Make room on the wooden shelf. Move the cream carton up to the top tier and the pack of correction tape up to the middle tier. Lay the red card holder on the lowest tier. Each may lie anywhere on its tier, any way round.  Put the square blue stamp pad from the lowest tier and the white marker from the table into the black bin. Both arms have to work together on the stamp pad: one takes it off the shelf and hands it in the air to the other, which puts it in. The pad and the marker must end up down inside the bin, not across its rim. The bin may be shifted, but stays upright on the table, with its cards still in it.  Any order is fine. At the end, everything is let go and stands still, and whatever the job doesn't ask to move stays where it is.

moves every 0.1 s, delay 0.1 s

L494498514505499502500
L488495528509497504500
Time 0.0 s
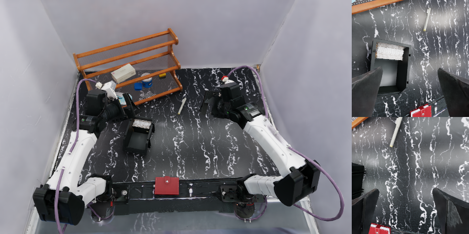C558 R543687379476569568596529504091 L456686374541556572585447493092

L483493539513496506500
L478489548518495508500
L476484551521495509500
L477481549522496510500
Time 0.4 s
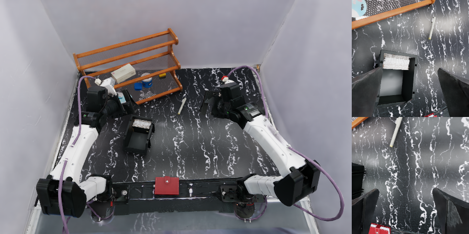C558 R543687379476569568596529504091 L452687383536553577587451493092

L477481550523495510500
L476480551524495511500
L478480546523495510500
L476481547524494511500
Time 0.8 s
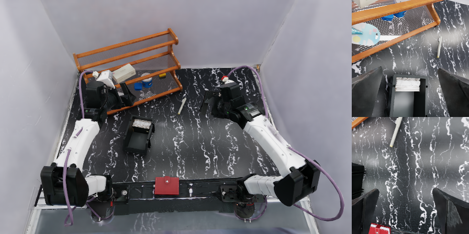C558 R543687379476569568596529504091 L447686395529543585591460489092

L476481548525493512500
L479482539522494510500
L479482538523493511500
L478481537524492512500
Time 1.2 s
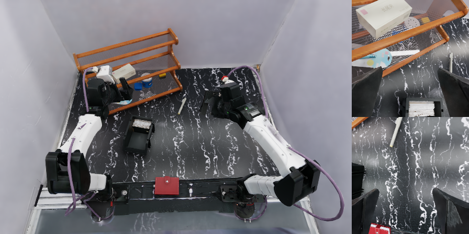C558 R543687379476569568596529504091 L443686407523532592594469487092

L478481538526491514500
L478483536525490515500
L480483530523491514500
L484480526521492513500
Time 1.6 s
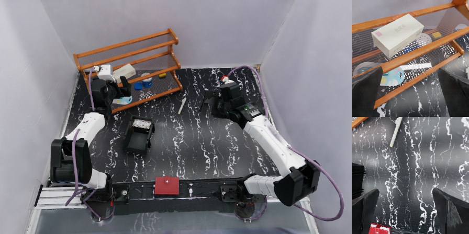C558 R543687379476569568596529504091 L438687416514519597598482489092

L487479523518494509500
L489482519514495507500
L490486516511496505500
L493485512509498503500
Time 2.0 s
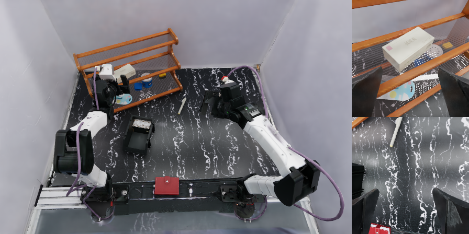C558 R543687379476569568596529504091 L435687422509510599599491492092

L495484511508498502500
L494483512507499502500
L493484513507499502500
L493484515507499502500
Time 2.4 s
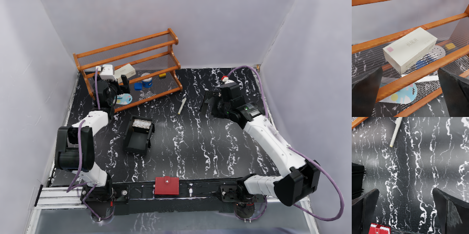C558 R543687379476569568596529504091 L434689424508509599599492493092

L492481514508498501500
L492477512508498501500
L493475510508499501500
L493474509508499501500
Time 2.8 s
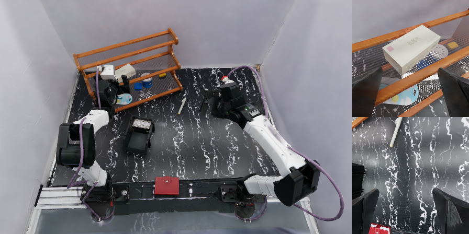C558 R543687379476569568596529504091 L434691425508510599599493493092

L493476508508499501500
L494478507507499501500
L495479507507499501500
L496481506507499501500
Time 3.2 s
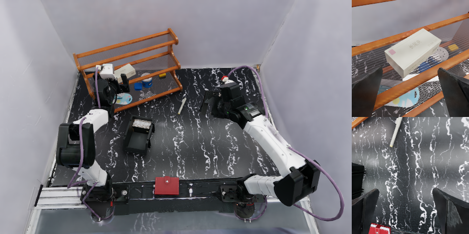C558 R543687379476569568596529504091 L433689426507508599600493494092

L498486504505500501500
L499495502
hold
hold
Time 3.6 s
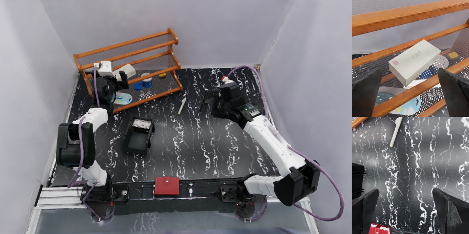C558 R543687379476569568596529504091 L432684428506502600600494494092

L501502500
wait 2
L501502501
L500504502
L500507504
L499508505
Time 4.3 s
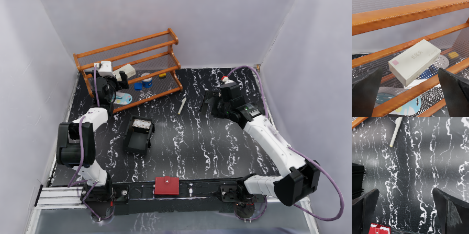C558 R543687379476569568596529504091 L432685428507503600600494493092

L499505504
L499503504502501500500
L499501505503502500500
L499500505503503500500
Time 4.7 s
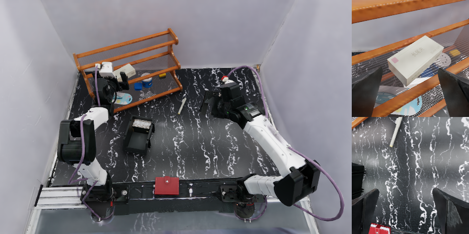C558 R543687379476569568596529504091 L432688429507504600600494493092

L500503505502504500500
L501503506502505500500
L502501506502506500500
L502502507502506500500
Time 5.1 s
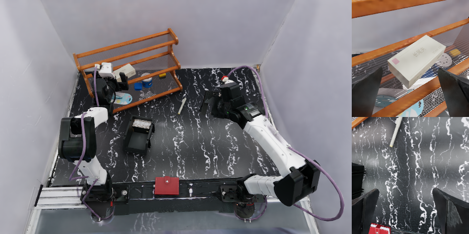C558 R543687379476569568596529504091 L432690431510503599599494490092

L503502506501507500500
L503501505502507500500
L504501505501508500500
L503501504501508500500
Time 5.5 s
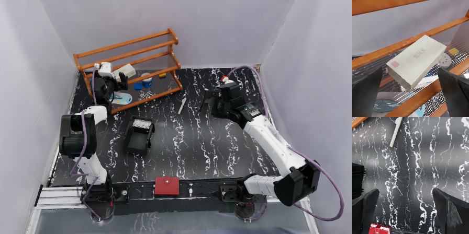C558 R543687379476569568596529504091 L432691433516502599599494484092

L504501505501508501500
L504501504501508501500
L504502504501508501500
L504502503501509500500
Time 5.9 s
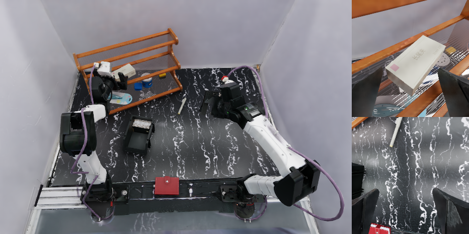C558 R543687379476569568596529504091 L432692434523502597597494477092

L504502503501509500500
L504501503501509500500
L505501503501509500500
L505501503500509500500
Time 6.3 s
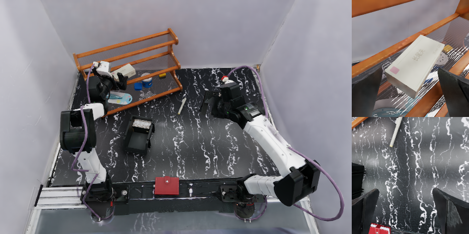C558 R543687379476569568596529504091 L432692436530501595595495470092

L504501503500509500500
L504502502500509500500
L504503502499509500500
L504505502499509501500
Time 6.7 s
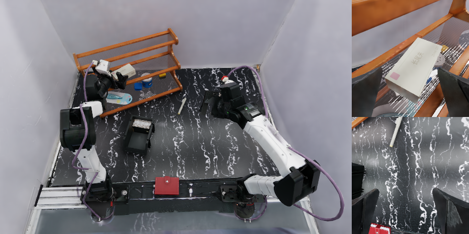C558 R543687379476569568596529504091 L432692437538500593593495463092

L505504502499508501500
L504505501499508500500
L504506500498506500500
L503506499498504500500
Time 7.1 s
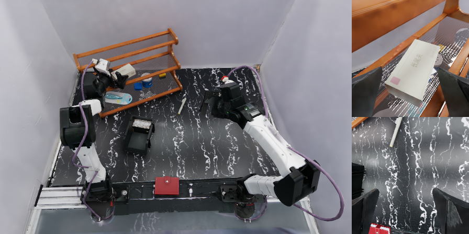C558 R543687379476569568596529504091 L433692438544499590590496456092

L505505498498506501500
L507504497498509502500
L508504497498512503500
L508507497498513503500
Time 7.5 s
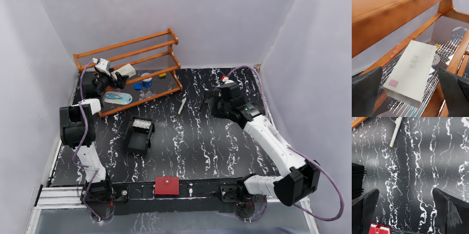C558 R543687379476569568596529504091 L434691438550498587587498450092

L509510496497514503500
L510513495496514503500
L509513494495511502500
L507511495495507501500
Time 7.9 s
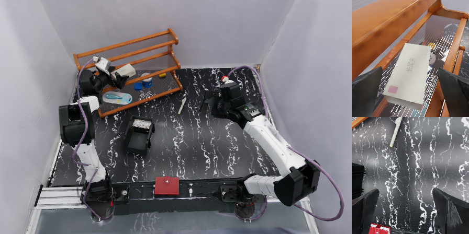C558 R543687379476569568596529504091 L436690438560498580580503440092

L504510495495504500500
L502510497495502499500
L501509498495501499500
L500509498495500499500
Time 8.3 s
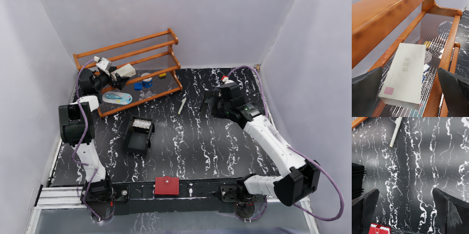C558 R543687379476569568596529504091 L437691437564499577577504437092

L500509499496500499500
L500507499497500499500
L500505500
L500503499
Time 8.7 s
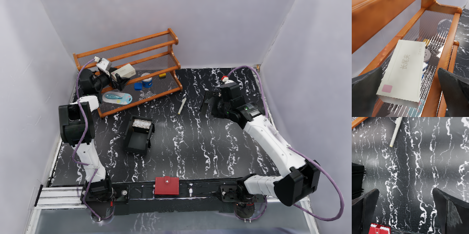C558 R543687379476569568596529504091 L437692437564501577577501436092

hold
hold
hold
L501500500500500500460
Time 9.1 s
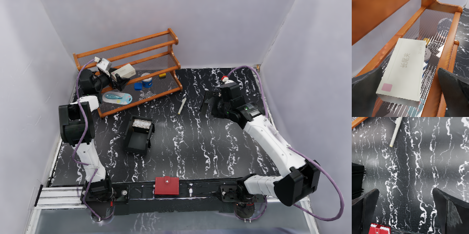C558 R543687379476569568596529504091 L437693437564502577577501436092

L501500500500500500460
L500497500503500498460
L501495500505501495460
L501492500507501493460
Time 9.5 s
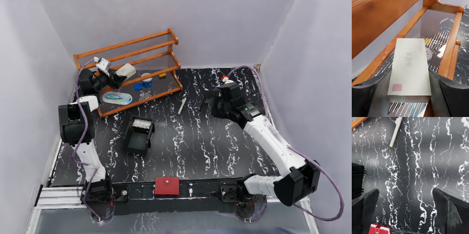C558 R543687379476569568596529504091 L436693438563501578578501437054

L500490500509501492460
L499491499507500494460
L498492499506499496490
L498494499504499497490
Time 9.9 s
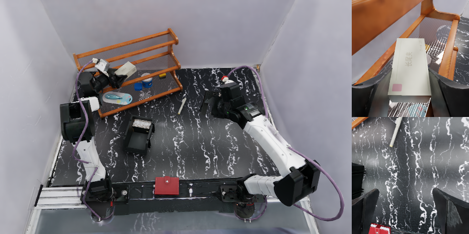C558 R543687379476569568596529504091 L437691438564493576577500436053

L499496499503499498490
L499498499
hold
hold
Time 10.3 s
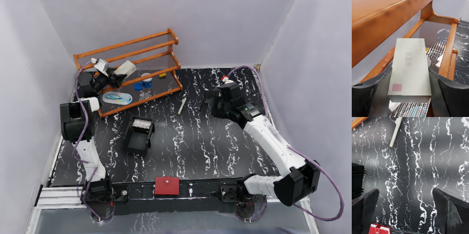C558 R543687379476569568596529504091 L437690438564490576577501436053

hold
hold
hold
hold
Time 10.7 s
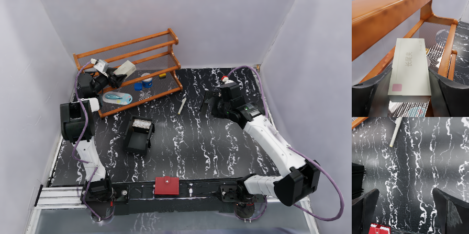C558 R543687379476569568596529504091 L437690438564489576577501436053

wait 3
L500500501500498499490
L500500502501498498490
L500499502501497498490
L501497503502497498490
L502495503502497498490
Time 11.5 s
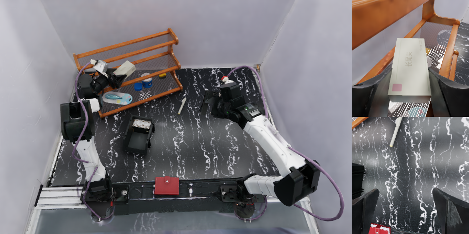C558 R543687379476569568596529504091 L436690438562489578578500437053

L503494503503497497490
L505494503503498497490
L506495502503498497490
L506495502503498497490
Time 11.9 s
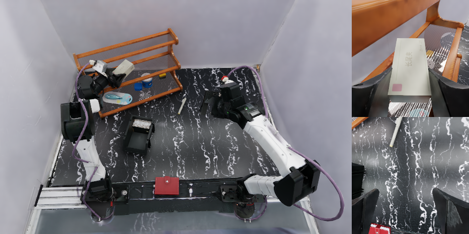C558 R543687379476569568596529504091 L435690439559486580580499441053

L506494502504497497490
L507493503504497497490
L508493503504497497490
L509493503504498497490
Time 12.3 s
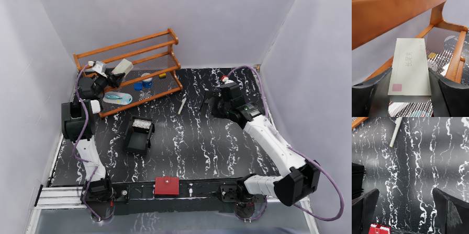C558 R543687379476569568596529504091 L434690439555483582583498444053

L509492503504497497490
L508493503504497496490
L508493503505496496490
L508493503505496496490
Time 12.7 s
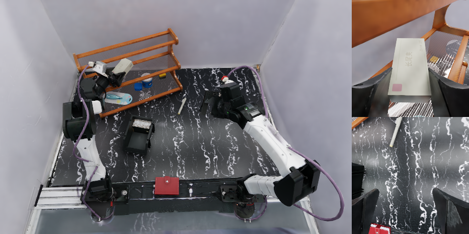C558 R543687379476569568596529504091 L434689440551480584585497447053

L508492502505495496490
L507491502506494496490
L507490501506493497490
L506490501506493497490
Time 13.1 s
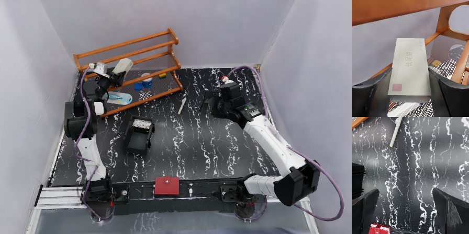C558 R543687379476569568596529504091 L434689441546476586588495452053

L504491500506492498490
L503491499506491498490
L502490498506490499490
L503489498506489500490
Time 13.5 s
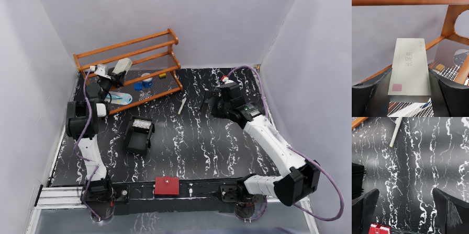C558 R543687379476569568596529504091 L434689441538473589591493459053

L504488497505488502490
L505488497504487503490
L506489496502487504490
L508488495501487505490
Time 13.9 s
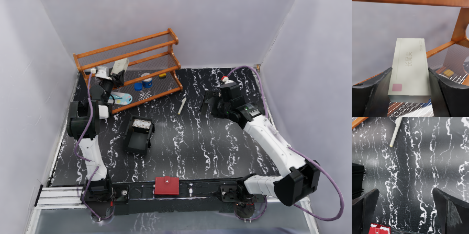C558 R543687379476569568596529504091 L432688441525469592596494471053

L508487492500488505490
L508486489499488504490
L509483483499491503490
L509479480500492502490
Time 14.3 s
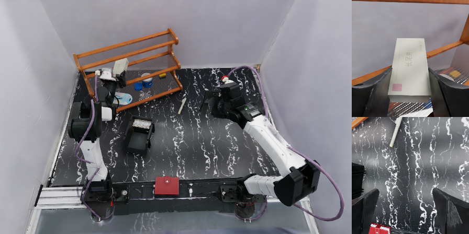C558 R543687379476569568596529504091 L433689439515472595598496483053

L511477475502497502490
L512477475503501502490
L517480475503505502490
L519482480503507502490
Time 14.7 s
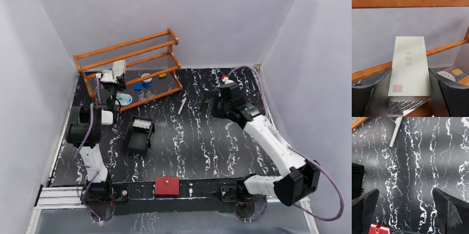C558 R543687379476569568596529504091 L432688433508474596599496490053

L520483484503508502490
L519483486503508502490
L519484485503508502490
L519484485503509502490
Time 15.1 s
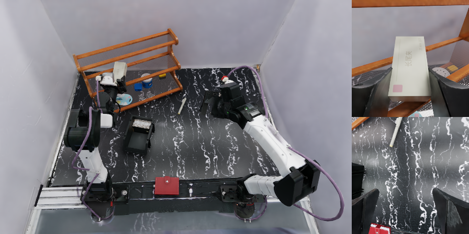C558 R543687379476569568596529504091 L434688429511475596599496488053

L518484486503509502490
L518485486503509502490
L517485487503508501490
L515485489503507501490
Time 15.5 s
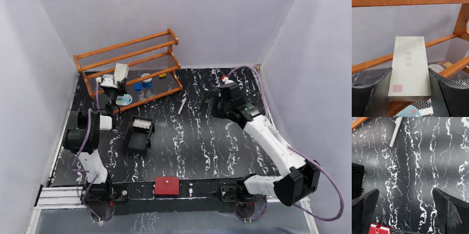C558 R543687379476569568596529504091 L435688426515475596599497484053

L513485492503506501490
L512485494503505501490
L512485495503505501490
L512485495503505501490
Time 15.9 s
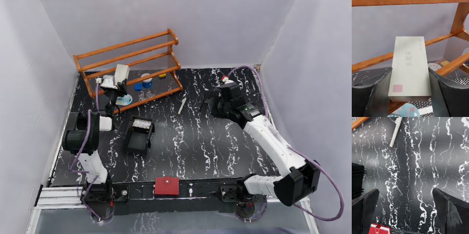C558 R543687379476569568596529504091 L436688425516476596598497483053

L511484495503505501490
L510485495503504500490
L508488497503503500490
L506495499
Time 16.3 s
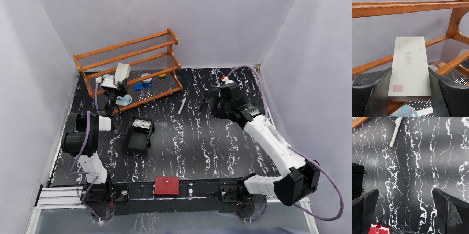C558 R543687379476569568596529504091 L438685424519474595598498480053

L503501500
hold
L499501501
L498502501
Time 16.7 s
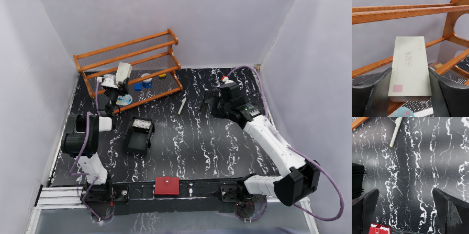C558 R543687379476569568596529504091 L439684424521473594597498478053

L498501501
L498501501
L499501501
L499501501
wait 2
L505502488499504501490
L510503476499508501490
L516502463498512502490
L520491455501516503490
L521481457503516503490
L523478458503518503490
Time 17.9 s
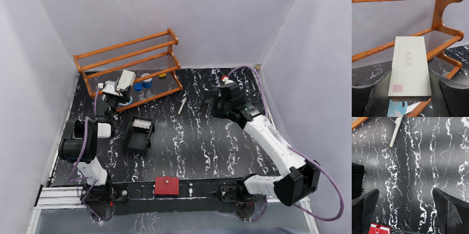C558 R543687379476569568596529504091 L444687414531477592595498468053

L523481460501518503490
L522485462499518503490
L520471472500518502490
L517456482501518502490
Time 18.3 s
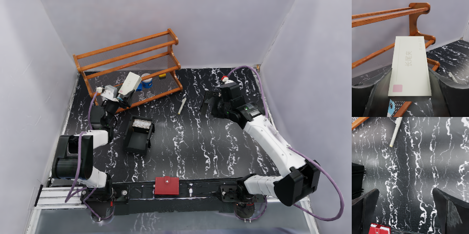C558 R543687379476569568596529504091 L451678402547472584588503452053

L506444499500518502490
L496432511501517502490
L483432519500517503490
L476443522496517504490
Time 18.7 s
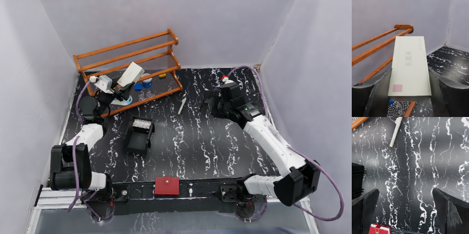C558 R543687379476569568596529504091 L453657401560467573579510439053

L469457528492518505490
L465464530489519505490
L466475529488518505490
L469482527488516505490
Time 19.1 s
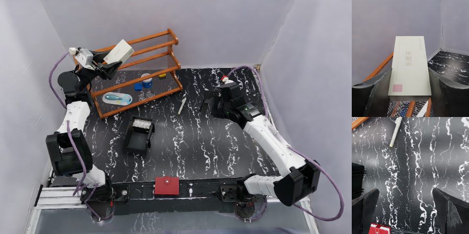C558 R543687379476569568596529504091 L442638410572468562569517429053

L476491521488514504490
L477501525488512504490
L475507530488509505490
L475510531489507505490
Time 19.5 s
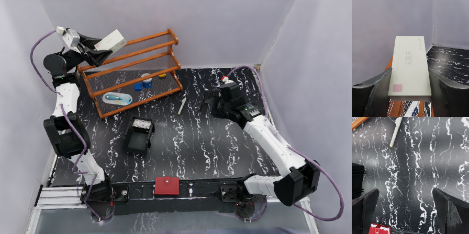C558 R543687379476569568596529504091 L435633419581476553557518420053

L476518533489505505490
L478525533488503505490
L479529535488502505490
L480532534488501505490
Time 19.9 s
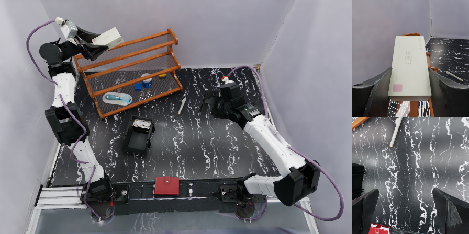C558 R543687379476569568596529504091 L430637428586484548550519416053

L482534533489500504490
L485532527489499503490
L489529522491498502490
L496523518492498501490
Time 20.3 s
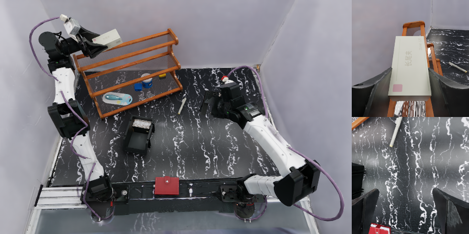C558 R543687379476569568596529504091 L426644437588492547548517414053

L503518517493499500490
L510513517494499500490
L514511517495499499490
L514509514495498498490
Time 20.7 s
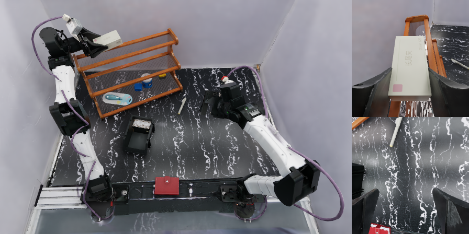C558 R543687379476569568596529504091 L426647441588494548548516414053

L509508511495498498490
L501506508496497499490
L497508506496497499490
L497510505496497499490
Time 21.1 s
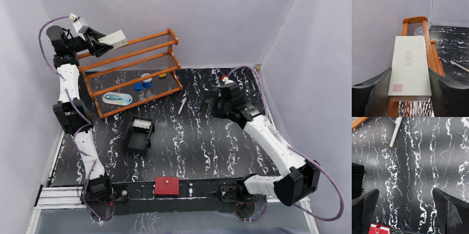C558 R543687379476569568596529504091 L431648443588495546547515413053

L497514504495498499490
L498517504494499500490
L498517503493499500490
L498518502492500500490
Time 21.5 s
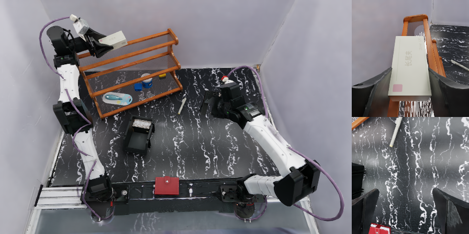C558 R543687379476569568596529504091 L430650443588495547547515413053

L499517502492501500490
L499517501493501501490
L500515500493501501490
L500513499494501500490
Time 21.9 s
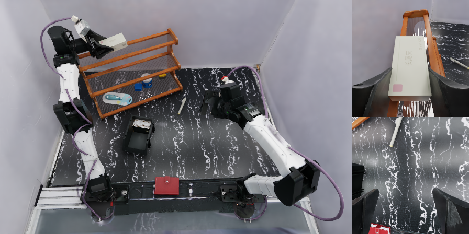C558 R543687379476569568596529504091 L430653444588498547547512413053

L500510499494501500490
L500508499495501500490
L500507499496501499490
L501508498496501499490
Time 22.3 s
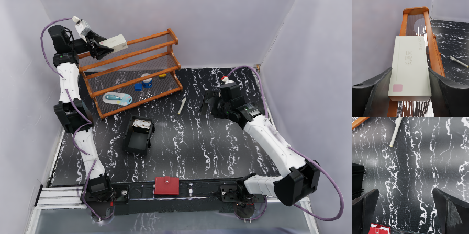C558 R543687379476569568596529504091 L430654444588499547547511412053

L501508498496501499490
L501504498497501499490
L501501498
hold
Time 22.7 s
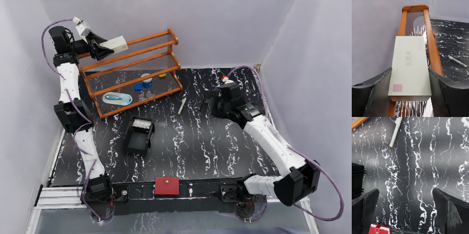C558 R543687379476569568596529504091 L430656444588500547547508412053

hold
hold
hold
hold
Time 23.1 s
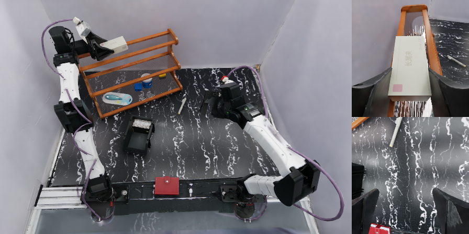C558 R543687379476569568596529504091 L430656444589500546546508412053

L501500497500501500490
L503501495500503500490
L503502493500504500490
L503502494
L502502496
L501501497
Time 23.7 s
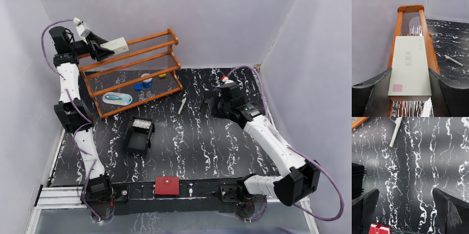C558 R543687379476569568596529504091 L431656442590500544543508410053

L500500498
hold
hold
hold
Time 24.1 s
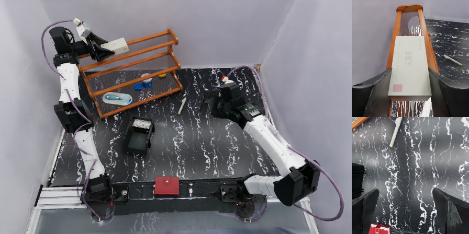C558 R543687379476569568596529504091 L431657442590500543543508410053

L500499498
L500497498
L500496498
L500494498
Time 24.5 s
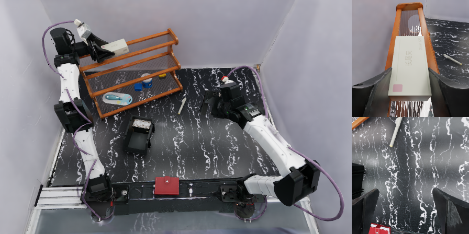C558 R543687379476569568596529504091 L431658442590500543543507410053

L501494498
L501494498
L501494498
L500494498
L500494498
L500495498
L501495499
L501497499
hold
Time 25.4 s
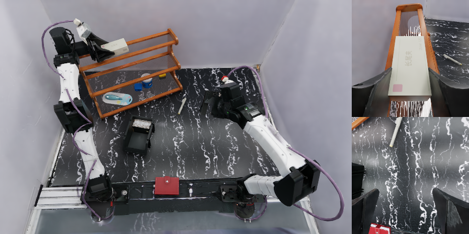C558 R543687379476569568596529504091 L431657442590500543543508410053

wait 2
L500503501
L499506501
L499507501
L499509501
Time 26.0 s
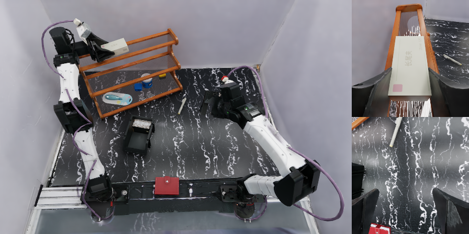C558 R543687379476569568596529504091 L431657442590500543543507410053

L499509502
L499507501
L499506502
L499506502
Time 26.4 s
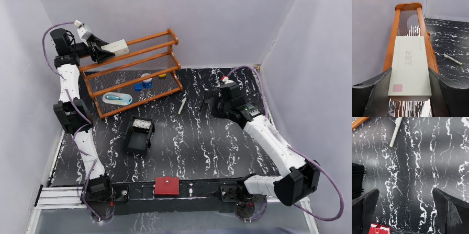C558 R543687379476569568596529504091 L431658441590500543543508410053

L499507503
L499507503
L499507503
L499507503
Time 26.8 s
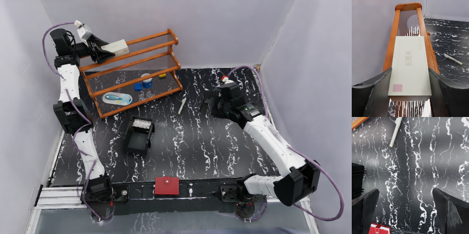C558 R543687379476569568596529504091 L431658441590500543542509410053

L499507503
L499507503
L499507503
L499507503497498500490
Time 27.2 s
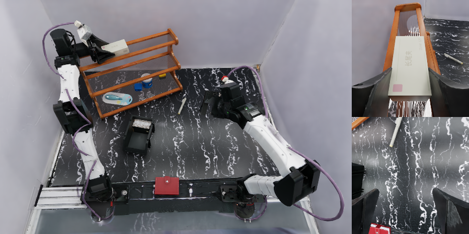C558 R543687379476569568596529504091 L431658441591500542542510410053

L499506503497499500490
L499506502497499499490
L499505502
L499506502
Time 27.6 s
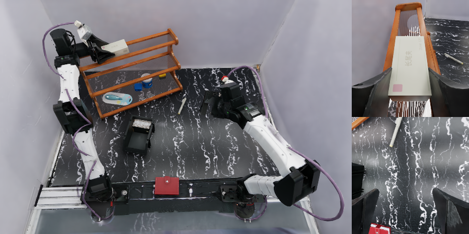C558 R543687379476569568596529504091 L431658441590500543543509410053

L499506502
L499506502499500500524
L500505501499500500524
L500505501499500500523
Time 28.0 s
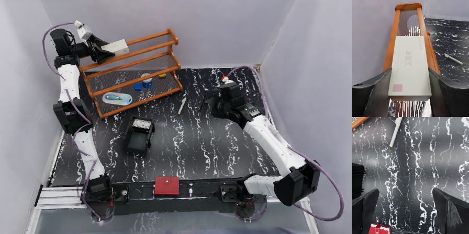C558 R543687379476569568596529504091 L431658441590500543543509410064

L500503501
L499500501
hold
hold
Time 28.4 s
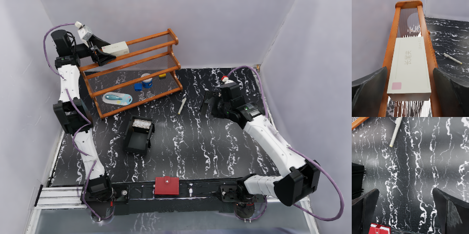C558 R543687379476569568596529504091 L431660441590500543543507410076

hold
L500497500
L500496500
L500496500
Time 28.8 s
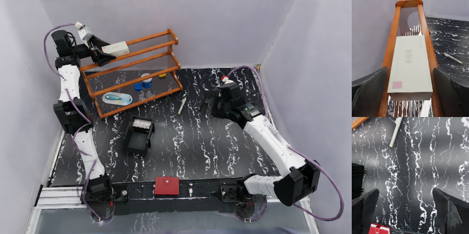C558 R543687379476569568596529504091 L431660442590500543543507410076

L501496500
L500496500
L500496499
L500498499
hold
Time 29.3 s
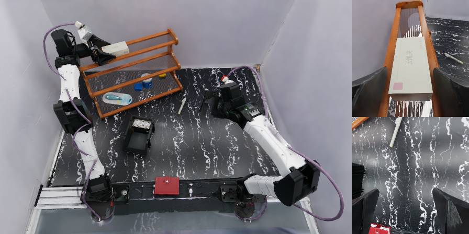C558 R543687379476569568596529504091 L431659442590500543543508410076

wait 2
L500497499500499500500
L500493499500498500500
L500488499500496500500
L500482498500494500500
L501475496500492500500
L502468494500491499500
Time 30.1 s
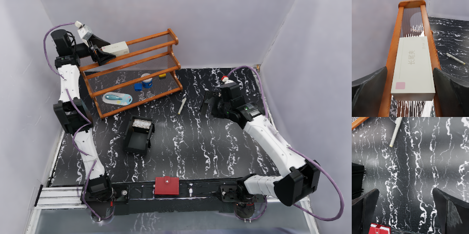C558 R543687379476569568596529504091 L430660443589501546546508411076

L510459488501489500500
L518453482501488501500
L531458477500488504492
L541466474499488506492
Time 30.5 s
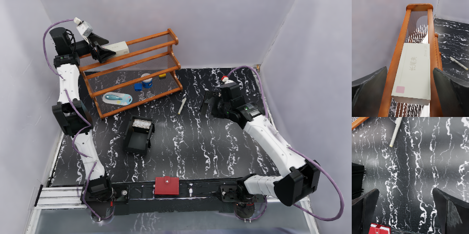C558 R543687379476569568596529504091 L432654442584502554554506416076

L542479474497489506494
L540495477495489507494
L536505480494488507495
L534512482493487507500
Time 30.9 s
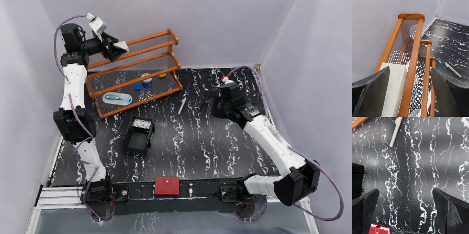C558 R543687379476569568596529504091 L446647435579508560560507420066

L523508486496489506500
L522509487498489505500
L521510487499489505500
L526516485498489505500
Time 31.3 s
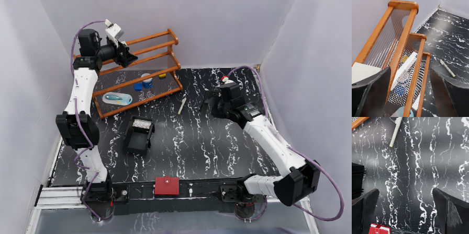C558 R543687379476569568596529504091 L456655431574519565565503424064

L520504490502491504500
L521503491503492504494
L518505493504490503494
L521512492502489503495
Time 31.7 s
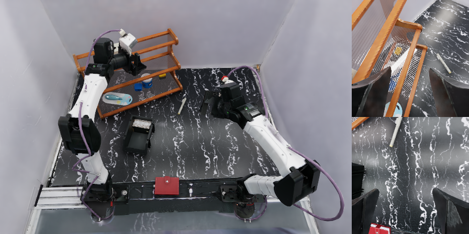C558 R543687379476569568596529504091 L465664427569528567569502428061

L517505494503491501500
L521503494504492501500
L519504495504490500500
L522509493503489501500
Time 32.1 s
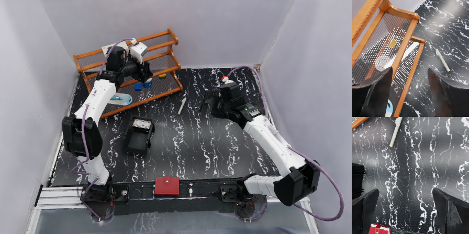C558 R543687379476569568596529504091 L472674424563535569573503432058

L518502495504491499500
L521502496504491499495
L519503497504490499495
L522509496503489499500
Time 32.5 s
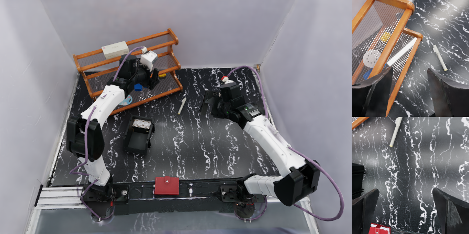C558 R543687379476569568596529504091 L479682422557541571577503436055

L519506497503490499500
L521509498502490499500
L520512500502489498500
L524521500500488499500
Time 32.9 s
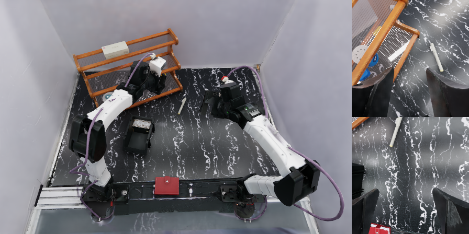C558 R543687379476569568596529504091 L486688419551544574581504441054

L520522501499490499500
L522527501498490499494
L520528502498489499494
L524530500498488499495
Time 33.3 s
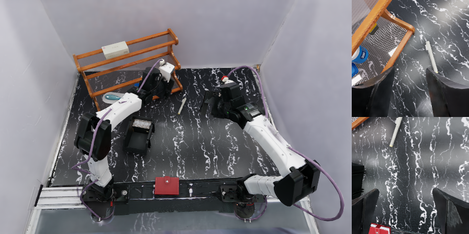C558 R543687379476569568596529504091 L494696417546548575584505446050

L520524501499490499500
L522525500498490499500
L520524502497489498500
L524527503497488498500
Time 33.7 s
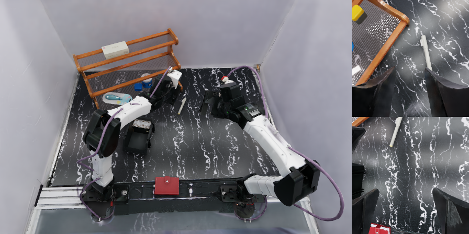C558 R543687379476569568596529504091 L500707415539555574587505451048

L521518505498490497500
L522517504497491497495
L519514505497491497495
L518514507496491497500
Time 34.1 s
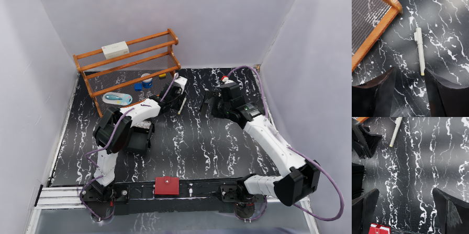C558 R543687379476569568596529504091 L506717414533561572590504456045

L514512504497492498500
L511513502496494498500
L509510502497494498500
L509507505498495498500
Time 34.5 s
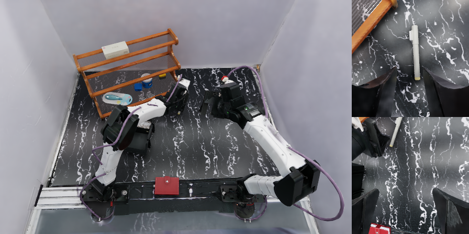C558 R543687379476569568596529504091 L510724414529565570592502460043

L509504505499495498500
L508504503499496498500
L507502503499496498500
L507502503499496498500
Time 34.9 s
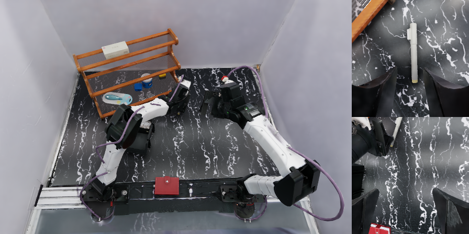C558 R543687379476569568596529504091 L511727414527568568593501462043

L507502504499496498500
L507504504499497498500
L507502503500497498500
L506499503500497498500
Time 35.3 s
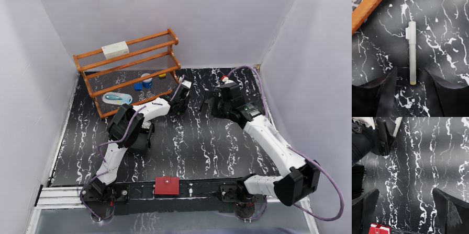C558 R543687379476569568596529504091 L512730414525570566593501464043

L505496503501498498500
L506494504502498497500
L506493504503498497500
L505494504502498497500
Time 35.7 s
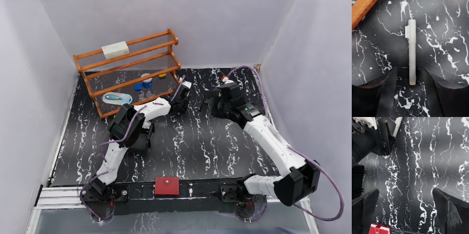C558 R543687379476569568596529504091 L512731414525571565593501464043

L505494504502498498500
L504494504503499498500
L502497503
L501499502
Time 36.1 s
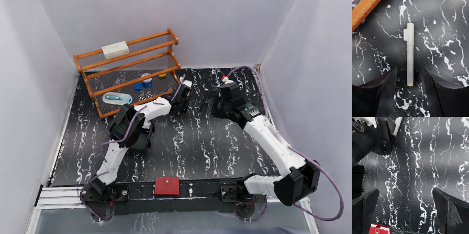C558 R543687379476569568596529504091 L513729415525570567594499465043

hold
hold
L499502500
L499503499
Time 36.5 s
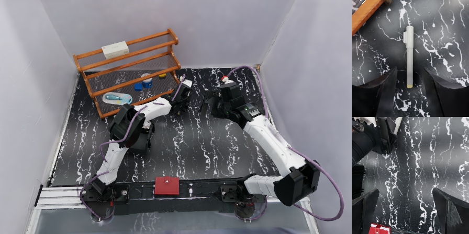C558 R543687379476569568596529504091 L514729415526569568594499465043

L499503498
L498504498
L498504498
L498504498
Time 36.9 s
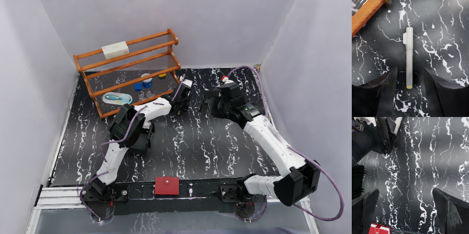C558 R543687379476569568596529504091 L514729416526569568594499465043

L498502498
hold
hold
hold
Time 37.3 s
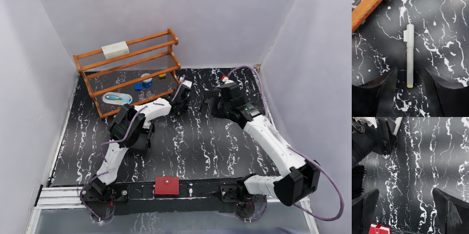C558 R543687379476569568596529504091 L513730415525569568594499465043

L500498501
L500498501
L500498501
L500498501
L502503503
L502508506
L503510507
L503512508
L504511508
L505507509
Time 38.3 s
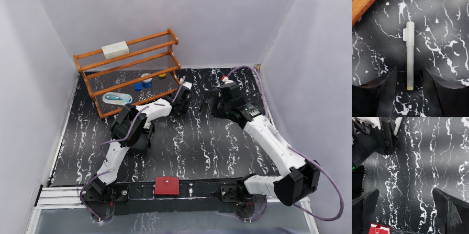C558 R543687379476569568596529504091 L513733415524570567594500466043

L506504509
L506504509
L506502509
L506499509
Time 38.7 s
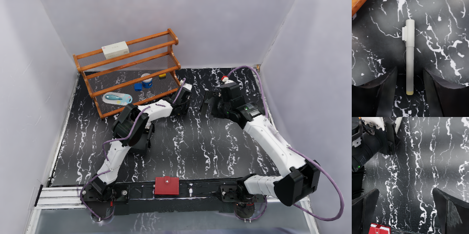C558 R543687379476569568596529504091 L514736416524571567594500466043

L505500507
L504500506
L504500505
L504500505
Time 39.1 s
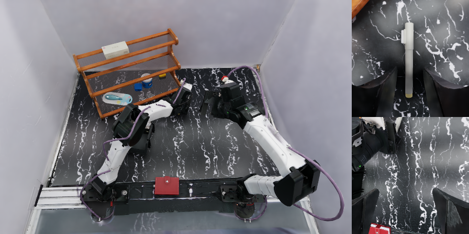C558 R543687379476569568596529504091 L514736416525570567594500466043

L504500505
L503500504
L502500502
hold
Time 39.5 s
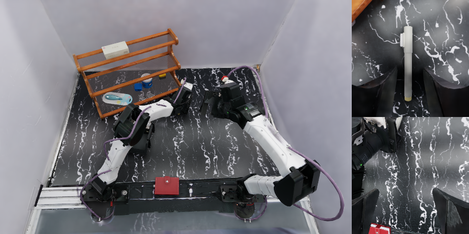C558 R543687379476569568596529504091 L515736417525569568594500465043

hold
L500500500499501500460
L499500500499500500460
L499500500499500500470
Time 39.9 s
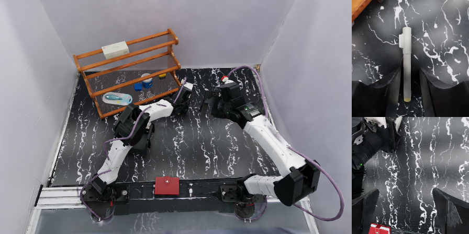C558 R543687379476569568596529504091 L516736417526569568593499464021

L498500500499500500491
L498500499499500500491
L498500499499500500491
L497491498
L496482497
L494469492
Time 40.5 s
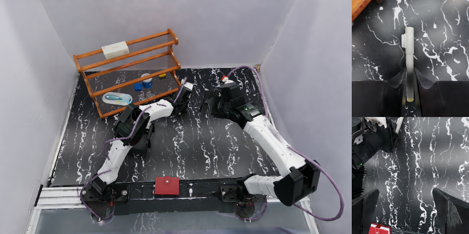C558 R543687379476569568596529504091 L516736417526569567593499464010

L492457486
L493458487
L496460491502499498491
L499468495504499498491
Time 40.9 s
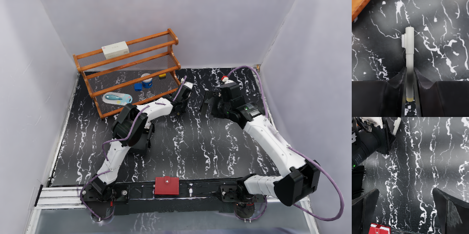C558 R543687379476569568596529504091 L514732415525572565593500464010

L500478496503499498491
L500481497503499498491
L500480497503499498491
L500481498503499498491
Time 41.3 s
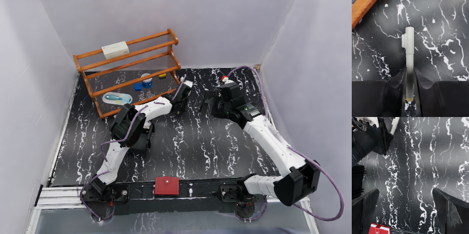C558 R543687379476569568596529504091 L514730415525572565593500464011

L500484498503499498491
L499493499
L498503499
L499508500
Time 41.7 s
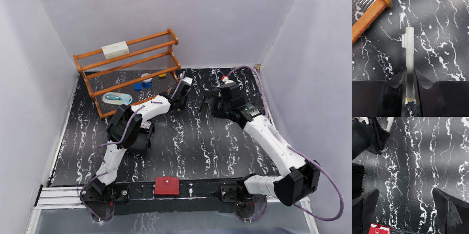C558 R543687379476569568596529504091 L513723415526569568593499465011

L500507501
L502504502
L502504502
L502504502
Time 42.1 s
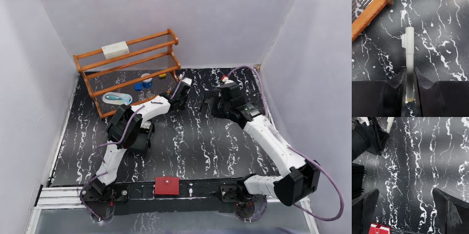C558 R543687379476569568596529504091 L513724414526569567594499465011

L501504502
L501504501
L500505501
L500505500
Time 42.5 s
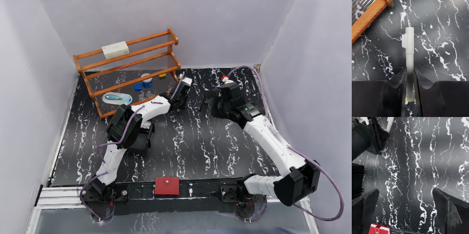C558 R543687379476569568596529504091 L513724415526568568594499465011

L500505500
L500505500
L500505500
L500503500
hold
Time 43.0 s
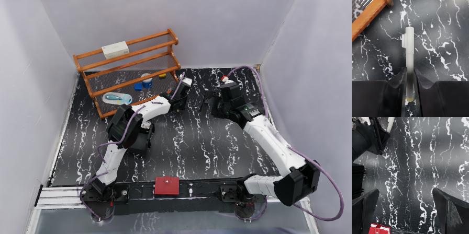C558 R543687379476569568596529504091 L513725415526569568594499465011

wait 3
L491493490499502502491
L482487480498504503491
L472482470497505505491
L478475474498505503491
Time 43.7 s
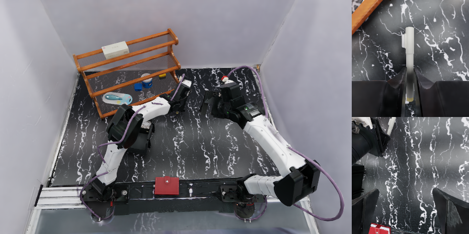C558 R543687379476569568596529504091 L511728412524572565594501465011

L478463475500507502491
L476462474500507502491
L467470466498508505491
L472478472497507505491
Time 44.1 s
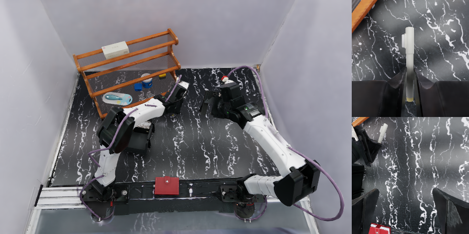C558 R543687379476569568596529504091 L506721404525573564592503460011

L470478473498507505491
L468478472497508506491
L461480465496509507491
L469480472497507506491
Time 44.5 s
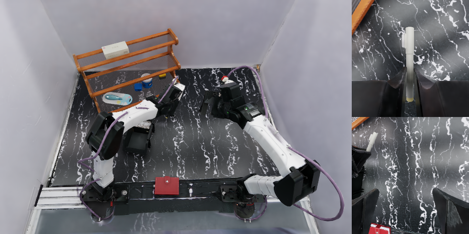C558 R543687379476569568596529504091 L498716397526575561589506455011

L469480472497507505491
L468483469497508506491
L461487462495509508491
L467489469496508507491
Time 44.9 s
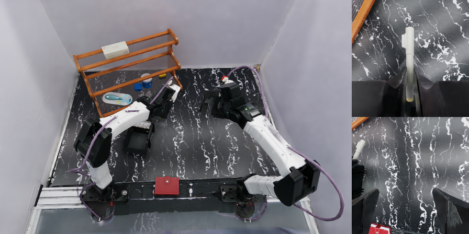C558 R543687379476569568596529504091 L491711391525577559586510450011

L468488469496508506491
L467491467496508506491
L461496459494508507491
L468496466494506506491
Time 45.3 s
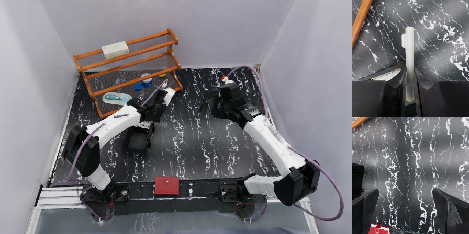C558 R543687379476569568596529504091 L483707383525579556583513446011

L469495466495506505491
L469498465494507505491
L462502457493507507491
L469501465494506505491
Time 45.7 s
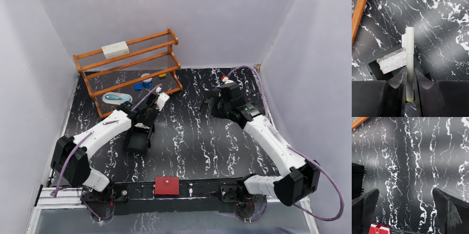C558 R543687379476569568596529504091 L475705375524581553580515442011

L470502464494507505491
L470507462493508506491
L464513456491508507491
L471510463492507506491
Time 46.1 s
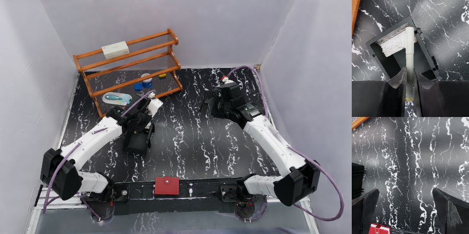C558 R543687379476569568596529504091 L467705367523583550577517438011

L475515464493509506491
L478523464492512507491
L477531460491513508491
L483534468492515508491
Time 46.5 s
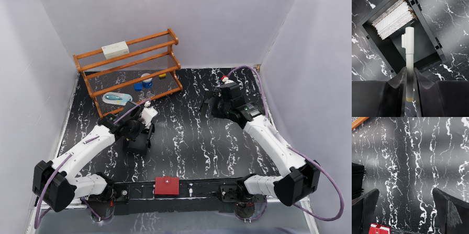C558 R543687379476569568596529504091 L460708358521586546571518432011

L490535479494516507491
L498533491497515505491
L504529500500514502491
L508523505503511500491
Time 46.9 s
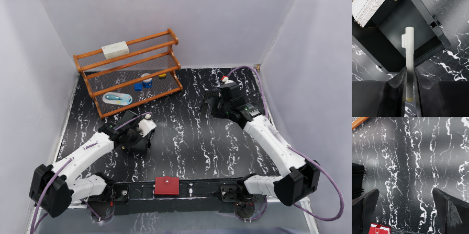C558 R543687379476569568596529504091 L456718352519590539561520424011

L509519507504510498491
L508516506504508498491
L507515505503507497491
L507514504503506497491
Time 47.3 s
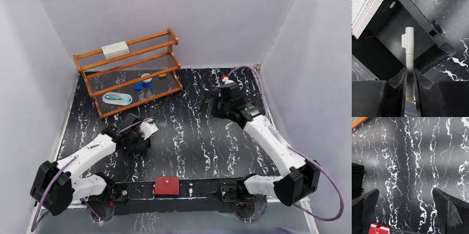C558 R543687379476569568596529504091 L457723355522588541556523421011

L506514503503506497491
L506513502502505497491
L505513502502505497491
L504510501501504498491
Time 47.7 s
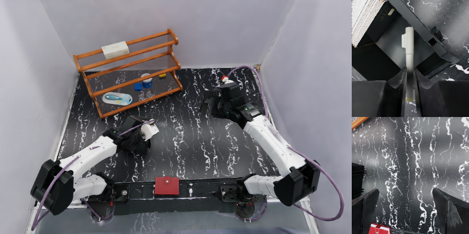C558 R543687379476569568596529504091 L459726356525586544554525420011

L503510501501504498491
L503510501501504498491
L502511501501504498491
L501510499500503498491
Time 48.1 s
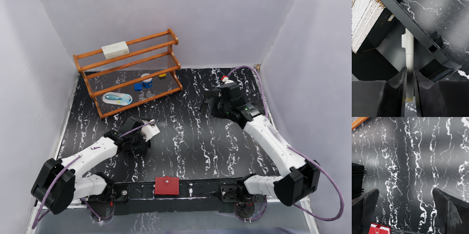C558 R543687379476569568596529504091 L460728358527585546553527420011

L501508499
L500508496498502499518
L499508495498502499518
L498508494497502500516
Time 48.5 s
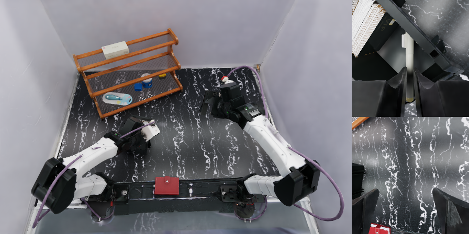C558 R543687379476569568596529504091 L460729359528583548553528420018

L498507494497502500500
L499505495
L499504496
L499503497
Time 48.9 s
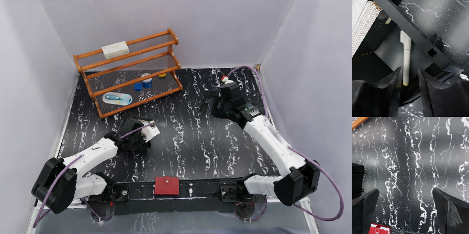C558 R543687379476569568596529504091 L460730358529584546552527419027

L499503497
L499503497
L499503497
L499503497
L499502497
L498502497
L498502497
L499502497
L499502497
L498502497
L498502498
L499502498
L499502498
L499502498
L499502498
L499502498
L499502498
L499500499
L499497500
L500493502
L500489505
L501483508
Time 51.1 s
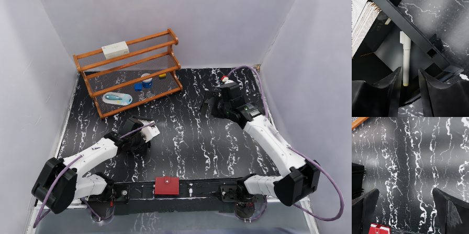C558 R543687379476569568596529504091 L460730358530584546551526418027

L501476511
L503468512501496498500
L506460513503493495500
L510455512504486492500
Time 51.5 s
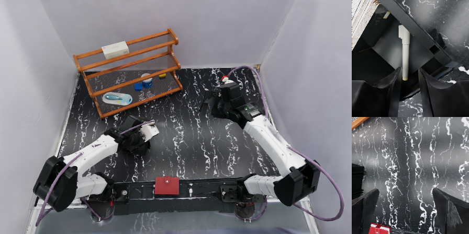C558 R543687379476569568596529504091 L458729356526588540551522417027

L511452511504479490500
L514452512504474489500
L516450514505472489500
L521453519505470489500
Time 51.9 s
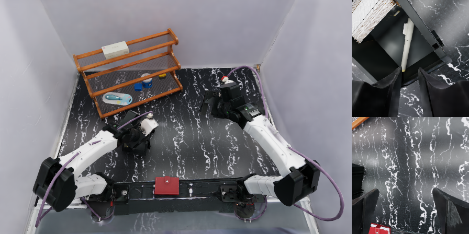C558 R543687379476569568596529504091 L460721356523589539565516426027

L523458522505469489500
L524466525505468489505
L525470525506468489505
L520473523507475491500
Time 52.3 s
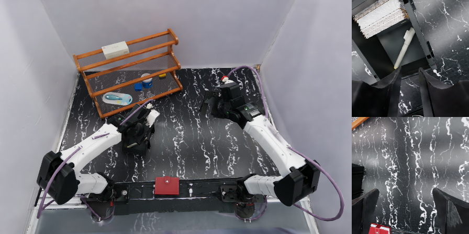C558 R543687379476569568596529504091 L465714358517589542582510444030

L520476524508477491500
L519480524509479491500
L520481525510480490500
L519481524510485491500
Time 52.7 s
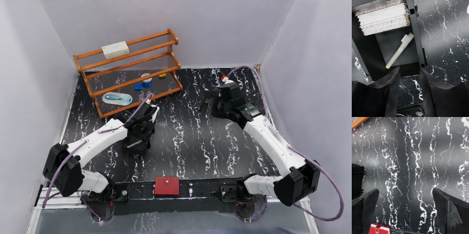C558 R543687379476569568596529504091 L468714360511590542592507461032

L517480524511487491508
L517480525512489491508
L518482525512489491506
L519484526513490491500
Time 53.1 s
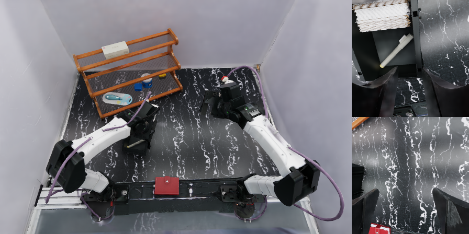C558 R543687379476569568596529504091 L469716360508591541596505472039

L519485526513490491500
L517483525513492491500
L515483523512494492500
L513482522512496494500
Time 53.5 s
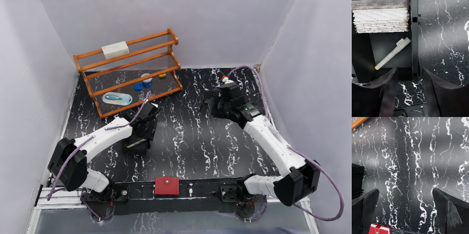C558 R543687379476569568596529504091 L471716361508590543598502478039

L512483521512497495500
L512483520511497495500
L512482520511497495500
L511483518510498495500
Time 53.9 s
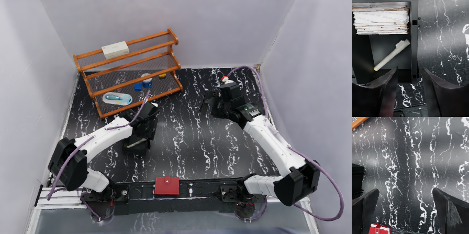C558 R543687379476569568596529504091 L471716362508589544598502480039

L510484516509499495500
L508487512507499496500
L505491507504500497500
L502495503
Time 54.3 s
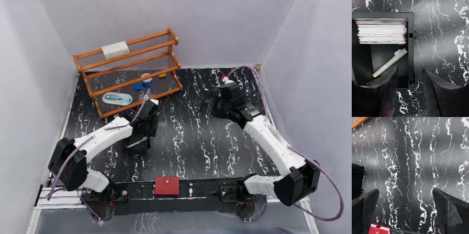C558 R543687379476569568596529504091 L474713366510585551598500482039

L500497500
L499499499
L499499498
L499499498
L499499498
L499499498
L499500498
L500500498
L500500498
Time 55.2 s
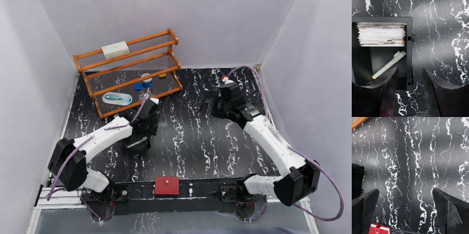C558 R543687379476569568596529504091 L474712367511585552598499482039

L500501498
L499501498
hold
hold
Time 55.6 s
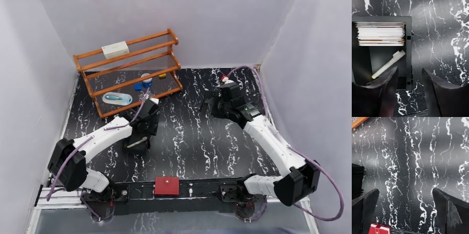C558 R543687379476569568596529504091 L474712367511585552598499481039

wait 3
L500504501
L500508502
L501513503
L501518504
L501525505
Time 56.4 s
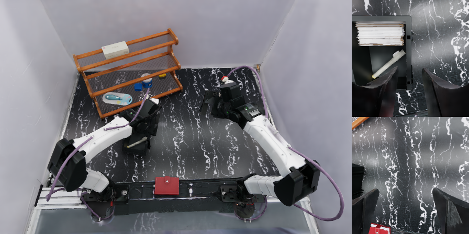C558 R543687379476569568596529504091 L475712367512585552598498481039

L500532504
L499535505
L499537507
L499529506
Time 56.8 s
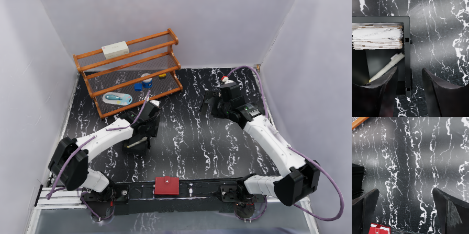C558 R543687379476569568596529504091 L475717367512584552598498480039

L499522506
L499515504500499501461
L498514503500499501461
L496515501499499502473
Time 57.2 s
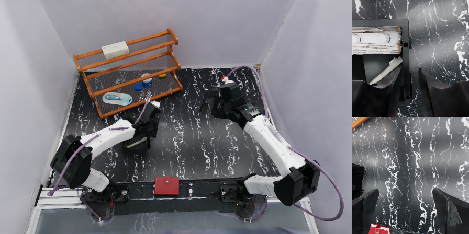C558 R543687379476569568596529504091 L476720368513584553598498480019

L497515501498499502492
L497515500498499501492
L497515500498499501492
L497512500
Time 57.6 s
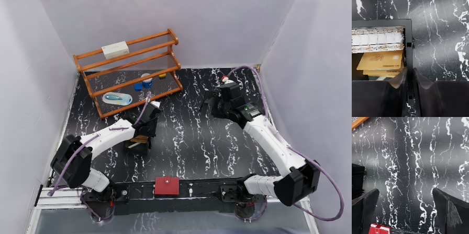C558 R543687379476569568596529504091 L476720369512584553598498480010

L497508500
L502507498
L506507496
L517507491
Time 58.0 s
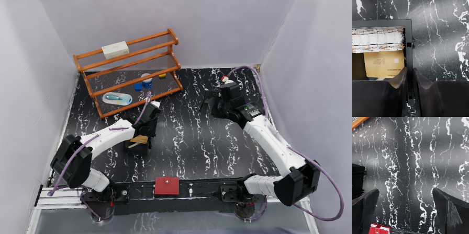C558 R543687379476569568596529504091 L476720369512584553598498480010

L527506486
L538506481
L544506477497500498492
L541506477495499496492
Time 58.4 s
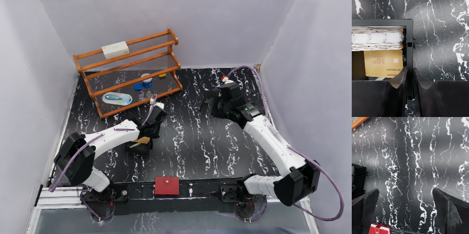C558 R543687379476569568596529504091 L480720367508583556598504480009

L536506478494498495492
L530506480494497496492
L527506481494498497492
L525506481494499497492
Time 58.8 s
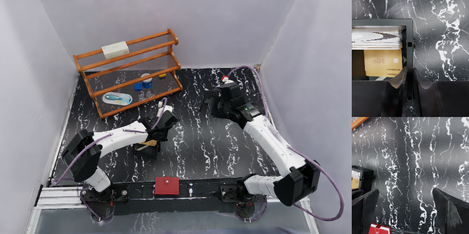C558 R543687379476569568596529504091 L488720364508582556598503481009

L521506483494499497492
L518507483495500497492
L518508484494500497492
L519508483494500497492
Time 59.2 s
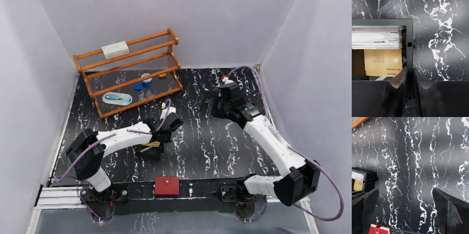C558 R543687379476569568596529504091 L492720363508582557598504481009

L519509484494500497492
L517510485494500497492
L516512485494500496492
L515512485493500495532
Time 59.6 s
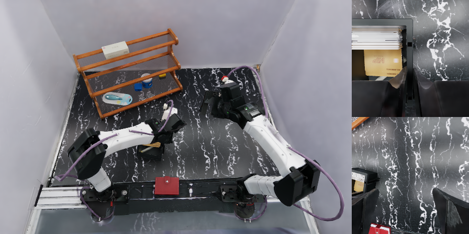C558 R543687379476569568596529504091 L493720362506582557598505481009

L515512485493500495532
L515512485493501496528
L509507490496500498500
L504504495
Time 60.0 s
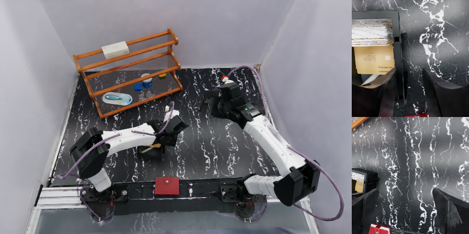C558 R543687379476569568596529504091 L496722359510584553598501480040

L504503495
L504503495
L503502496
L502501497
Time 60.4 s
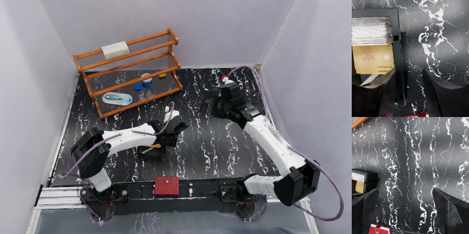C558 R543687379476569568596529504091 L496723359510585552598500481040

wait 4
L499498499
L498497499
L497495498
L496493498
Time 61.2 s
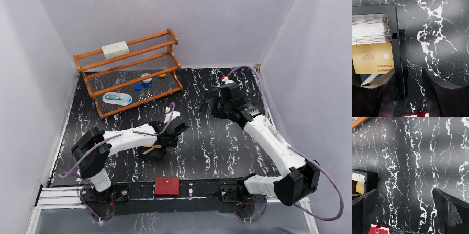C558 R543687379476569568596529504091 L497724358510585551598500481040

L495491498
L493488498
L492484498
L490481498
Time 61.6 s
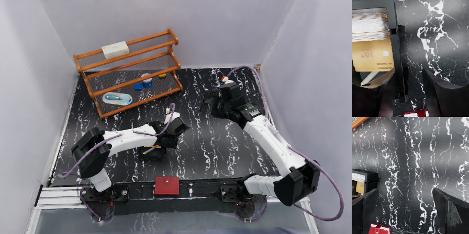C558 R543687379476569568596529504091 L496724357510586550598500480040

L489476497502498498500
L488474497
L490470502502500500500
L494466507502501502500
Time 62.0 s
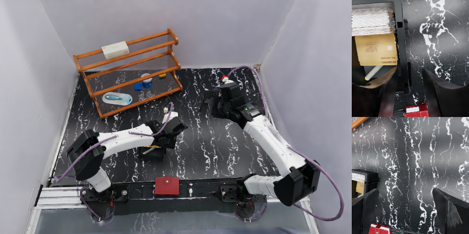C558 R543687379476569568596529504091 L494720355510586549598500481040

L498465521506507507500
L497468531509511512500
L491478538510515518493
L483486545512516523493
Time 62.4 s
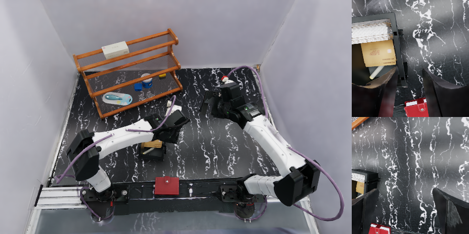C558 R543687379476569568596529504091 L498710358514584552596501474039

L475488551513516525490
L472486555515516525495
L470487557516515525491
L470488559517515524494
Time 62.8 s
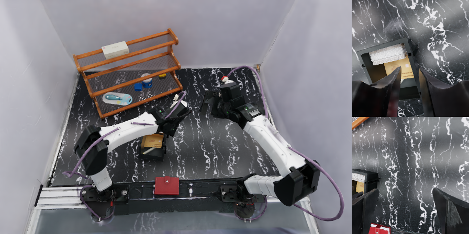C558 R543687379476569568596529504091 L494709369507582556589521459029

L476489548514511519495
L476491549514511518495
L476493550514511518495
L478493545513509516500
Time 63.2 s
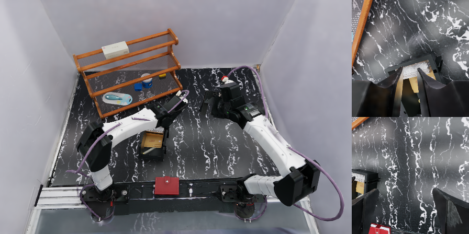C558 R543687379476569568596529504091 L489709381502578563578538450021

L474498547513509518500
L471502547513509520500
L473503542511508518500
L471505545511508519494
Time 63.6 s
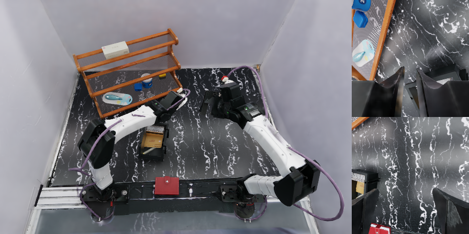C558 R543687379476569568596529504091 L485709392500572569567552446019

L471504547512508520494
L474503542511507518495
L471505544511507520500
L470505546511508521500
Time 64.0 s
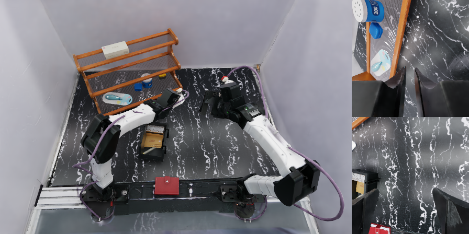C558 R543687379476569568596529504091 L480713402497567574553564444013

L473502540511507518500
L470503541511507520500
L470503542512508521500
L475500535511506517500
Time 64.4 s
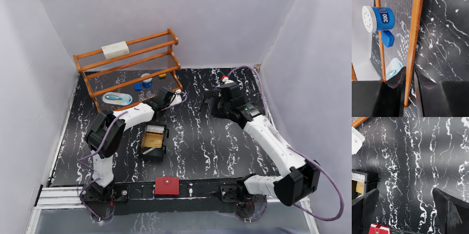C558 R543687379476569568596529504091 L475716413494562578536574444013

L473502537511506519494
L472502538511507521494
L471502541512508523495
L470504538511507523500
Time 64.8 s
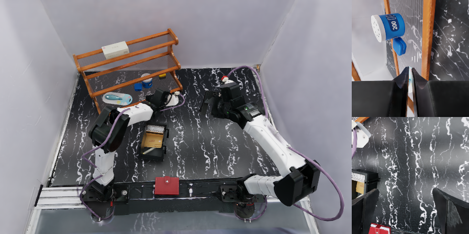C558 R543687379476569568596529504091 L470720422492555583519583447004

L473501530510505519500
L478497525509504514496
L481494522508503509500
L482495520507501506500
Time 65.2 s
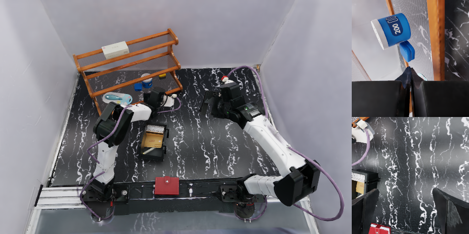C558 R543687379476569568596529504091 L465723430490549586501587451000

L483497516505500505500
L484497514505499503500
L486494514505499502500
L485492515505499501500
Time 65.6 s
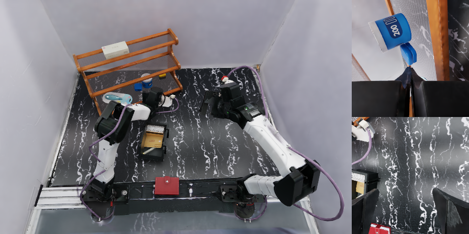C558 R543687379476569568596529504091 L463725433490548587496587451000

L484493516505498501500
L484493517505498500500
L486490516505498500500
L488488513505498500500
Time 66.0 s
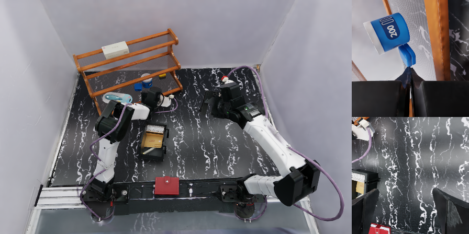C558 R543687379476569568596529504091 L461727434490548587496587451000

L489486511505498500500
L490487510505498500500
L490487510505498500500
L490487510505498500500
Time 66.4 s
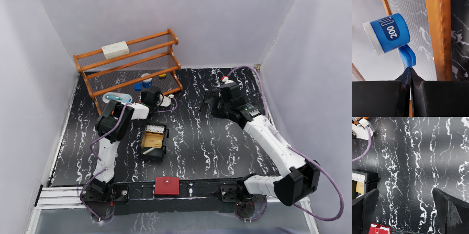C558 R543687379476569568596529504091 L461727435490548587496587451000

L490488509505498500500
L493491506504498500500
L497496502
hold
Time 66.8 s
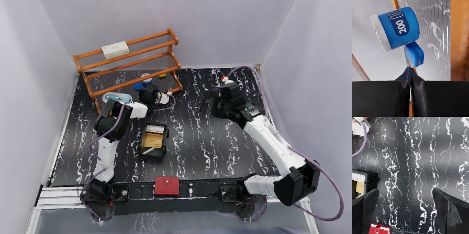C558 R543687379476569568596529504091 L458724438489545589497589455000

hold
hold
L501501498
L501501498
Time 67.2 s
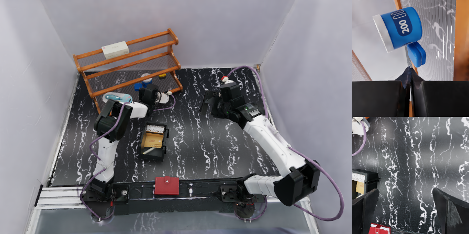C558 R543687379476569568596529504091 L458724438489544589497590456000

L501502498
L501502499
hold
hold
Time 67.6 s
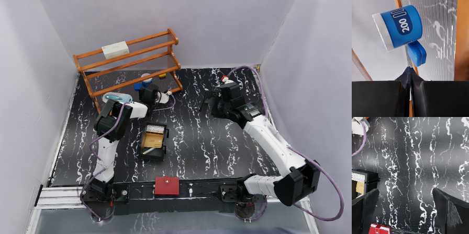C558 R543687379476569568596529504091 L458724438488544589497590456000

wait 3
L498501504
L496502509500501500500
L494503515500502499500
L492503518500503498500
L488502520500504497500
L487501521501504496500
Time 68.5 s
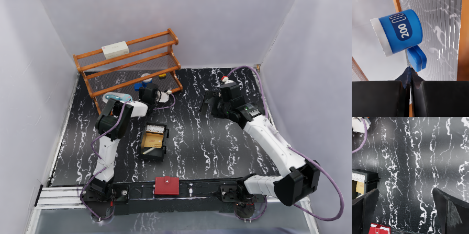C558 R543687379476569568596529504091 L457725441489544589497590456000

L489500521501505496500
L492500520502505495500
L494499519502506494500
L493498518502506494500
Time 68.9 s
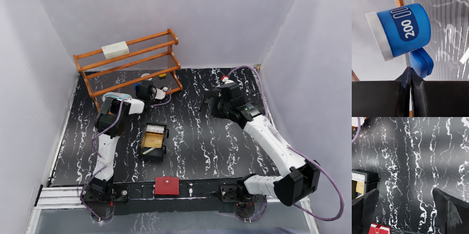C558 R543687379476569568596529504091 L453726446491544589500590456000

L493497518503506493500
L493496518503505492500
L493496517503505492500
L494496516503505492500
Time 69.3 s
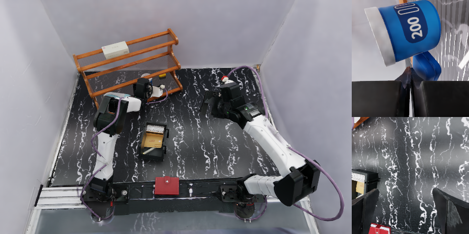C558 R543687379476569568596529504091 L450727450495544590503590456000

L497496512503504493500
L499500508502504494500
L502502506502503495500
L502504505502503496500
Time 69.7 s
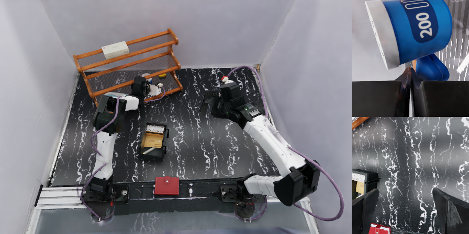C558 R543687379476569568596529504091 L449727453499543590505590457000

L501505504502502496500
L500505504502502497500
L500508503501501497500
L500507502500501497500
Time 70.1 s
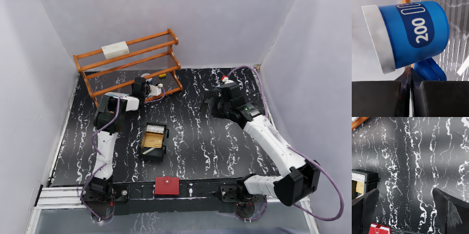C558 R543687379476569568596529504091 L449728454500542591506591458000

L499507501
L499507500
L499507500
L499507500
L499507500
L499507500
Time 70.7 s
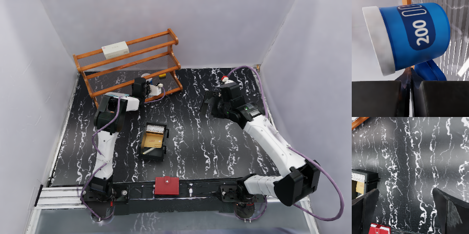C558 R543687379476569568596529504091 L450728454500540591506591460000

L499507500
L499506499
L500506498
L500506498
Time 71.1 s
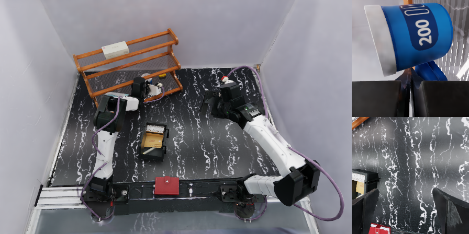C558 R543687379476569568596529504091 L449728455502540592508591460000

L500506498
L500506498
L500506498
L500505498
L500505498
L500505498
L499505495
L498505492
L497505489
L496505485
L495506480
L494506475497500501500
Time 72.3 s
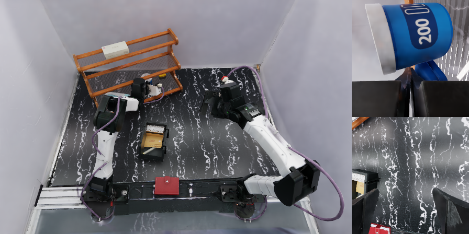C558 R543687379476569568596529504091 L449728454502538593509592462000

L494505472496500501500
L495506471495500502500
L498507471495500502500
L501507471495500502500
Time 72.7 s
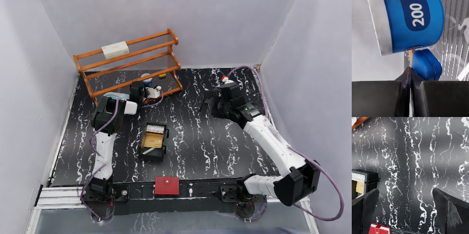C558 R543687379476569568596529504091 L448728449503537593509593463000

L505508471495500502500
L508508472495500502500
L509504475495500502500
L512500477495500502500
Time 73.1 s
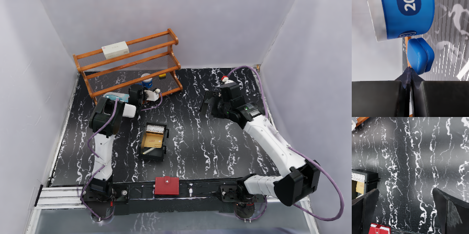C558 R543687379476569568596529504091 L447728445502537593509593463000

L512495480495501501500
L510490483495501501500
L508484485496501501500
L507479488497501501500
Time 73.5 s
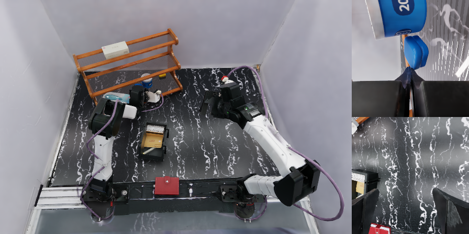C558 R543687379476569568596529504091 L448728442501540592508591460000

L507479490
L507479492
L507475496504501500500
L507469499507501499500
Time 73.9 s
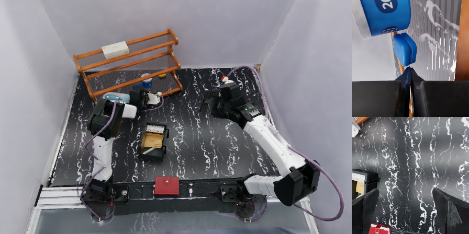C558 R543687379476569568596529504091 L448731439500548588507588452000

L507466501509501499500
L507465502509501499500
L505468503509500499500
L502476504507500499500
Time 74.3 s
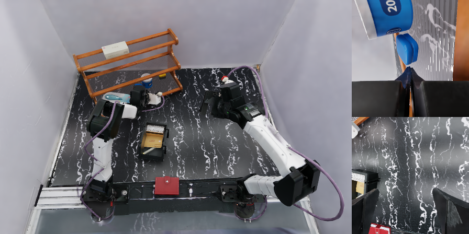C558 R543687379476569568596529504091 L450727438502546589507588454000

L499489503504499500500
L497500502
L497504500
L497504500
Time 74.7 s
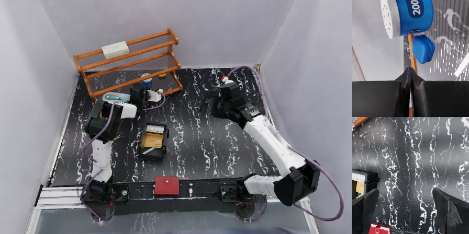C558 R543687379476569568596529504091 L451722439503541591508591459000

L498504500
L499505500
L499505500
L499505500
L499505500
L500504500
L500505500
L501504500
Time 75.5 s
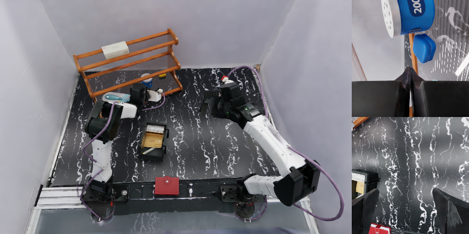C558 R543687379476569568596529504091 L451722439502541591508591459000

L500504500
L500504500
L500504500
L500503500
L501502500
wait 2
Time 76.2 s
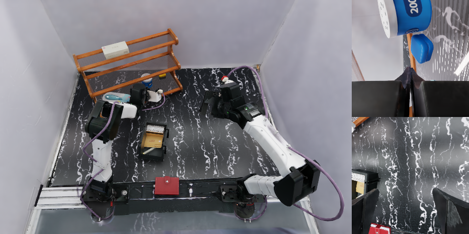C558 R543687379476569568596529504091 L451723439502542591508591458000

hold
L501499496502498496514
L501498492504497493505
L501497486507494487506
L503494481509492482500
L504486481511491477506
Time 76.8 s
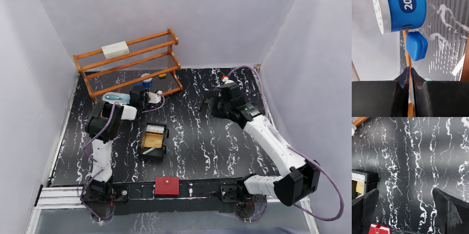C558 R543687379476569568596529504091 L450726436501541591512590459002

L504476483513490473506
L502466486514489470508
L501460488515489468506
L501459491514489468510
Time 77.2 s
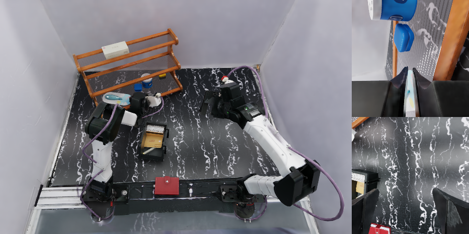C558 R543687379476569568596529504091 L450728430500538593532588464009

L501464491513490468507
L501469492511490468512
L500473492510490468508
L500474494511491468513
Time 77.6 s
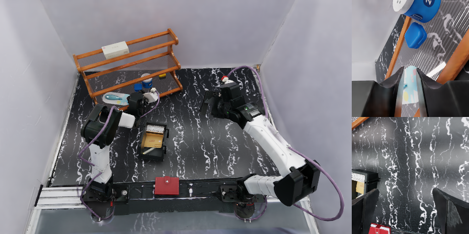C558 R543687379476569568596529504091 L450723427499531595557578475022

L499474495511491468508
L498476497512491468514
L499476498513491468509
L499475499514491468515
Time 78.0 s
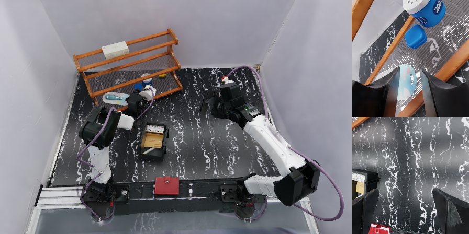C558 R543687379476569568596529504091 L451722425499526597577562484037

L498476499514491468510
L497477500514491468517
L496479501514491468512
L496481501513492468520
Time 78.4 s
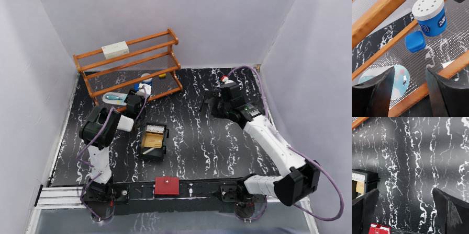C558 R543687379476569568596529504091 L452720425497519598591541495055

L495484502512492469513
L496489502511493470521
L497493503509494470513
L500501504507495476513
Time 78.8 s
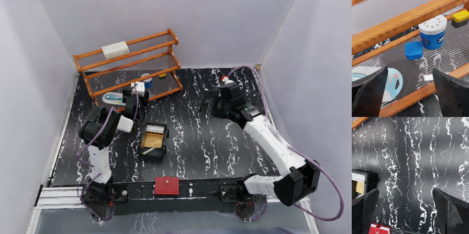C558 R543687379476569568596529504091 L452716426495510599599516503078

L501505505505496482505
L502505506504497488500
L501500505503498492500
L503494506504498494500
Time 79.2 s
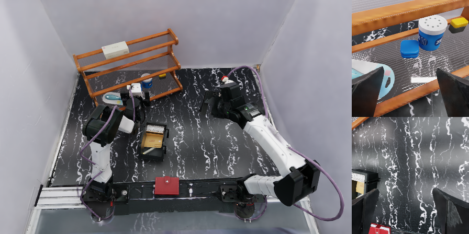C558 R543687379476569568596529504091 L453720426493509599600502507087

L505490508505499495500
L507492509505499496500
L507494510504499497500
L507494508504499497500
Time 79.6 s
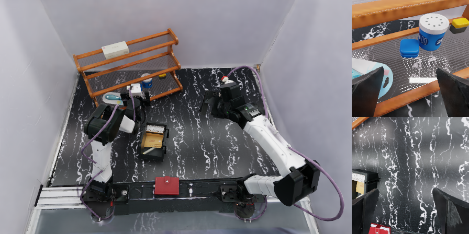C558 R543687379476569568596529504091 L453721427492509599600499508087

L507491507504499497500
L506490505504500497500
L504489505504500497500
L504489505504500497500
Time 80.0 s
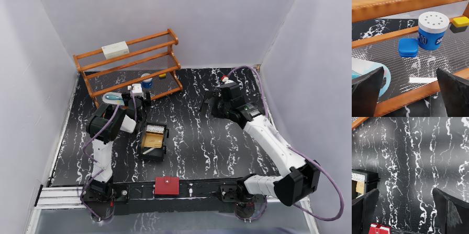C558 R543687379476569568596529504091 L454722428492509599600499509087

L504489505504500497500
L504489505504500497500
L503490504503500498500
L502494502
L501497501
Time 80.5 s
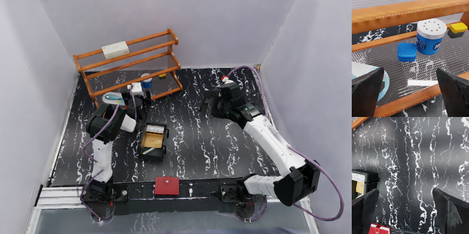C558 R543687379476569568596529504091 L454720429492506599600497509087

L501499500
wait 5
L499502501500500498500
L498504502500500496500
L497506504501500495494
L497508505501500495494
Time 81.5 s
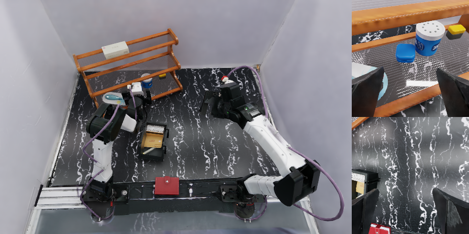C558 R543687379476569568596529504091 L455720430492506599600495509087

L497509505500501497500
L497508506
L496506508
L496505509
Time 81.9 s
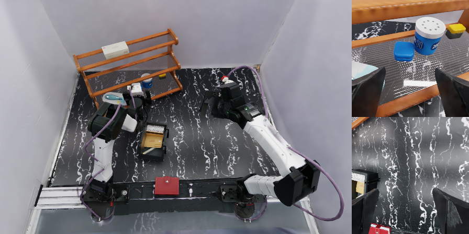C558 R543687379476569568596529504091 L455722431492506599599492509082

L494507509
L493508509
L493507508
L494507509500501501494
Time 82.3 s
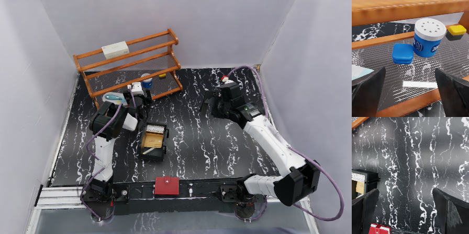C558 R543687379476569568596529504091 L455723433492506600599492508082

L494507509500502502494
L494506508
L493506509500501503500
L493506509500501504500
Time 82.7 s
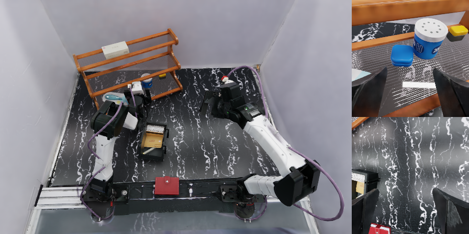C558 R543687379476569568596529504091 L455724435493505600599492508076

L494505509500501504500
L494507509499502505500
L493507509499501505500
L493507509499501505500
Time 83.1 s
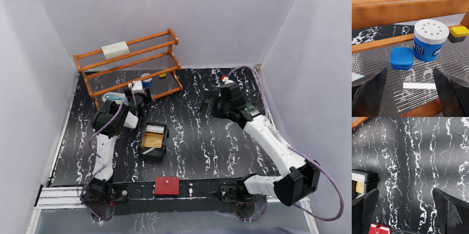C558 R543687379476569568596529504091 L455725437493504600600493507076

L492508509499501506500
L492509508498502506500
L492509508498501506500
L492509509498501506495
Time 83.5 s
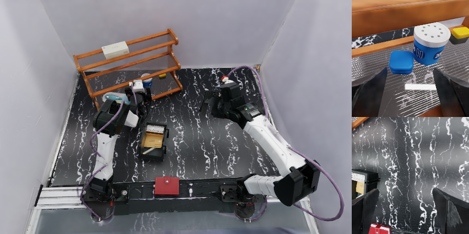C558 R543687379476569568596529504091 L455725440493503600600496507076

L493510509498501506495
L493511508497502506500
L492512508497502506500
L492511508497501507500
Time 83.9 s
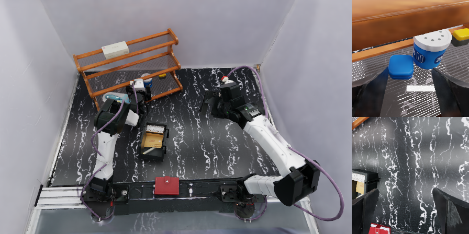C558 R543687379476569568596529504091 L455725442494502600600498506072

L493512508497501507500
L493512505496501506500
L493512502496501505500
L493512501496501504500
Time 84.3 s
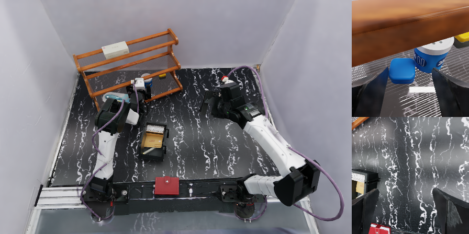C558 R543687379476569568596529504091 L455725444494501600600501506072

L493511501496501504500
L493511501496501503500
L494510501496501503500
L496507500497500502500
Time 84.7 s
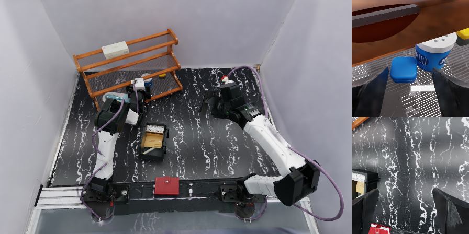C558 R543687379476569568596529504091 L454727444495503600600503505072

L499504500
hold
hold
L502499500
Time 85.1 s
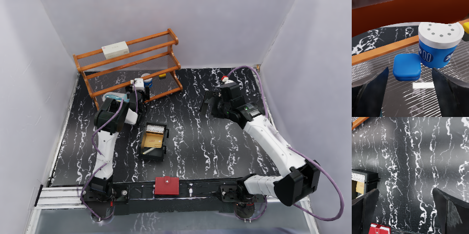C558 R543687379476569568596529504091 L453729444495505600600505505072

L502498500
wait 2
L501499500501500499460
L501499500501500499460
L500494498505500500460
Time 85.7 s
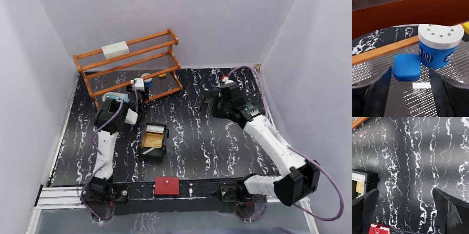C558 R543687379476569568596529504091 L453728445495505600600505505053

L498489496509500500460
L496484495512500500460
L495480493515500500460
L496482492512500500490
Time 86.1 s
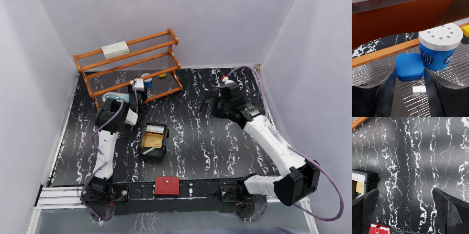C558 R543687379476569568596529504091 L453727445495500600600505505045

L496487493509500500490
L497492494505500500490
L497496495504500501490
L497499495
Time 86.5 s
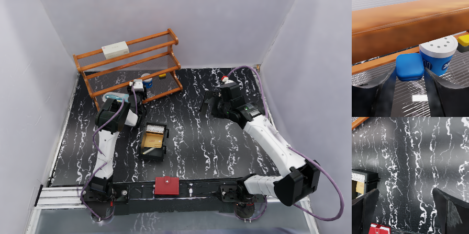C558 R543687379476569568596529504091 L452723444495492600600504506045

L497500494
L498501495
L498500497
hold
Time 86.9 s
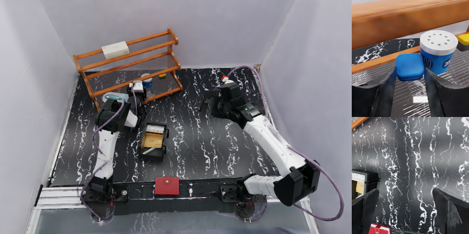C558 R543687379476569568596529504091 L452723443495491599600505506045

hold
hold
hold
hold
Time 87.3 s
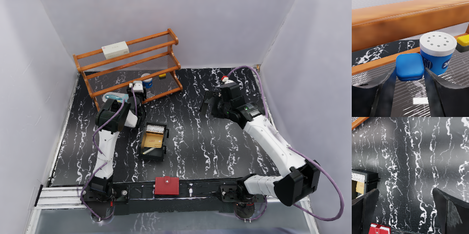C558 R543687379476569568596529504091 L452723443495490599600505506045

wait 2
L499501499
L500501497
L501501494
L502499492501500499490
L503496490
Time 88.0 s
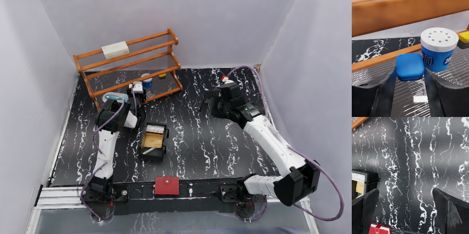C558 R543687379476569568596529504091 L451725442495492600600505506045

L504491489503499499490
L506488487502499498490
L508484485502498498490
L508482484500498498490
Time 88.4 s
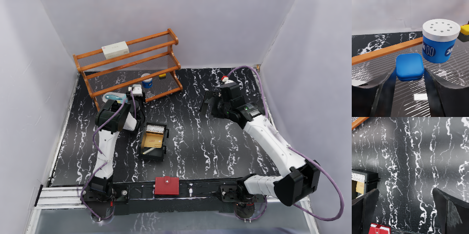C558 R543687379476569568596529504091 L450727438495492600600505506045

L510481483498498498490
L511480486497499498490
L510477488496499498490
L508477491496498497490
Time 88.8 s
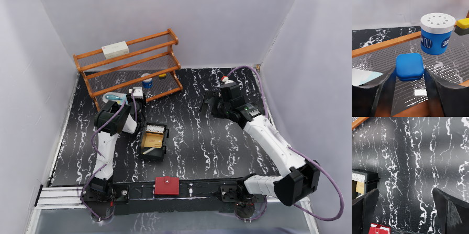C558 R543687379476569568596529504091 L452726433494497600600506506045

L508480491495498497490
L508484492495498497490
L508487492494499497490
L508488493494499497490
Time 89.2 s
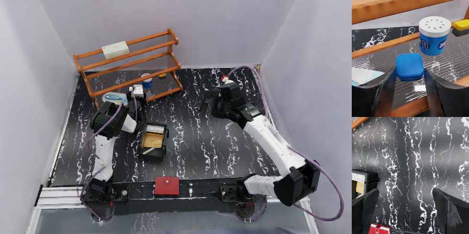C558 R543687379476569568596529504091 L453723431493501600600506507045

L507487493495499497490
L508486493495499497490
L508486493495499497490
L508485493495500498490
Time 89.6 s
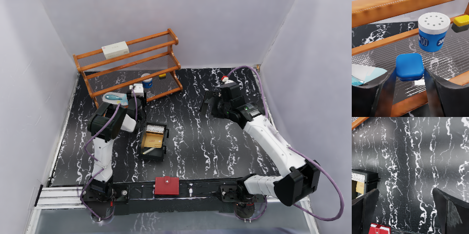C558 R543687379476569568596529504091 L453723430493508599600506506045

L508485492495500498490
L509484491495502500490
L510484490495504501490
L512484489496507503490
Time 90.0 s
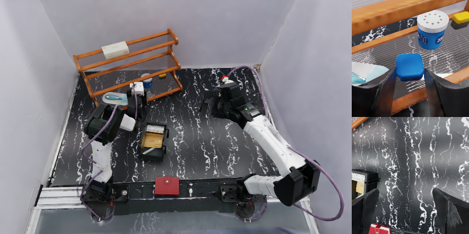C558 R543687379476569568596529504091 L453721428493513599600507506045

L513484488497509506490
L514484488498512508490
L514484489500513510490
L513483491501512509490
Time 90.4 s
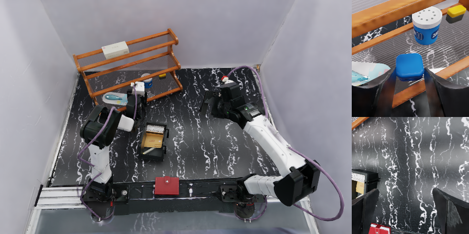C558 R543687379476569568596529504091 L455720426499517599599512498045

L512482491502512509490
L512481491503513509490
L512480491503513509490
L511480493504511508490
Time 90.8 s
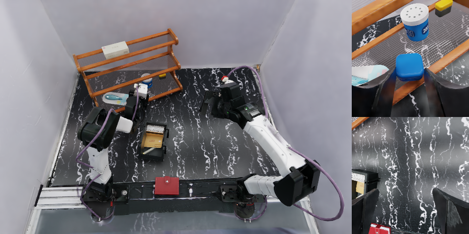C558 R543687379476569568596529504091 L458720423509518598597521487045

L508482496504507505490
L504484498503504503490
L503485499503502501490
L502484499
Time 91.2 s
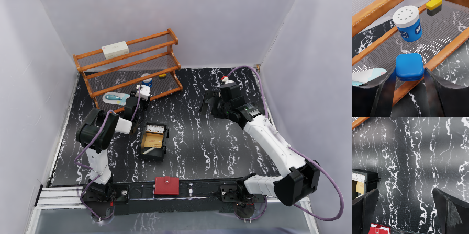C558 R543687379476569568596529504091 L460719422516518597594526480045

L501484499
L501486499
L501490499
L501498499
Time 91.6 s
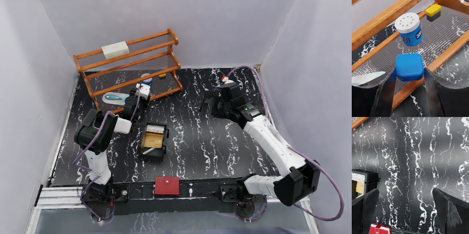C558 R543687379476569568596529504091 L460715422516515597594527480045

L501503499
L501504499
L501504500
L501503500
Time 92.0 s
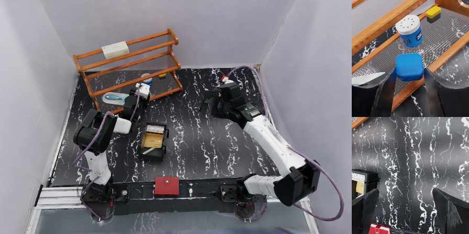C558 R543687379476569568596529504091 L460714422516515597594527480045

L501502500
L501502500
L500502500
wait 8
L503499496501506505490
L507497491502512510490
L511494487504518515490
L512486486507521516490
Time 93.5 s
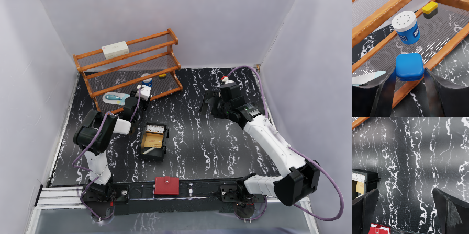C558 R543687379476569568596529504091 L461717420521518596592531475045

R495500502501495500500 L512477486510522517490
R490499503502490499500 L512473487512523517490
R483499505504483499495 L514474486513523517490
R478498508505478499495 L515478484512523517490
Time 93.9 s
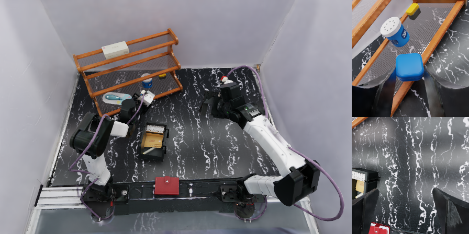C558 R542687379474569567596528507091 L464714415537517591579546459045

R474497510506474499493 L515480483512523517490
R472496510507472499500 L515480482513524517490
R472492511509471500495 L515480482514524517490
R472487512510470501500 L515481481514524516490
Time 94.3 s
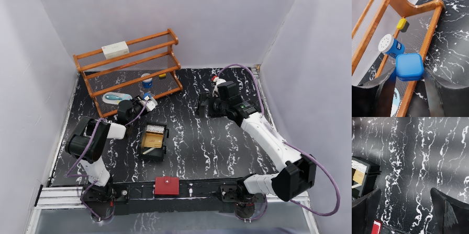C558 R536690380462569561593526528084 L469711411553515583561561449045

R472485513511470502495 L517483480514524516490
R473485513511470502500 L517483479514524515490
R473487511510469502495 L517483479515523514490
R473487510510469502500 L517483478515523514490
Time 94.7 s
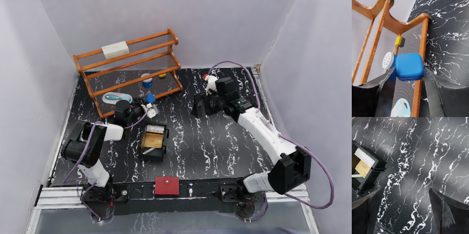C558 R530689382447566553582524552079 L473706406568514572540575447045

R472487510510469503500 L517484477516523513490
R472487509510469503500 L517484477516524513490
R472488508509469503495 L517485477516524512490
R473489507509469503495 L517485477516524511490
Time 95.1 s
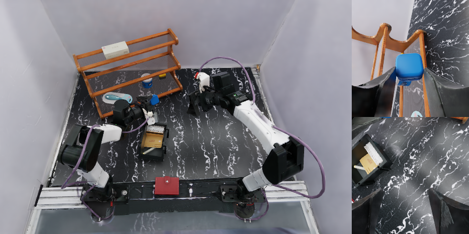C558 R522688385434563542565520573076 L478702400580514558519586453045

R474491504508469502494 L518483477517524510490
R476493500506469502500 L519480477518524509490
R476494499505469502495 L519476478520524508490
R476495497505469502500 L520474479521524507490
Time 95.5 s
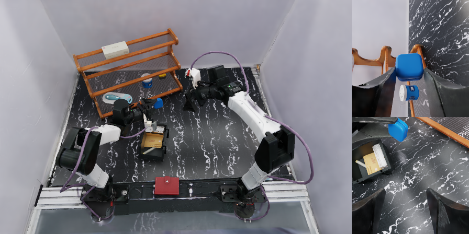C558 R515686389425559528544514589070 L483701394590515542501593463045

R483497494503476502500 L515477485516518504490
R485498491502477502500 L515479485514517503490
R487498490501479502500 L514482485512515503490
R485496492501479502500 L514481486512515502490
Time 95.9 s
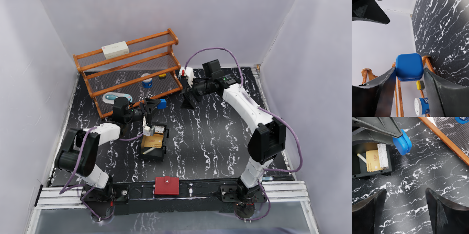C558 R511685391420558515525509596067 L487697390595515529492597477045

R488498491500483502500 L511481489510512501490
R490499489499485502493 L511482489509511501490
R490499488498486502493 L511484489508511501490
R489497490499485503495 L511483489507511500490
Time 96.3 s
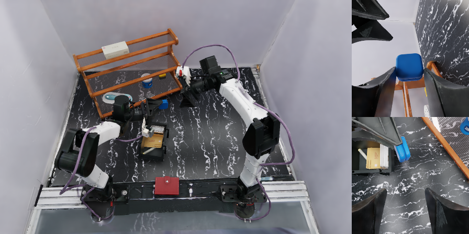C558 R509685392419558507513506599063 L489695388596515522488598487045

R488497490498485503500 L511483488507511500490
R488499488498485503500 L511484488507511500490
R489499487497487503500 L510485489506509500490
R491499486497490503500 L508486491504508500490
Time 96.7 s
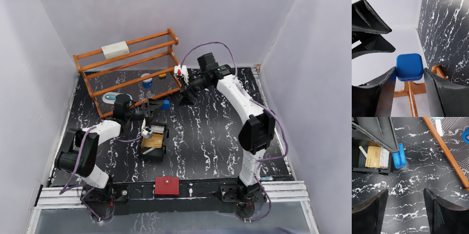C558 R507685393418558501504503600060 L491694386597515517486599494045

R493498486496492502500 L506487493503506499490
R494497487496494502500 L505487494502505499490
R494497489496495503500 L505487495501504499490
R493498489496495503500 L504487495501504499490
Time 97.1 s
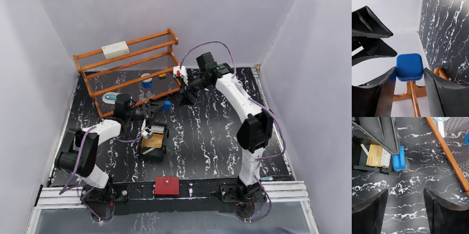C558 R507685392419558498499503600060 L491694385598515514485599497045

R494499490496496503500 L504488496501503499490
R496499493497497502500 L503493497
R498499497 L502499498
L501502500
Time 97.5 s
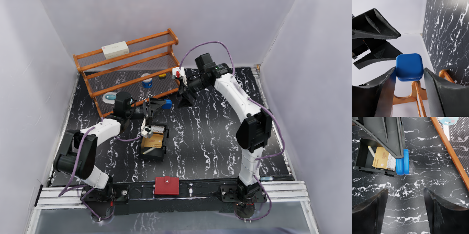C558 R505685389417556493496506600060 L492690384598514512486599499045

L500502501
L499502501
hold
hold
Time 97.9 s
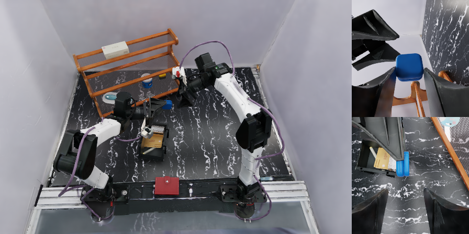C558 R505684389417555492495506600060 L493690384598514511486599498045

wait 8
R496503500
R492505499
R487508498
R482512496
R482515495
R484515497498502498500
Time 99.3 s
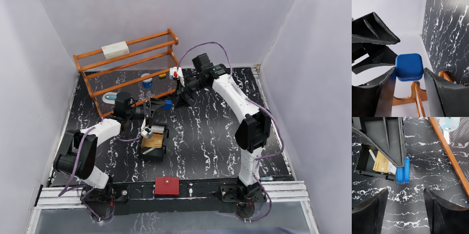C558 R501685389416554492493505600060 L493690384598514511486599498045

R490512500498503498500
R492511501499503498500
R493513501498503498500
R492515500498502498500
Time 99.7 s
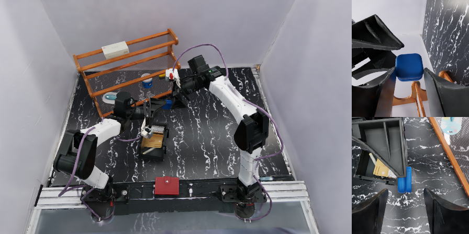C558 R497685388416554492494505600060 L493690384598514511486599499045

R494516499498502498500
R497518499498502498500
R499514500498502497500
R500509500499502498500
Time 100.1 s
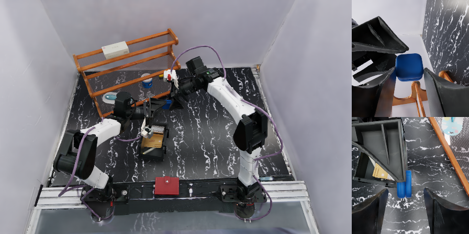C558 R496687388416554492494506600060 L493690384598514511486599499045

R499505500499501498460
R499504500499501498460
R499504500499501498460
R500504501500502498477
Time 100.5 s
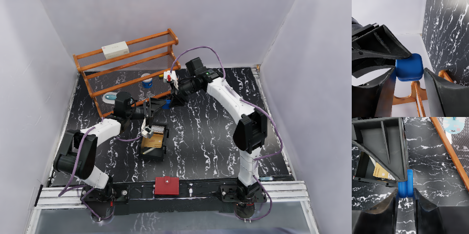C558 R496688388417554491494507600022 L492690384598514512486599498045

R500503501500502498478
R500503501500502498479
R500503501500502498479
R500503501
R500503501
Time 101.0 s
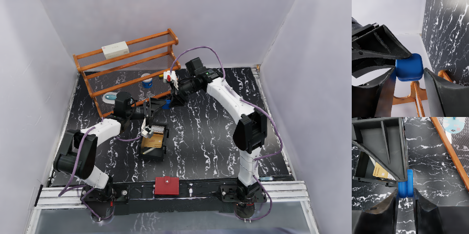C558 R496689388417555491494507600022 L492690384598514512486599498045

R500502501
hold
hold
hold
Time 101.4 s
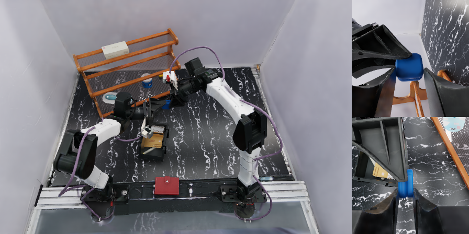C558 R496689388417556492495507600022 L492691384598514512486599497045

hold
hold
L501499499500501499526
L501499500500501499526
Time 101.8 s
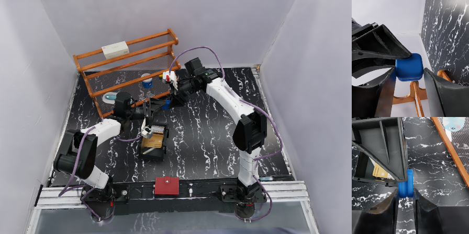C558 R496689388418556492496507600022 L492691384598514512486599497045

L496498499500500499525
L491499500499498499500
R499499497500497502490 L484500501498496499500
R499499496499497502490 L479499501498494498500
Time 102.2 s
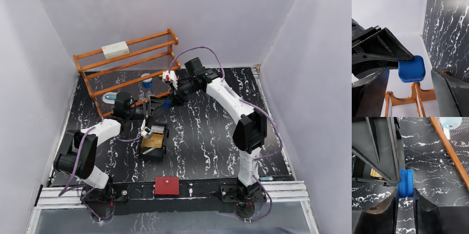C558 R496689389418557495498506600022 L492691384599513511487599498070

R499499496499497502490 L470494503498491498500
R499499496499498502490 L465491503497490497500
R496502483504495498490 L459489504495488496500
R492506469509493494490 L454492505493486495500
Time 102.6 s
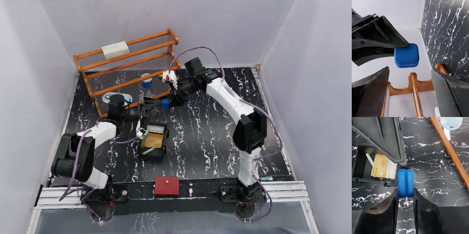C558 R496690388418557494497507600022 L484691384598512518488599496070

R491503466512493493490 L460495504492488496500
R488494462518492492490 L460497505490487496500
R488484467523493493490 L459496506488486495500
R493484478521495494490 L464500505487488495500
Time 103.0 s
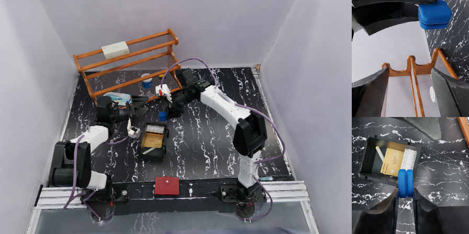C558 R492697376424564487487505599022 L472689386595510530492599491070

R492491477521494491490 L461503506484486494500
R491498477521493489490 L460504507482486494500
R495500483518495490490 L467505505484488494500
R493501480519493490490 L465505506483487493500
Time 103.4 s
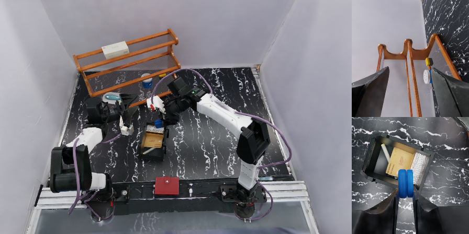C558 R487698366431572489477493597022 L460689389591509541498598481070

R493500481520492489490 L464505507482486492500
R491505479522490488490 L458506509480483491500
R488509476522488487490 L454506511479481490500
R489518478520489485490 L468503508484486492500
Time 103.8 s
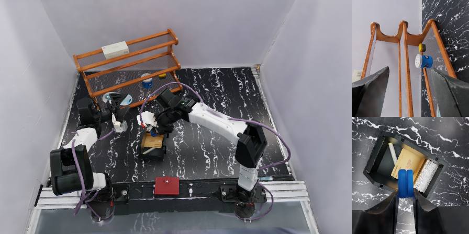C558 R483703356441580492464483592022 L449691391585510551507595469070

R491525485519492483490 L480499506489491495500
R496526494516496485490 L489496505493494497500
R499534500512502485490 L492495505495495498500
R502532505509506488490 L492494505497495499500
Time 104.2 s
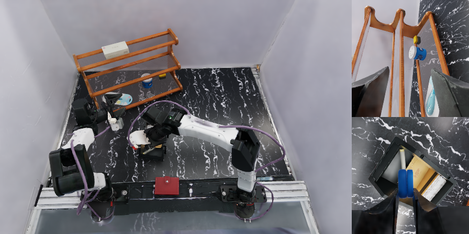C558 R478710348452588496451477584022 L445693392583511555514591461070

R502530506508509490490 L492494505497495499500
R500525506506509492490 L492494505498496499500
R500520506504512494490 L494495503499497500500
R500515506502514496490 L497498501
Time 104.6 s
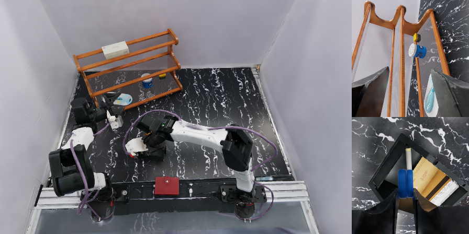C558 R478719347461592500451479584022 L443692393581512557516590459070

R501512506501515498490
R501511505500515498490
R501509504500512498490
R502508504500512497490
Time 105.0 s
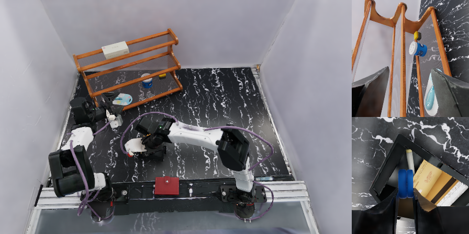C558 R478723347463593502459481589022 L443691393580512558516589458070

R504508505500513497490
R505507505500514497490
R506506505500514497490
R505504505501511497490
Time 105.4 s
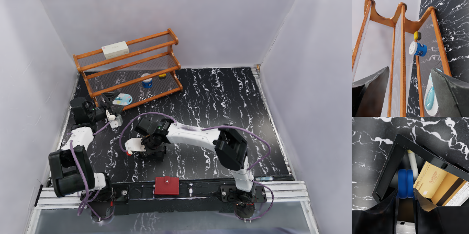C558 R479726347465594502466485593022 L443691393580512558516589458070

R504503506502508497490
R504502506502506498515
R504501506503505498515
R503500506503504498514
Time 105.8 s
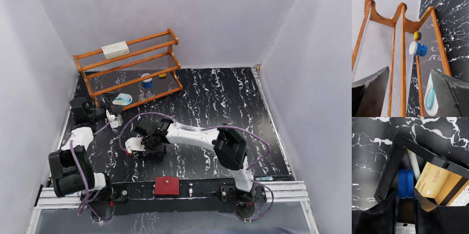C558 R479727346466594502470487595028 L443691393580512558516590459070

R503500506503504498500
R503500506503503498500
R502500504502503499500
R501500503
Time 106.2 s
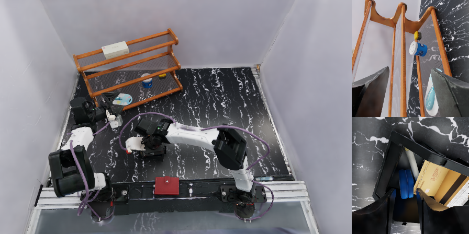C558 R480727347467594505473485595036 L443691393580512558516590459070

hold
hold
hold
hold
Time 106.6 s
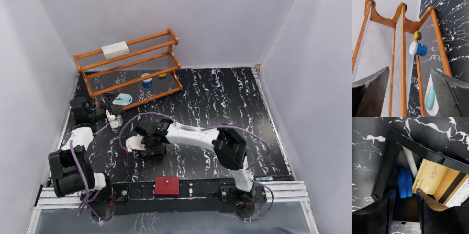C558 R480727348468594507474484595036 L443691393580512558516590459070

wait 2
R499495501501494501500
R498490502502490502500
R496483504504483504500
R494477504506477506500
R494467504507474508500 L501503501499497503500
R494458505508473511500 L502505503498494507500
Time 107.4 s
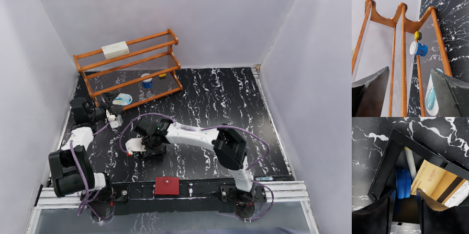C558 R479727348467594505462482591036 L443691393580512558516590459070

R501446504507483513500 L502508505497490511495
R509437503505493515500 L502510506496487515495
R512443500502499513500 L499508507497487514500
R522450500499506511500 L496509508496485516500
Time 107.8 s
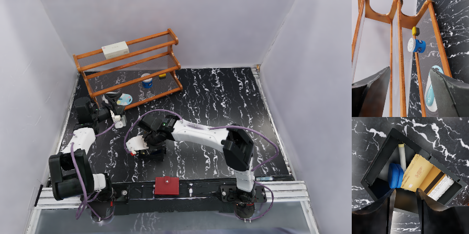C558 R479716350458590505452473584036 L445693393576520562510590459065

R530458501497512510500 L493508510496484517500
R533468500495513507500 L494506510496485516500
R538470503494516508500 L494503511496485517493
R539470505494518510500 L492503511496483518493
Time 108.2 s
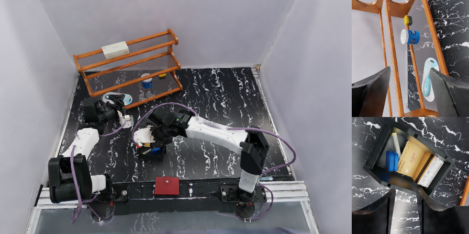C558 R485705352451587510463469588036 L446697395566533568502589455064

R537477504494516509500 L492502510497485516495
R538478506495517510500 L492503510496485517500
R537478508495517512500 L490503511496484517500
R533482507496515511500 L492501511496485516500
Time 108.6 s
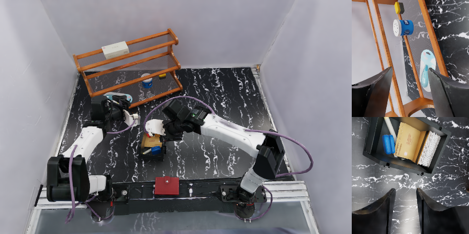C558 R497701355449585515481472594036 L447700396553545572494587451059

R535481510496517513500 L492505511495485517494
R534480511497518514500 L491510511492484518494
R528483508497515513500 L491508510493486516500
R530482510498516513500 L491507510492485517500
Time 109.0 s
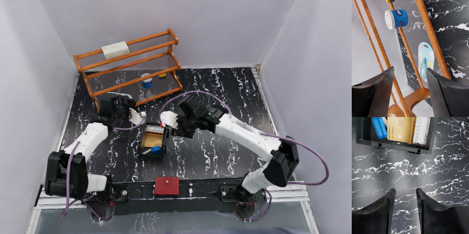C558 R510698359446582521501476597036 L448703399539556574486582445053

R529482511498517515500 L490508510491483519500
R523486507498514512500 L491505509493486515500
R525485509498516513500 L492507508492485516494
R524484509498517514500 L489509506490483517494
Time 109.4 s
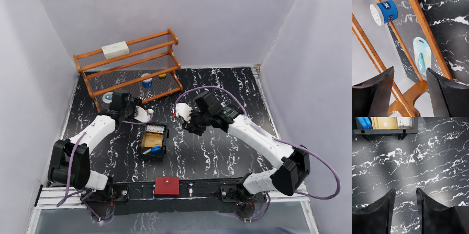C558 R520696363445578529520479596036 L448706401523566571479575437053

R531486511497520516500 L492509508488482519492
R535485513497523517500 L494510508486481519495
R532484512498523517500 L491513505485480519493
R528484511498522517500 L487514502484480520495
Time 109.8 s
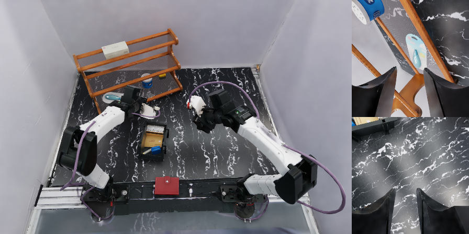C558 R531694366444574538543487589036 L449710404504576564475563427043

R527486511498523517500 L485517501483481521493
R527487512498523517500 L484519500481483521500
R517488507500516514500 L482521502482485520500
R506489504502508510500 L481520501484488519500
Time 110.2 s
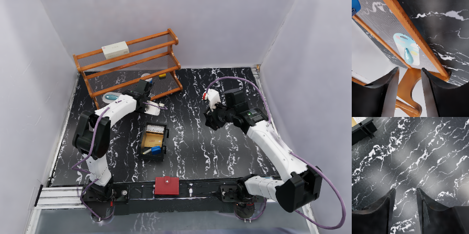C558 R541693370447569549565497576036 L449717408483585550477546414036

R497490501503502507500 L482513498488492516500
R495491500503499505500 L482507499492494512500
R496492499503499504500 L483501503496496509500
R496492499504498504500 L485499507498496507500
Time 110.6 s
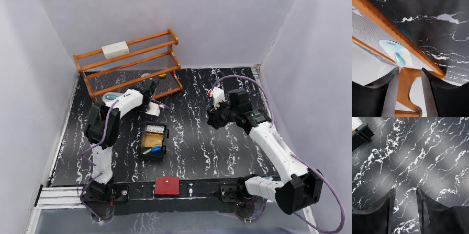C558 R542692371447568551569500572036 L446723409472588538477532408036

R497493500503499503500 L487498507499497507500
R498494500503499502500 L485499507499497506500
R499496501 L484498507499497506500
L484497508499498506500
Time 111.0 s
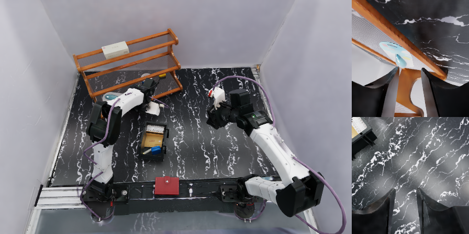C558 R541690370444565552569500573036 L446724410470588537478531408036

L484497509500498506500
L484498509500498506500
L486498507500498505500
L488496507500498505500
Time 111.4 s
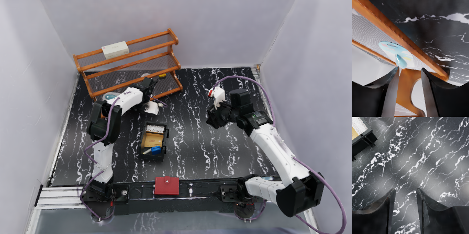C558 R541690371444564553568500573036 L444725412469588536478530407036

L490495506501499505500
L491494506501499504500
L491494504501499505500
L491494504501498504500
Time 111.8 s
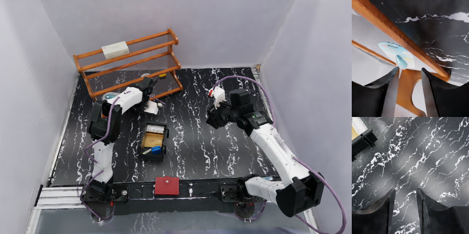C558 R541690371444564553568500573036 L443726413469588536478530407036

L491495504501498504500
L493497502500499503500
L496499499
L498500498
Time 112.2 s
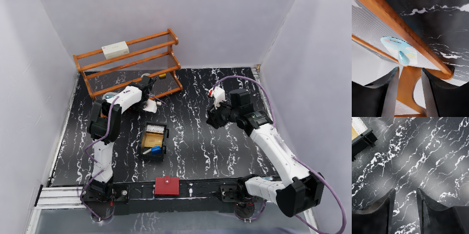C558 R541690371444564553568500573036 L441724414466587537478531407036

L500501498
L501501498
hold
hold
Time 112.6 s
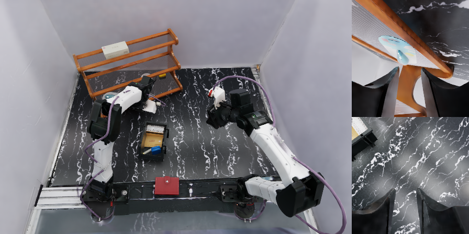C558 R541690371444564553568500573036 L441724414465587536478530407036

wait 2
L502502501
L502504503
L502505505499500499500
L502507507
L501505507
L499505506499500498500
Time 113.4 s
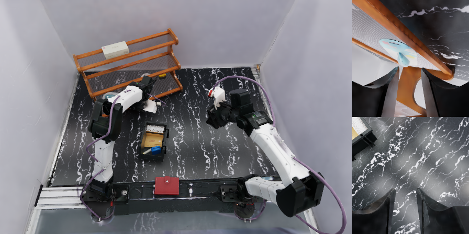C558 R541690371444564553569500573036 L441726415465587535478529407036

L498505507
L497505507500500497500
L496506507499500497500
L496506507499501496500
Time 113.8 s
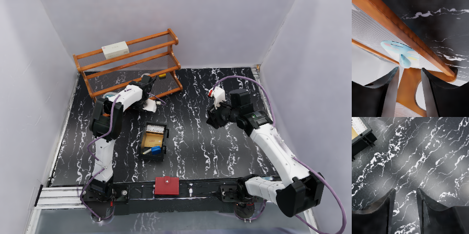C558 R541690371444564553569500573036 L440727416465587535478529407036

L497506508500501496500
L497506508500501496500
L497505509501501496500
L498505510501501496500
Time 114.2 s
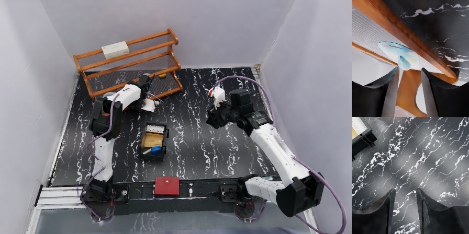C558 R541690371444564553569500573036 L438728417465588533478527406036

L498504510502501496500
L497504511502501496500
L498503511502501496500
L497504511502501497500
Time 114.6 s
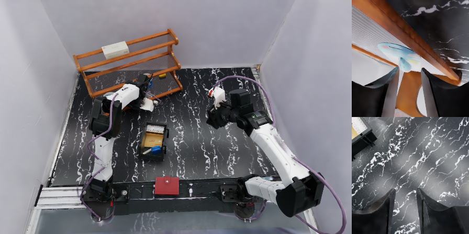C558 R541690371444564553569500573036 L436729419466588533478527406036

L497503511502501497500
L497503510503501497500
L496503511503501496500
L496503511503501496500
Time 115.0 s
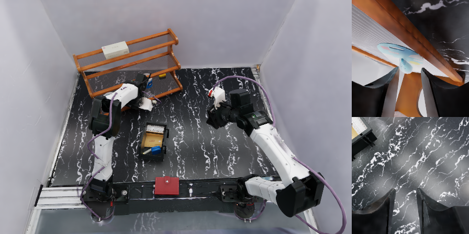C558 R541690371444564553569500573036 L435730420467588533478527406036

L496503510502501496500
L496504510502501496500
L496504510502501496500
L497503511503501496500
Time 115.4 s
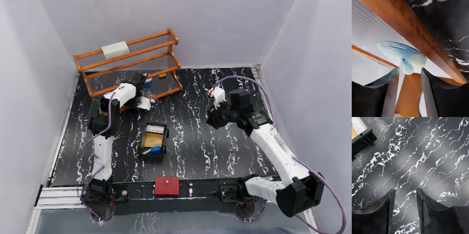C558 R541690371444564553569500573036 L432730421467589533478527406036

L496502511503501497500
L496502512503502497500
L497502511503502497500
L496501512503501496500
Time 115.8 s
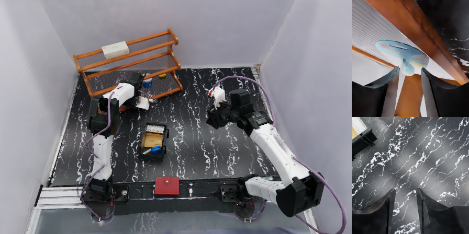C558 R541690371444564553569500573036 L430731423468589533478527406036

L496501512503501496500
L496501511503501496500
L496502511503501496500
L496502510503501497500
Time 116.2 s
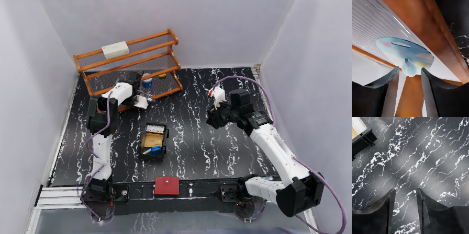C558 R541690371444564553569500573036 L428731424469589534478528407036

L496502510503501497500
L498502509503501497500
L500501509503501497500
L502500508503501497500
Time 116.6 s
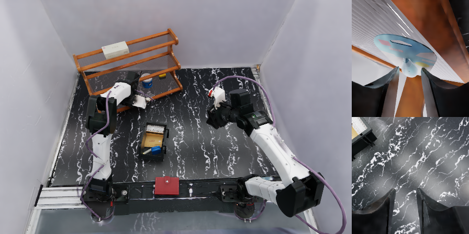C558 R541690371444564553569500573036 L426732425469589534478528407036

L503500507502501497500
L503500507502501497500
L503500507502501497500
L502501505502501497500
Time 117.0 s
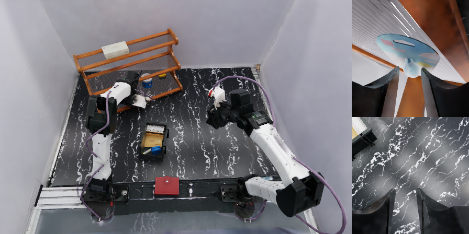C558 R541690371444564553569500573036 L427732426470589535478529407036

L501501503
hold
hold
hold
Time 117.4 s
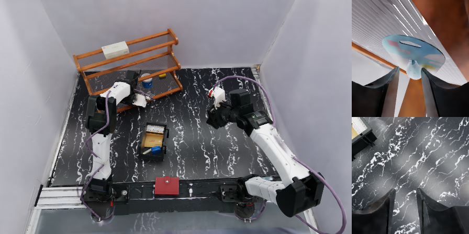C558 R541690371444564553569500573036 L427732427472589537478531408036

L500501498
L500501498
L499501497
L499501497
L499501497
L500501498
hold
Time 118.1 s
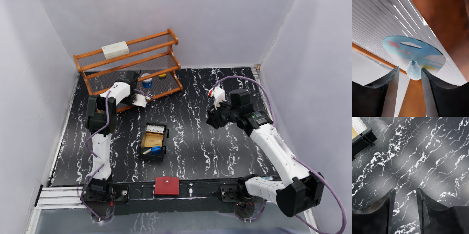C558 R541690371444564553569500573036 L427732427472589537478531408036

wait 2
L499502498499500501495
L499505497499500501495
L499508496498500501493
L499510497498500501493
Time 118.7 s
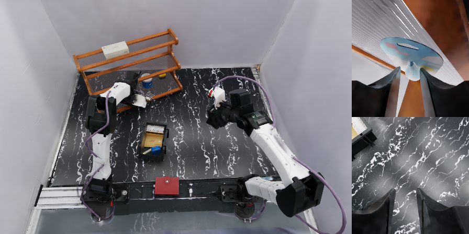C558 R541690371444564553569500573036 L427733427472589536478531408031

L500510497498500500493
L500509497498500500493
L501509498498500500493
L501509498498500500493
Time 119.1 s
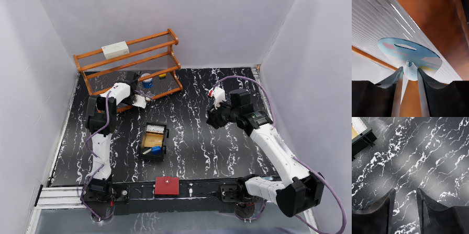C558 R541690371444564553569500573036 L426733427471589536478530407022

L501508498498500499493
L501508499498500499493
L501508499498500499495
L501508498498500500495
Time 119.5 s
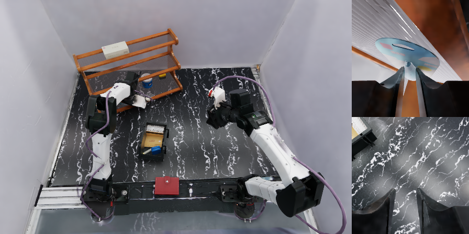C558 R541690371444564553569500573036 L426733427471589536478530407018

L501507499498500500506
L500507499
L502499500500500499500
L504491501502500499500
L505488502503501499500
L506485502503501499500
L506486502503501499500
L506486502503501499500
L505486502503501499500
L505486502503501499500
L505486502503501499500
L505486502503501499500
L503487502503500499500
L502487502503500499500
L502487501503500499500
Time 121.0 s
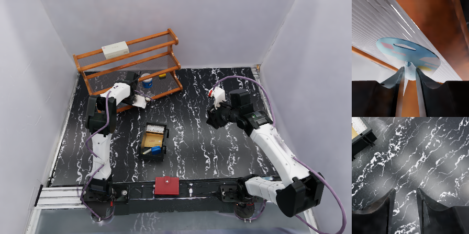C558 R541690371444564553569500573036 L427733427472589536478531407017

L501489501
L500493501502500500506
hold
L500500500
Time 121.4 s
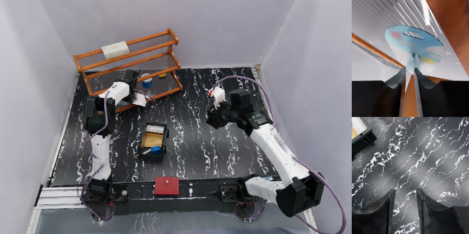C558 R541690371444564553569500573036 L427729427473588539478534409012

L500500500500500500506
hold
hold
L500500500500500500506
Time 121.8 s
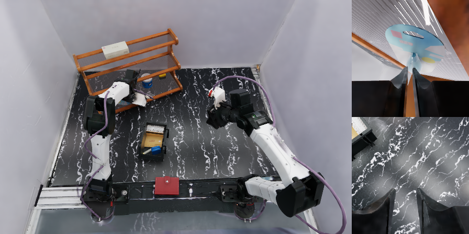C558 R541690371444564553569500573036 L427729427473588539478534409007

hold
hold
L500500500500500500506
hold
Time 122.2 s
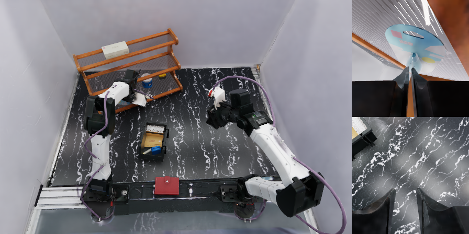C558 R541690371444564553569500573036 L427729427473588539478534409003

hold
L500500500500500500506
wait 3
L500500500500500500534
L500500500500500500534
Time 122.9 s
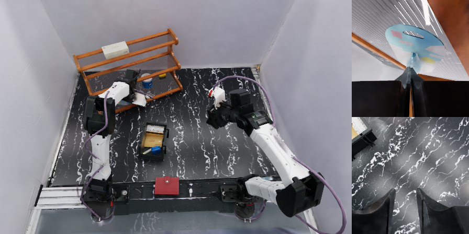C558 R541690371444564553569500573036 L427729427473588539478534409003

L500503500499500501527
L500505500
L499508501498501502500
L498511501497503502500
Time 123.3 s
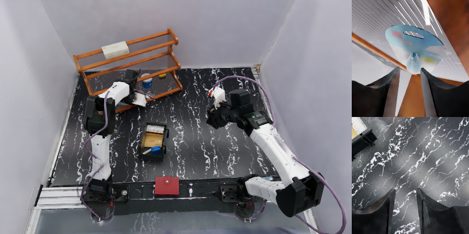C558 R541690371444564553569500573036 L427729427473588539478534409034

L498512501497503502500
L498511501497503502500
L498511501497502502500
L498511501497501501500
L498512501
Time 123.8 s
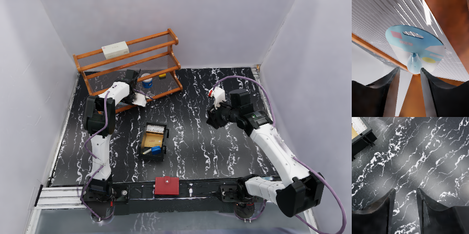C558 R541690371444564553569500573036 L427729427473588539476533409034

L498512501
L498511501
L498511500
L499508501
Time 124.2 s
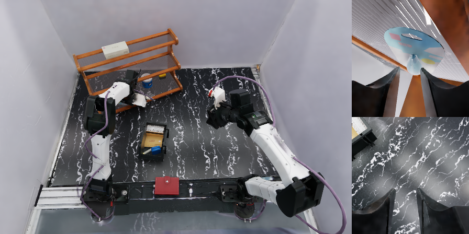C558 R541690371444564553569500573036 L427730427473588538475532409034

L500503501
L500499502
L500497502
L500497501
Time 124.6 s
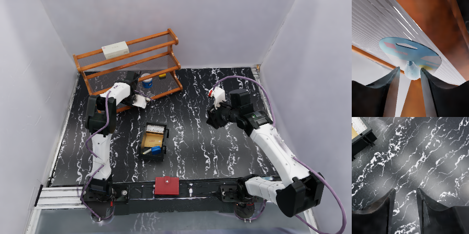C558 R541690371444564553569500573036 L427732427473589537474530408034

hold
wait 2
L498502500500500501495
L497504499500499501495
L497508499499499501493
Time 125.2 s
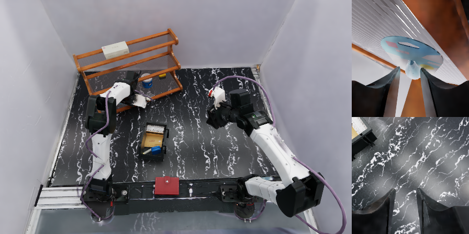C558 R541690371444564553569500573036 L428732428473589537474531408032

L498511498498499501493
L498511498498500501493
L498509498498500501494
L498507499499500501493
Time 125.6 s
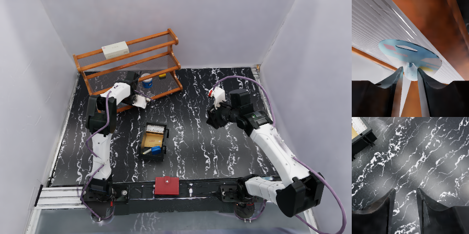C558 R541690371444564553569500573036 L427733427473589536474530408023

L498507499499500501493
L498507499499500501493
L498506499499500501493
L498506499499500501495
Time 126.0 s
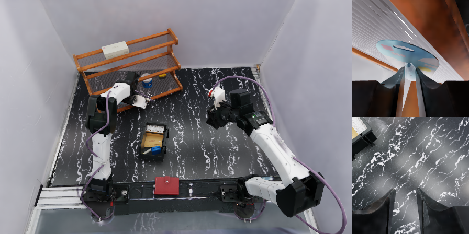C558 R541690371444564553569500573036 L427733427473589536474530408017

L498506499499499501495
L499506498499499501506
L499506498
L501500498500500500500
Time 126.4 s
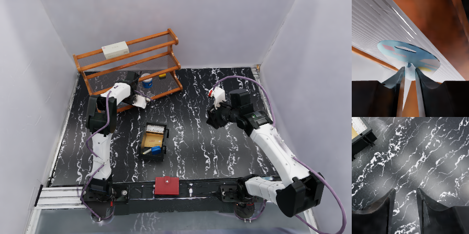C558 R541690371444564553569500573036 L427733428472588537474530408016

L502494499501500499500
L505494499501501499500
L508495499
L508495499
L509495499501502499500
L510495499
L510495499
L512496498
L513496498501503499500
L512497498
L510497498
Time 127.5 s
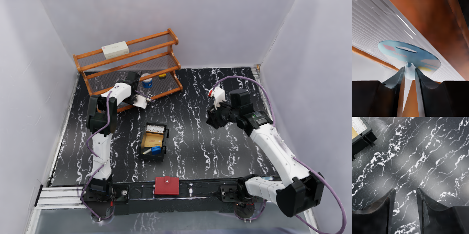C558 R541690371444564553569500573036 L428733428471588537473530408016

L509497498
L509497498
L509497498
L508497498
L508497498
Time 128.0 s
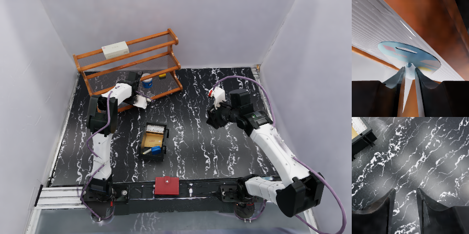C558 R541690371444564553569500573036 L428733428470588538473530409015

L508497498500502497500
L507497498499502497500
L505497498
L500497498499500499506
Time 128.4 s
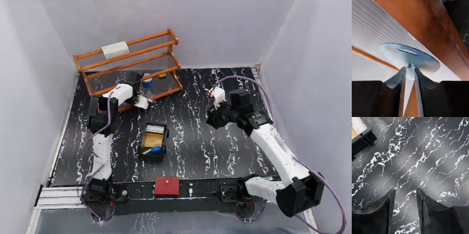C558 R541690371444564553569500573036 L431733428472588539471531409014

L496496498
L495496499
L495496499
L495496500
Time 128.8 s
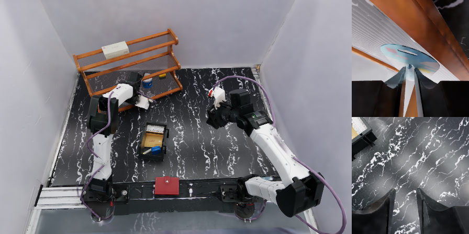C558 R541690371444564553569500573036 L432733428474588539471531410013

L495496500
L496496501
L497496501
L497497501
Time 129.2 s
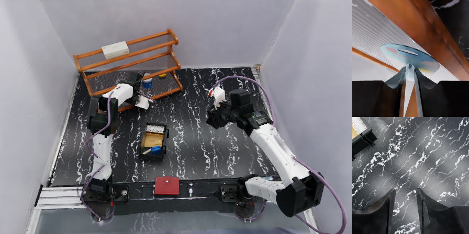C558 R541690371444564553569500573036 L432733428474589538471531409013

L498496501
L498494502502499501514
L499492503502499501509
L497492501500500501515
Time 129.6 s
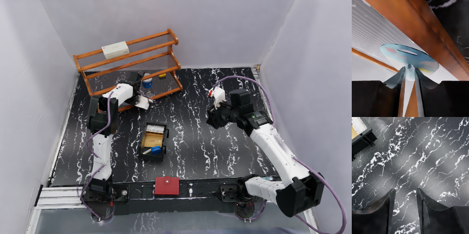C558 R541690371444564553569500573036 L432733427474589538471530409020

L496492499497501500506
L495492500497502500506
L494494502497502500500
L492497505497502500500
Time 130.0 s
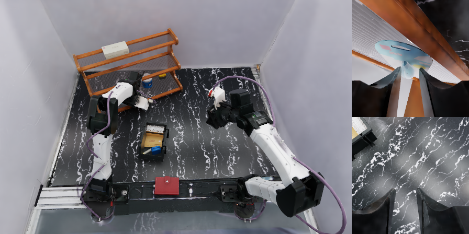C558 R541690371444564553569500573036 L431732425474591533470525408030

L491499507
L491502509498502500500
L493507507
L495508506
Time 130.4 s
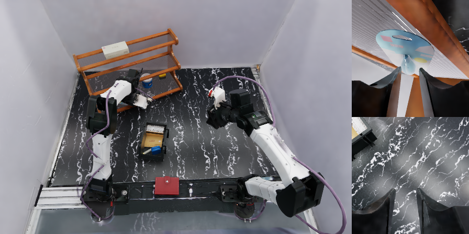C558 R541690371444564553569500573036 L430729425475591532469524408030

L496511506
L496511506
L496511507
L496511506
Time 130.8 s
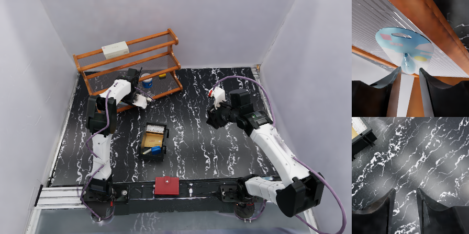C558 R541690371444564553569500573036 L430729426475592531468522408030

L497509504
L499504504
L500500504
L501498503
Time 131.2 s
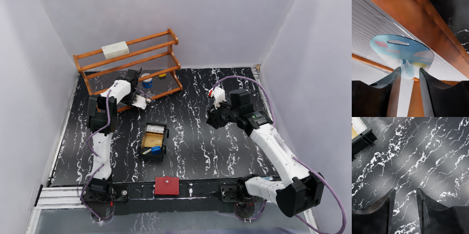C558 R541690371444564553569500573036 L429732426475592529468521408030

L501498502
hold
hold
hold
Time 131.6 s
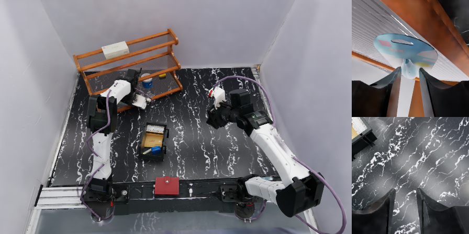C558 R541690371444564553569500573036 L429732427475592531468522408030

L500502499
L500504499
L500504499499499500495
L500505498499499500495
L500506497498500501493
L500506497498500501493
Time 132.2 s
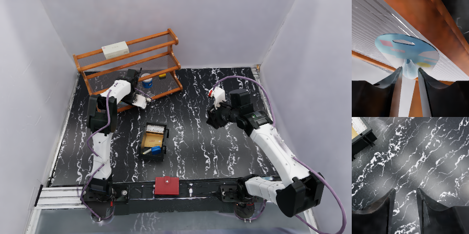C558 R541690371444564553569500573036 L429732427475592531468523408025

L500507497498500501493
L500509496497500501495
L500508496
L500508496
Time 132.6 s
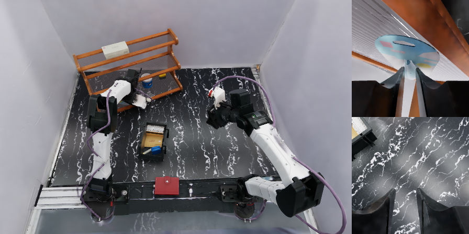C558 R541690371444564553569500573036 L429732428475592532468523408018

L500508496497499501495
L499508495497499501495
L499508495497500501493
L500508494497500501506
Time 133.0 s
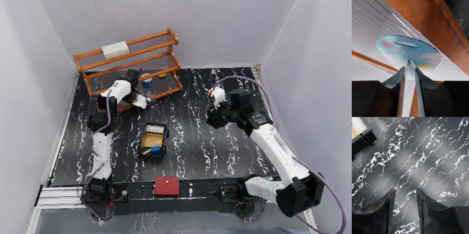C558 R541690371444564553569500573036 L429732428475591532468523408016

L499508494497500501500
L500508495497500501500
L499508495497500501500
L499503495498499500500
L499498496499499500500
L498496497
L498493498501499500500
L498491499
L498490499502499500500
L498489499
L498490499
L498490499
L498490499
L498490499
L498490499
L499490499
L499490499
L499491499
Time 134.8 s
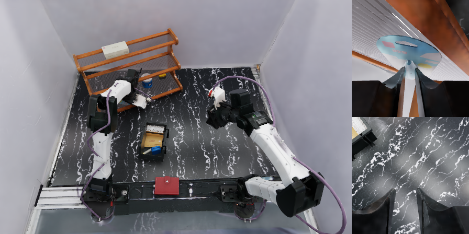C558 R541690371444564553569500573036 L429732428475591532468523408015

L499492499501500499506
L500493500
L500500500500500500500
L500500500500500500506
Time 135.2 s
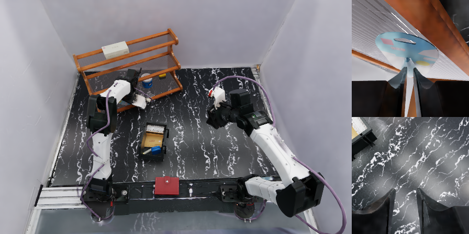C558 R541690371444564553569500573036 L429731426474592531468522408010

hold
hold
L500501501500500500506
hold
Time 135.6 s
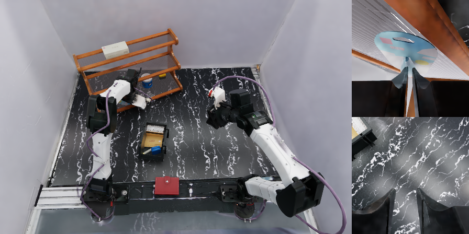C558 R541690371444564553569500573036 L429731426474592530468522408006

hold
L500501501500500500506
hold
hold
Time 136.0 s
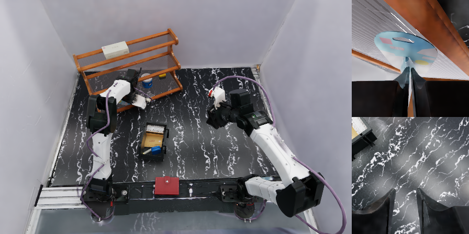C558 R541690371444564553569500573036 L429731426474592530468522408001

L500501502500500500506
hold
L500501502500500500532
L500501502501500500532
L501501503501501500529
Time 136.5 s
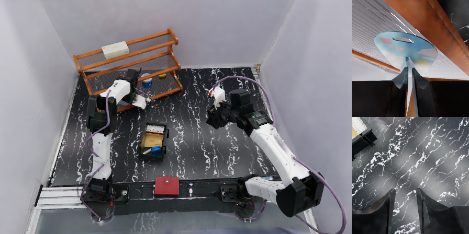C558 R541690371444564553569500573036 L429731426474592530468522408018

L502501505502503499505
L502503507503504499500
L503506508504505499500
L503506506503505499500
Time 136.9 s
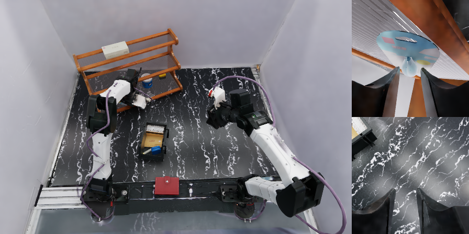C558 R541690371444564553569500573036 L429731427474591532468523408035

L503505504502504499500
L503501504502504499500
L503500504502503498500
L502501502501503498500
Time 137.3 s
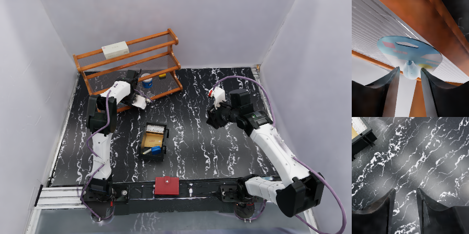C558 R541690371444564553569500573036 L429732428475591534466524409035

L502501501501503499500
hold
hold
hold
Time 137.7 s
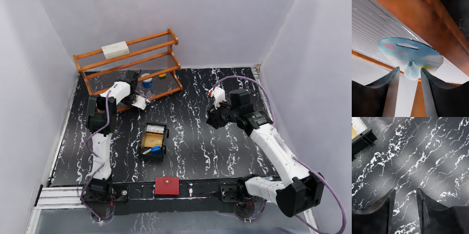C558 R541690371444564553569500573036 L429733428476590535464525410035

hold
hold
L501499499499498499494
L501499499499496499494
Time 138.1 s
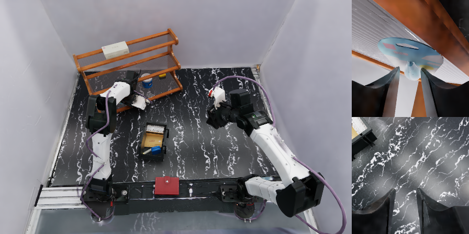C558 R541690371444564553569500573036 L429733428476590535464525410034

L501500498499495499493
L500501499499494500500
L500501500499495500500
L500501501499496500500
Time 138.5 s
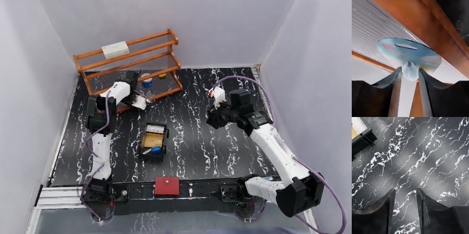C558 R541690371444564553569500573036 L429733428476591534466525409027

L500502501499497501500
L500503500
L500503501
L501503501
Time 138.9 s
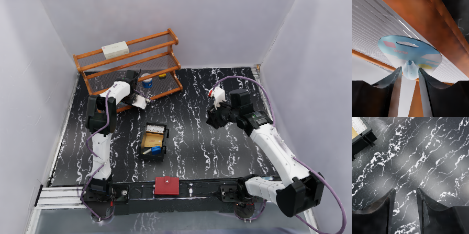C558 R541690371444564553569500573036 L429732428476591534467526409027

L501503501
L501506500
L500508497
L499507497
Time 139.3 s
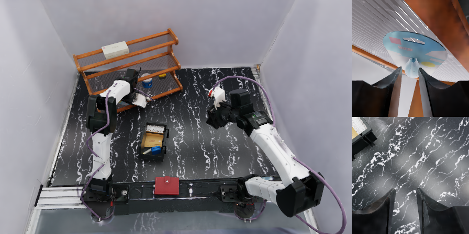C558 R541690371444564553569500573036 L429732428476591534469526409027

L499503499
hold
hold
hold
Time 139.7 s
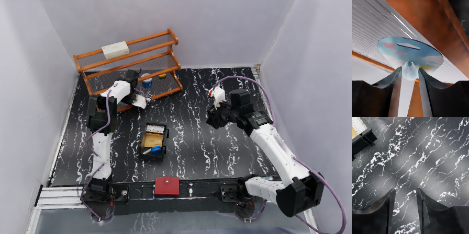C558 R541690371444564553569500573036 L428733428474591533469524408027

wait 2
L500503500
L500505499499500500500
L500506499498500500495
L500507499498501500495
L501507499498501500493
L502506499499501499493
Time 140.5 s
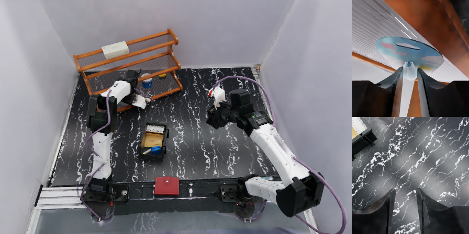C558 R541690371444564553569500573036 L428733428473591532469524408022

L502506499499501499493
L502507498498501499493
L502506498498501499495
L502506498498501499495
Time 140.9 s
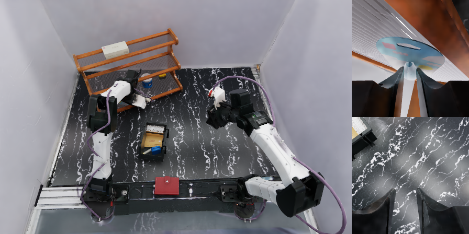C558 R541690371444564553569500573036 L428733428473591533469524408020

L502503499499501499506
L501500499
L501498500500501499500
L501497500
L502497500
L502497500
L502497500
L502497500
L502497500
L502497500
L502497500
L502497500
L502497501
L502497501
L502497501
L502497501
L502497501
L501497501
L501497501
L501497501
L501497501
L501498500
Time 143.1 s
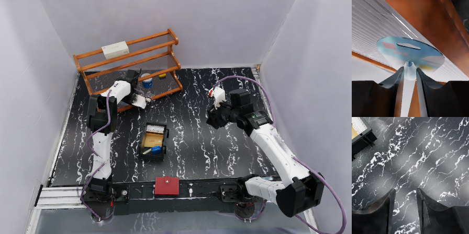C558 R541690371444564553569500573036 L428733428474591533469524408020

L500498500
hold
L500498500
hold
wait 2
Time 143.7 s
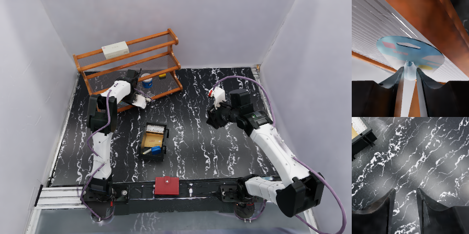C558 R541690371444564553569500573036 L428733428475591533469524408020

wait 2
L500497500
L501495500502500500500
L502493501
L501491501
L499491500502499502500
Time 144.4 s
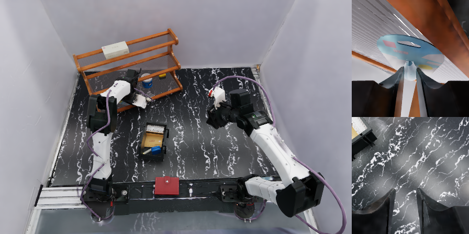C558 R541690371444564553569500573036 L429733428477592533469525408019

L498490500503499502500
L497490501503499503500
L497491501503499503500
L496492501503499503500
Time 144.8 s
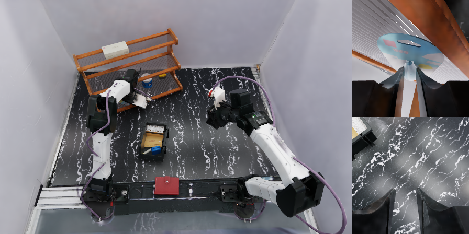C558 R541690371444564553569500573036 L430732428478592533468525409019

L496493501502498504500
L496493501502498504500
L496493500502498504500
L496494500502499503500
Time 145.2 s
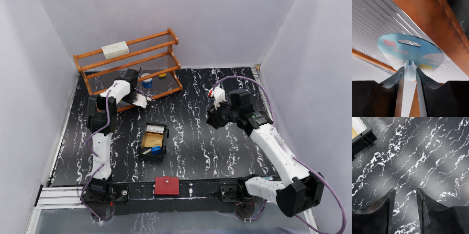C558 R541690371444564553569500573036 L430732428478592533468526409019

L497495500502499502500
L497497500
L498501501
L499503501
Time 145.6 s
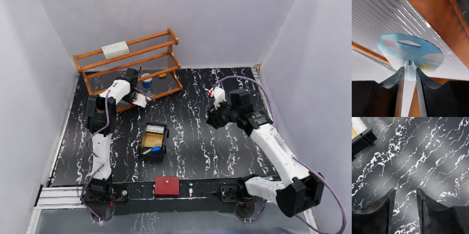C558 R541690371444564553569500573036 L429730428476591535468526409019

L500504501
L500504500
L500504500
L500503500
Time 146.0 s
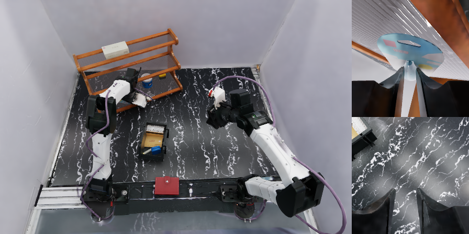C558 R541690371444564553569500573036 L429730428475590535468527409019

L500502500
hold
hold
L500502500
L500502500
L500502500
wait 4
L503499501
L504497501501501500500
L508495501
L512494501501502500500
L517494501501504500500
L520494501501505500500
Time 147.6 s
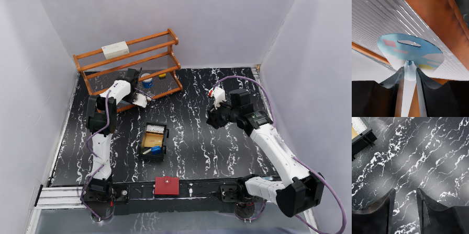C558 R541690371444564553569500573036 L430730428476590535468527409019

L520494501501504500500
L518494501501504500500
L517494500501504500500
L517494500501504500500
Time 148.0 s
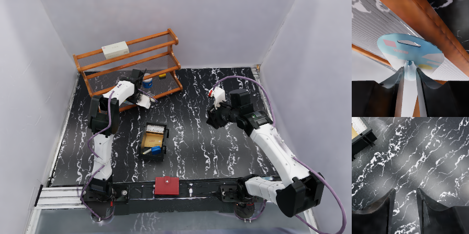C558 R541690371444564553569500573036 L436730428477590536464527411019

L517494500501504500500
L517494500501504500500
L517494500501504500500
L517494500501504500500
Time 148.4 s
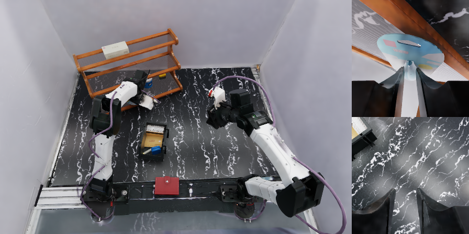C558 R541690371444564553569500573036 L440730428479590537461527412019

L515491500502504500500
L514488501503503499500
L513486500503503499500
L512484499504503499500
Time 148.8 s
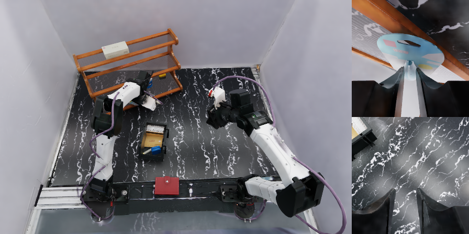C558 R541690371444564553569500573036 L444730427480590538458527413019

L511483496504502500500
L510483493504501500500
L510483489505501500500
L509483486506500501500
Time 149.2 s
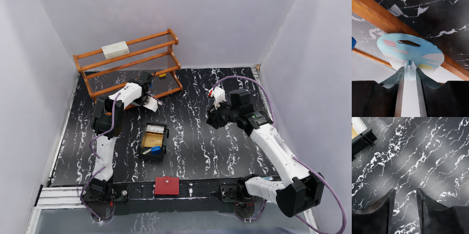C558 R541690371444564553569500573036 L447729426481590539457528414019

L508480480508498501500
L508476477510496502500
L507470472512488501500
L506465470514482499500
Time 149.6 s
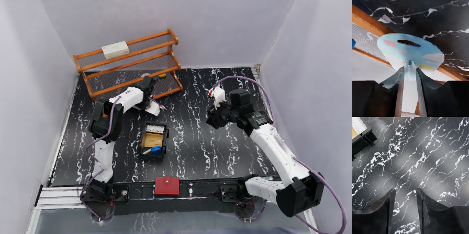C558 R541690371444564553569500573036 L450727418480589541457530415019

L505462469516476498500
L501463465516473498500
L497461464516472499500
L494460463515472500500
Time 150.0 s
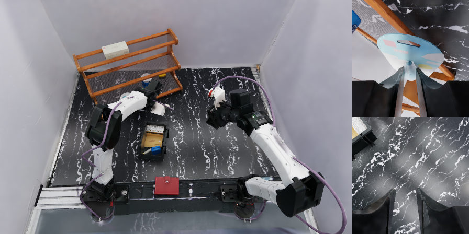C558 R541690371444564553569500573036 L454718410474583549473543414019

L488453470517472503500
L483447477518473505500
L474439496521475507500
L468432511523477508500
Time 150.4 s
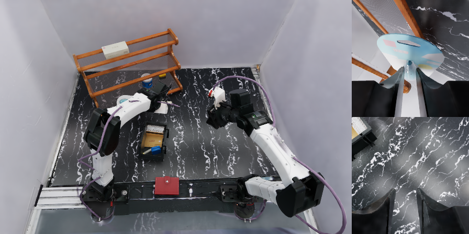C558 R541690371444564553569500573036 L454709402462577552493554416019

L459432525524479510500
L452437533522480511500
L447452535518481511500
L450466534514484510500
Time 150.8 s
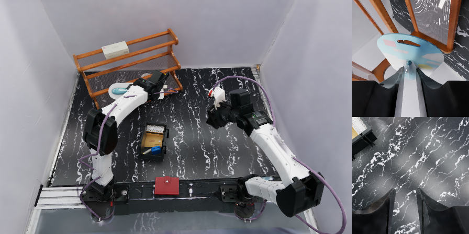C558 R541690371444564553569500573036 L446691410450563560505571430019

L463481527510489509500
L469488525508492507500
L472489524508493504500
L477489520507494503500
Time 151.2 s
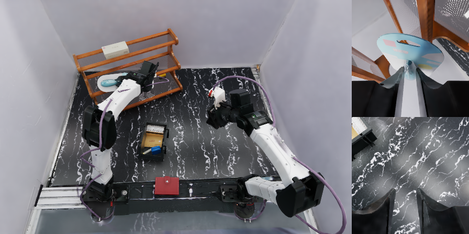C558 R541690371444564553569500573036 L435686417441555559509577437019

L478491519507495503500
L481493517506496502500
L487495518505496502500
L490497519504496502500
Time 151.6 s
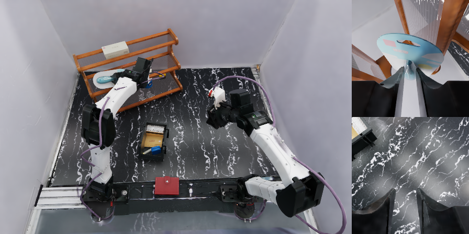C558 R541690371444564553569500573036 L430685421439552560512580442019

L496497519503497502500
L499497517502498502500
L500495513502498502500
L500495511501498503500
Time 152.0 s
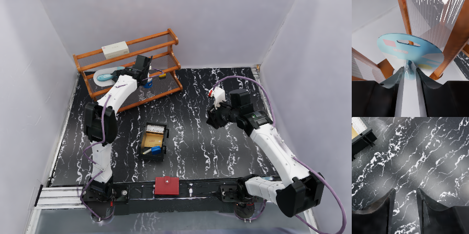C558 R541690371444564553569500573036 L430685425439551560513582444019

L500496510500498503500
L501498510499498503500
L501499508499498503500
L499499504499498503500
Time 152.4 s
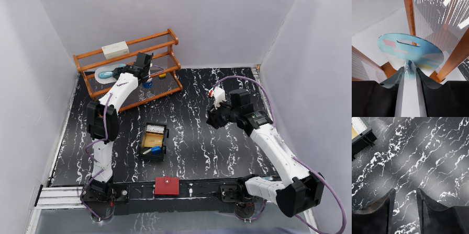C558 R541690371444564553569500573036 L431684428439551561514582445019

L498499501499498503500
L497498501499498503500
L498498501500498503500
L498498501500498503500
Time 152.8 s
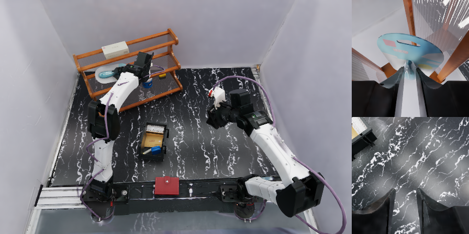C558 R541690371444564553569500573036 L431685429439551560514582444019

L498499501500498503500
L498499500500498503500
hold
hold
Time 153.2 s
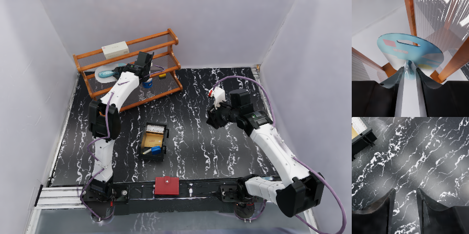C558 R541690371444564553569500573036 L430684429437550559513582445019

hold
hold
hold
hold
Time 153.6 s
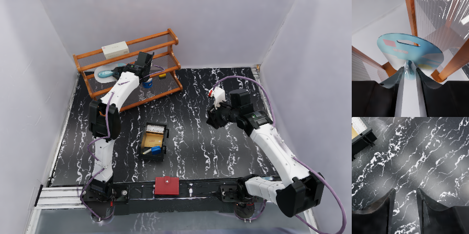C558 R541690371444564553569500573036 L430684429436549559512582445019

L500502502499500499500
L499503503499499498500
L498506504498498497500
L498511504497497496500
L497513503496498496500
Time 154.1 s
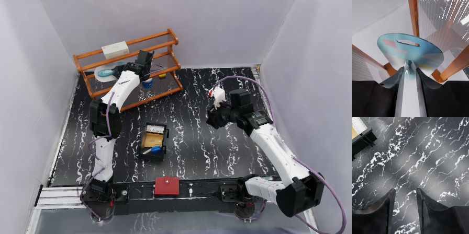C558 R541690371444564553569500573036 L430683430436549559513583445019

L496514502496498496500
L493514501495498495500
L493513502496498494500
L492514503495498493500
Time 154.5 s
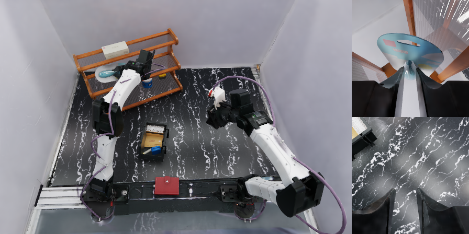C558 R541690371444564553569500573036 L430685431435551556515581443019

L492516502494499492500
L493516501494500493500
L493517500493500492500
L493516500493501492500
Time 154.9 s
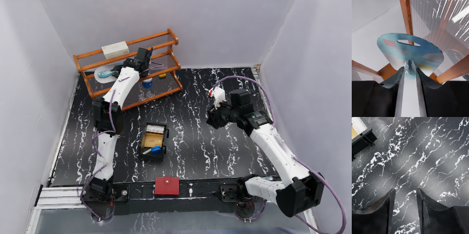C558 R541690371444564553569500573036 L428687432436556553519578441019

L495514501494501493500
L494515500494501493500
L494515499493502492500
L493516500493503491500
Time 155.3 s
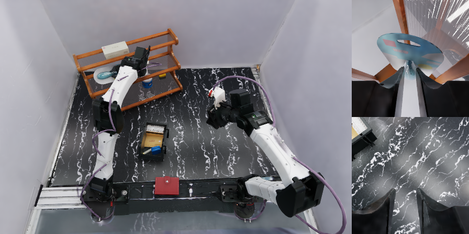C558 R541690371444564553569500573036 L427689432438560551522575438019

L493516500493503491500
L493515499492504492500
L494514499492505492500
L496511500493504493500
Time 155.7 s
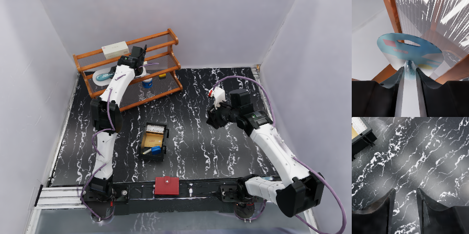C558 R541690371444564553569500573036 L425691432442566548525571434019

L498508500495504495500
L499506500497503496500
L500507500497503497500
L500509500497502497500
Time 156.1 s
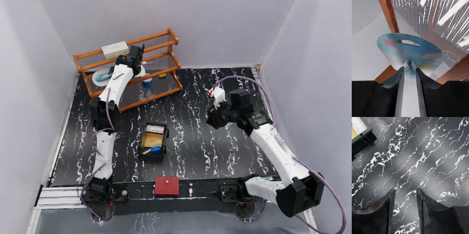C558 R541690371444564553569500573036 L424692432445569548526568432019

L499510499497502497500
L499509499497501498514
L498509499498501498514
L498507499498501498511
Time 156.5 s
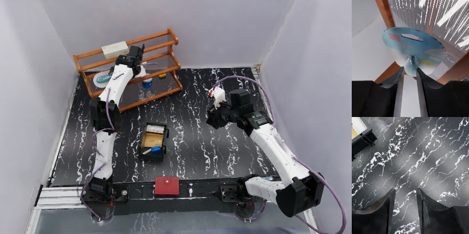C558 R541690371444564553569500573036 L425693432446570548526567431026

L498507499
L498505500
L499505500
L499505499
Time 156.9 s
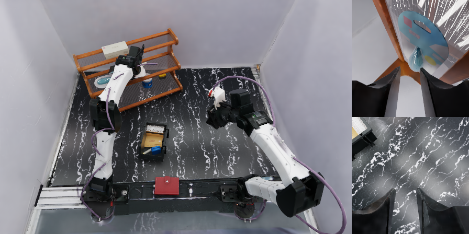C558 R541690371444564553569500573036 L424694432447570547526567430032

L500503499
L500501500
L501496501
L500495501
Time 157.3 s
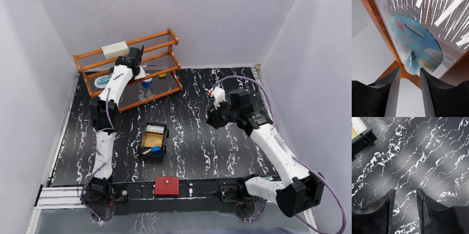C558 R541690371444564553569500573036 L424696431448572545527565428032

L500495500
L500495500
L500495500
L500495499
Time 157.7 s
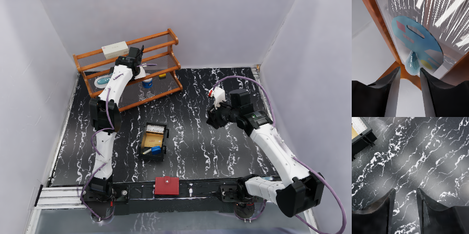C558 R541690371444564553569500573036 L424696432448572546527565429032

L500496499
L500496499
L499496499
L499496499
L500496499
L500497499
L500498500
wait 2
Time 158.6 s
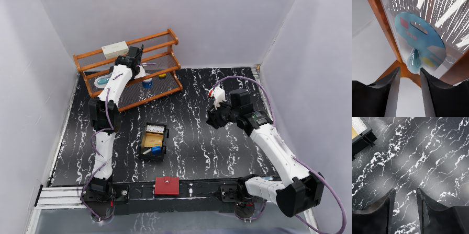C558 R541690371444564553569500573036 L424695431448572547527566429032

hold
L501499498
L502498495501500501500
L503495491501500502500
L504492487502500503500
L508486484504500503500
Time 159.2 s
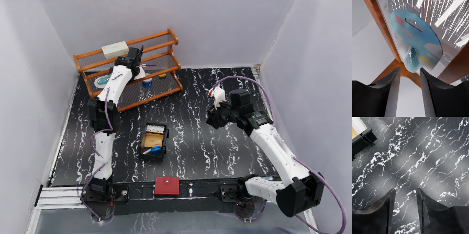C558 R541690371444564553569500573036 L424695430448572546527565429032

L509484482505500503500
L513484480506502501500
L517486480507504499500
L520489476508507494500
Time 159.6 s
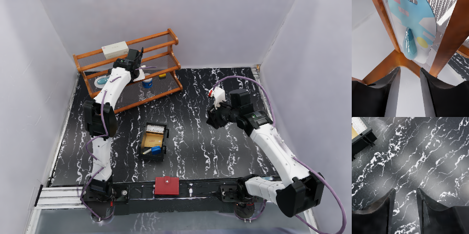C558 R541690371444564553569500573036 L425690423447570548525567430032

L523491473509509490500
L527495470510512485507
L532497469510514482507
L531501478508513484505
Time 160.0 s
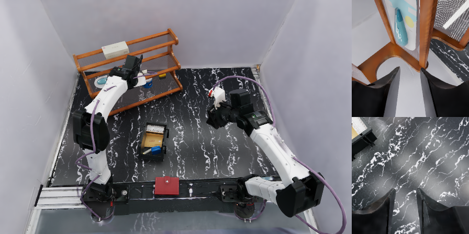C558 R541690371444564553569500573036 L428686412455569556525570433036

L533505478506513483505
L535511477505514483500
L533517474503513484500
L534516470502513483505
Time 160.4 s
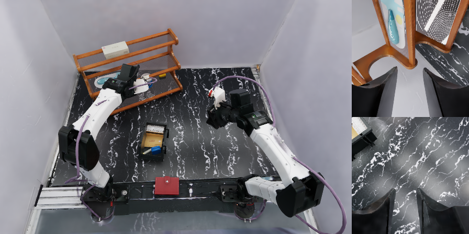C558 R541690371444564553569500573036 L434685402472570565527571435042

L535512471503513482505
L536515469502513482500
L537519466500513482505
L537520466499513482505
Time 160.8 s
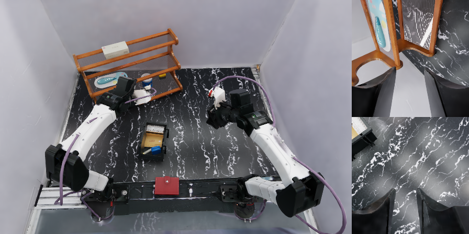C558 R541690371444564553569500573036 L440687390489571570529570434047

L537521465498513482500
L530518476498510486500
L531517475497510486505
L532518473495510486505
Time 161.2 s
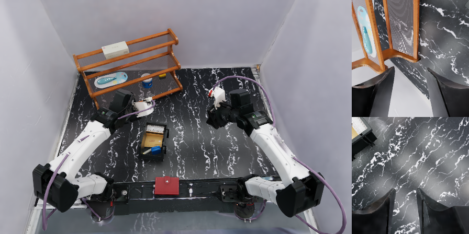C558 R541690371444564553569500573036 L447690379506570571531567432052

L535522466494512484500
L529519472494510487500
L529518470493510487506
L530520468491510488506
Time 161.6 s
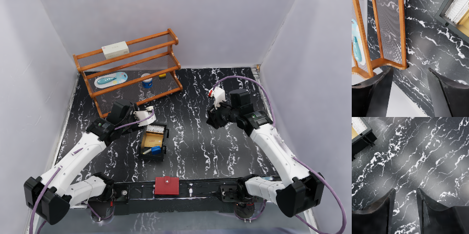C558 R541690371444564553569500573036 L453692370520569570533563429057

L533525461489512487500
L528523467489510490500
L527522466488509490505
L528523464487509491505
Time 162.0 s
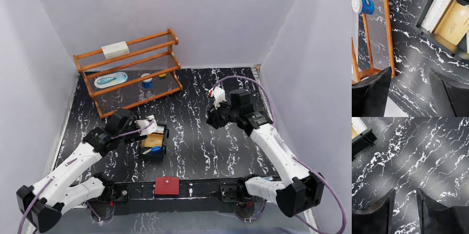C558 R541690371444564553569500573036 L459694361534567566533557424062

L531527457485511490500
L525523464487509492500
L524522464486509492505
L525523463485509493505
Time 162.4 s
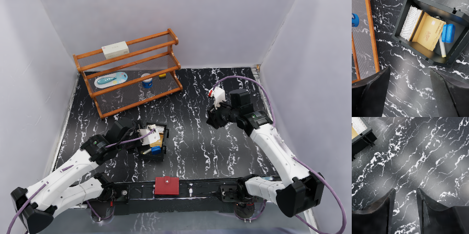C558 R541690371444564553569500573036 L466697351546567558530549418067

L529527457484511492500
L524524464485509494500
L523524464485509494506
L524524463485509494506
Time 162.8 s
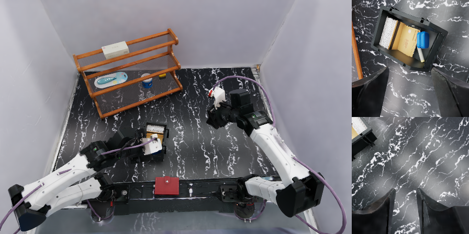C558 R541690371444564553569500573036 L472701341556568547526540412071

L527529457484511493505
L524523465487510494500
L524521468487508493506
L526522468487509492506
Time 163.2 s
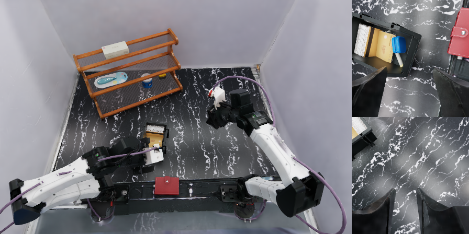C558 R541690371444564553569500573036 L476707331563569535519530406077

L529527461485511491505
L524522467487510493500
L524520469487509492505
L524518470488509492505
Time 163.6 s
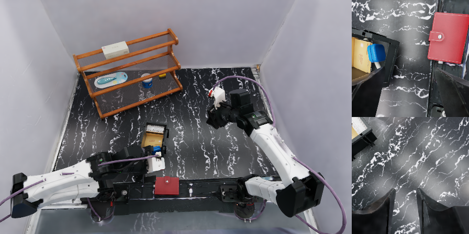C558 R541690371444564553569500573036 L481714322569568523513520403083

L524522468488510492500
L519518473489509494500
L518513478490507494500
L517511480491506494500
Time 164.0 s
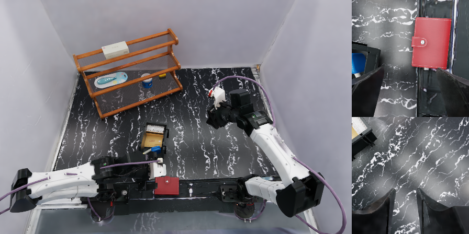C558 R541690371444564553569500573036 L485719316574566513507512401087

L515512480492507495500
L512513481492507497500
L511511484493506498505
L511510485493506498505
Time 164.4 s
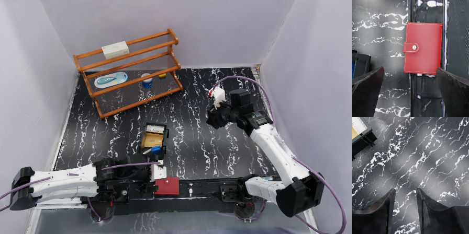C558 R541690371444564553569500573036 L487721313577563508505507400087

L510511484493506499500
L508513484493506499500
L508512483494506499500
L507511485494506499500
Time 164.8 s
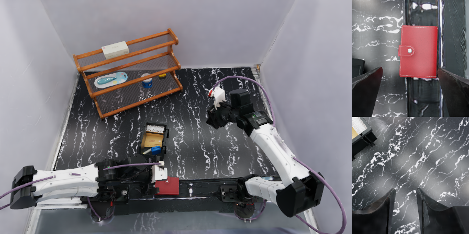C558 R541690371444564553569500573036 L489723311579561505503504400091

L506509487495505500500
L505507490495504500500
L504507491496504501500
L503508491496504501500
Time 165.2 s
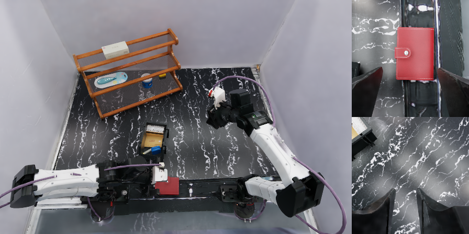C558 R541690371444564553569500573036 L490724310580560503501503400091

L503508491496503502500
L502507492497503501500
L502503494498502501500
L501501497
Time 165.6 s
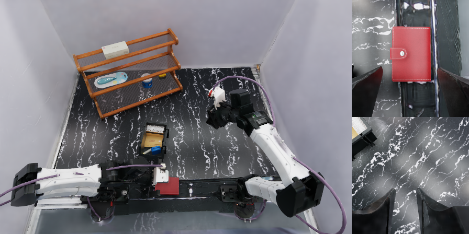C558 R541690371444564553569500573036 L490726308579561499499500400091

L501498499
hold
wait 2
L503507501
L505514501
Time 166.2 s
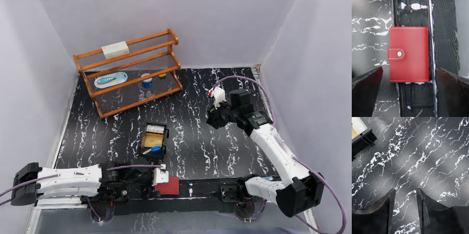C558 R541690371444564553569500573036 L490726307579561498498499400091

L506517501
L505517501
L506512502
L507507503501500497500
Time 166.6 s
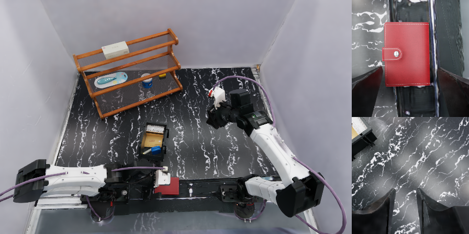C558 R541690371444564553569500573036 L491731307577563497497498400091

L506505503501499497500
L504507503
L504507502
L504509502
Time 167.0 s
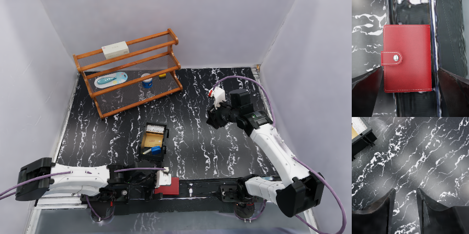C558 R541690371444564553569500573036 L493733307579562497497498400091

L503507502
L502504502
L502501503
L501500503
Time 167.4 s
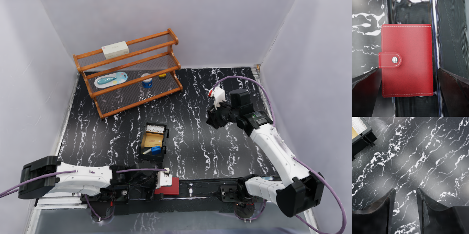C558 R541690371444564553569500573036 L494735307579561497497498400091

L499502502
L498502502
L498503502
L499502502
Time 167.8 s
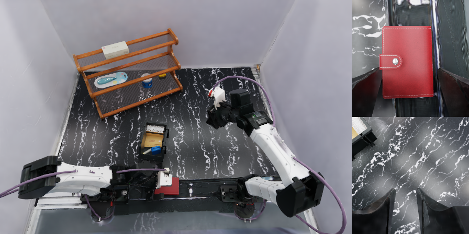C558 R541690371444564553569500573036 L494735307579561497497498400091

L499501502
L500500502
hold
hold
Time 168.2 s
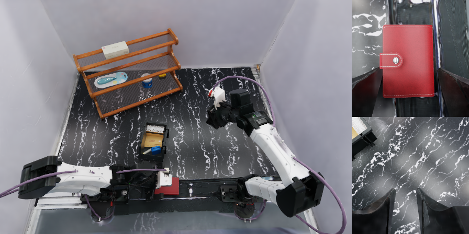C558 R541690371444564553569500573036 L494736307579561497498499400091

L500500501500500500460
L500500501500500500460
L498491500500500500460
L497482499500501500460
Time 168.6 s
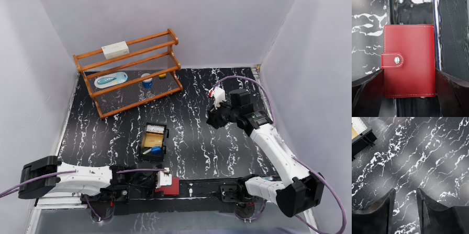C558 R541690371444564553569500573036 L494736307579561498498499400075

L491469499500501501460
L488457500500501500460
L491463500
L492478500
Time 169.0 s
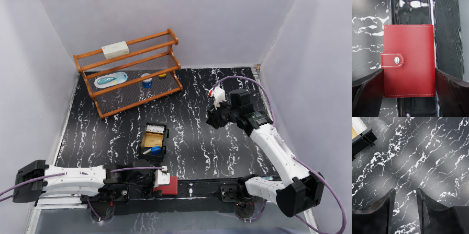C558 R541690371444564553569500573036 L492728307580559498498500400075

L492497498499502505490
L494500498499502505490
L499495499
L502490500
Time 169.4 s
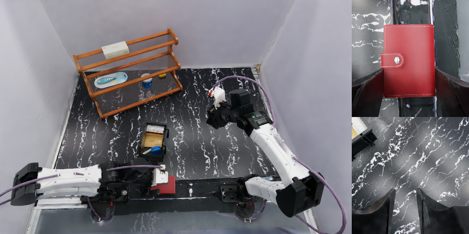C558 R541690371444564553569500573036 L489727307578563498499499400075

L504489501501502497490
L504491501501501497490
L502495500
L501497499
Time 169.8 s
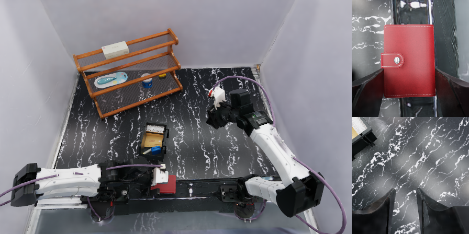C558 R541690371444564553569500573036 L490725307578562498498499400075

L501498499
hold
hold
hold
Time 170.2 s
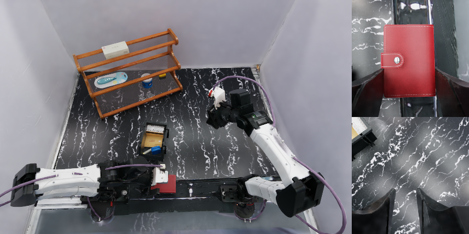C558 R541690371444564553569500573036 L490725307579561498497499400075

L493489510500492498490
L485478521500484496490
L477469532500477494490
L472467540500472494490
L469477540498472498490
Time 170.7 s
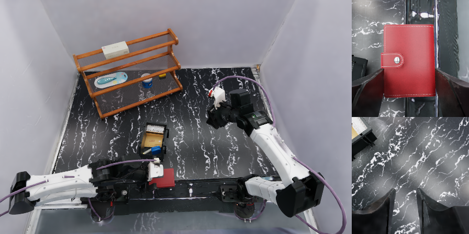C558 R541690371444564553569500573036 L487716313584554508509501400075

L468486537497474500490
L474495527497480502490
L475496526497482501490
L476493527498483499490
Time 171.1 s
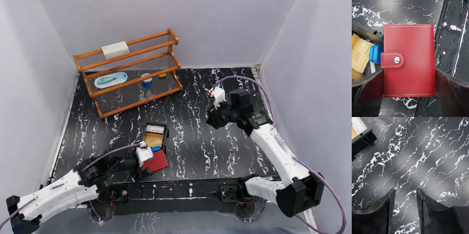C558 R541690371444564553569500573036 L479708324581550531535502406075

L478492527498484498490
L477491530500483498490
L479492528500486498490
L481494527500487498490
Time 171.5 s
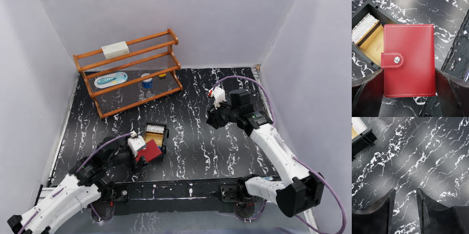C558 R541690371444564553569500573036 L472705334574548547553500415075

L479495532501486498490
L481497534501486498490
L483496533502487498490
L484495538504486497490
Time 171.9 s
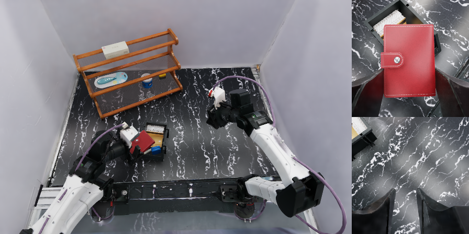C558 R541690371444564553569500573036 L464704343565548559568498427075

L484494541506485497490
L485494540506486497490
L484497543507483497490
L482500546506480497490
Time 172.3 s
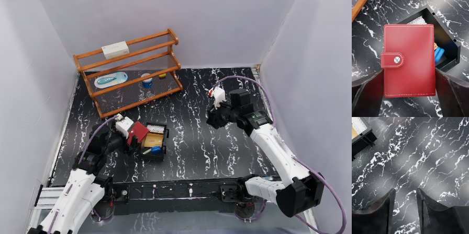C558 R541690371444564553569500573036 L459703354556546569578499437075

L483502542506481497490
L481508545505478497490
L479513546505476497490
L481512542505477497490
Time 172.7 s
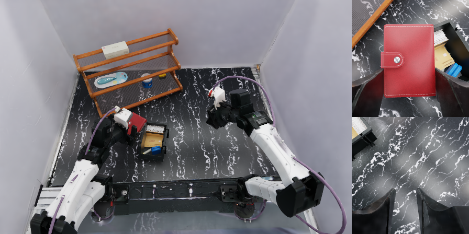C558 R541690371444564553569500573036 L455704365546543578586500449075

L481512544506476497490
L481511545507475497490
L483511541506477497490
L483513542507476497490
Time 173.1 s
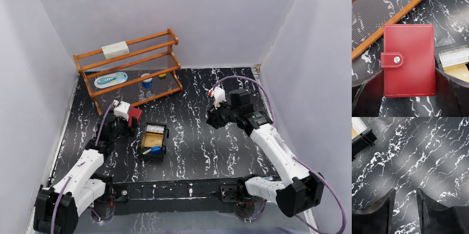C558 R541690371444564553569500573036 L451708377530542586594500467075

L483511542508475497490
L485508537508478497490
L482506539509476497490
L480499543512474497490
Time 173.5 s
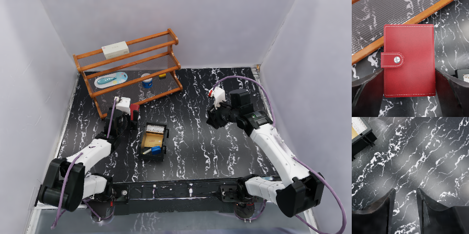C558 R541690371444564553569500573036 L447716388513543589599501485075

L484492540512477497490
L482490542513476497490
L479488542514474497490
L481488535513478497490
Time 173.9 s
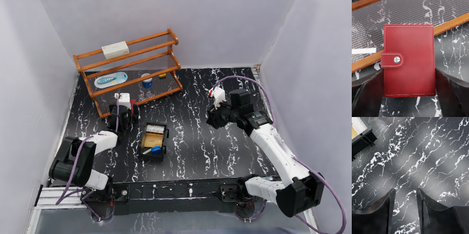C558 R541690371444564553569500573036 L443719398496539592600502504075

L479492533512477498490
L478492529511478498490
L479491529511478499490
L479492526510480499490
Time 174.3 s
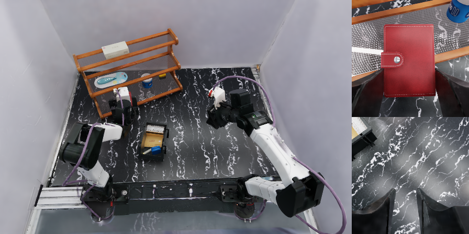C558 R541690371444564553569500573036 L439719409480533592598501521075

L480493519509481499490
L481493515508483499490
L485494510507486499490
L486496508506489499490
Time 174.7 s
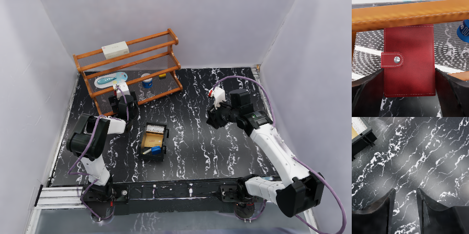C558 R541690371444564553569500573036 L436718415468528591594501533075

L487498506505491499490
L488499507504492499490
L487499507504492499490
L485499508504492499490
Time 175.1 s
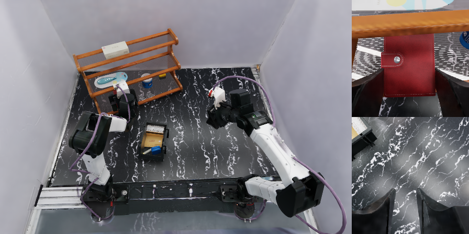C558 R541690371444564553569500573036 L435718418465526590593500537075

L485499506504493499490
L486500503503493499490
L489499501503494499490
L491499500503494499490
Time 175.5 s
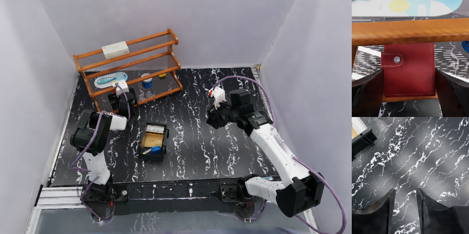C558 R541690371444564553569500573036 L433718420463525589592500538075

L491499500503495499490
L491500500503495499490
L492500499502495499490
L493500499501496499490
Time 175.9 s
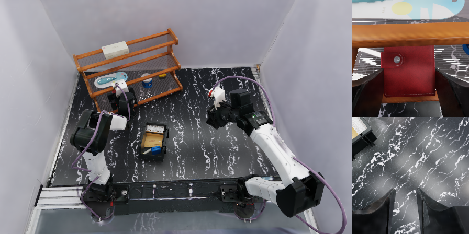C558 R541690371444564553569500573036 L433718420461523589592499540075

L496500499
L498501499
hold
hold
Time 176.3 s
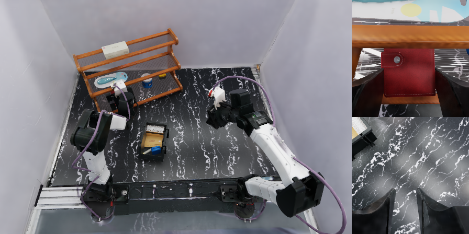C558 R541690371444564553569500573036 L431718420458523588590498543075

hold
L500503501
L499505503
L499507504498501501490
L499509506
L500506506498502500490
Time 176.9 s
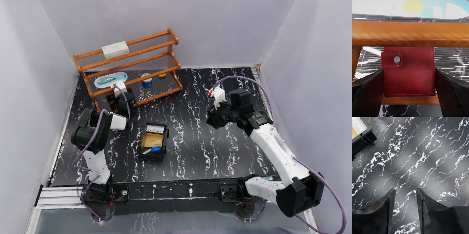C558 R541690371444564553569500573036 L430719420458524587590498544075

L501505506
L502505506498503499490
L503507506498503499490
L504509506497503499490
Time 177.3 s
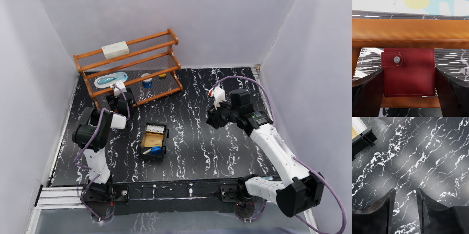C558 R541690371444564553569500573036 L429721421457525587590499545075

L503511505497503499490
L503510504496503498490
L503511503496503498490
L503511504496503498490
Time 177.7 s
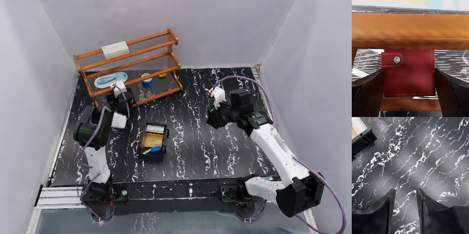C558 R541690371444564553569500573036 L429723422458526587590498544075

L503512503495503498490
L504511502495503499490
L504509500496503499490
L504508500497503500490
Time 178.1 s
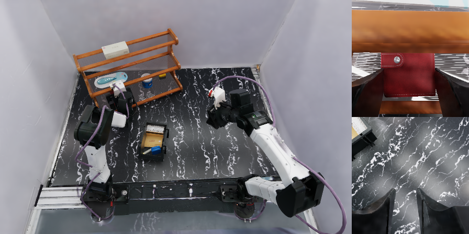C558 R541690371444564553569500573036 L429725423458528586590498544075

L504509500497502500490
L504510500497502500490
L504510500497502500490
L504507501498502500518
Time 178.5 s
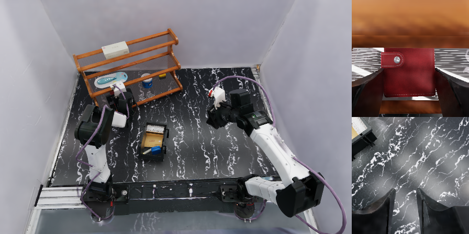C558 R541690371444564553569500573036 L429727423458529586590499544075

L504505501499502500518
L504503501499502499517
L504502501
L504503500
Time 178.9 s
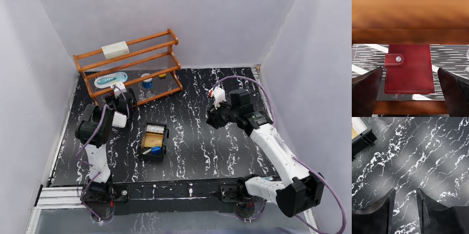C558 R541690371444564553569500573036 L429727423458529586590499544091

L504503500
L504503500
L503504500
L502504499
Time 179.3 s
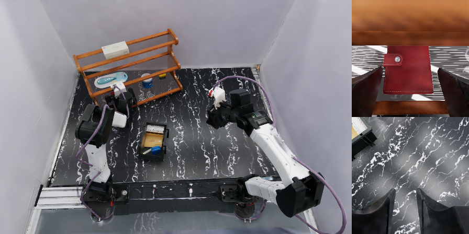C558 R541690371444564553569500573036 L429727423459529586590498543091

L501504499
L501504498
L500503499
hold
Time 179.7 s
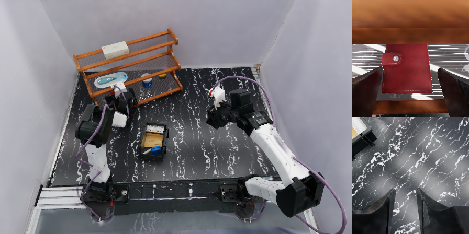C558 R541690371444564553569500573036 L430728423460531586591498542091

hold
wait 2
L501497498
L502494497
L502489494499500500500
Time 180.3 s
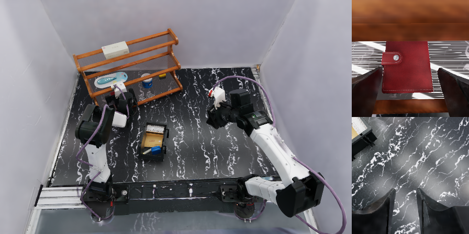C558 R541690371444564553569500573036 L430728423460531586591499542091

L503484492
L505477488499500500500
L506468487
L509466480
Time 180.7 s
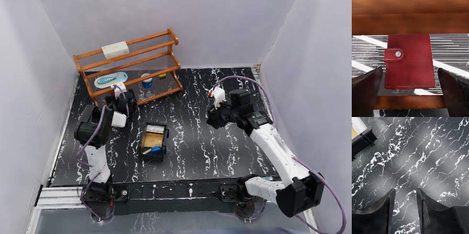C558 R541690371444564553569500573036 L429728421460534585591500543091

L513470474503499501500
L517476463
L516482457501498501500
L512485459
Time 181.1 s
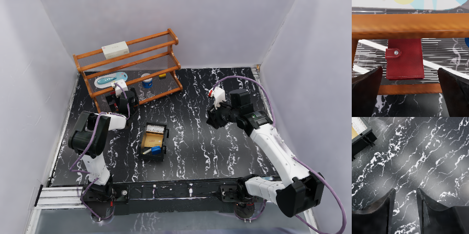C558 R541690371444564553569500573036 L434719416462532587591499541091

L507485463501497501500
L503488468501496501500
L502492470499497501500
L501494473499497501500
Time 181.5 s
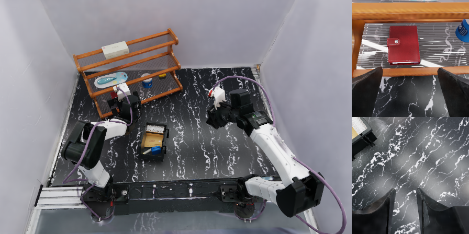C558 R541690371444564553569500573036 L439714408462530587591497541091

L500495476499497501500
L499497479499497501500
L499499480499497502500
L499499481499498502500
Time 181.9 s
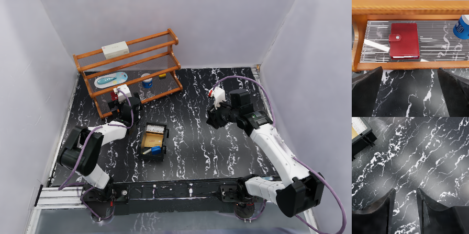C558 R541690371444564553569500573036 L440711404462531587591497541091

L499498480
L498497481
L497498484
L496500487
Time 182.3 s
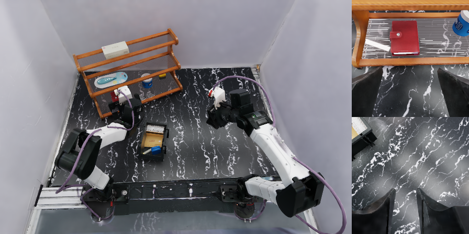C558 R541690371444564553569500573036 L442710401462531587591497541091

L496502489
L496503489
L496502490
L497501491
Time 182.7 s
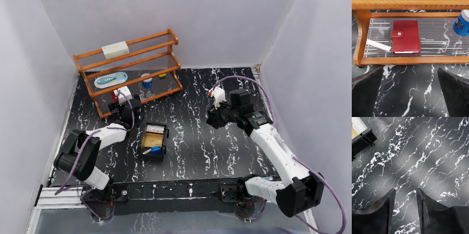C558 R541690371444564553569500573036 L441711400461531587591498542091

L498499495
L499498498
hold
hold
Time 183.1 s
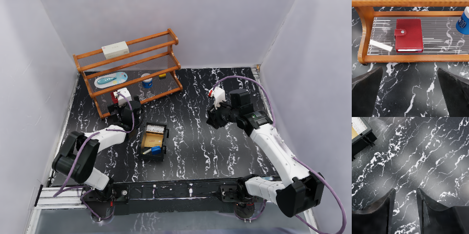C558 R541690371444564553569500573036 L441710398460530586590499543091

hold
hold
hold
hold
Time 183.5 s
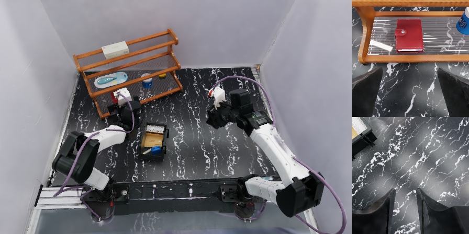C558 R541690371444564553569500573036 L440710398459530586590499543091

hold
hold
hold
hold
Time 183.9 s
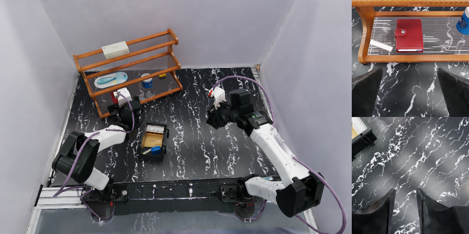C558 R541690371444564553569500573036 L440710398459530586590499543091

hold
hold
hold
hold
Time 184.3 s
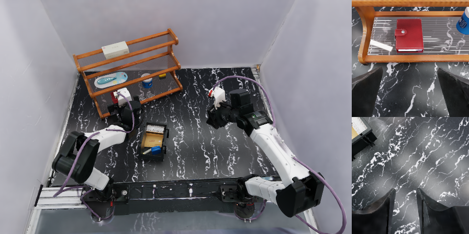C558 R541690371444564553569500573036 L440710398459530586590499543091

done
